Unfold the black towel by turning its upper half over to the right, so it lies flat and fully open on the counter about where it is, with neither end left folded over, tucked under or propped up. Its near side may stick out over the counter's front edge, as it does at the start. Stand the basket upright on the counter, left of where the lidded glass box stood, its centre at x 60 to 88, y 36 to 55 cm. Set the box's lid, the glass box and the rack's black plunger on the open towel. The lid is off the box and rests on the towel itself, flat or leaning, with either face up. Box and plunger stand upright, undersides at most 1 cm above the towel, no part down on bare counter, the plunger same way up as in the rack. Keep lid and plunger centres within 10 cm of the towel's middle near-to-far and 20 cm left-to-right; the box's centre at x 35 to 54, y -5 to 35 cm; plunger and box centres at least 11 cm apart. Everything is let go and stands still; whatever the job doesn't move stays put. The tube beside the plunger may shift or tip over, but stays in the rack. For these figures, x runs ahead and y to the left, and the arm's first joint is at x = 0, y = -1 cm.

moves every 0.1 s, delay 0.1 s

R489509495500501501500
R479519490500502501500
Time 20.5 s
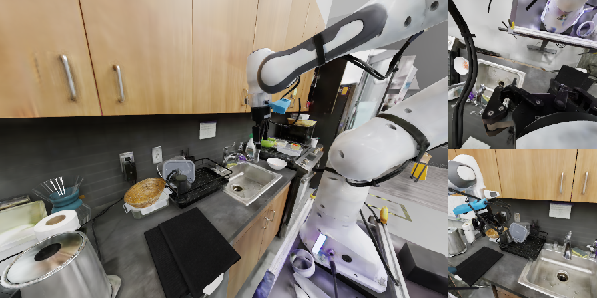C519 R545544401523597512454521414088e621453319

R469528486500504502500
R473525487500503501500
R472527487500504501494
R470528487501504501494
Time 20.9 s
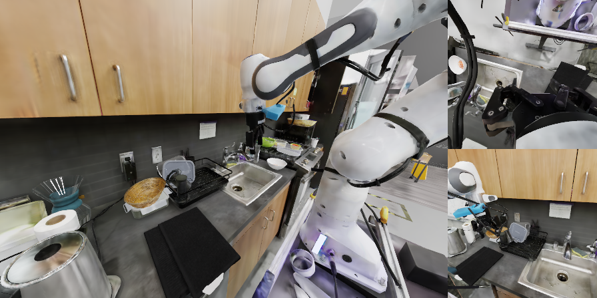C519 R539550398522597511452521414088e618451322

R465531484501505502495
R473524487500504502500
R472526486500504502500
R470527486500504502500
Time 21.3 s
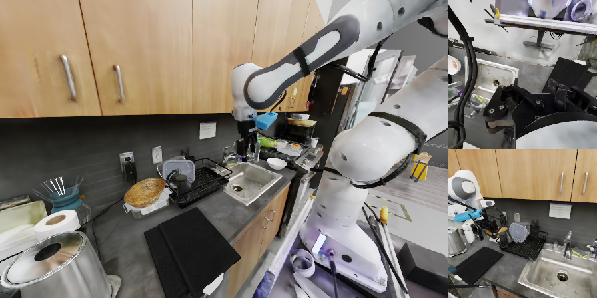C519 R530559393521597511449521416081e610448327

R465530484500505502500
R472524487500504501500
R471524487500504501494
R467525487500504502494
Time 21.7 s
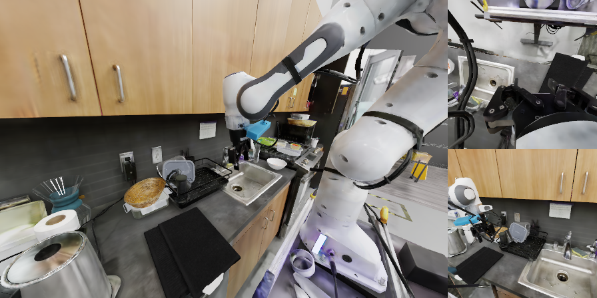C519 R523567389520597511447521418080e603446332

R462527485500505502500
R469522487499504502500
R467523487499504502500
R465525487499505502500
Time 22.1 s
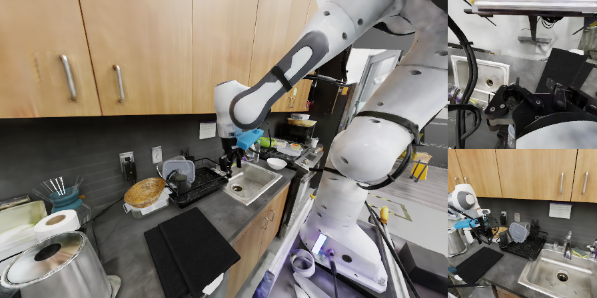C519 R516573386518598512444520420075e595445336

R461528484499505502500
R468523487499504501500
R467525488500504501494
R465526489501504501494
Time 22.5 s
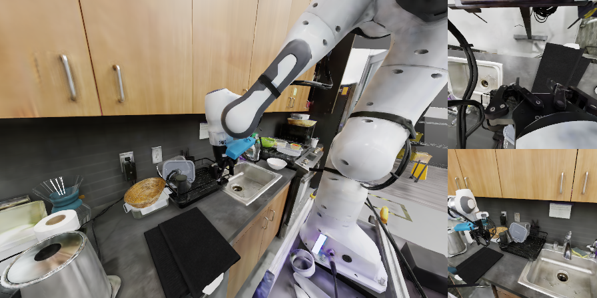C519 R508580381517598510441518422074e586445342

R462529488501504501500
R469523490501503501500
R468525489500503501500
R466527489501504501500
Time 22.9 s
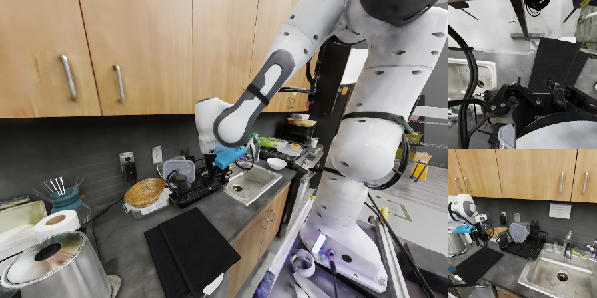C519 R500587378516598509438518424069e576446348

R462530487501504502500
R469524489501503501500
R467526488500503501494
R465527489500504501494
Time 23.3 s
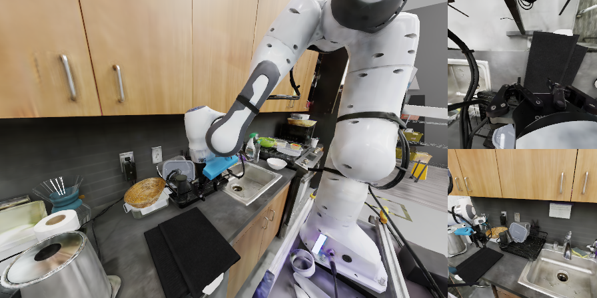C519 R492594374515598509435517426068e567449353

R461530487501504502500
R468525490501503502500
R468527489501503501500
R466528490501504502500
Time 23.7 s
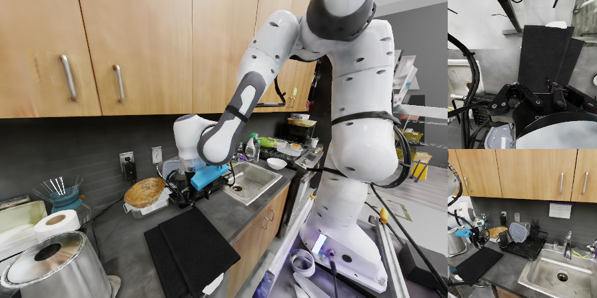C519 R483602369514599509433516428063e557455358

R462531490501504502500
R469525493501503501500
R468527492501504501494
R466529492501504502494
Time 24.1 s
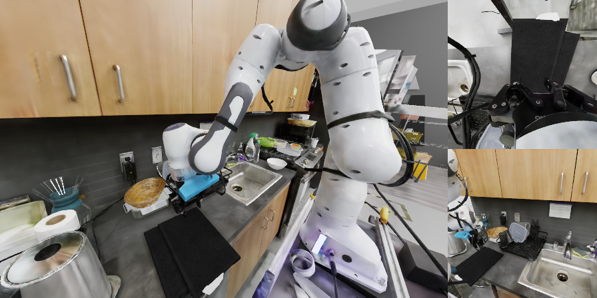C519 R475608365513599508430515430062e549460360

R464530491502504502500
R470526493502503502500
R472525494502503501500
R474521496502503501500
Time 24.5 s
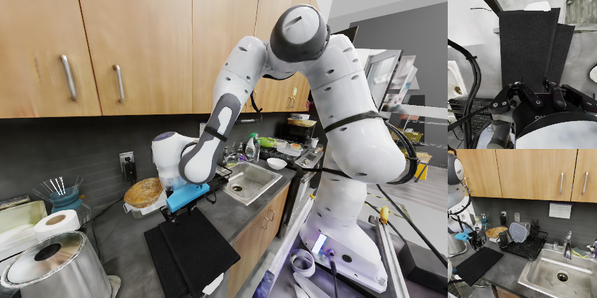C519 R467616361512599508428514433057e540467361

R476519498502502502500
R479516498
R482514499502502501500
R485512500
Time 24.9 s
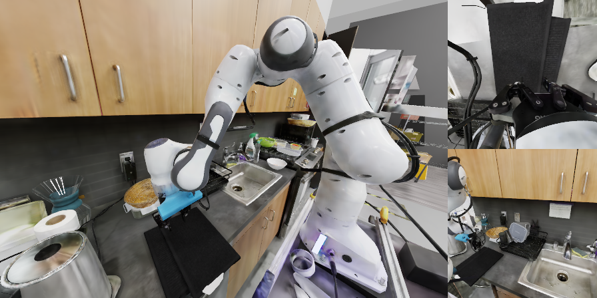C519 R462621359511599508426514434057e536471361

R486510501
R488509501
R489509501502501501500
R490509501
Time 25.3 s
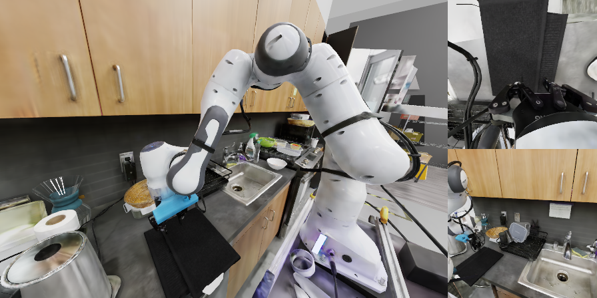C519 R459623358511599508426513435057e533474361

R492507502
R493505503
R495504503
R496503504
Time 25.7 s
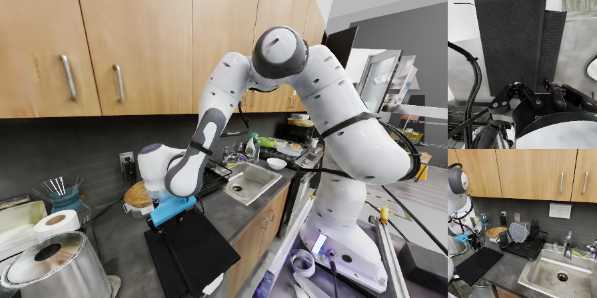C519 R458624357511599508425513435057e532475361

R496502504
R496502504
R497502502
R498502501
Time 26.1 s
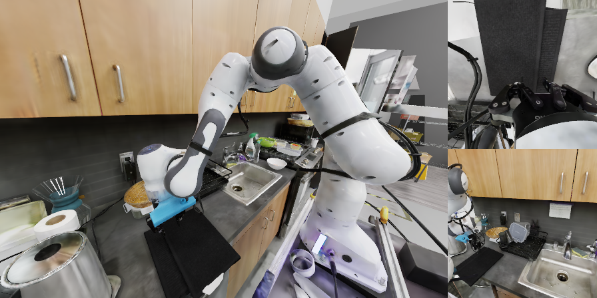C519 R457624358511599509425514435057e532476361

hold
hold
hold
hold
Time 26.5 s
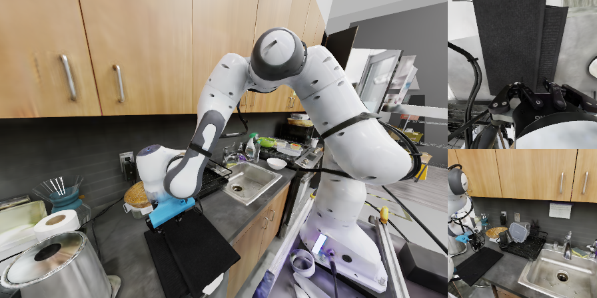C519 R457625358510599510425514435057e531476360

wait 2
R501512500
R502523500
R503529500
R502532499
R501529499
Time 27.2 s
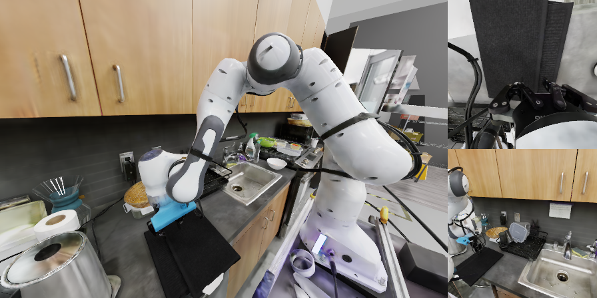C519 R458630358510599510425514435057e529479361

R499525500
R498521500
R498518500
R498514500
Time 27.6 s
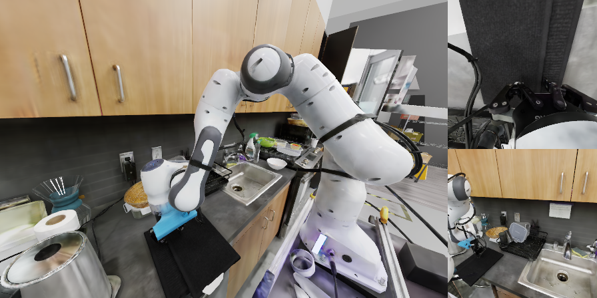C519 R458638358511599509425514435057e526484361

R499514500
R499514501
R499513500
R499514500
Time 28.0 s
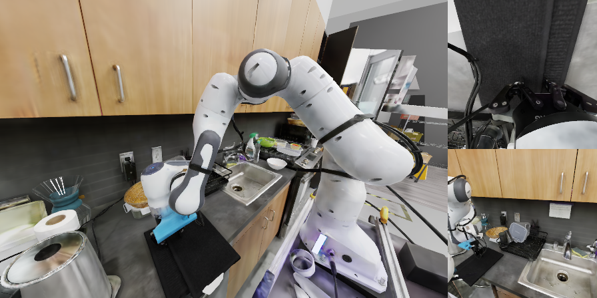C519 R458640358510599510425514435057e525486361

R499514500
R499513500
R499512500
R499512500
R499511500
R499511500
R499511500499501500460
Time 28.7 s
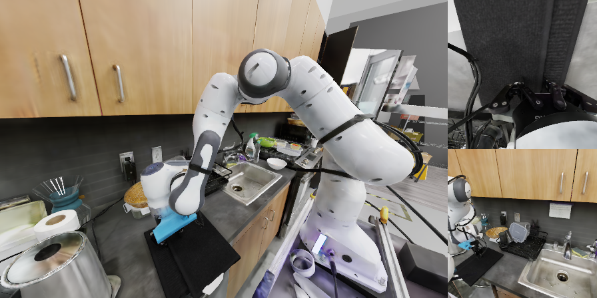C519 R458640358510599510425514435057e525486360

R500511500499501500460
R501510499499501500460e495509502
R501511498499501500460
R504513500499501499464
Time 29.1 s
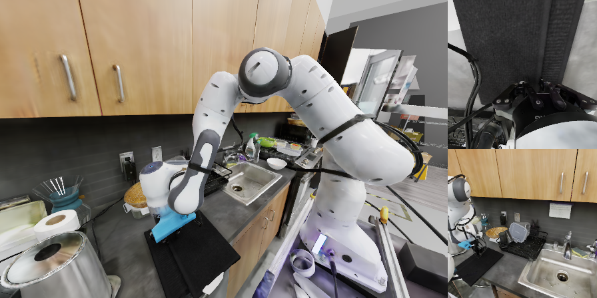C519 R457639358509599510425514435031e525485360

R508513502499501498474e495511504
R509513502499502498475
R509513502499502498475
R509513502499502498475
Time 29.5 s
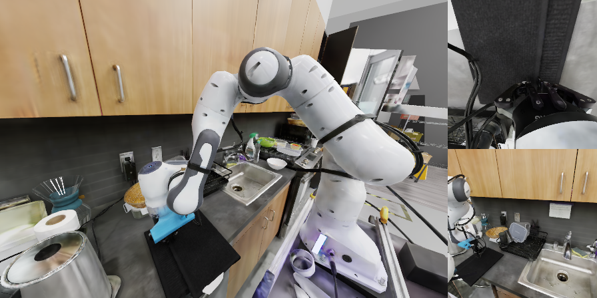C519 R456639358509599510425513435025e525485360

R509513502
R509513502
R509513502
R509513502
R509511502
R509511502
R509511502
R509511502
R509511502
R509510502
R509510502
R509510502
R509510502
R509510502
R500500500500500500490
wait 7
R504484501499500499490
R508468503499501498490
R517448503499499498490
R528430502499497498490
R545423503498494497490
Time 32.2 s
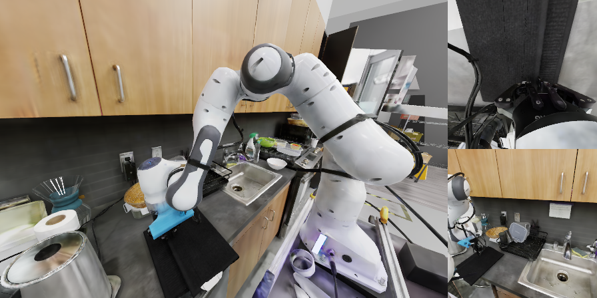C519 R455633359508599511425513435025e527482360

R544439502498495497490
R554443504498494497490
R545461501499495497490
R537474498498497496490
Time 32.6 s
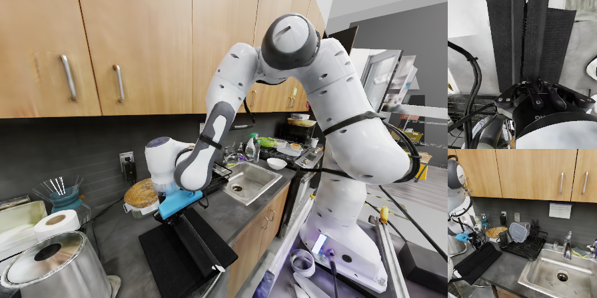C519 R462617361507599511428513432025e537469360

R526483496498498497490
R520489494498499497490
R516492495498499497490
R514492495498499497490
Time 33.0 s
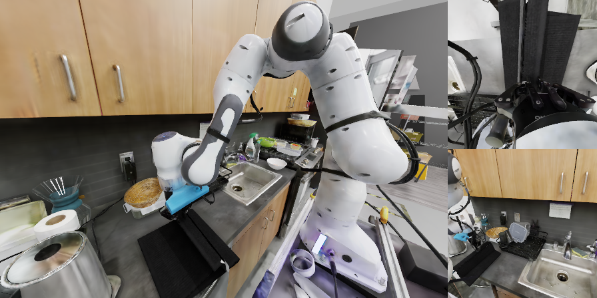C519 R467614361508599511429513430025e542464359

R512492497
R508493499
R505495500
R502498500
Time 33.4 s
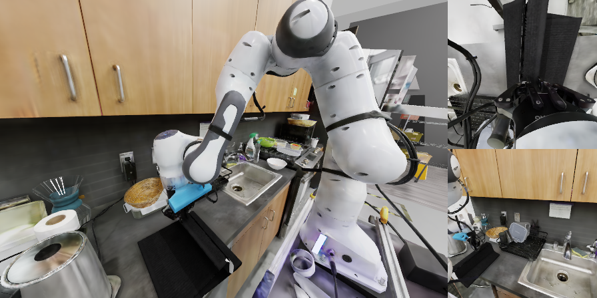C519 R469612360510599510430514430025e544463359

hold
R499502500
R498502500
R498502500
R498502500
R498502500
R498502500
R498502500
R498502500
R498502500
R498502500
R498502500
R498502500
R498501500
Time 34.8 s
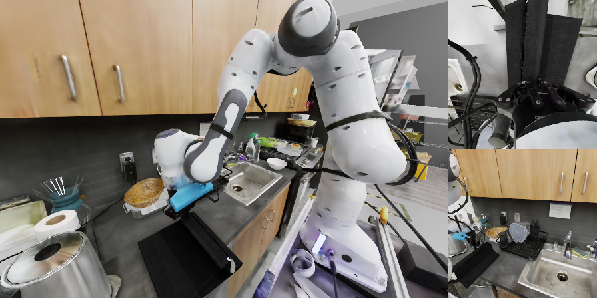C519 R470612360510599510430514430025e545462359

R497501500
R497500500
R497500500
R498499501
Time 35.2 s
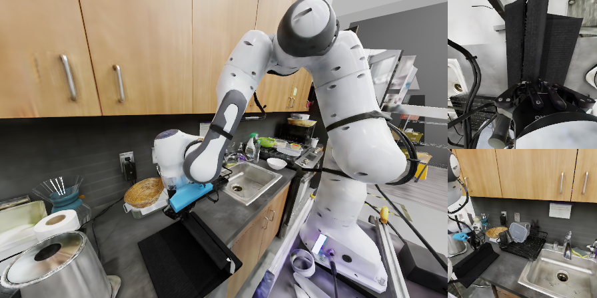C519 R470612360510599510430514430025e544463359

hold
hold
hold
hold
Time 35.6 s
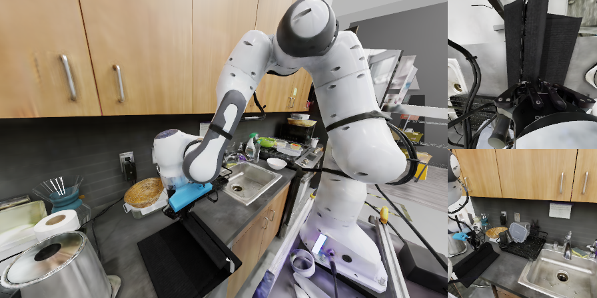C519 R469612360510599510430514430025e544463359

hold
R518488508500497500490
R535475516500494500490
R546471524500494500490
R552469528500494501490
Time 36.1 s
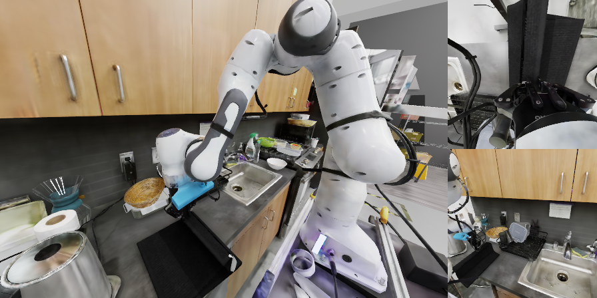C519 R472611363510599510432514428025e546461360

R554472528501495501490
R552480527501496502490
R549487528500497502490
R547492529500497502490
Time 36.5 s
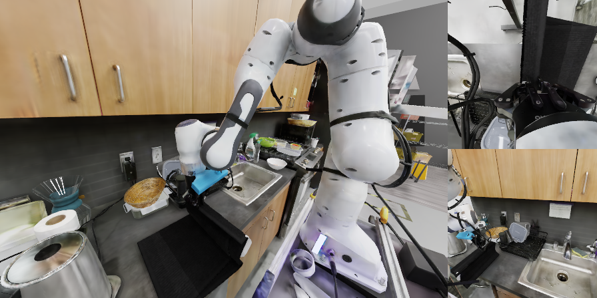C519 R484604373511599511435515426025e556455359

R535494521500498502490
R533500522
R532504524
R536509529
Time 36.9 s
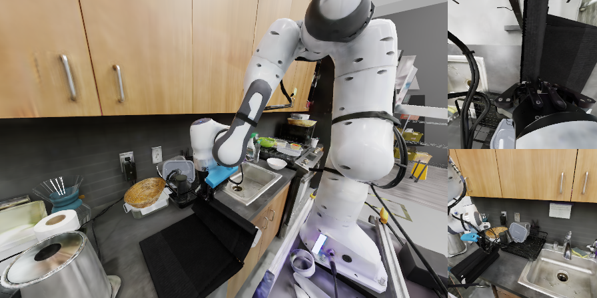C519 R493604381511599510435515425025e562453360

R529506523501498502490
R528511523501497502490
R527517522501497502490
R529523525501497502490
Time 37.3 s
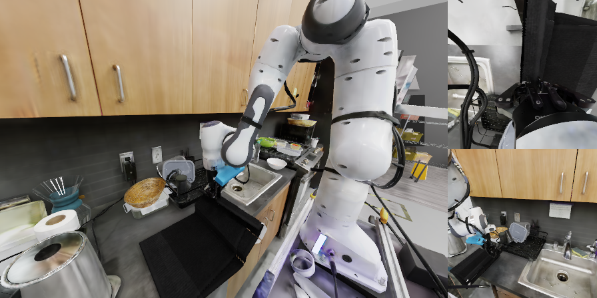C519 R500607389510599510435515425025e563453363

R529531526
R528536524
R525539521
R521542517
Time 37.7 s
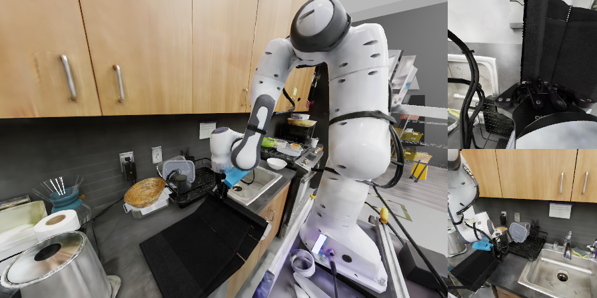C519 R508615398510599512437515424025e560456368

R517544516
R510534511
R505532508
R503531507
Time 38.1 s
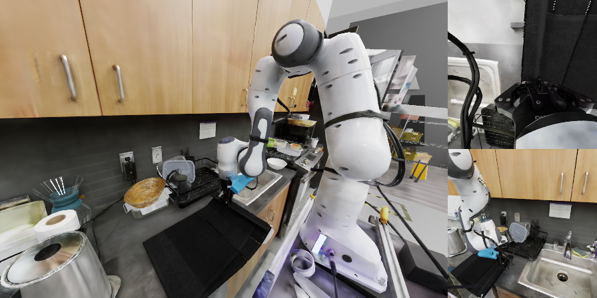C519 R515626403510599511436515424025e554462375

R500523504
R499515502
R498508500500500502524
R497503499500500502524
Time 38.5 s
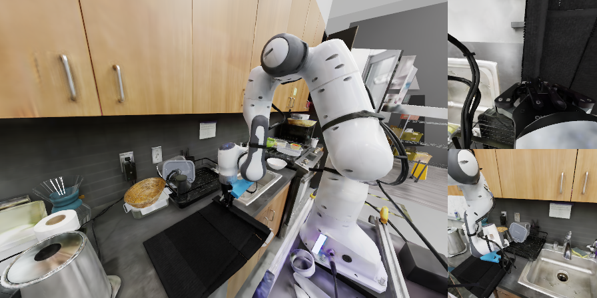C519 R516632405510599511437515424025e549467378

R497500498500500502524
R498500498500500502517
R499500498500500502508
R500501498
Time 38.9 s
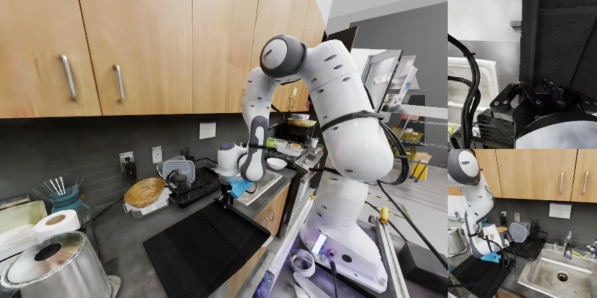C519 R515633405509599511436514424049e549467378

R502501498
R502501498
R502500498
R501499498
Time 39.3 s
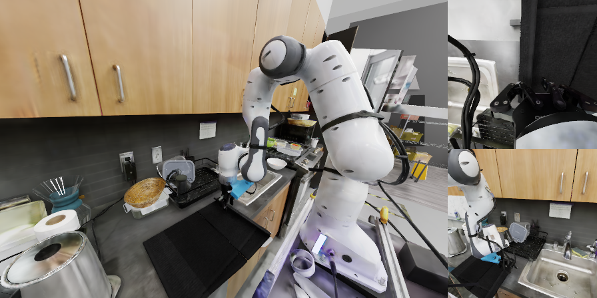C519 R515633405508599511436514424049e548468378

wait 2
R507505505503500497500
R512512512507500494500
R513514514506500494500
R509515514505500495500
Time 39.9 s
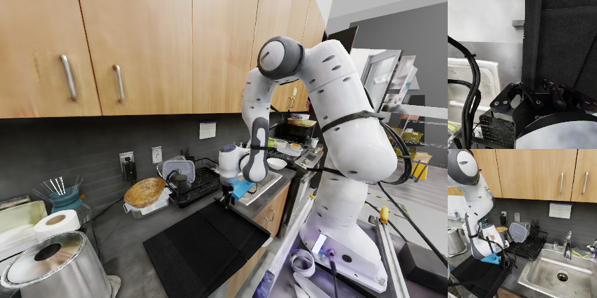C519 R518634406511598514437518425049e546468377

R505512515503500497500e485512498
R504508516
R504503516
R505499516
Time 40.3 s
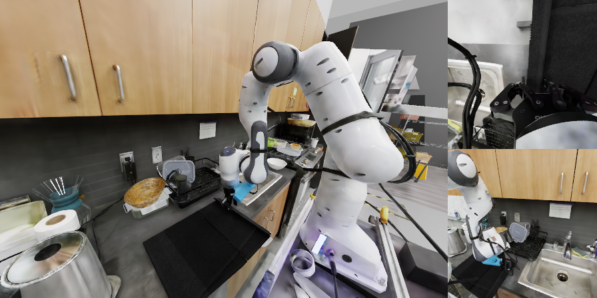C519 R521637409514598517437522426049e543471375

R505496516
R507493517
R507491517
R508488517
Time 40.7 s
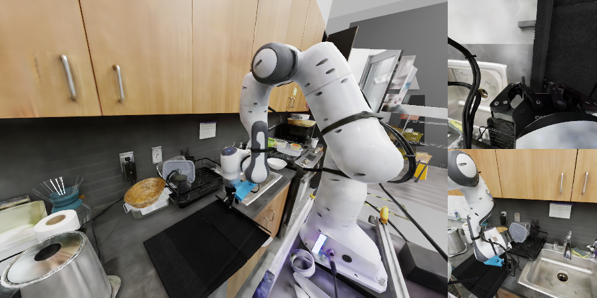C519 R523636412515597517436523426049e543471376

R509487518
R511485518
R512487516
R514489515
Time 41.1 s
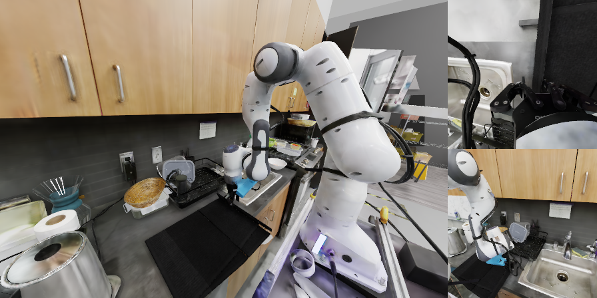C519 R524634416514598517436522426049e546470378

R514492514
R514494514
R515497515
R516499516
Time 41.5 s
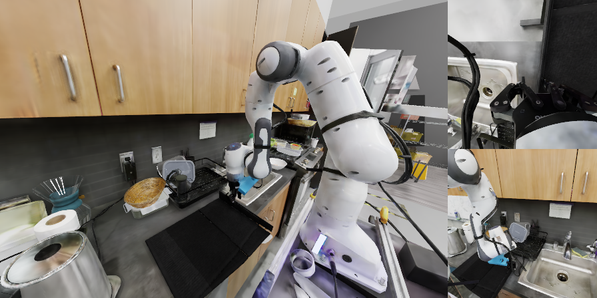C519 R527633419514597517436522427049e548469379

R517501517
R515503517
R513483516
R511462515
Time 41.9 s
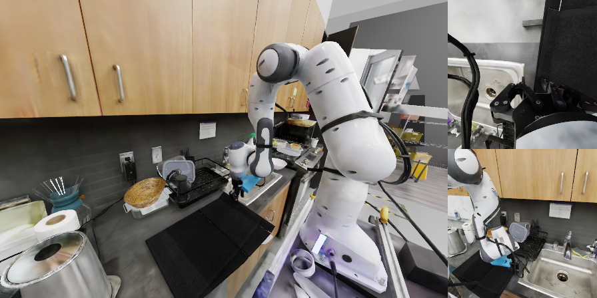C519 R532633423515597518436523427049e550468381

R506462511
R505467505
R505478499
R505487495
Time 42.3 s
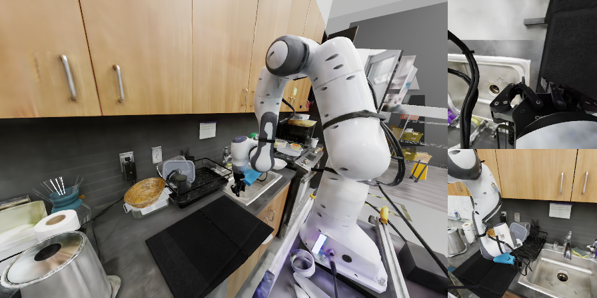C519 R533626428513597518436522426049e557464381

R504493495
R504494497
R503494499
R503495500
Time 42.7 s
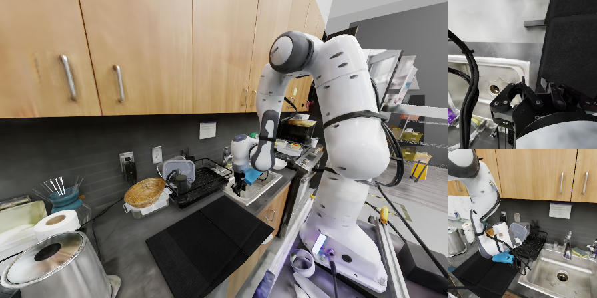C519 R533624426514597517437522426049e558462380

R502496501
R501498500
hold
hold
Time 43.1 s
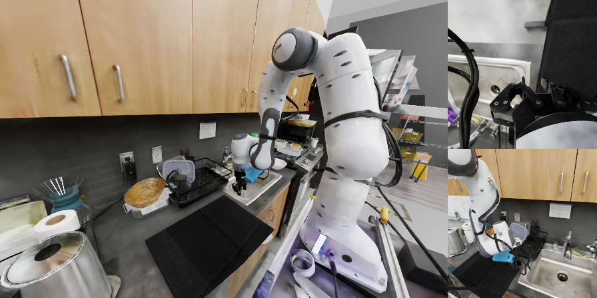C519 R534623426514597517437523425049e560461380

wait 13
R487498492499504503500
R476494483499508506500
R466491476498511508500
R461487472498513509500
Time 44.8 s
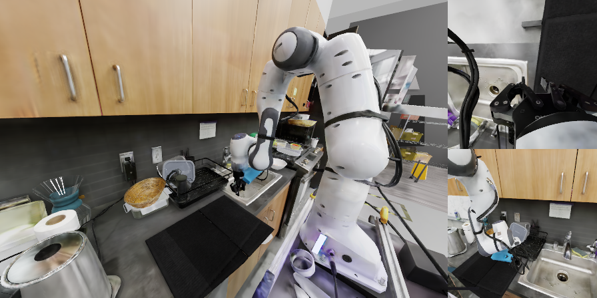C519 R530623424513598516434520428049e560461379

R461483470499514510500
R463481470499514510500
R465480470499515510500
R464480469498515511500
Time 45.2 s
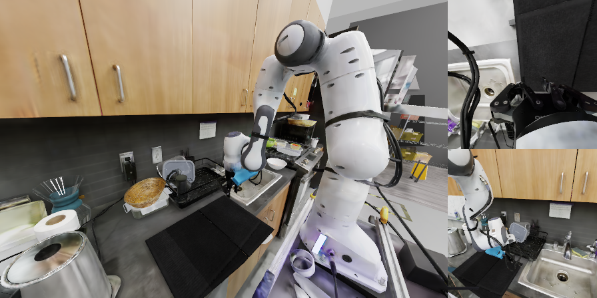C519 R518621415507599512423513437049e559459376

R464480469498515511500
R463480469499515511500
R463481470499515511500
R463481470499515511500
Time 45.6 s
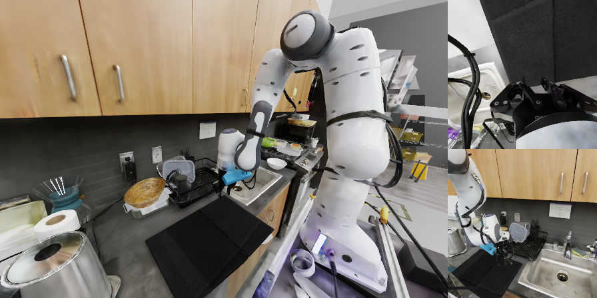C519 R507617407499600510414504449049e559458372

R463481470498515511500
R464481471498515511500
R464481471498515511500
R463481473499515511500
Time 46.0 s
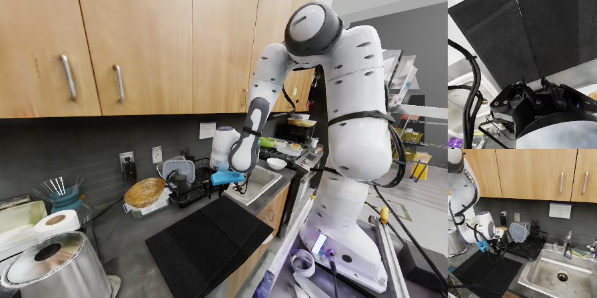C519 R495613397491599508408495462049e558457368

R461482473499516511500
R462483476499515511500
R460484481499516511500
R457484485499517512500
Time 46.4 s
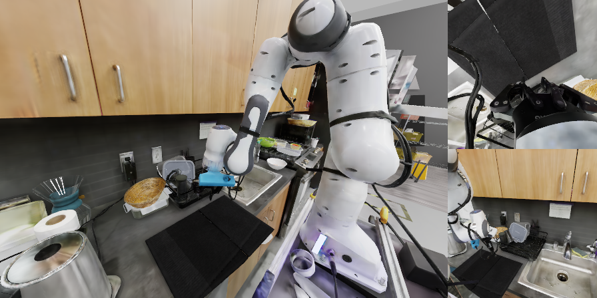C519 R484609388483598508404485476049e557456364

R461486490499515511500
R458489493499515510500
R455491495498515510500
R453494498498514510500
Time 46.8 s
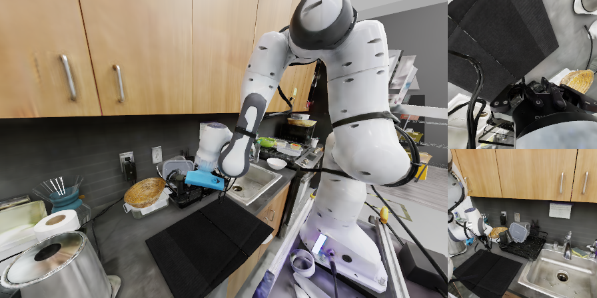C519 R473605383475596509404476490049e554456359

R450497502498514511500
R448500507498515511500
R446502510499515510500
R445504514499515510500
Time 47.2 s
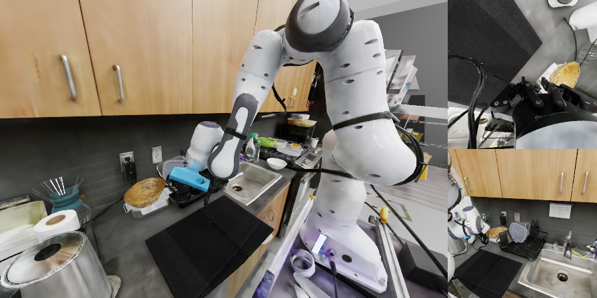C519 R459602381466594511406466507049e548459356

R444504516499515510500
R446505518499514510500
R458505517500510508500
R463506516500509507500
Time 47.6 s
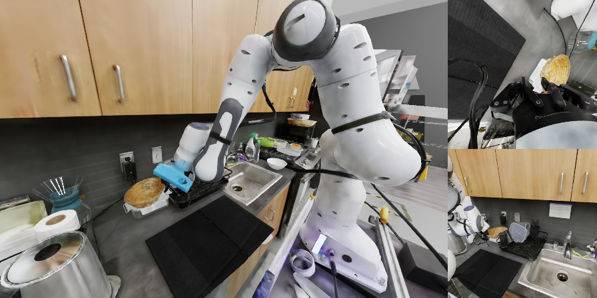C519 R447602383461591514411459519049e542463354

R468505515500508507500
R470504513500507507500
R473503512500506506500
R476503511500506505500
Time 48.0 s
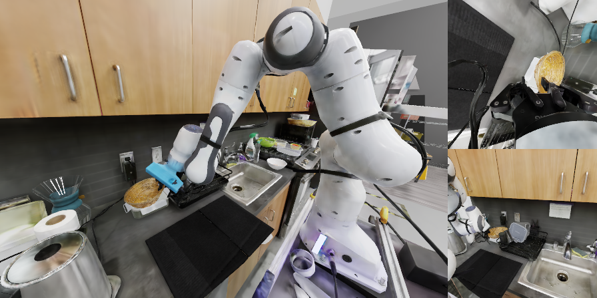C519 R439603386458589516414455525049e538467354

R479502510501505505500
R481502509501504504500
R483502508501504504500
R483502508501504504500
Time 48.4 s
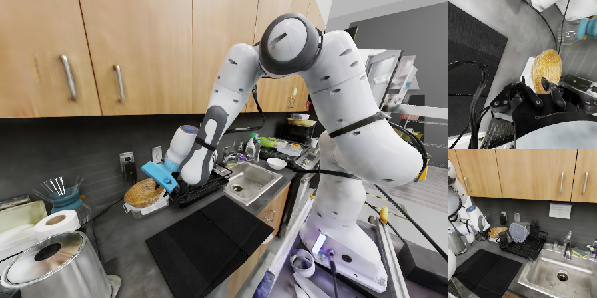C519 R435603387456588517417453529049e535469353

R484502509501504504500
R487502508501503503500
R490502507501502503500
R492502506
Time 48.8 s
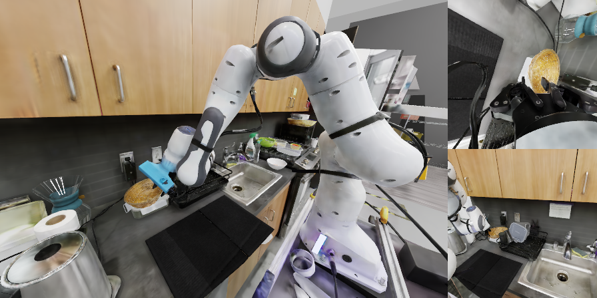C519 R433603388456588518418452532049e534471353

R493502506
R494501506
R494501506
R495501505
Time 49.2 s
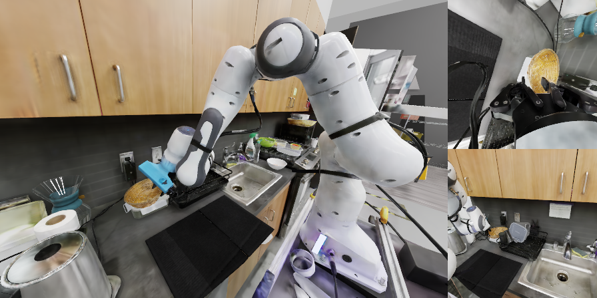C519 R432603388455587519419451532049e534471353

R496502503
R498501501
hold
hold
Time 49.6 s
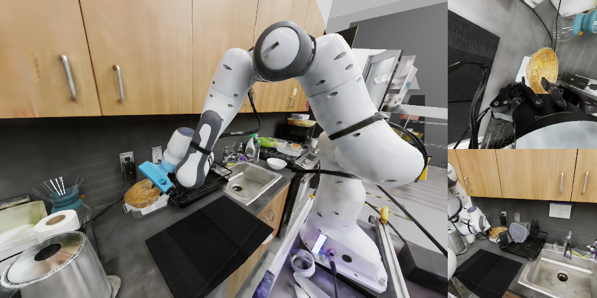C519 R431604389454587519420450532049e532473352

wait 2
R495511497
R490523495
R485531498
R483534501
R484529504
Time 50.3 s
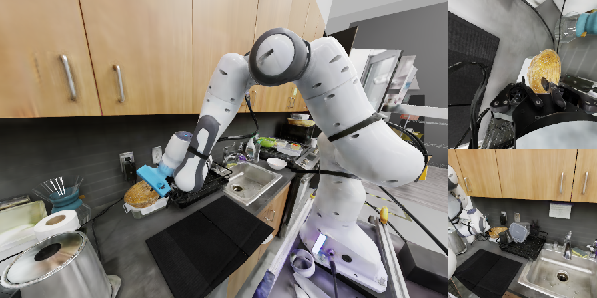C519 R429608388454587519419450532049e530476352

R485524505
R486519505
R489513504
R493508503
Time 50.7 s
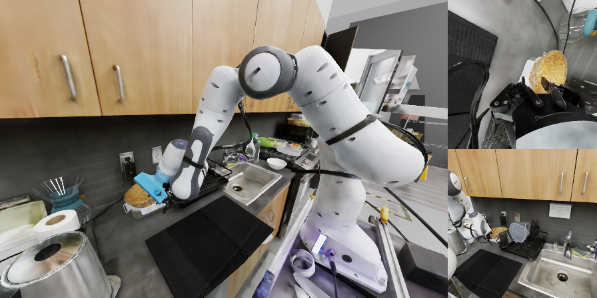C519 R425615389454587520419450531049e525482352

R496504502
R498502502
R498501501
R499501501498500500460
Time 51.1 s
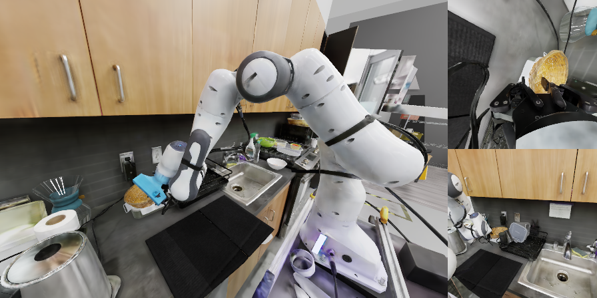C519 R424617390454587520419450531049e524484353

R499501500498500500460
R500501499499500500460
R500501499500499500464
R500501498500499500473
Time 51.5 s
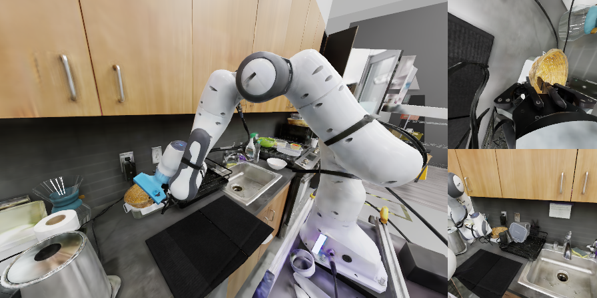C519 R424617390454587519420450533023e524484354

R500501498500499500482
R500500500500499500491
R500499501501499500493
R500498502501500500493
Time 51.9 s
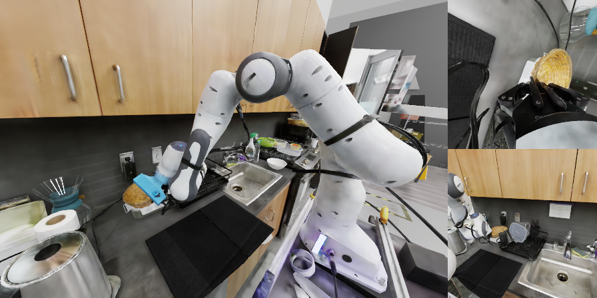C519 R424617389454587519420450532007e524485354

R499498501501500500493
R500498501
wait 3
R502494499
R503490498
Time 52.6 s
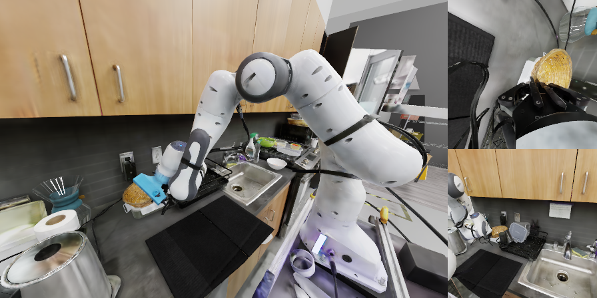C519 R424617390454587519420450532007e524484354

R504486497
R506482496
R507484497
R509488497
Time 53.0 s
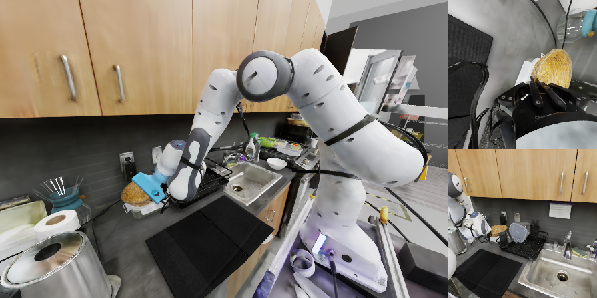C519 R422614390452586520420449531007e524484353

R511493497
R512496497
R512496497
R511496497
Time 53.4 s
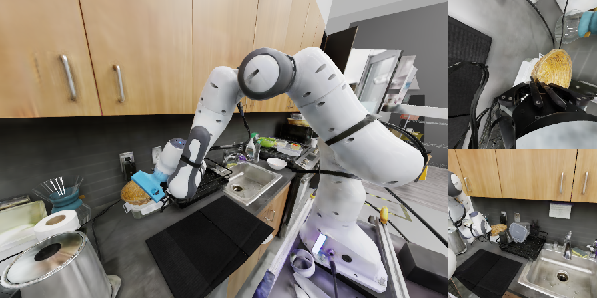C519 R423613389453586520420449531007e525483353

R508496498
R505497499
R502499500
hold
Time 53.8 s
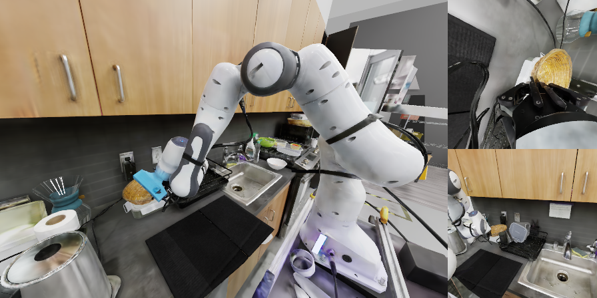C519 R425612389454586520420450532007e526480352

R498502500
R498502500
R498502500
R498502500
R498502501
R498502501
R498502501
R498502501
R498502501
R498502501
R498502501
R497501501
R497501501
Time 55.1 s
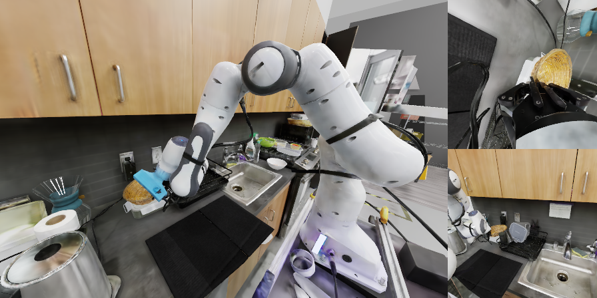C519 R426612389454587519419450532007e526480352

R497500501
R497500501
R498500500
hold
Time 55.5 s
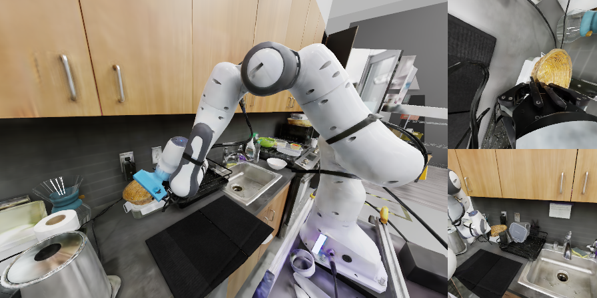C519 R425612389454587520419450532007e526480352

hold
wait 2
R508500487500492500493
R516501474500485500493
R517501473499485500493
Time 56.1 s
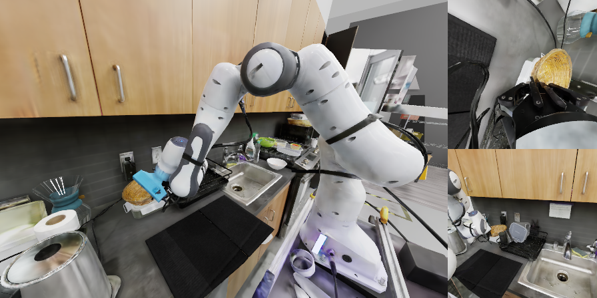C519 R425613388454587519419450530007e526481353

R524499468499481500493
R529495463499478501493
R526491469499481501493
R529490465500480501493
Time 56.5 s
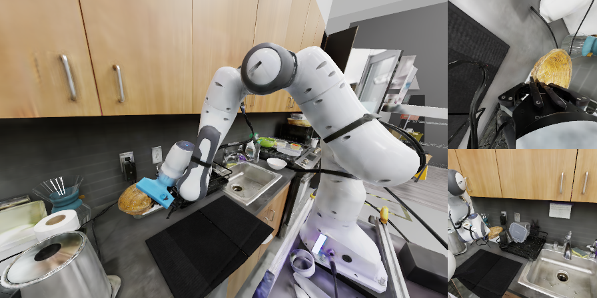C519 R429616379451587510415451516007e527480358

R531489461500477500493
R527489466500481500493
R528491464500480501493
R529492463500478501493
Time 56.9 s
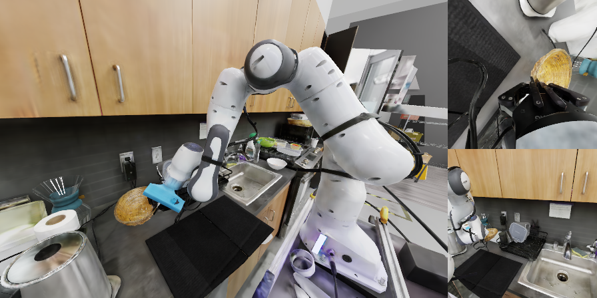C519 R435617370451587500413451500007e530478363

R525493468500481501493
R516505473500480501493
R506516478500478501493
R501517482500481501493
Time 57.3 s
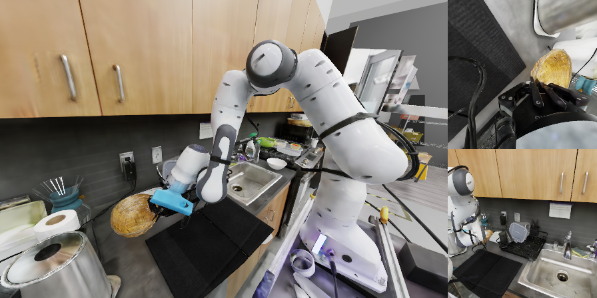C519 R440618361452587490415451481007e532480369

R487523492500481501493
R476523500500481501493
R471519503500483502493
R469516506499485503493
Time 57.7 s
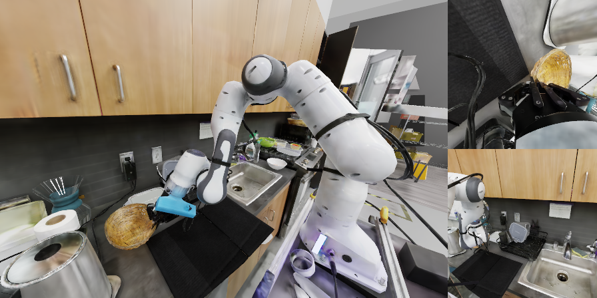C519 R438625359455588483418452468007e532486378

R472513505499486503493
R474511501499487502493
R479506498499490502493
R482505497499492502493
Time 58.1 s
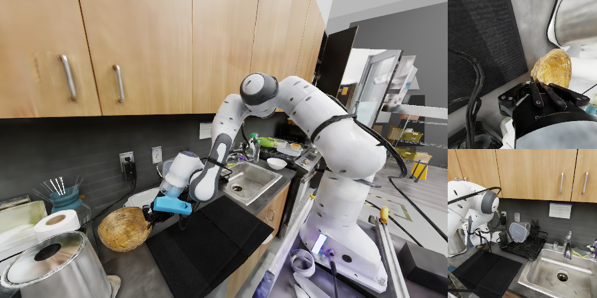C519 R432629362457587477423452459007e534496390

R485504496499493502493
R487503495499493501493
R489502496500493501493e501513507
R492503496500494501493e500510504
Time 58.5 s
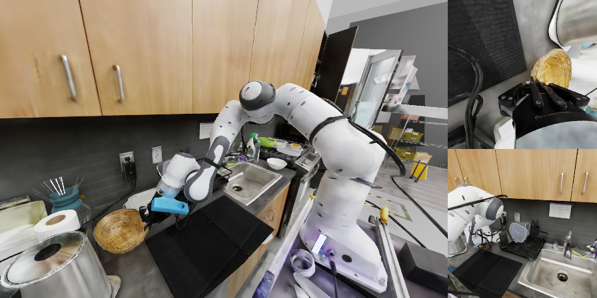C519 R428631363458587475425451455007e535502394

R495504496500496501493
R497504494499497501493
R497502494
R497500494
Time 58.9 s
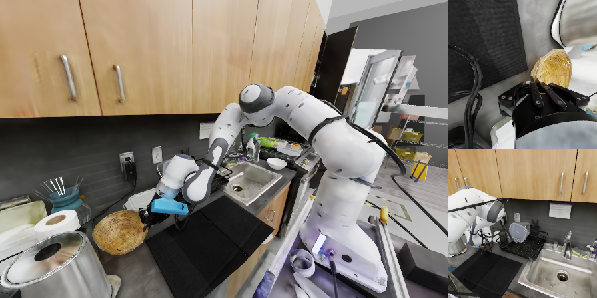C519 R428633363458587474427451453007e535504395

R497498495
R498498495
R498498495
R498498495
R498498495
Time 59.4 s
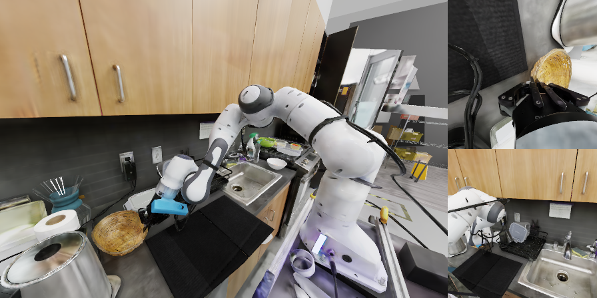C519 R427634363458587474427450453007e534505395

R499498496
R499498498
R500498499
hold
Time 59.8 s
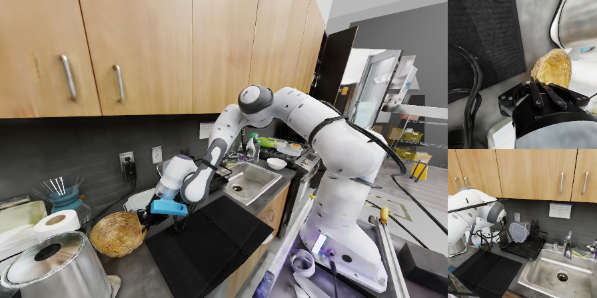C519 R427633361458587473428450452007e534505395

hold
hold
R501499501500500500529
R501499501500500500529
R501499500500500500527
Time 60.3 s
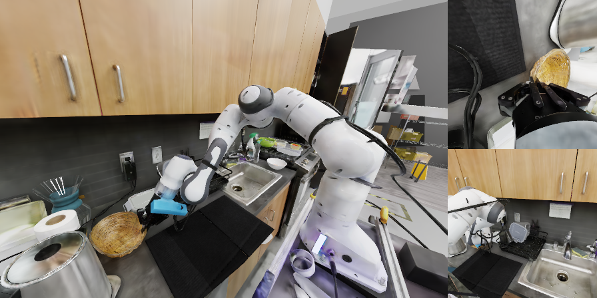C519 R427633361458586472428450452013e534505395

R501500500500500499518
R502501500500500499510
hold
hold
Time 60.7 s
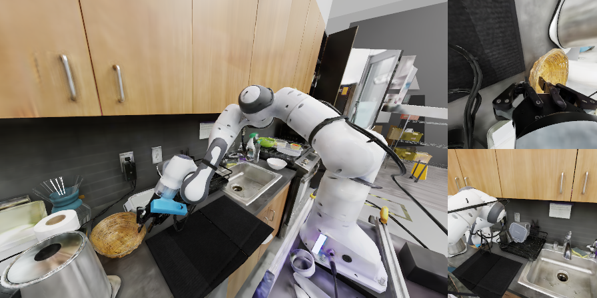C519 R426633362458586472428449452035e534505396

hold
hold
hold
hold
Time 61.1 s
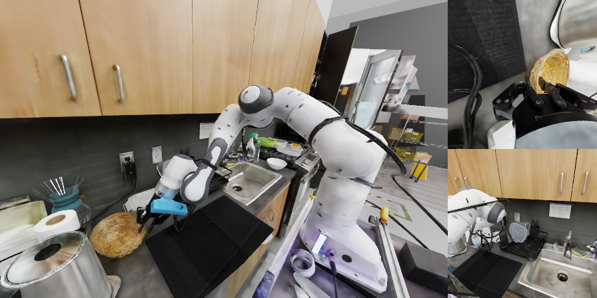C519 R427633362458587472428450452035e535505396

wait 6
R506488503
R512476507
R514470512501502500500
R516467517502504499500
R512473520502511496511
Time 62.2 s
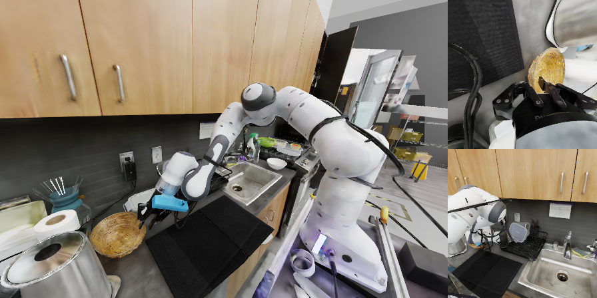C519 R427629363457586472428449454035e537503397

R507478519502518494511
R501484520502523493517
R497488522503526493509
R492488522503527494518
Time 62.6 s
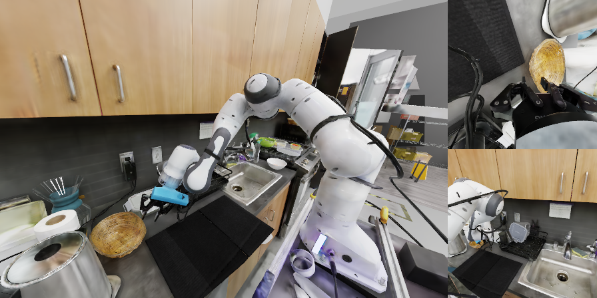C519 R429624370459589480417454469055e537494392

R488486523503528496509
R485486524503528497517
R482487525503528497508
R479489524503528497512
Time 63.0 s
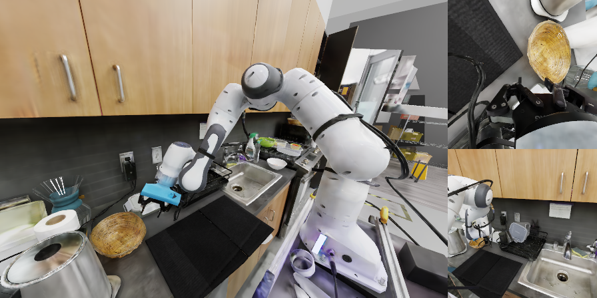C519 R427623375461592492409460492073e532489381

R477492523503528496500
R476494522502528496508
R474495520502527495500
R474497519502527495509e480508462
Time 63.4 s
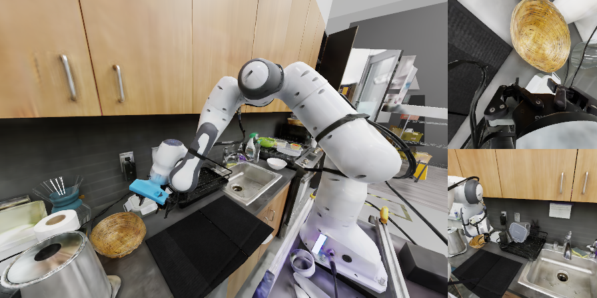C519 R423622380464593502408465514080e528487372

R473499518503527496505e479513463
R472511516503522497505
R472521514503516499500
R475527514502511500500
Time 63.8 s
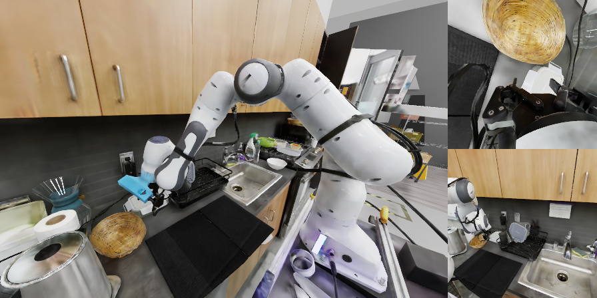C519 R418621384472595510412470537087e524489364

R480530513502507501500
R484527510502504501500
R486522507502502501500
R486514504502502502500
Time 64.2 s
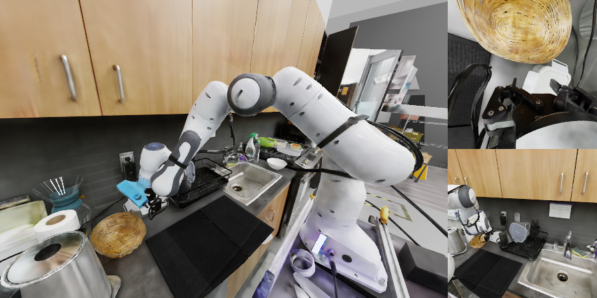C519 R416629387474596512414471542088e520496363

R487510503502501502500
R488509503502501502500
R489509503502501502500
R489511503502501502500
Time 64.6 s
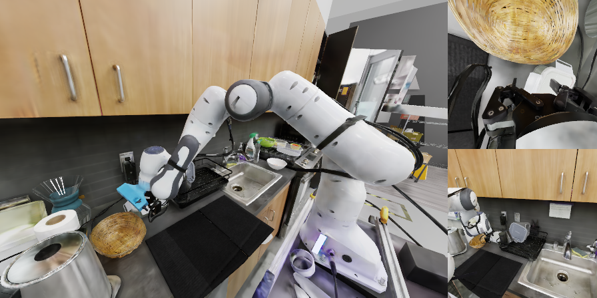C519 R416633387474596512414472543088e519499364

R490512502502501502500
R491514502502501502500
R492514502
R492513501
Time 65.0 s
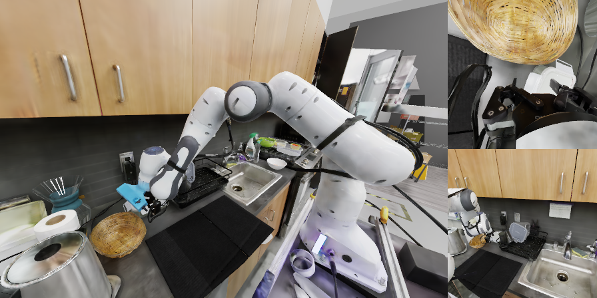C519 R415633388474596512415471543088e519500364

R493513501
R493513501
R493513501
R493513501
R493513501
R493513501
R500513502502493502500
R507513504502485502500
R514513505502478502500
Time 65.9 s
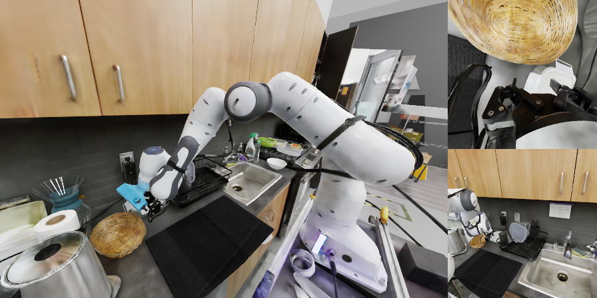C519 R415633388474596512414471541088e519500364

R521513505501475501500
R527513504500473500500
R531512502500473499500
R535512501500473499500
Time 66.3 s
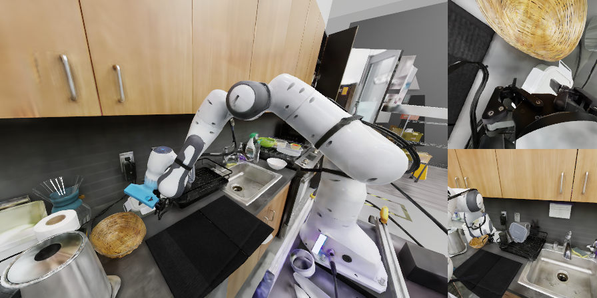C519 R417633391469595507407468520088e522500372

R536512499500473498500
R530512496500480498500
R529512495500481498500
R527512494501482498500
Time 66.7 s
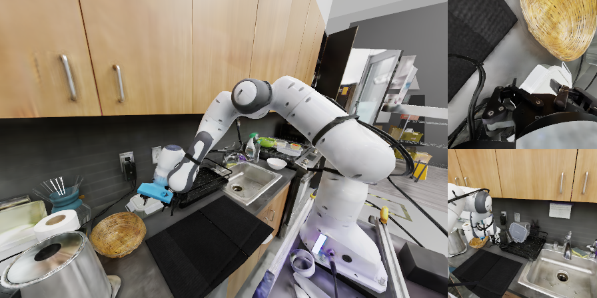C519 R422633393467594500406467499088e527499382

R526512494501482498500
R523512494500486497500
R522511495500487497500
R521511496500486497500
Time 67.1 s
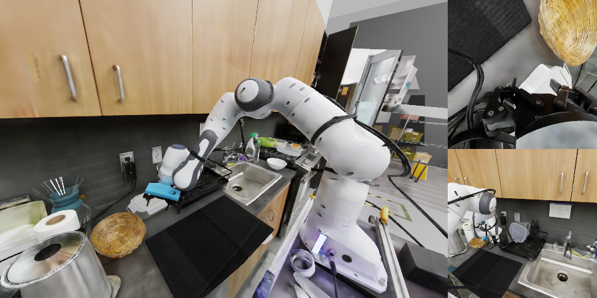C519 R426633393467594495407467486088e530498387

R521512498501485498500
R522512502501485498500
R519512506502489498500
R516512509502493498500
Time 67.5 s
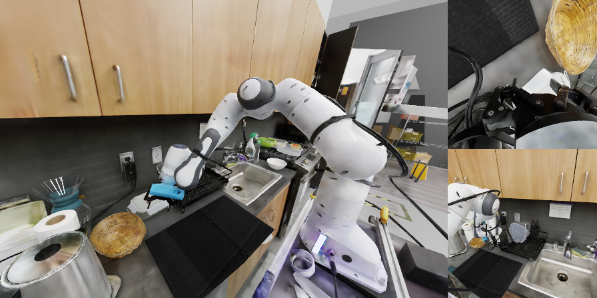C519 R428633390469594490409467475088e533498390

R514512510502495498500
R513512511502496498500
R512512511502497498500
R512512512502497498500
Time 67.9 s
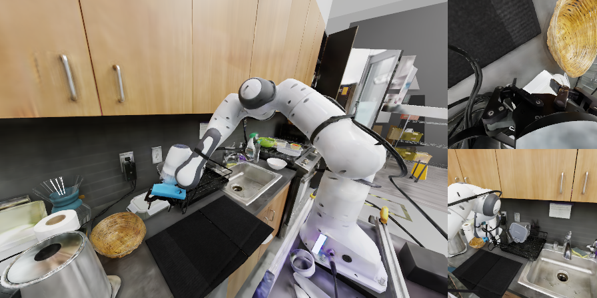C519 R429633390469594489410467473088e534498391

R512512512503497498500
R512512512503497498500
R507500506501498499500
R501489501500500500500
R503489492501497500500
R505489483502494499500
R508493476503492498500
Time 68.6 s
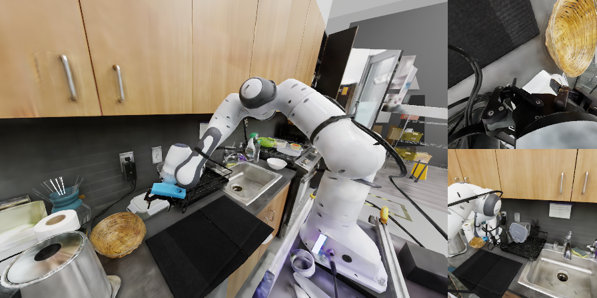C519 R429632389469594488410467473088e534498392

R510497473504491498500
R508504481504493499500
R506510489504495499500
R503514496504497500500
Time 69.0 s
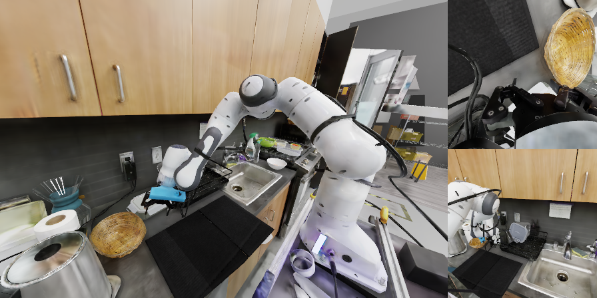C519 R430633381471595486411468467088e533497390

R500516500504498500500
R498514501503499501500
R493511499503499502500
R489507499503500503500
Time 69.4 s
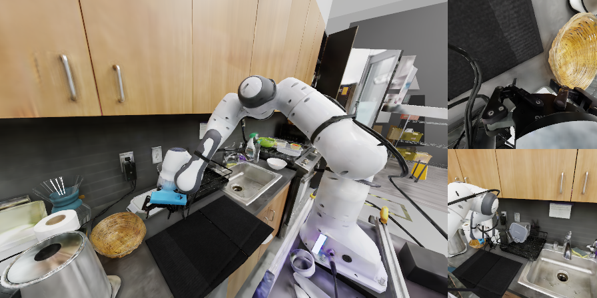C519 R432636379474595486411470465088e532497389

R486505499503500503500
R484504499503500503500
R483504498503500503500
R483505498503501503500
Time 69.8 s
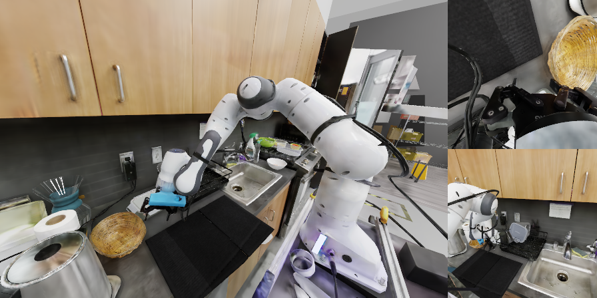C519 R431636377473595486412470464088e531498388

R486505500503501502500
R488505502503501502500
R490505504502501502500
R491505505502501502500
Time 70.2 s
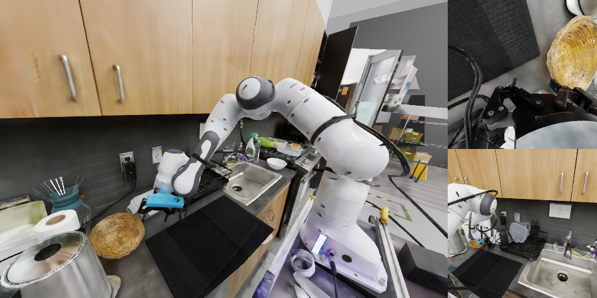C519 R430636376473595486412470464088e530499387

R491505505502501502500
R491505505502501502500
R492504504502501502500
R494503502
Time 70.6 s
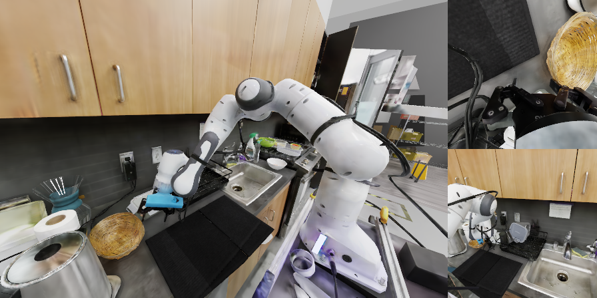C519 R429637377473595487412470464088e530499387

R496502501
hold
hold
hold
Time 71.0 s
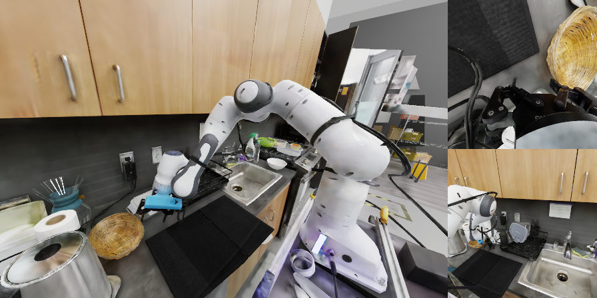C519 R427638377471595488412469464088e529501386

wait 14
R499499498
R497499496
R496499495
R495499494
R496496496
R498494497
R500481500
R502468502
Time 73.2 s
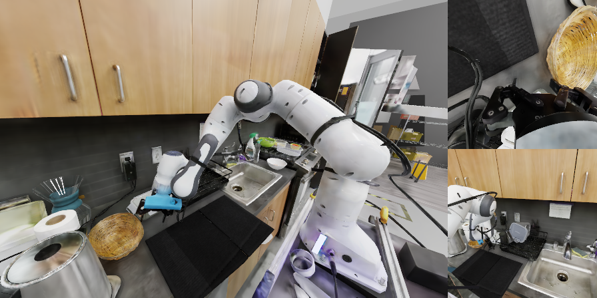C519 R427637377471595489412469464088e529500386

R502464504500504499500
R505465506500507498500
R506475505499514497500
R505484503499519497500
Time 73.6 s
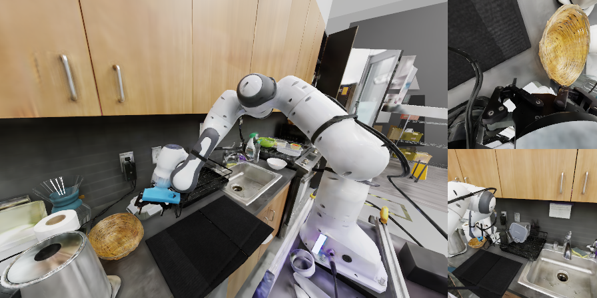C519 R424629379468594490411467468088e531496385

R503492504499523497500
R499495504500525497500
R496495504500525498500
R493495505500526499500
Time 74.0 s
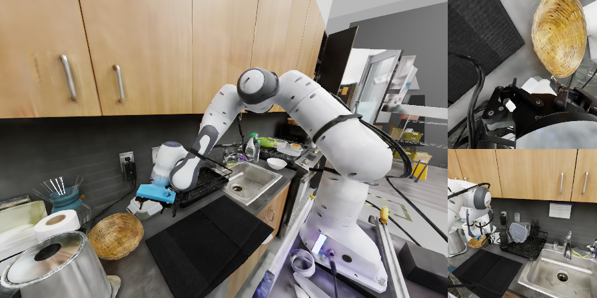C519 R425627382469595497406468488088e529492380

R491495507500526499500
R490496508500526500500
R488501509500524500500
R487506510500523500500
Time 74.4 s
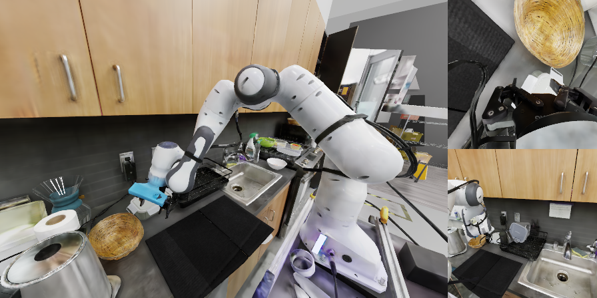C519 R423627384469595505406469513088e526491372

R490513507500516500500
R492518503500509500500
R493522500499504499500
R493520499
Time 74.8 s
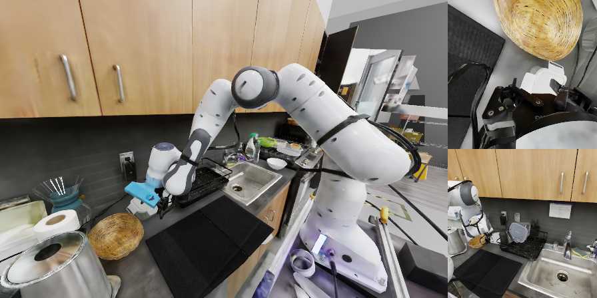C519 R422628386470595510409469527088e523492367

R493518499
R493516498
R493516498
R493516497
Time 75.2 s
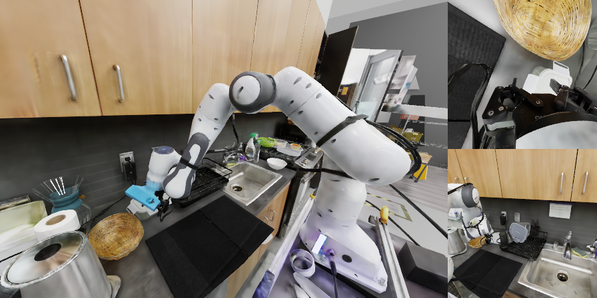C519 R422632386471595510409470527088e522494368

R493517497
R493515497
R494514497
R495514496
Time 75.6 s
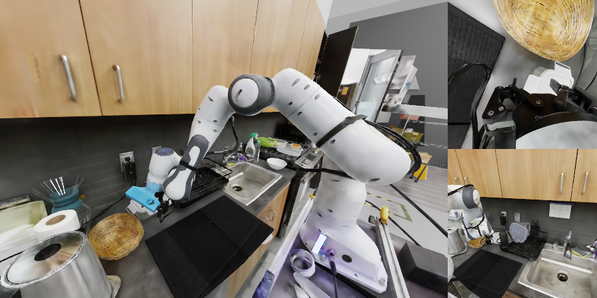C519 R422633387471595510409469527088e522496368

R495514496e493512493
R496513496
R497513496
R499513496
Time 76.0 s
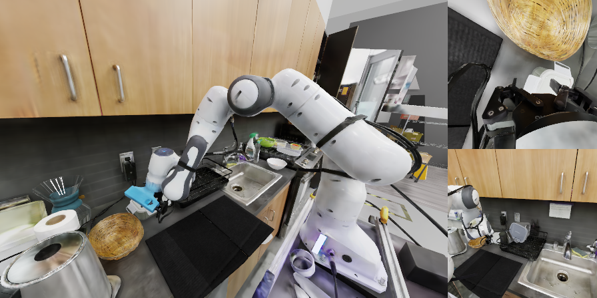C519 R421633387470595510410468529088e521496367

R500513496
R500513497
R500513496
R506513497500491499500
R513513497500484499500
R519513498499478499500
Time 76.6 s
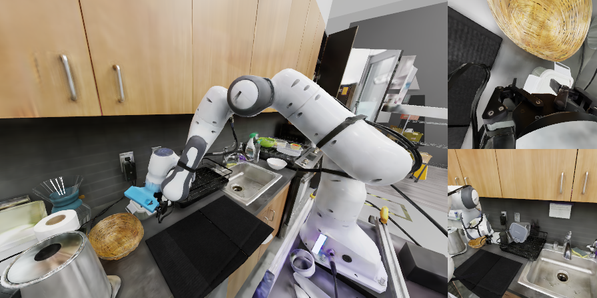C519 R420633387470595510409468526088e521496367

R526513496498475498500
R530513495498474498500
R533513494498474497500
R530512492498480497500
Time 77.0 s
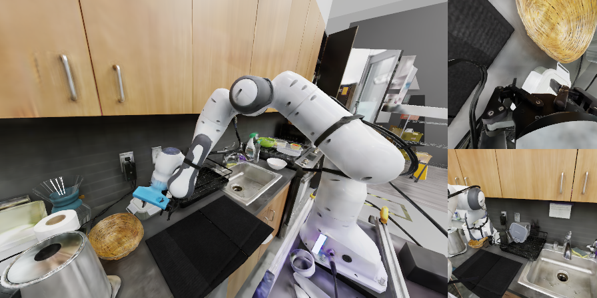C519 R423633389466594504406466506088e524496374

R530512490498481496500
R529512489498482496500
R528512489499482496500
R525512489499486495500
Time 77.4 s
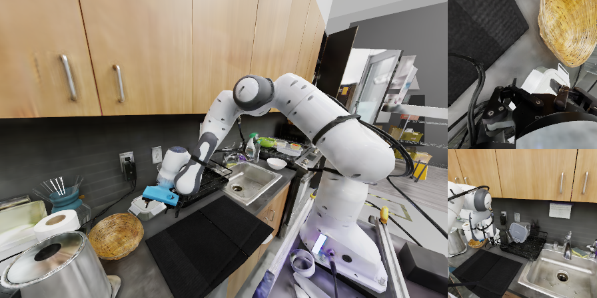C519 R426633390465594499407465491088e528496382

R525512490499486495500
R525512490499486495500
R526512491498484495500
R526512491498485495500
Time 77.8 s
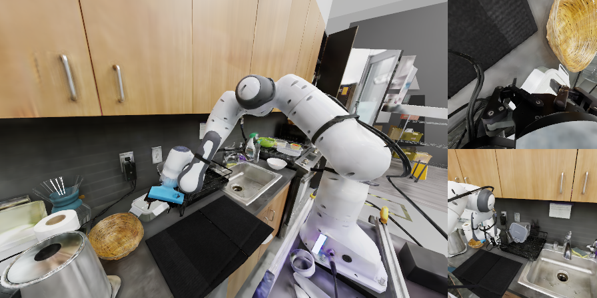C519 R429633390466594496408465480088e531496386

R522512491498488495500
R519512491499492495500
R517512491499494495500
R516512491499495495500
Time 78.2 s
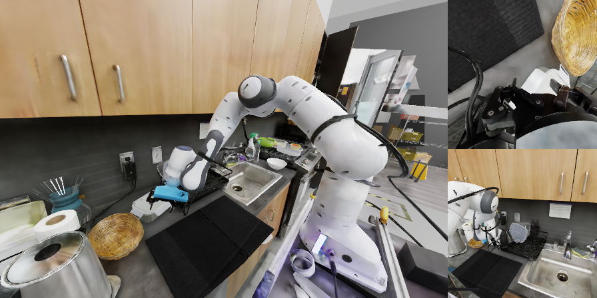C519 R431633390466594493410465473088e533496389

R516512491499495495500
R516512491499496495500
R516512491499496495500
R516512491499496495500
R509500496499498497500
R503489500500500500500
R504479497
R504468495
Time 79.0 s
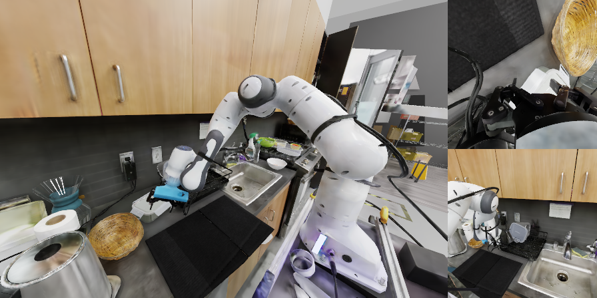C519 R431633390466594493410465473088e533496389

R501464491500503498500
R499464488499506496500
R495473486499512492500
R489481484499516489500
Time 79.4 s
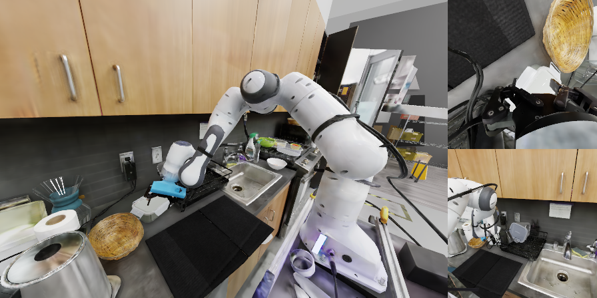C519 R429627389465594494409465477088e534492387

R483487484499519488500
R476490487500521487500
R473492490500522487500
R471494492500523487500
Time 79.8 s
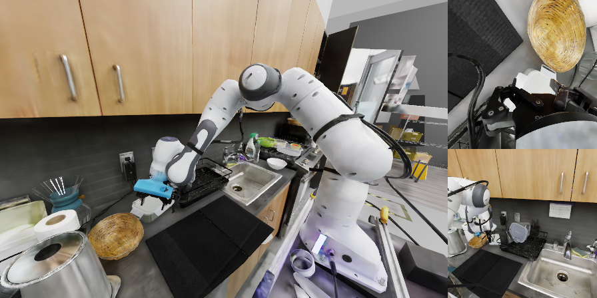C519 R424624383475597498403475495088e530490379

R471497493499522489500
R473500494499519490500
R476504495498516492500
R483505498499511494500
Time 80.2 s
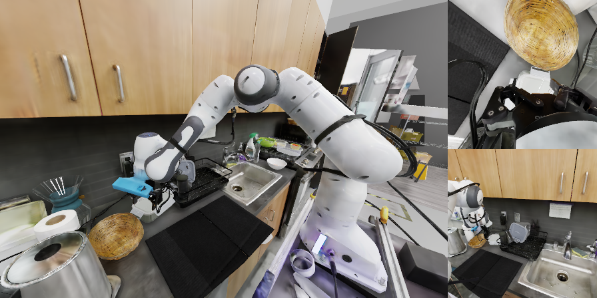C519 R417621380486599502403486518088e524493372

R485505498499509495500
R487504498498508495500
R487502496498508495500
R487501495498508495500
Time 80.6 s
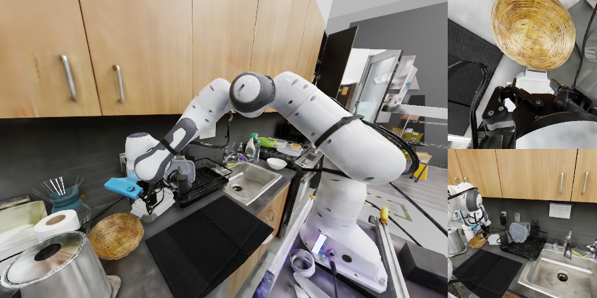C519 R414622380489599503404489525088e522497369

R487501494498508495500
R488501494499508495500
R491501495499505496500
R494501496499503497500
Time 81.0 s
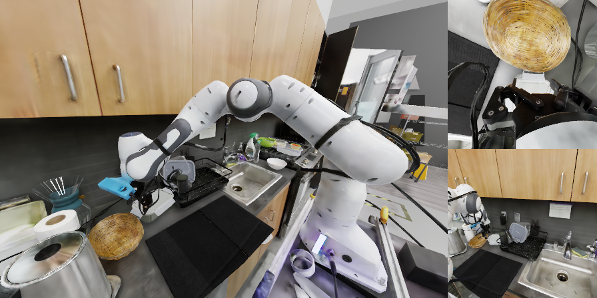C519 R411622379493600503406492532088e520501368

R496501497498502498500
R498501498498501498500
R499500498498501498500
R500500498
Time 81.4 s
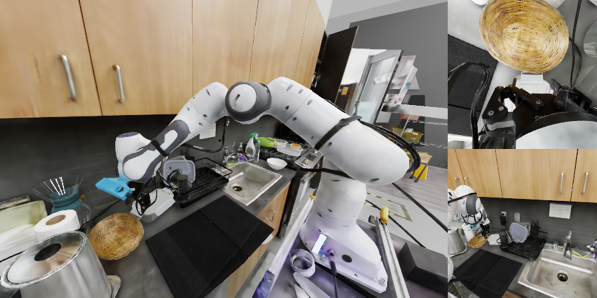C519 R410622379494600503406493534088e519503367

R499500497
R499500497
hold
hold
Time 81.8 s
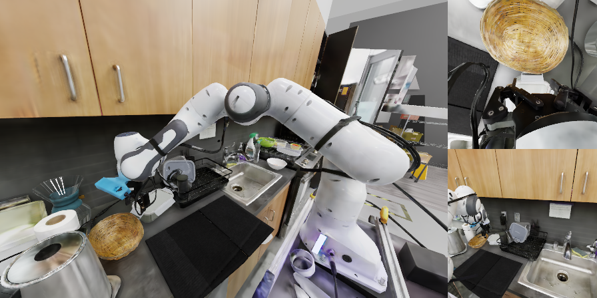C519 R410622378495600502407495535088e519503367

hold
hold
hold
hold
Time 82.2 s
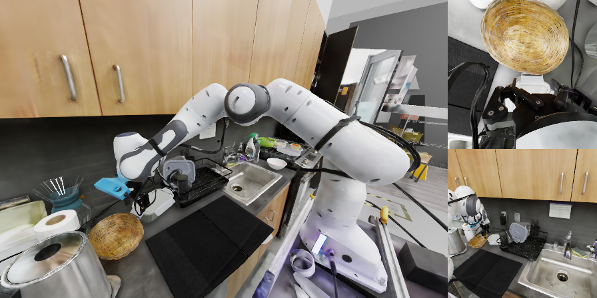C519 R410622378495600502406495534088e518504366

R499510503
R498518504
R497521504
R496523503
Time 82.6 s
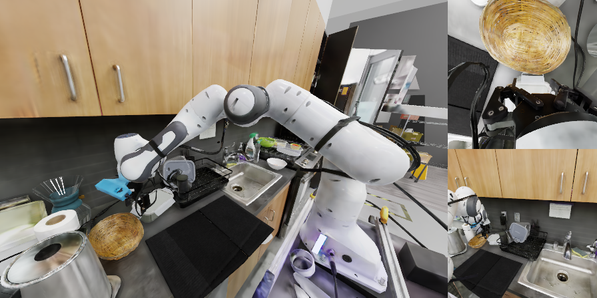C519 R410625379496600502406495534088e518505367

R495521501
R494518501
R493515500
R493511500
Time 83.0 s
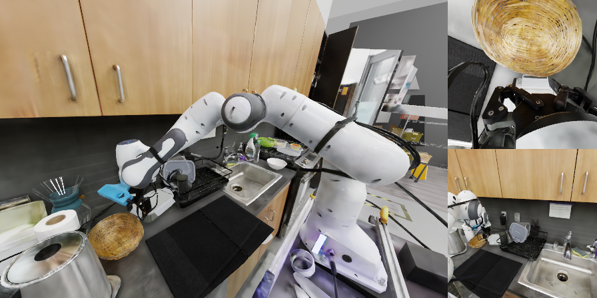C519 R410631379497600501406497535088e517510367

R493510501
R494509501
R494510501
R495510501
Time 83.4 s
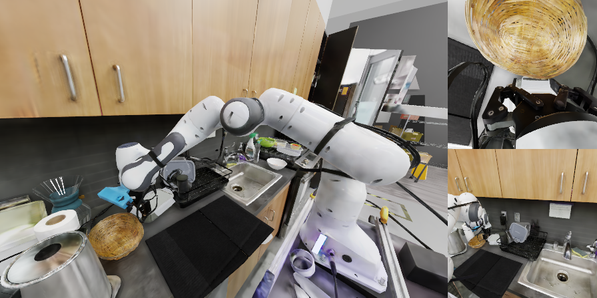C519 R410634379497600501406497535088e516513367

R495507501
R495504500
R494502500
R495501500
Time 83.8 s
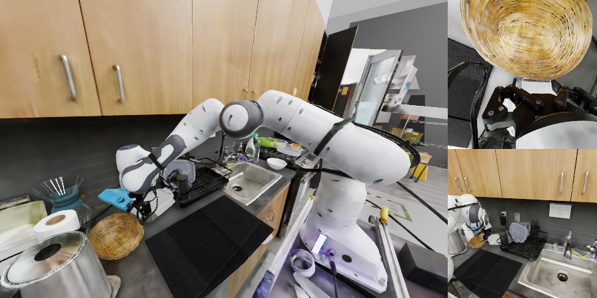C519 R410636379497600501406497535088e516515367

R495501501
R496501501
R496501501
R497501500
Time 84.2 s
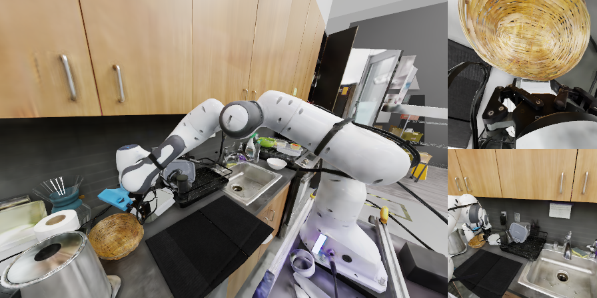C519 R409636380496600502406496534088e516515366

hold
hold
hold
R500500501501500500460
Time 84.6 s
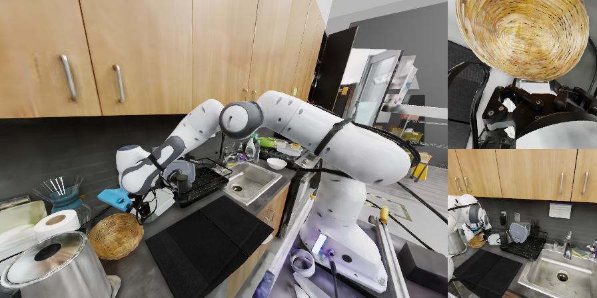C519 R408636379495600502406495534088e516515366

R500500501501500500460
R501500500500500500460
R501500500500500500460
R501500501500501499460
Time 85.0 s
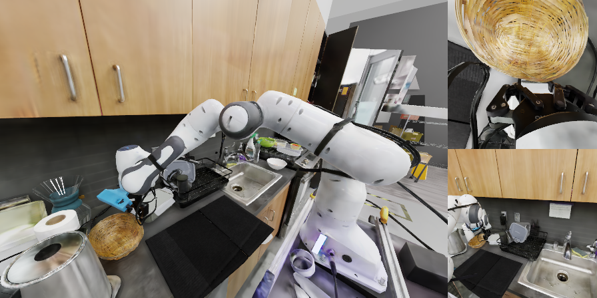C519 R408636379495600502406494534067e516515366

R502500501500501499460
R502500501500501499460
hold
hold
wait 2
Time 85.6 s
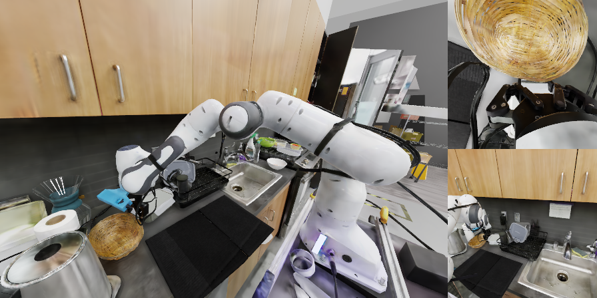C519 R408636379495600502406494534067e516515366

R502496501502500498490
R502492501504500497490
R501488501506500497490
R500483502507499497490
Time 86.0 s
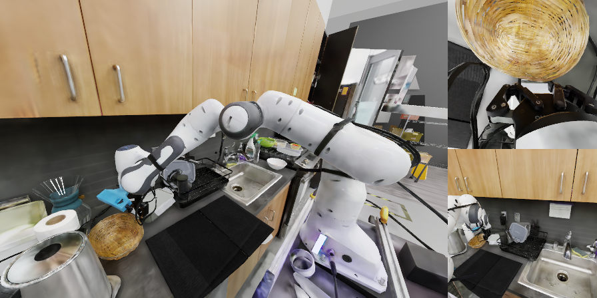C519 R409635379497600504406495535067e516515365

R500478501506499498490
R501474500504499499490
R502472496
R504470492
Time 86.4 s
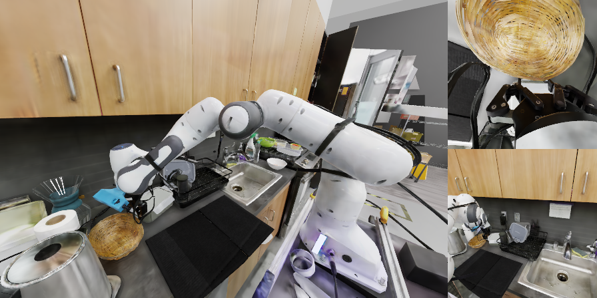C519 R407632379497600507406494535067e515514364

R506476493
R509483493
R510489496
R511492497
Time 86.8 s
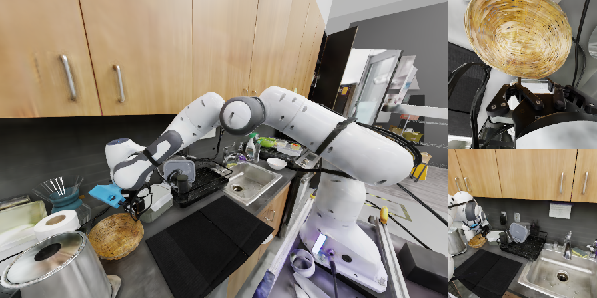C519 R406628378497600508406494535067e516511363

R510493498
R510492498
R509493497
R509496497
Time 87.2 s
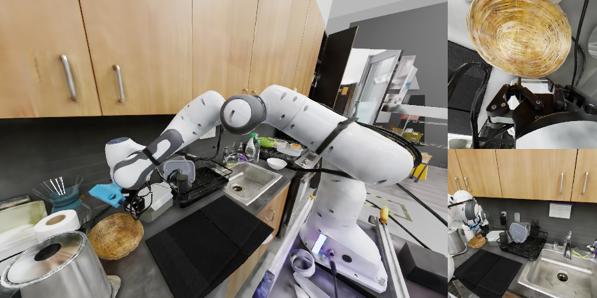C519 R407626378497600509406494534067e516510363

R507500497
R505503498
R502504499
R499503500
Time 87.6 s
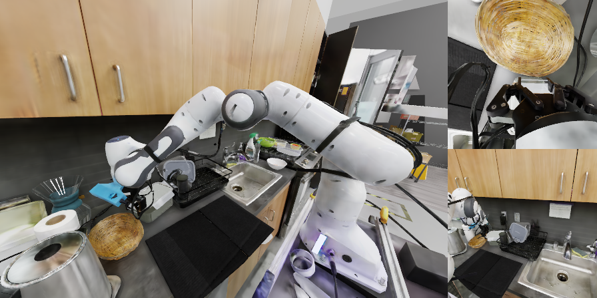C519 R409625378498600509406496534067e516507363

R497502500
R496501500
R495501500
R496501500
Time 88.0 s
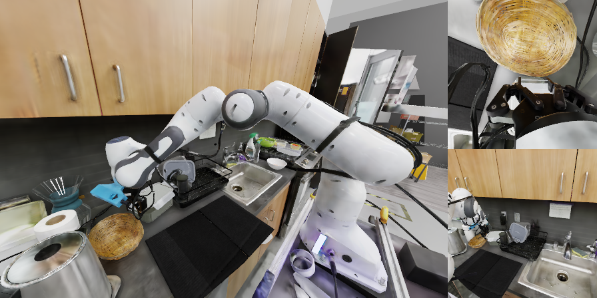C519 R410626377499600509406496534067e517507363

R496501500
R497501500
R498501500
R498502500
R498502500
R498502500
R498502500
R498502500
R498502501
R509501490500495500490
R519500479500489500490
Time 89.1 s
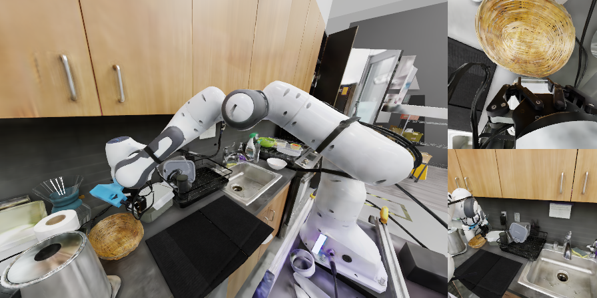C519 R409626377498600509406495533067e517506362

R526500473500486499490
R537496467499483498490
R544491465499482498490
R548488465499481498490
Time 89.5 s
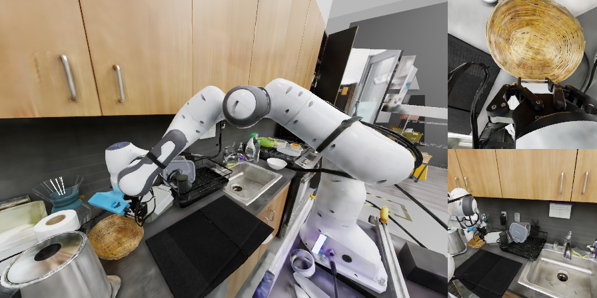C519 R412629371496599510403494523067e517504361

R553486465499481498490
R555486464499481498490
R557487464498481498490
R558487465499481498490
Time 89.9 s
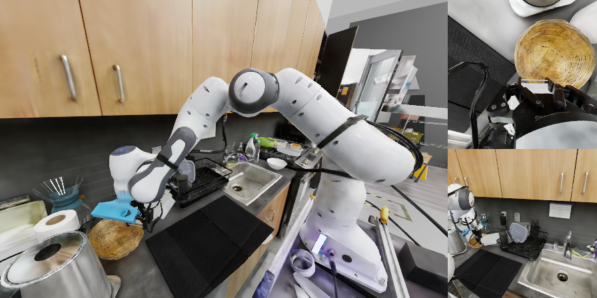C519 R422629361495599509400494506067e520495360

R559488466499481498490
R559488468499482499490
R559488469499484499490
R559489470499485499490
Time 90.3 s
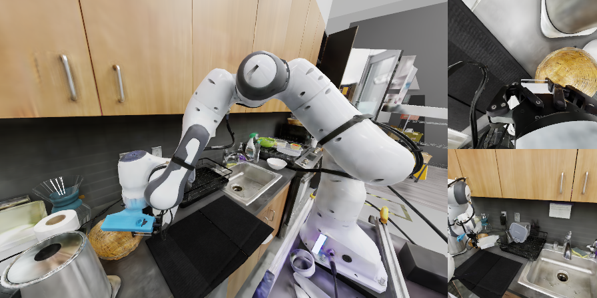C519 R434629352494600507401494490067e523487358

R558489470500486499490
R559490474500490499490
R560490477500494499490
R560491482
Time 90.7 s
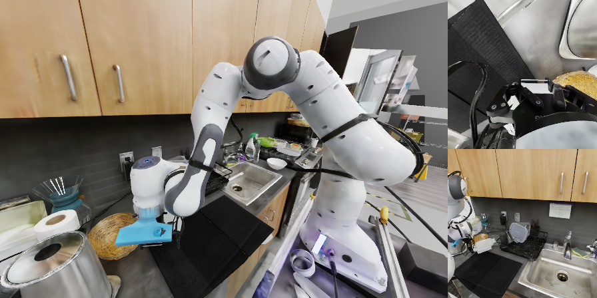C519 R447630343493600506402495479067e527481356

R559493494501507500490
R558495504501516500490e519472479
R551495515501521500490
R543495521501524500490
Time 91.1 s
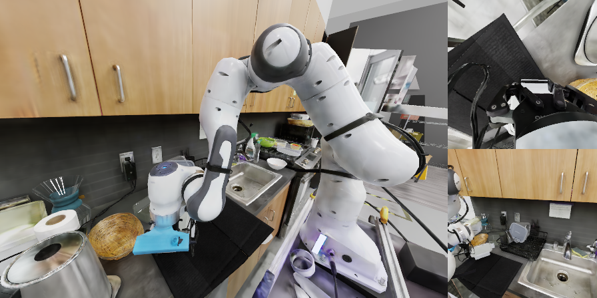C519 R461633341494600506401495486067e529476352

R536494526500526500490
R531494530500527500490
R530495533499527500490
R530497535499527500490
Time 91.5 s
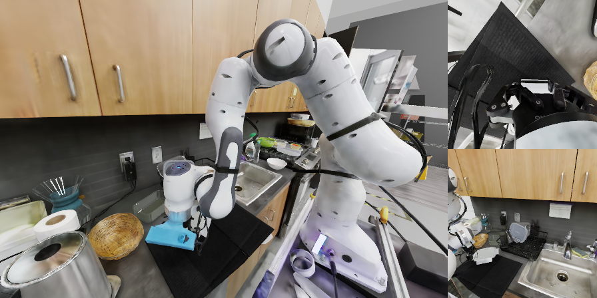C519 R470635351496600509401495515067e530475351

R532498536499526500490
R534498536499526500490
R528497526499519500490
R529497526498519500490
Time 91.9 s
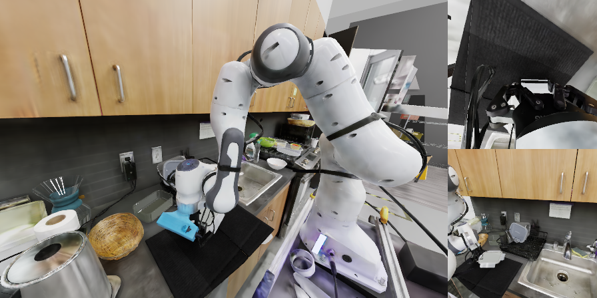C519 R476636362498599510407495536067e531475353

R528497525498519500490
R526496521498516500490
R525496520498515500490
R523496516498514501490
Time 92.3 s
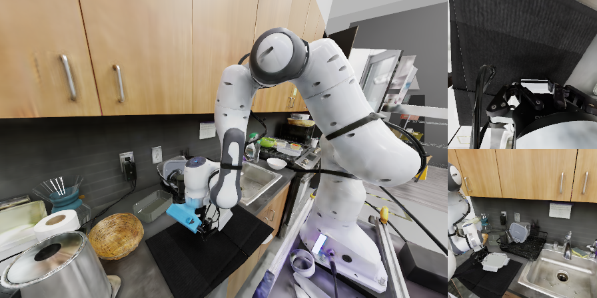C519 R482638371500599510414495551067e531475356

R521496513498513501490
R519496511498511501490
R517497508498509501490
R514497506497508501490
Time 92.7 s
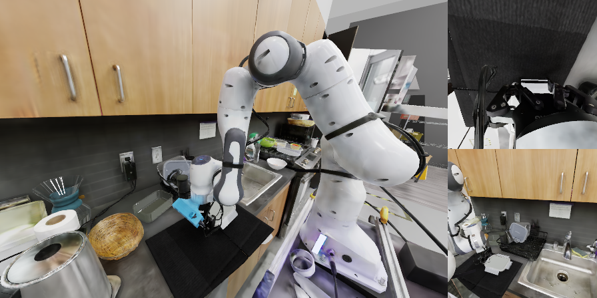C519 R485638377500599510421494560067e532475358

R512497502497506501490
R510500499496504502490
R508503495495503503490
R508506493494502503490
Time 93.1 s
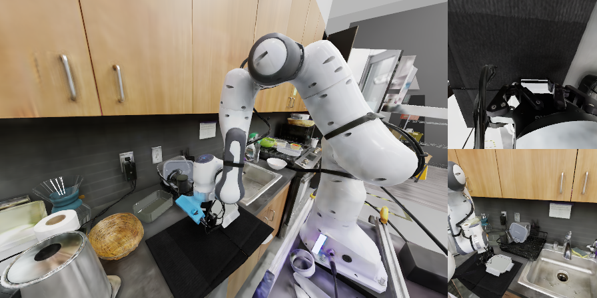C519 R487638380499600509424494564067e532475360

R507507492494501503490
R507505493495500502490
R506502493496499501490
R505499493497499501490
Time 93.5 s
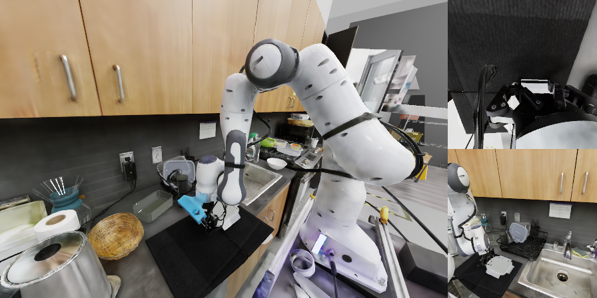C519 R488641379497600506425494566067e532476363

R504498493497499501490
R504497493
R505498493
R505498495
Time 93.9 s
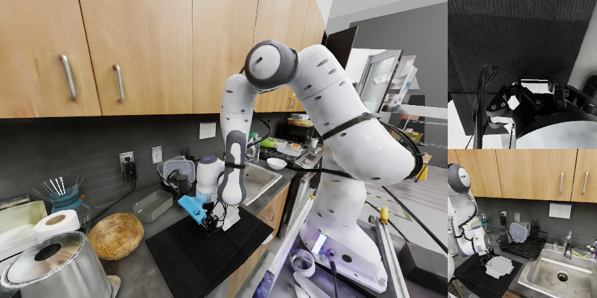C519 R487641379497600505425494566067e532477364

R504497497
R503497498
R501496499
R501496500
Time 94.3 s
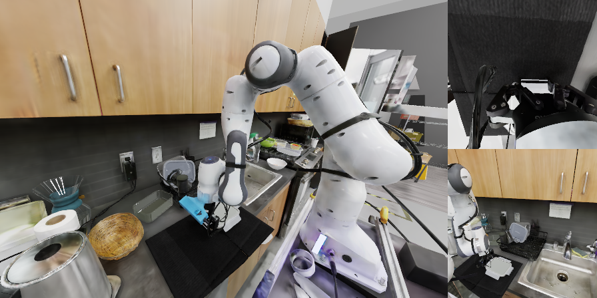C519 R489641378496600503425495566067e532477365

R500496500
R500497500
R500498500
hold
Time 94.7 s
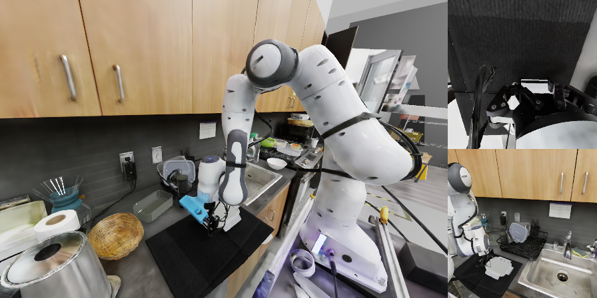C519 R489640378496600503425495566067e533476365

hold
R501500500501500499522
R501501500501500499522
R501501501501500499522
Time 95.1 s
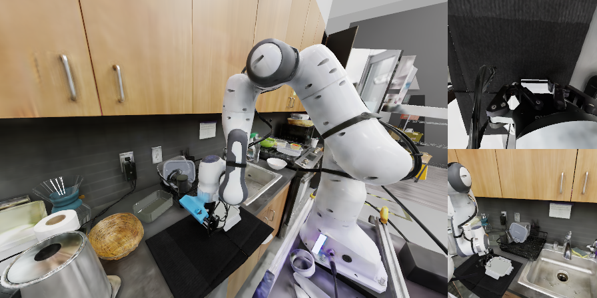C519 R489640378496600503425495566070e533476365

R501500501501500499515
R501500502501500499506
R501500502
R501500502
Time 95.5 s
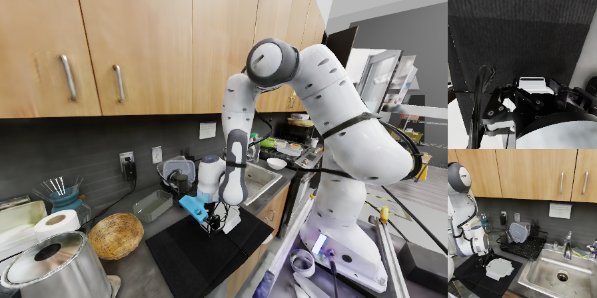C519 R489640377496600503424495565088e533476365

hold
hold
hold
hold
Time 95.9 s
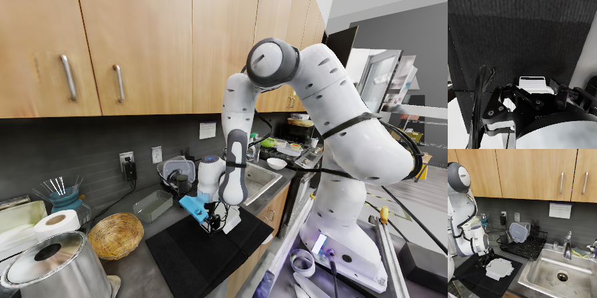C519 R489640378497600504424495565088e533476364

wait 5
R499488500
R499475499
R490466498499498500500
R482460496499497501500
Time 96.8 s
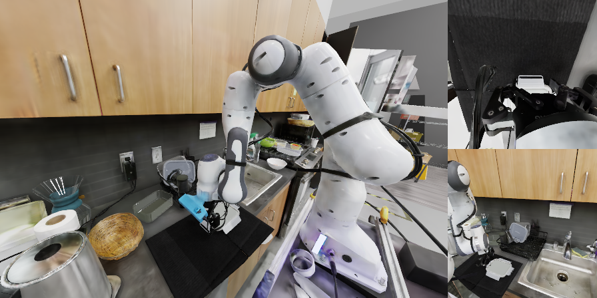C519 R488638378497600505425495565088e534474364

R471464496499495501487
R464470498499493501487
R461478499499492500490
R456483500498491500490
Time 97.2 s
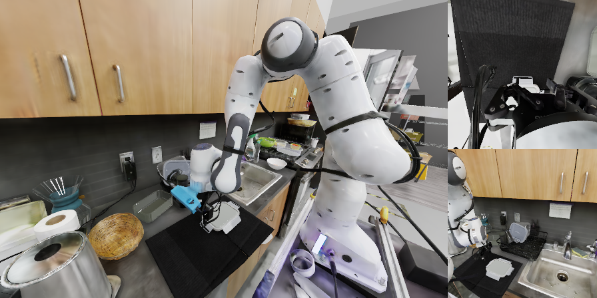C519 R480627377496600505423494563075e540467363

R453486501498491500491
R455489502498492501494
R453491503498491501492
R452494503498490501492
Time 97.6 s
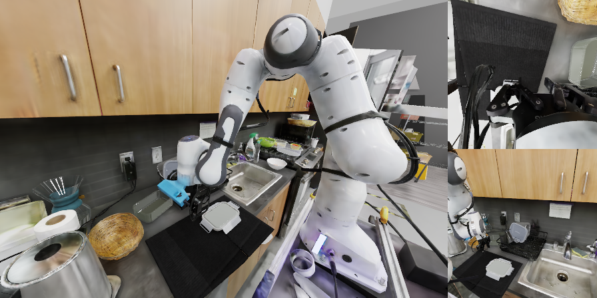C519 R468620377496600505418494557065e541467364

R460499502498492500493
R457504505498493500493
R453507508497493500493
R447508510497492501495
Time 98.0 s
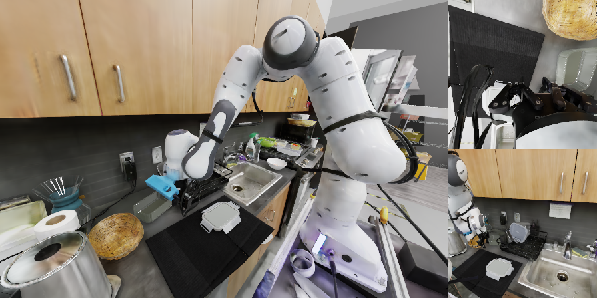C519 R458616377496600506415493552053e540468364

R454510509497493501500
R455514515497493501494
R457517518497493500494
R457518521497493500500
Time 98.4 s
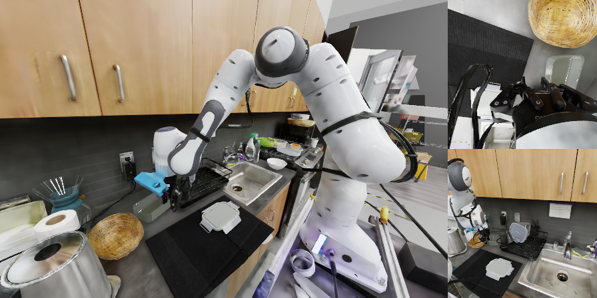C519 R446615380495600506412493546046e536473366

R466517516497494500500
R472518516496495501500
R478517516496495501500
R481516518497495501500e489524513
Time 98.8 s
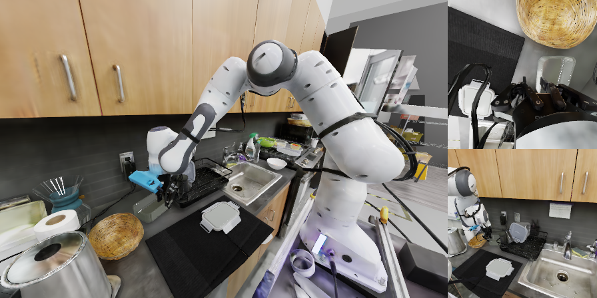C519 R438616386495600506409493542044e532479369

R483515517497496501500e490522512
R485515515497496501500
R487515513498496500500
R489515513498497500500
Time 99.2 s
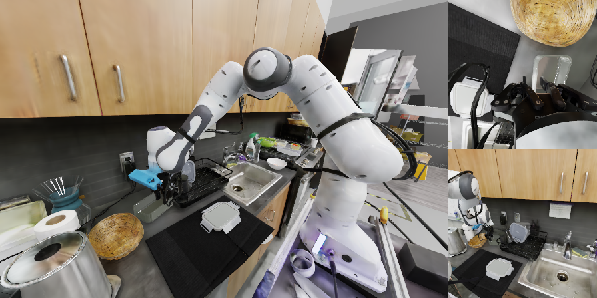C519 R435617389495600505408494540044e531482371

R489514513498497500500
R490514513498497501500
R491514512498497501500
R492514510498498501500
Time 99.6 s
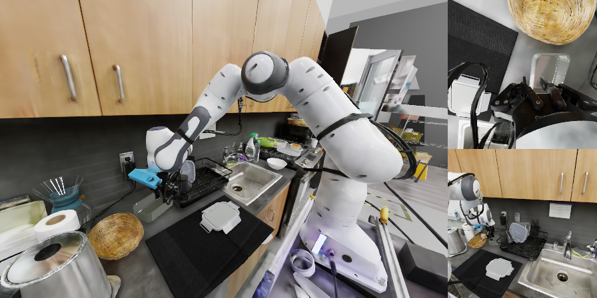C519 R433617392495600505408494538044e530483372

R493513507
R494513505
R495512504
R496512504
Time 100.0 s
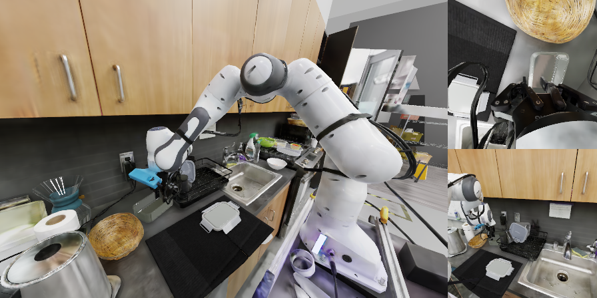C519 R432618393495600505408493538044e530485373

R496511504
R497508502
R497504500
R497500498
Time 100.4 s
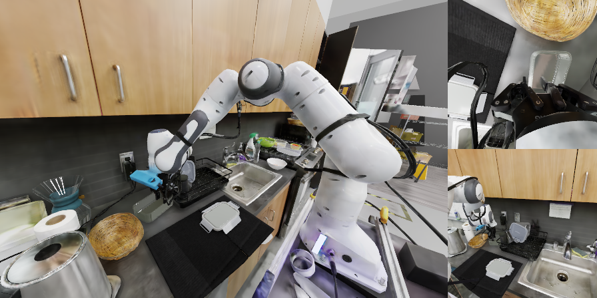C519 R432621394495600503407494537044e529487374

R498498498
R499497498
R501498499
R502499500
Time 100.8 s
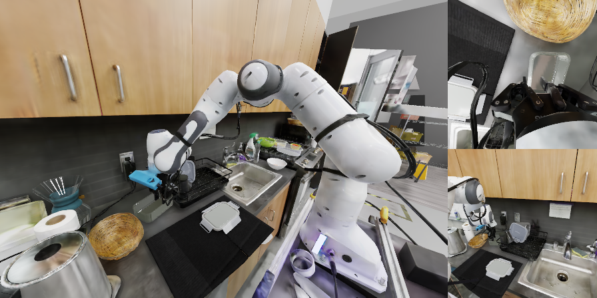C519 R431621394494600503407494537044e528488374

R502499500
R502499500
R502499500
R502499500
R502499500
R502499499
R502499499
R502499499
R502499499
R502499499
R502499499
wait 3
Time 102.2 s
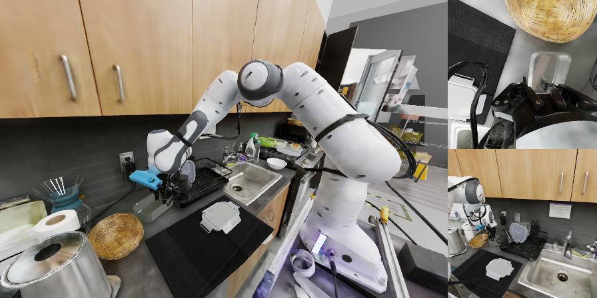C519 R431621394495600503407494537044e528487374

hold
hold
hold
hold
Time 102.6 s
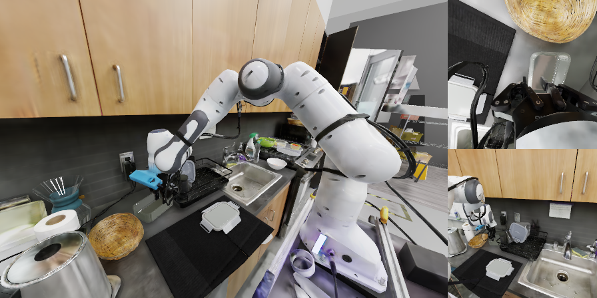C519 R432621393494600503407494537044e529487374

hold
R499512502
R498524502500502500500
R497534503500502500496
R496540504500503500500
R494535504
R491530505
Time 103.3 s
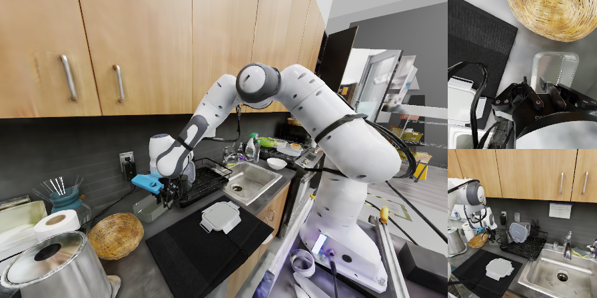C519 R433627393495600502408494538040e527490375

R488526506
R488519506
R488515506
R489511505
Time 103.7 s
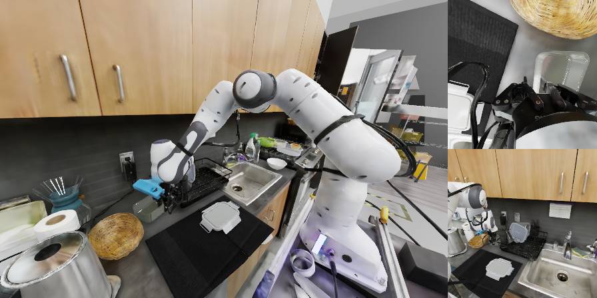C519 R434632393495600501408495539040e526493376

R489509505
R490508505502501500460
R490509505502501500460
R492508505502501500463
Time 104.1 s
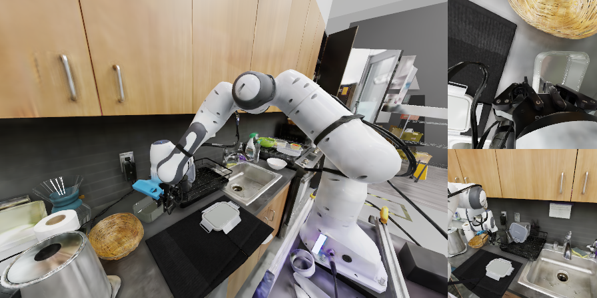C519 R433633393494600501408494539032e525495375

R494506504502500500472
R497504502501500499482
R500502501501500499491
R502501501500500499493
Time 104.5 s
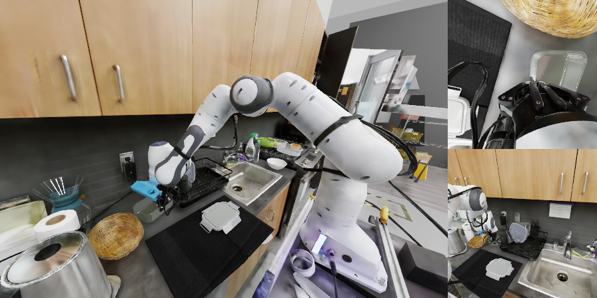C519 R430634394494600502408493539007e524497375

R503501501500500499493
R503501501500500499493
R503501501
R503501501
R503501501
R503501501
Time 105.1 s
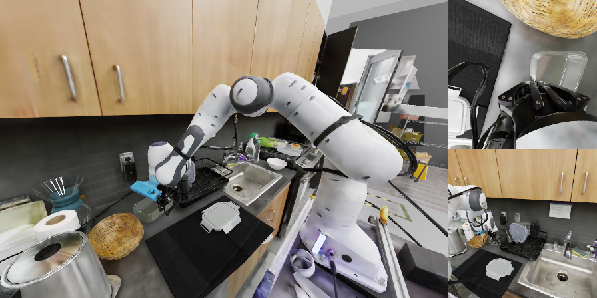C519 R430634394494600503408493539007e524497375

R503496499
R503490498
R503485497
R504479496
R504479496
R504479496
R503480497
R503480497
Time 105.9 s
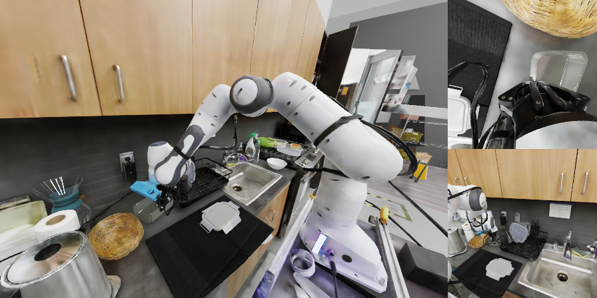C519 R431634394495600503408494539007e524497375

R502481498
R502483498
R502488498
R502495498
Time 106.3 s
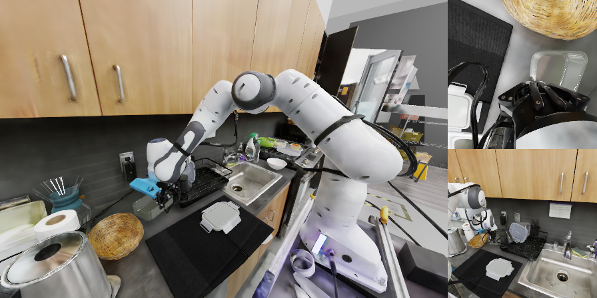C519 R431630394495600503408494539007e525494374

hold
R500503499
R498504500
R497503501
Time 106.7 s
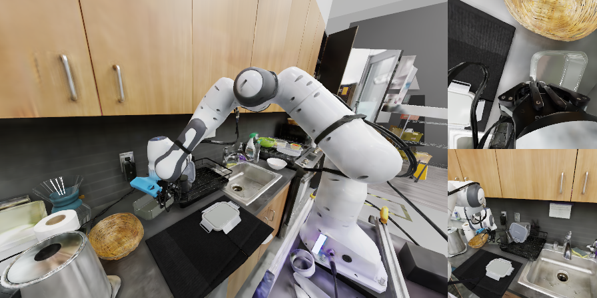C519 R432629393495600503408495539007e526492374

R497502502
R497502502
R491492497500508501493
R486481491500516501493
R483468484500523501493
R481458478501526500493
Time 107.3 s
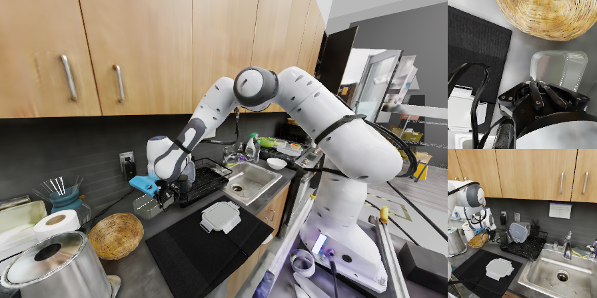C519 R431627392494600502412494548007e526491373

R494452466501522499493
R508449457501518498493
R525462457501509498493
R540475461501501497493
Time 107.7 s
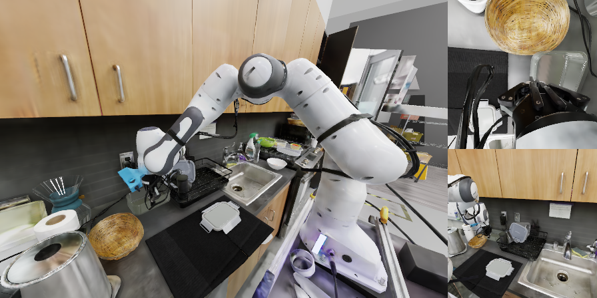C519 R427615382493600503424493565007e527484367

R548485467501496497493
R539491479501496499493
R538494480501496500493
R537496478501496501493
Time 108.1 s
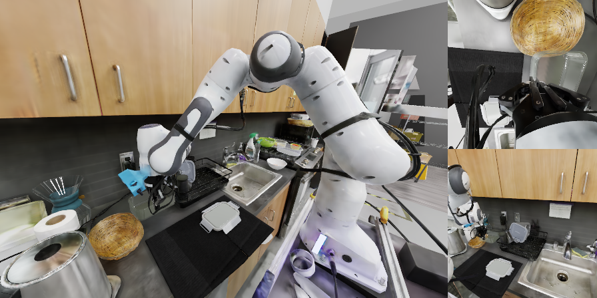C519 R438612372497600503423496564007e532475362

R540497474502496501493
R532495478502497501493
R532497477502500501493
R532499478502503502493
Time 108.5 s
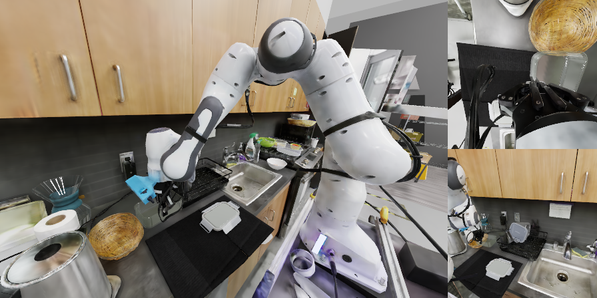C519 R449614365497600502421497562007e536470360

R535503477502504502493
R528502483503503502493
R527508485503504502493e505491480
R526513487503505502493
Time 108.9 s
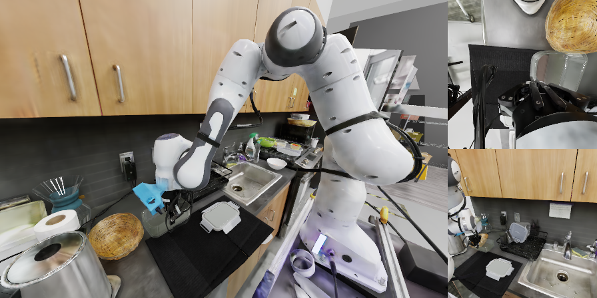C519 R459617358497600502424497565007e538468357

R524515488502505502493
R520518489502504502493
R514518492502502502493
R509518495
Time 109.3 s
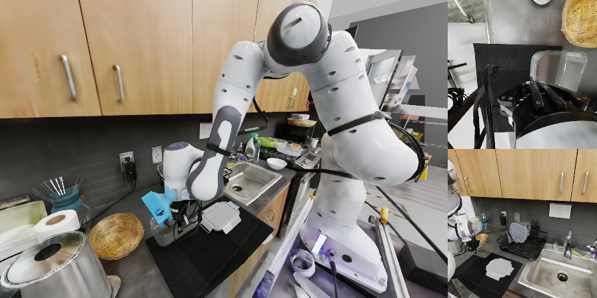C519 R467623354497600503427496569007e537467353

R504517497
R501516499
R498514500
R497512500
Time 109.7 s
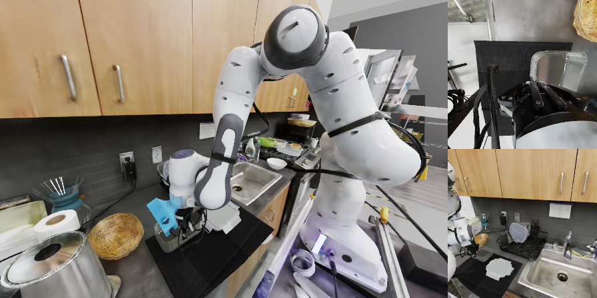C519 R471628353497600503428496569007e535469352

R495510501
R494510501
R493510502
R492510502
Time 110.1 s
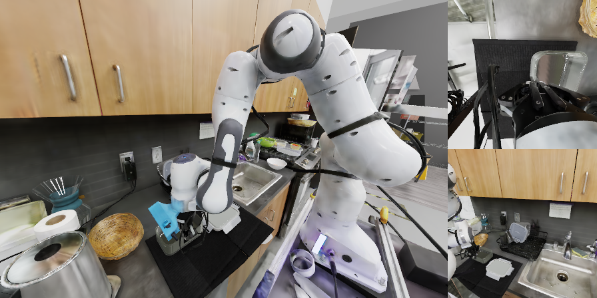C519 R473631352497600503428496570007e534471351

R491507502
R490505502
R490504502
R490504502
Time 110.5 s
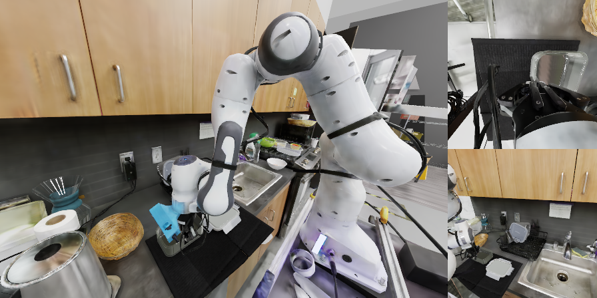C519 R473632352497600503428496570007e533472351

R490503502
R490503502
R491503502
R492503502
R495502501
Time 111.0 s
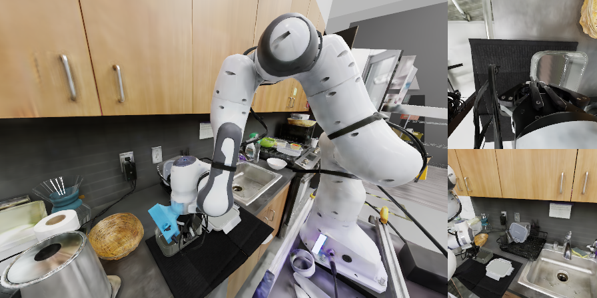C519 R471632353496600504428494569007e532472350

R498502501
R500502501
R502502501
R502502500
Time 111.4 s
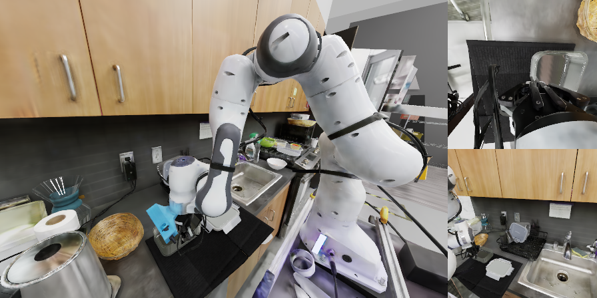C519 R470632353495600505428493569007e532473350

R502502500
R502502500
R502502500
R502502500
R502502500
R502502500
R502502500
R502502500
R502502500
R502502500
R502502500
R502502500500500499530
R502502500500500499530
R502502500500500499529
R499498500500500500520
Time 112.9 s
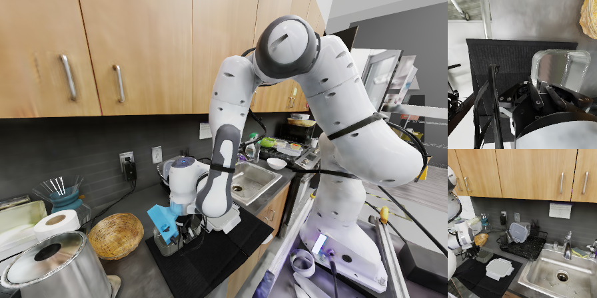C519 R471634353496600505428494569021e531473350

R496495500500500501512
R496494501
R498494500
R500495500
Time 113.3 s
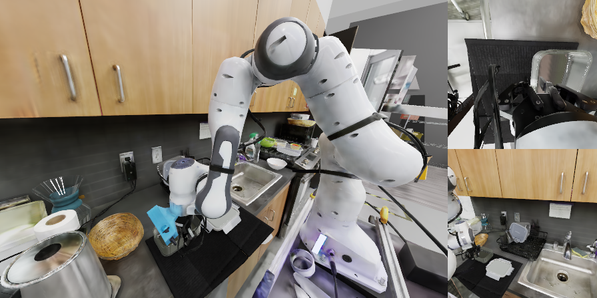C519 R470634353496600505428494569037e531474350

R501496500
R501496500
R502496500
R502497500
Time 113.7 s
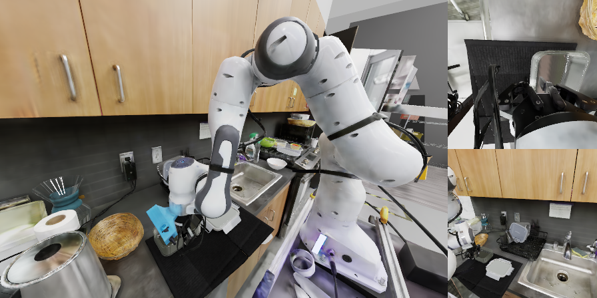C519 R470633353496600505428494569037e531474350

R503498499
R504499499
R504500499
R504500499
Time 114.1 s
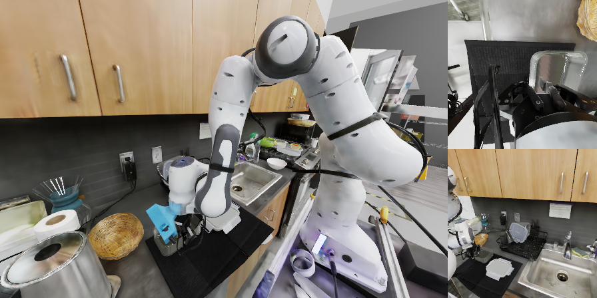C519 R470633353495600505428493569037e531473350

R502499499
hold
hold
hold
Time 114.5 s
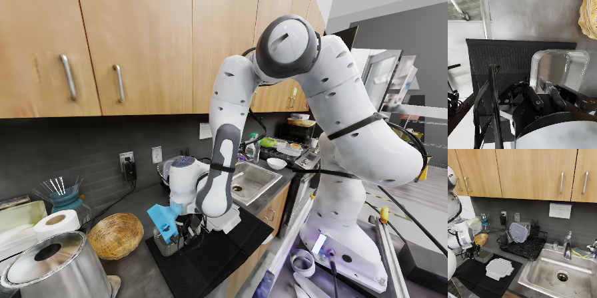C519 R470633353496600505428494569037e532473350

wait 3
R500487500
R500473500
R500463504500498499500
R500457508501495499500
R500459515503487499507
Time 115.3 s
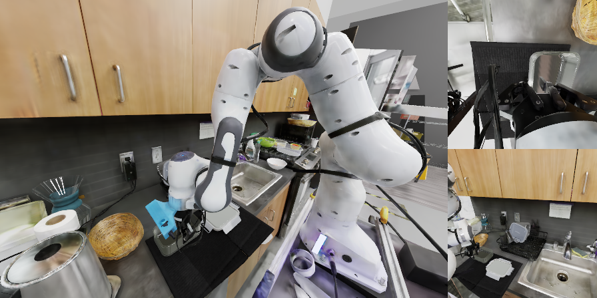C519 R469627353495600505427493568037e535469351

R500464520505480499507
R500469523507476499510
R499472525507474499505
R497473526507473499509
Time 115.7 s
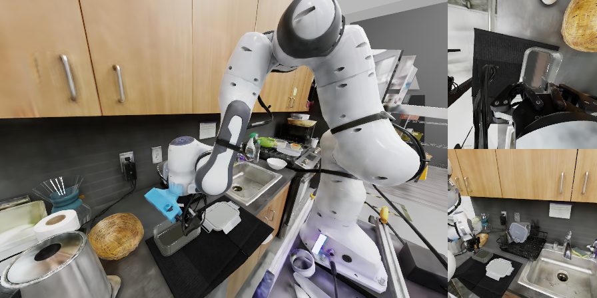C519 R468616359494599509416490554048e543463352

R496474527507473498505
R496473527507472498509
R495473527508472498506
R495474526508472499511
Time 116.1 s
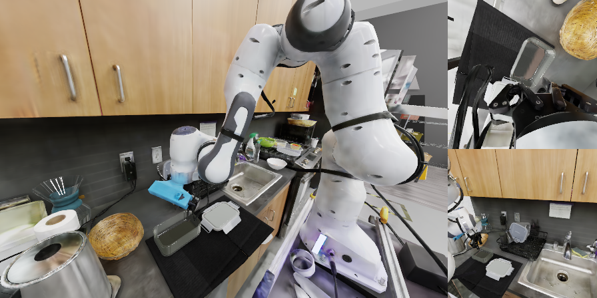C519 R466608367491599514405488529057e548459354

R494474526507472499506
R495476526507472499510
R495478526507472498505
R495480526507472498509
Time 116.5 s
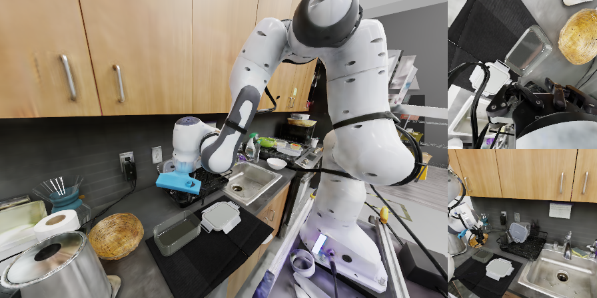C519 R464600376487597519401487500069e552456355

R494482525507472499506
R493484527507472499506
R491485530507472500500
R489487531507472500500
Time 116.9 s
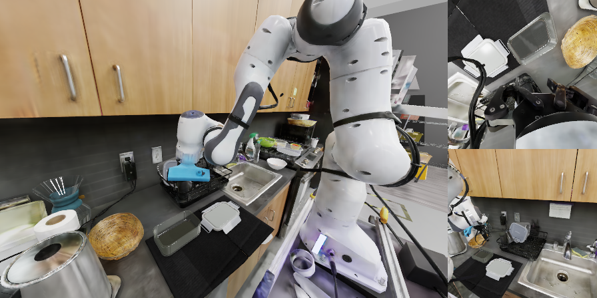C519 R463595385483596523404490473078e556455357

R488489533507471501500
R486492534507471501505
R485494535506471501505
R486497524504479501500
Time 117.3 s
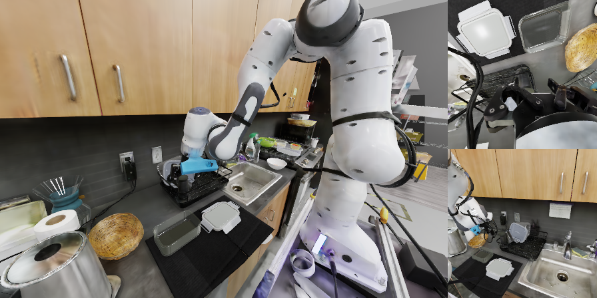C519 R462591397477594524417494444084e558454360

R484499522504481501500
R483502520504482501500
R482503520504482501500
R483505516503486501500
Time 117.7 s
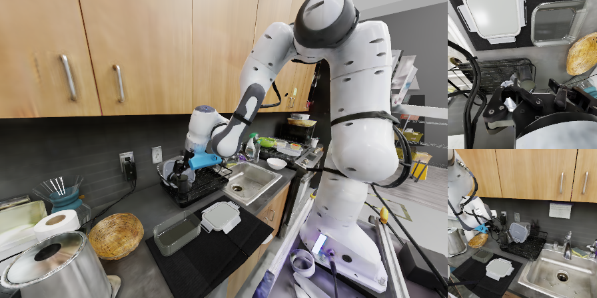C519 R462589403473593524428497431084e559454363

R483506515502488501505
R482506513501489501505
R482505512501489501500
R483505512501490501500
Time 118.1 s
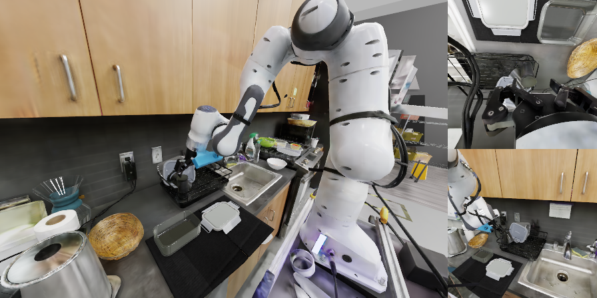C519 R461589407471593524435500424088e559455365

R483506512501491502500
R483506511501491502500
R484506511501491502500
R484506508500493502500
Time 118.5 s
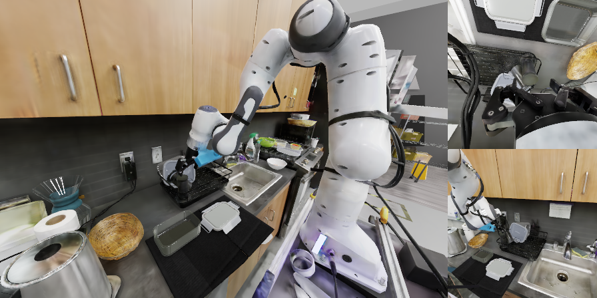C519 R460589410470592524441501419088e559456367

R485506506499495502500
R485506504499497502500
R485505503
R485505502
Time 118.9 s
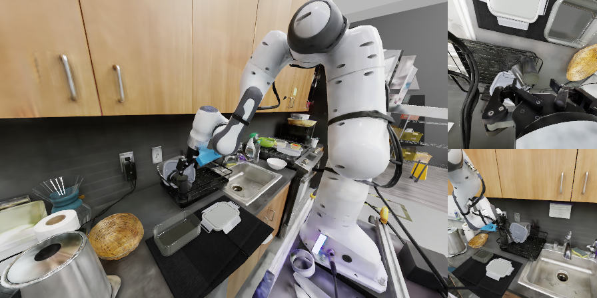C519 R460589411469592523443502418088e559456368

R486505502
R488506502
R492505502
R495503501
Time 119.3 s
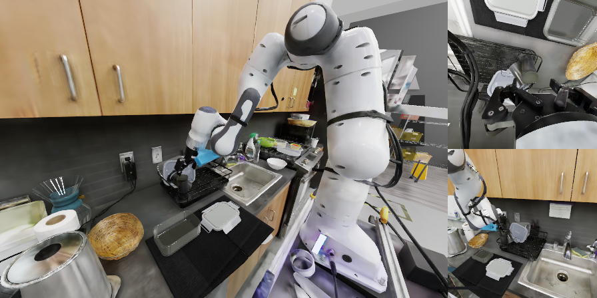C519 R457590411467592522445500417088e558458370

R498501500
hold
R501498499
R502498499
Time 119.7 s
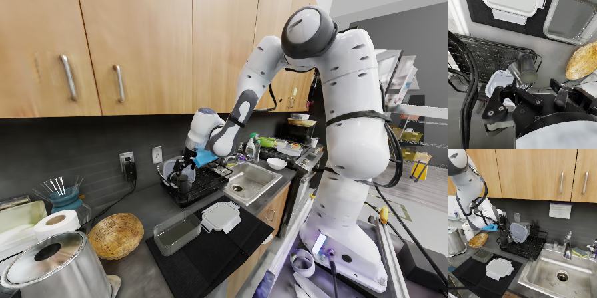C519 R456590411467592522445500417088e557458371

R502498499
R502498499
R502498499
R502498499
R502498499
R502498499
R502498499
R502498499
R502499499
R503500499
R503500499
R503500499
R503500500
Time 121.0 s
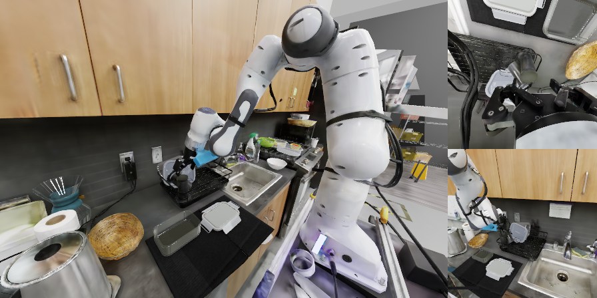C519 R456590411467592522445500417088e557458370

R502500500
hold
hold
hold
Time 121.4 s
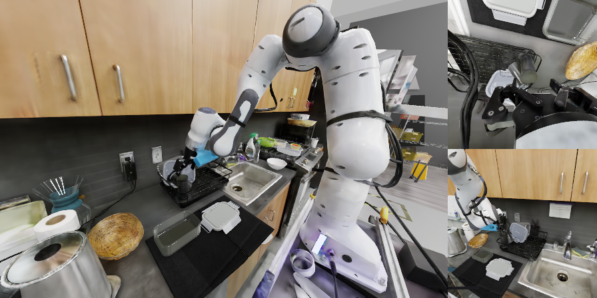C519 R456590411467592522445500417088e557458370

hold
R496513507
R492525513
R488535515
R481543515
R477541512
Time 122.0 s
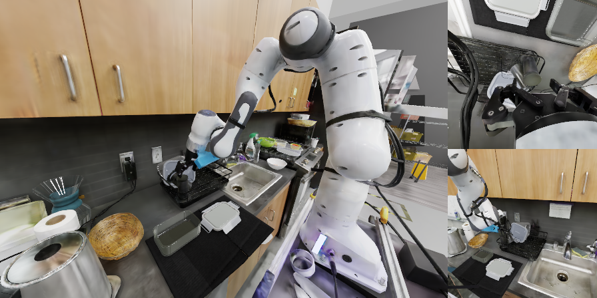C519 R457594413469592522444501417088e555460371

R477537510
R480526508
R483517507
R486510506
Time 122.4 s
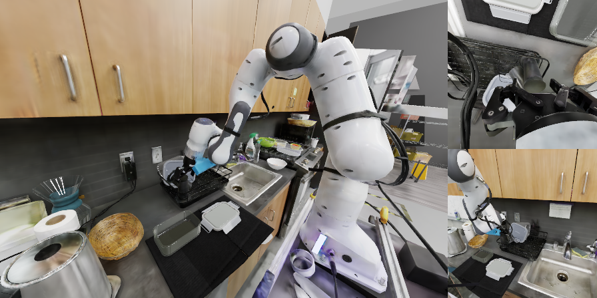C519 R455602414469593522444501417088e549465374

R488507505
R489507504501499502460
R490508504501499502460
R491508503500499502460
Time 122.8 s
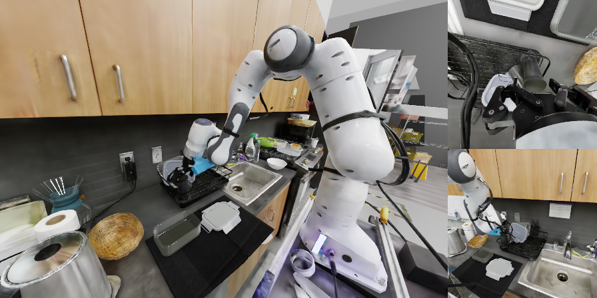C519 R453602415468592522444501417080e547466374

R493507502500500501460
R496504501500500500460
R498502500500500500460
R500502499500500500460
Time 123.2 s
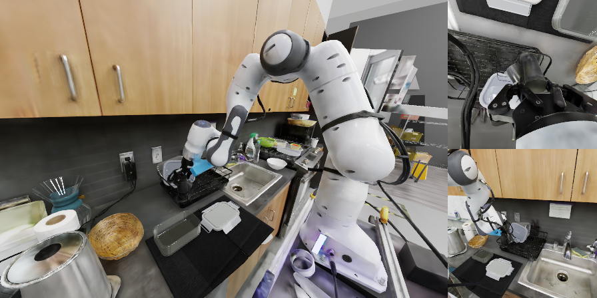C519 R451604416467592522444500417059e546468375

R500502498499500500460
R500502498
R500502498
R500502498
R500502498
R501494498
R501487498
R502479497
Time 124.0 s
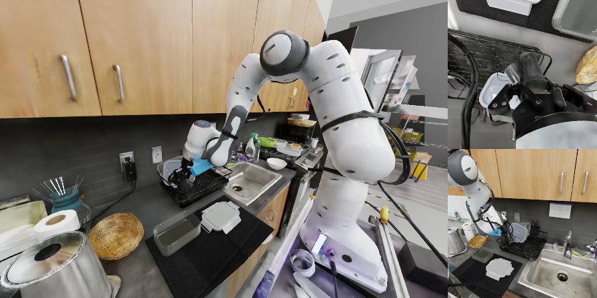C519 R451604416467592522444500417059e546468376

R502472497
R503455495
R506441495
R512431496
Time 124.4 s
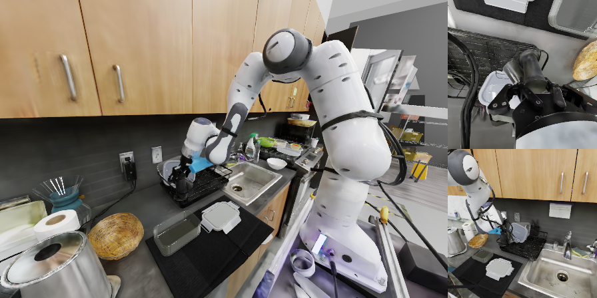C519 R449599416465592521444498417059e549466376

R518426495502499497490
R516437494
R514448494503499500490
R512460494503499501490
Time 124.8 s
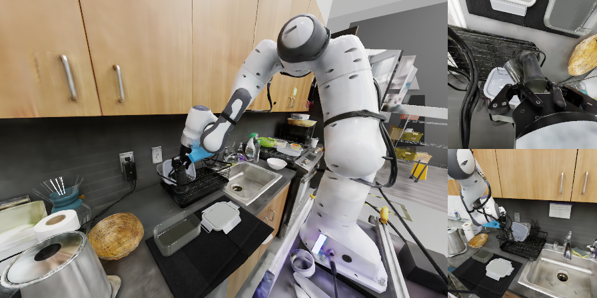C519 R450588416468593520444499417059e556461375

R510469496
R508472497
R507473497
R505473498
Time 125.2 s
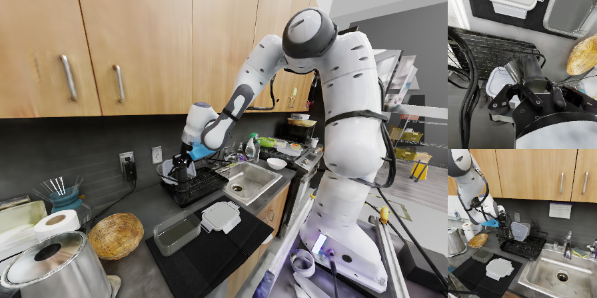C519 R452586415469593520444499417059e558458373

R502475499503499502490
R499478501503499502490
R498483502
R498492502
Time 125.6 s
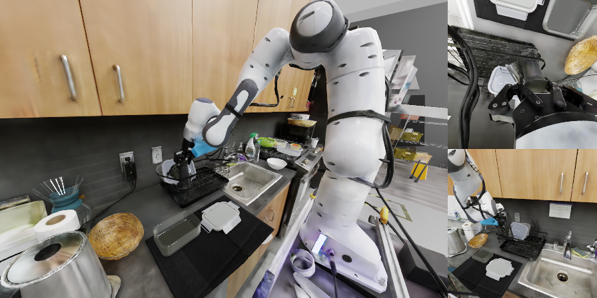C519 R453580414467592522445500417059e561456370

R501502502
R505514502
R505519502498501497490
R502516502498500498490
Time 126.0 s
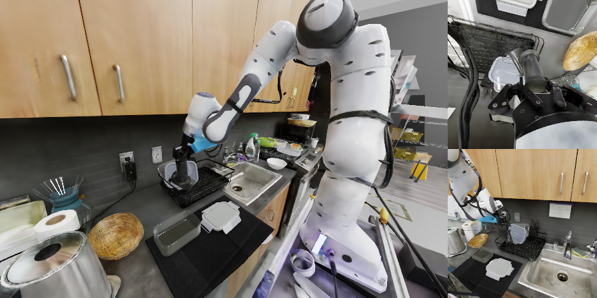C519 R453576414466591523445501417059e563454368

R499512502
R497507503
R495502503
R494498504
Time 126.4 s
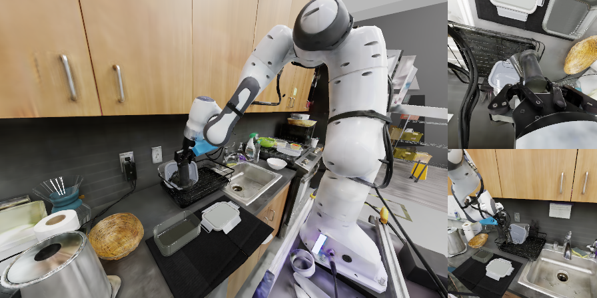C519 R454580414468592522444500417059e562455369

R495497503
R496498502
R497499502
R497499502
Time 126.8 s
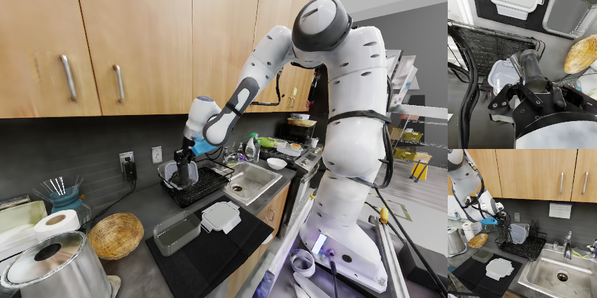C519 R454580414467592522445500417059e562455370

R498499501
hold
hold
hold
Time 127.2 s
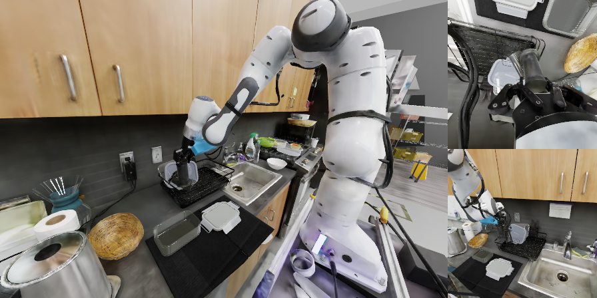C519 R453579415467592522445500417059e562455370

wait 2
R504501485
R507502470
R511502457
R513501462
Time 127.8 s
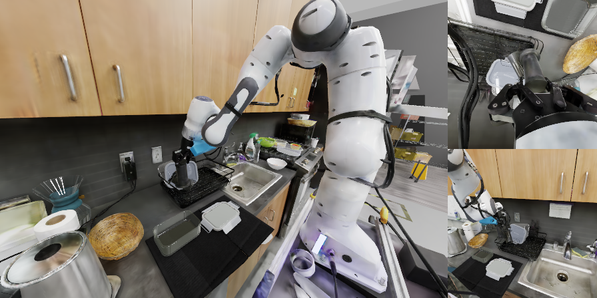C519 R452580410467592521446500416059e561455368

R518499460
R521496458
R524496452
R523497460
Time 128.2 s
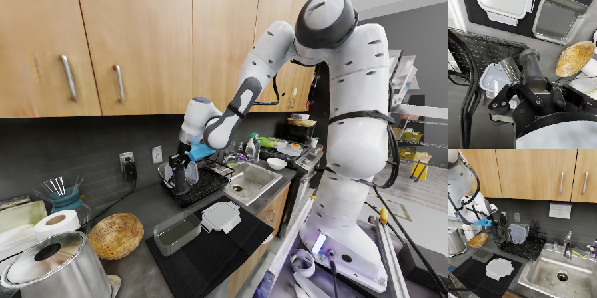C519 R452581401467592521446500416059e561454365

R524498459
R525499458
R526501452
R524501461
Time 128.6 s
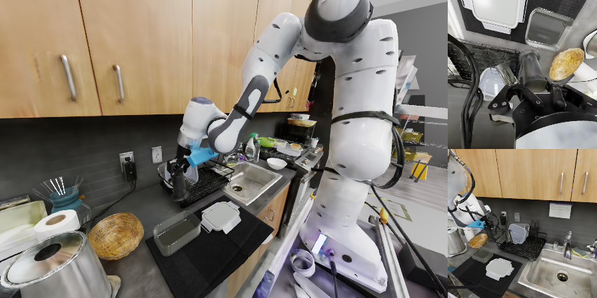C519 R455581388467592522446501416059e563452360

R524503459
R525505458499500500490
R525504454
R522501465
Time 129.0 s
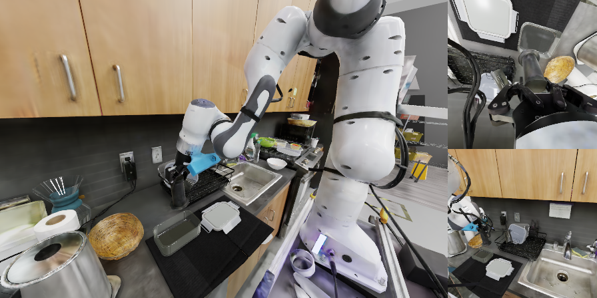C519 R458583378468592521447501415059e564451357

R522501464500499502490
R523502462501499502490
R524505455501498502490
R522502464
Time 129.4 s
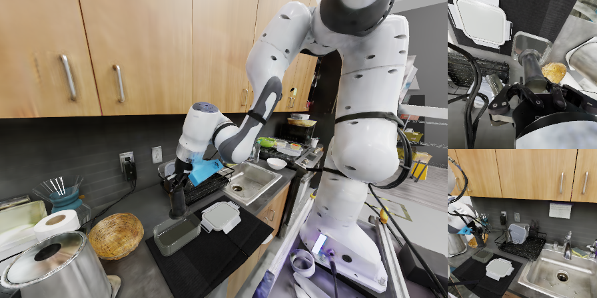C519 R461586367467592520449501414059e564450354

R522502463500499501490
R522502462500499501490
R524504456500498501490
R522502466
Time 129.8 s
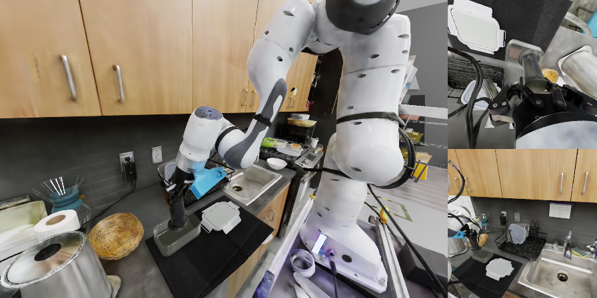C519 R464588356466592519452501412059e564450352

R522505465500499501490
R523507465500499501490
R523509464501499501490
R524520466
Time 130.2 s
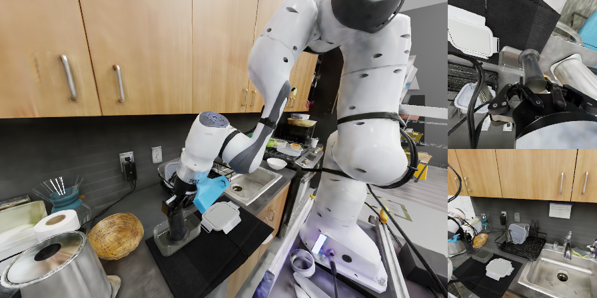C519 R467591346465592517455500411059e563450350

R523530470
R522537475
R517530483
R509528489
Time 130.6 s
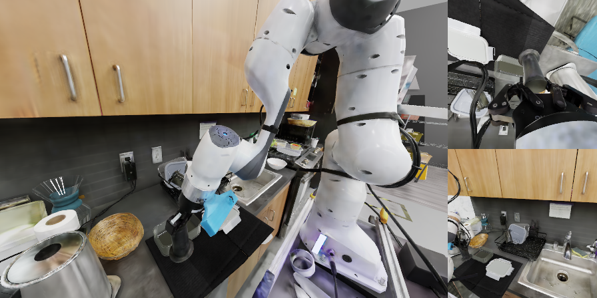C519 R473598337465592518456501410059e559452349

R504525493
R503524495
R504523496
R504519496
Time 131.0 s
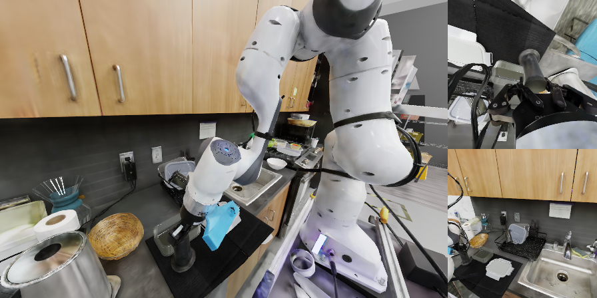C519 R474605336465592518456501410059e553455350

R504515496
R503512496
R503511497
R504508497
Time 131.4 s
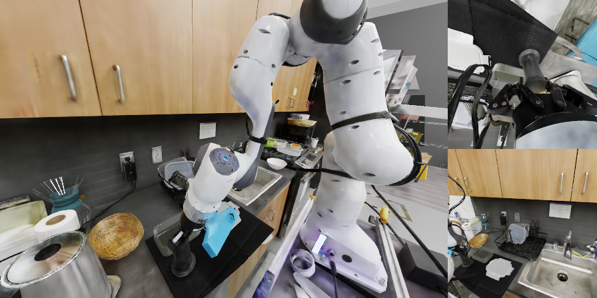C519 R474610336465592518456501410059e549458352

R504508497
R504509497
R504507497
R505505497
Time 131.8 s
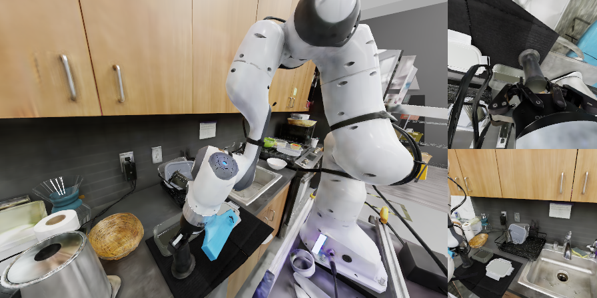C519 R474613336465592519456501410059e547459352

R505502497
R505501497
R505500497
R505500497
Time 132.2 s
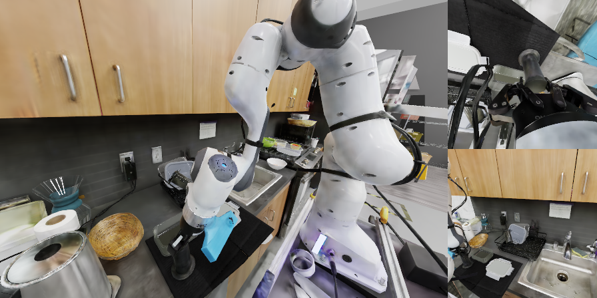C519 R474613336465592518455501410059e546460352

R505500497
R505499498
R505499499
R505499500
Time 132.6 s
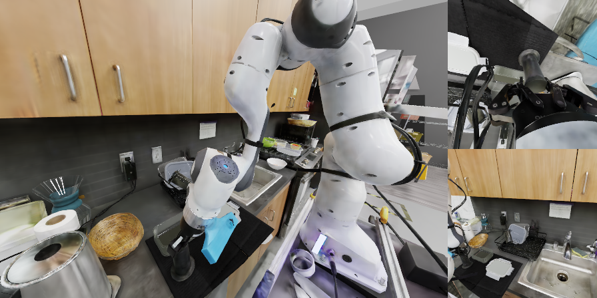C519 R474613335465592518455500411059e546460352

R504499501
R503499501
R503499501
R503499501500500500529
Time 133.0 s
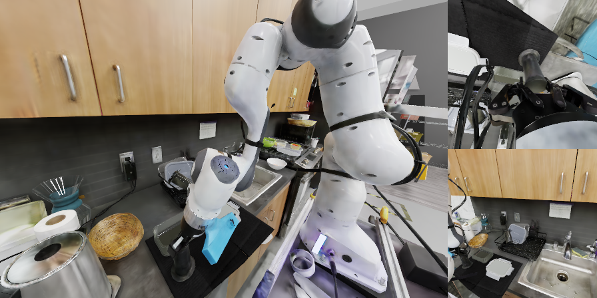C519 R474614335465592518455500411059e546460352

R503499501500500500529
R503499501500500500529
R500498501500500500522
R498496501500500500513
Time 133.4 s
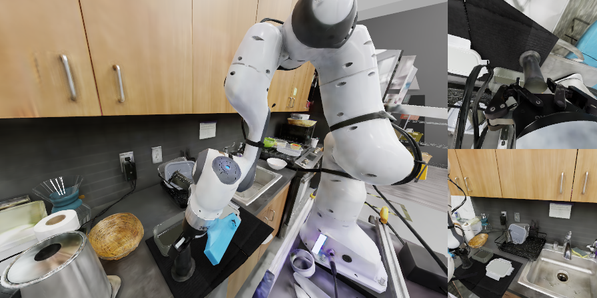C519 R475614335465592518455501411079e546460352

R497496501500500501505
R498497500
hold
hold
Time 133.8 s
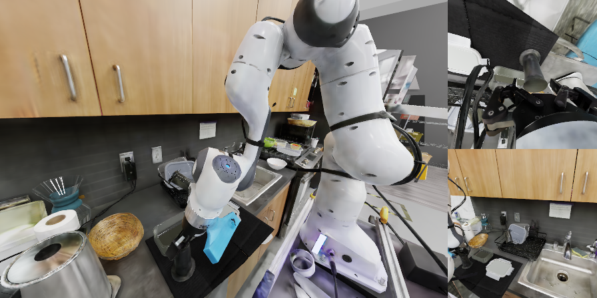C519 R475613335465592518455500411088e547459352

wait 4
R503492498
R506484496
R509475495
R510469495
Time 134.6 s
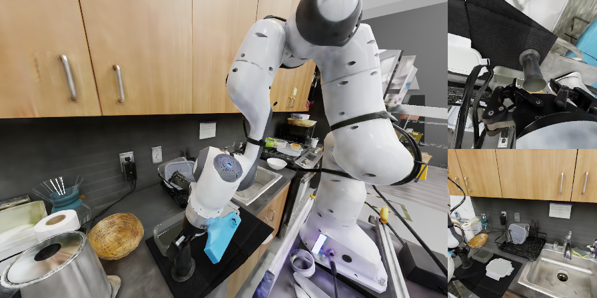C519 R475612334464592518454500411088e548458351

R510460496
R509453497
R506445500
R503438502
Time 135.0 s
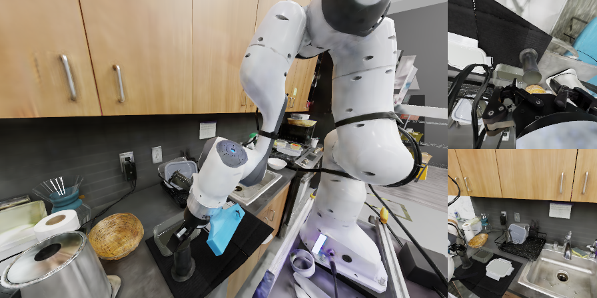C519 R477602333465592519453501411088e558453348

R503452503
R503469502
R504485501
R503495499
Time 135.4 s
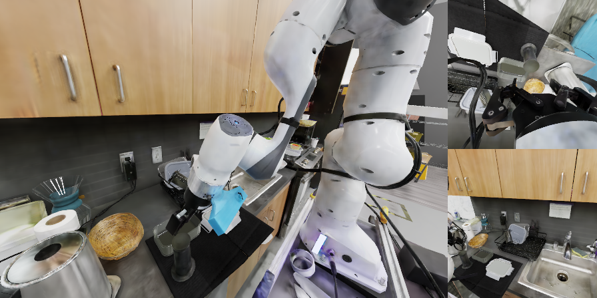C519 R478589334465591520454502411088e571447344

R500498497497498499500
R498499496497498499500
R497498497
R497499498
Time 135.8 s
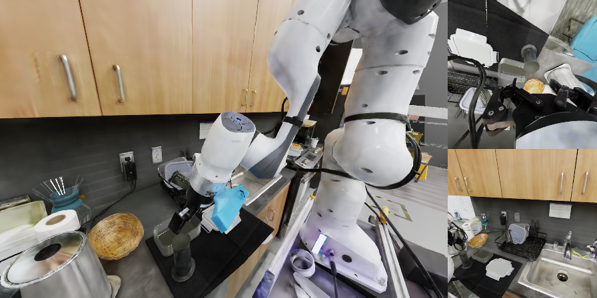C519 R478588334465592518455501411088e573447343

R498499499
hold
hold
hold
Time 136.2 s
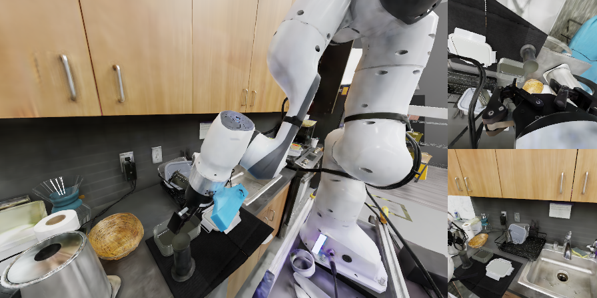C519 R478588334465592518455500411088e573447343

hold
hold
hold
hold
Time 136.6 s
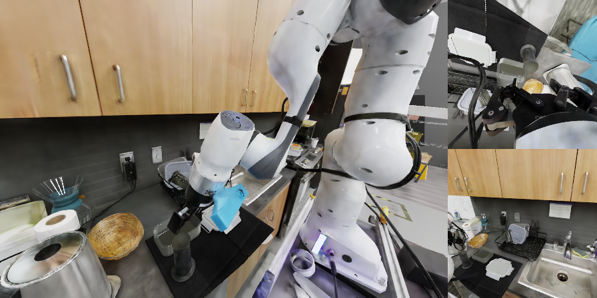C519 R478588334465592517455500411088e573447343

hold
hold
hold
hold
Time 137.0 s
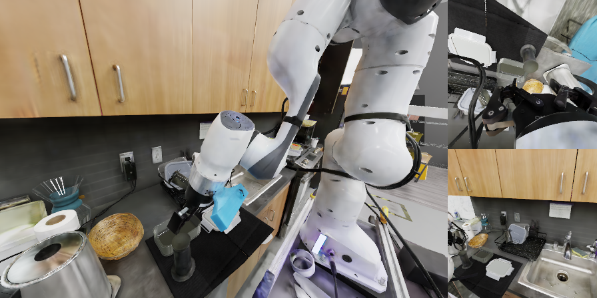C519 R478588334465592517455500411088e573447343

hold
hold
hold
hold
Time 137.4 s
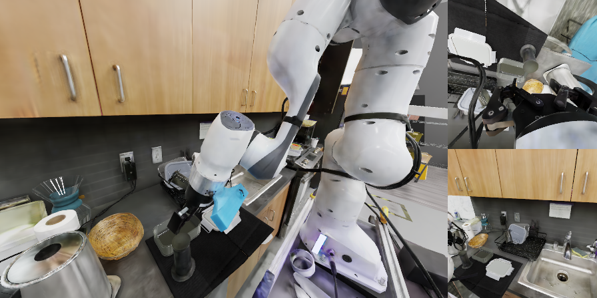C519 R478588334465592517455500411088e573447343

done
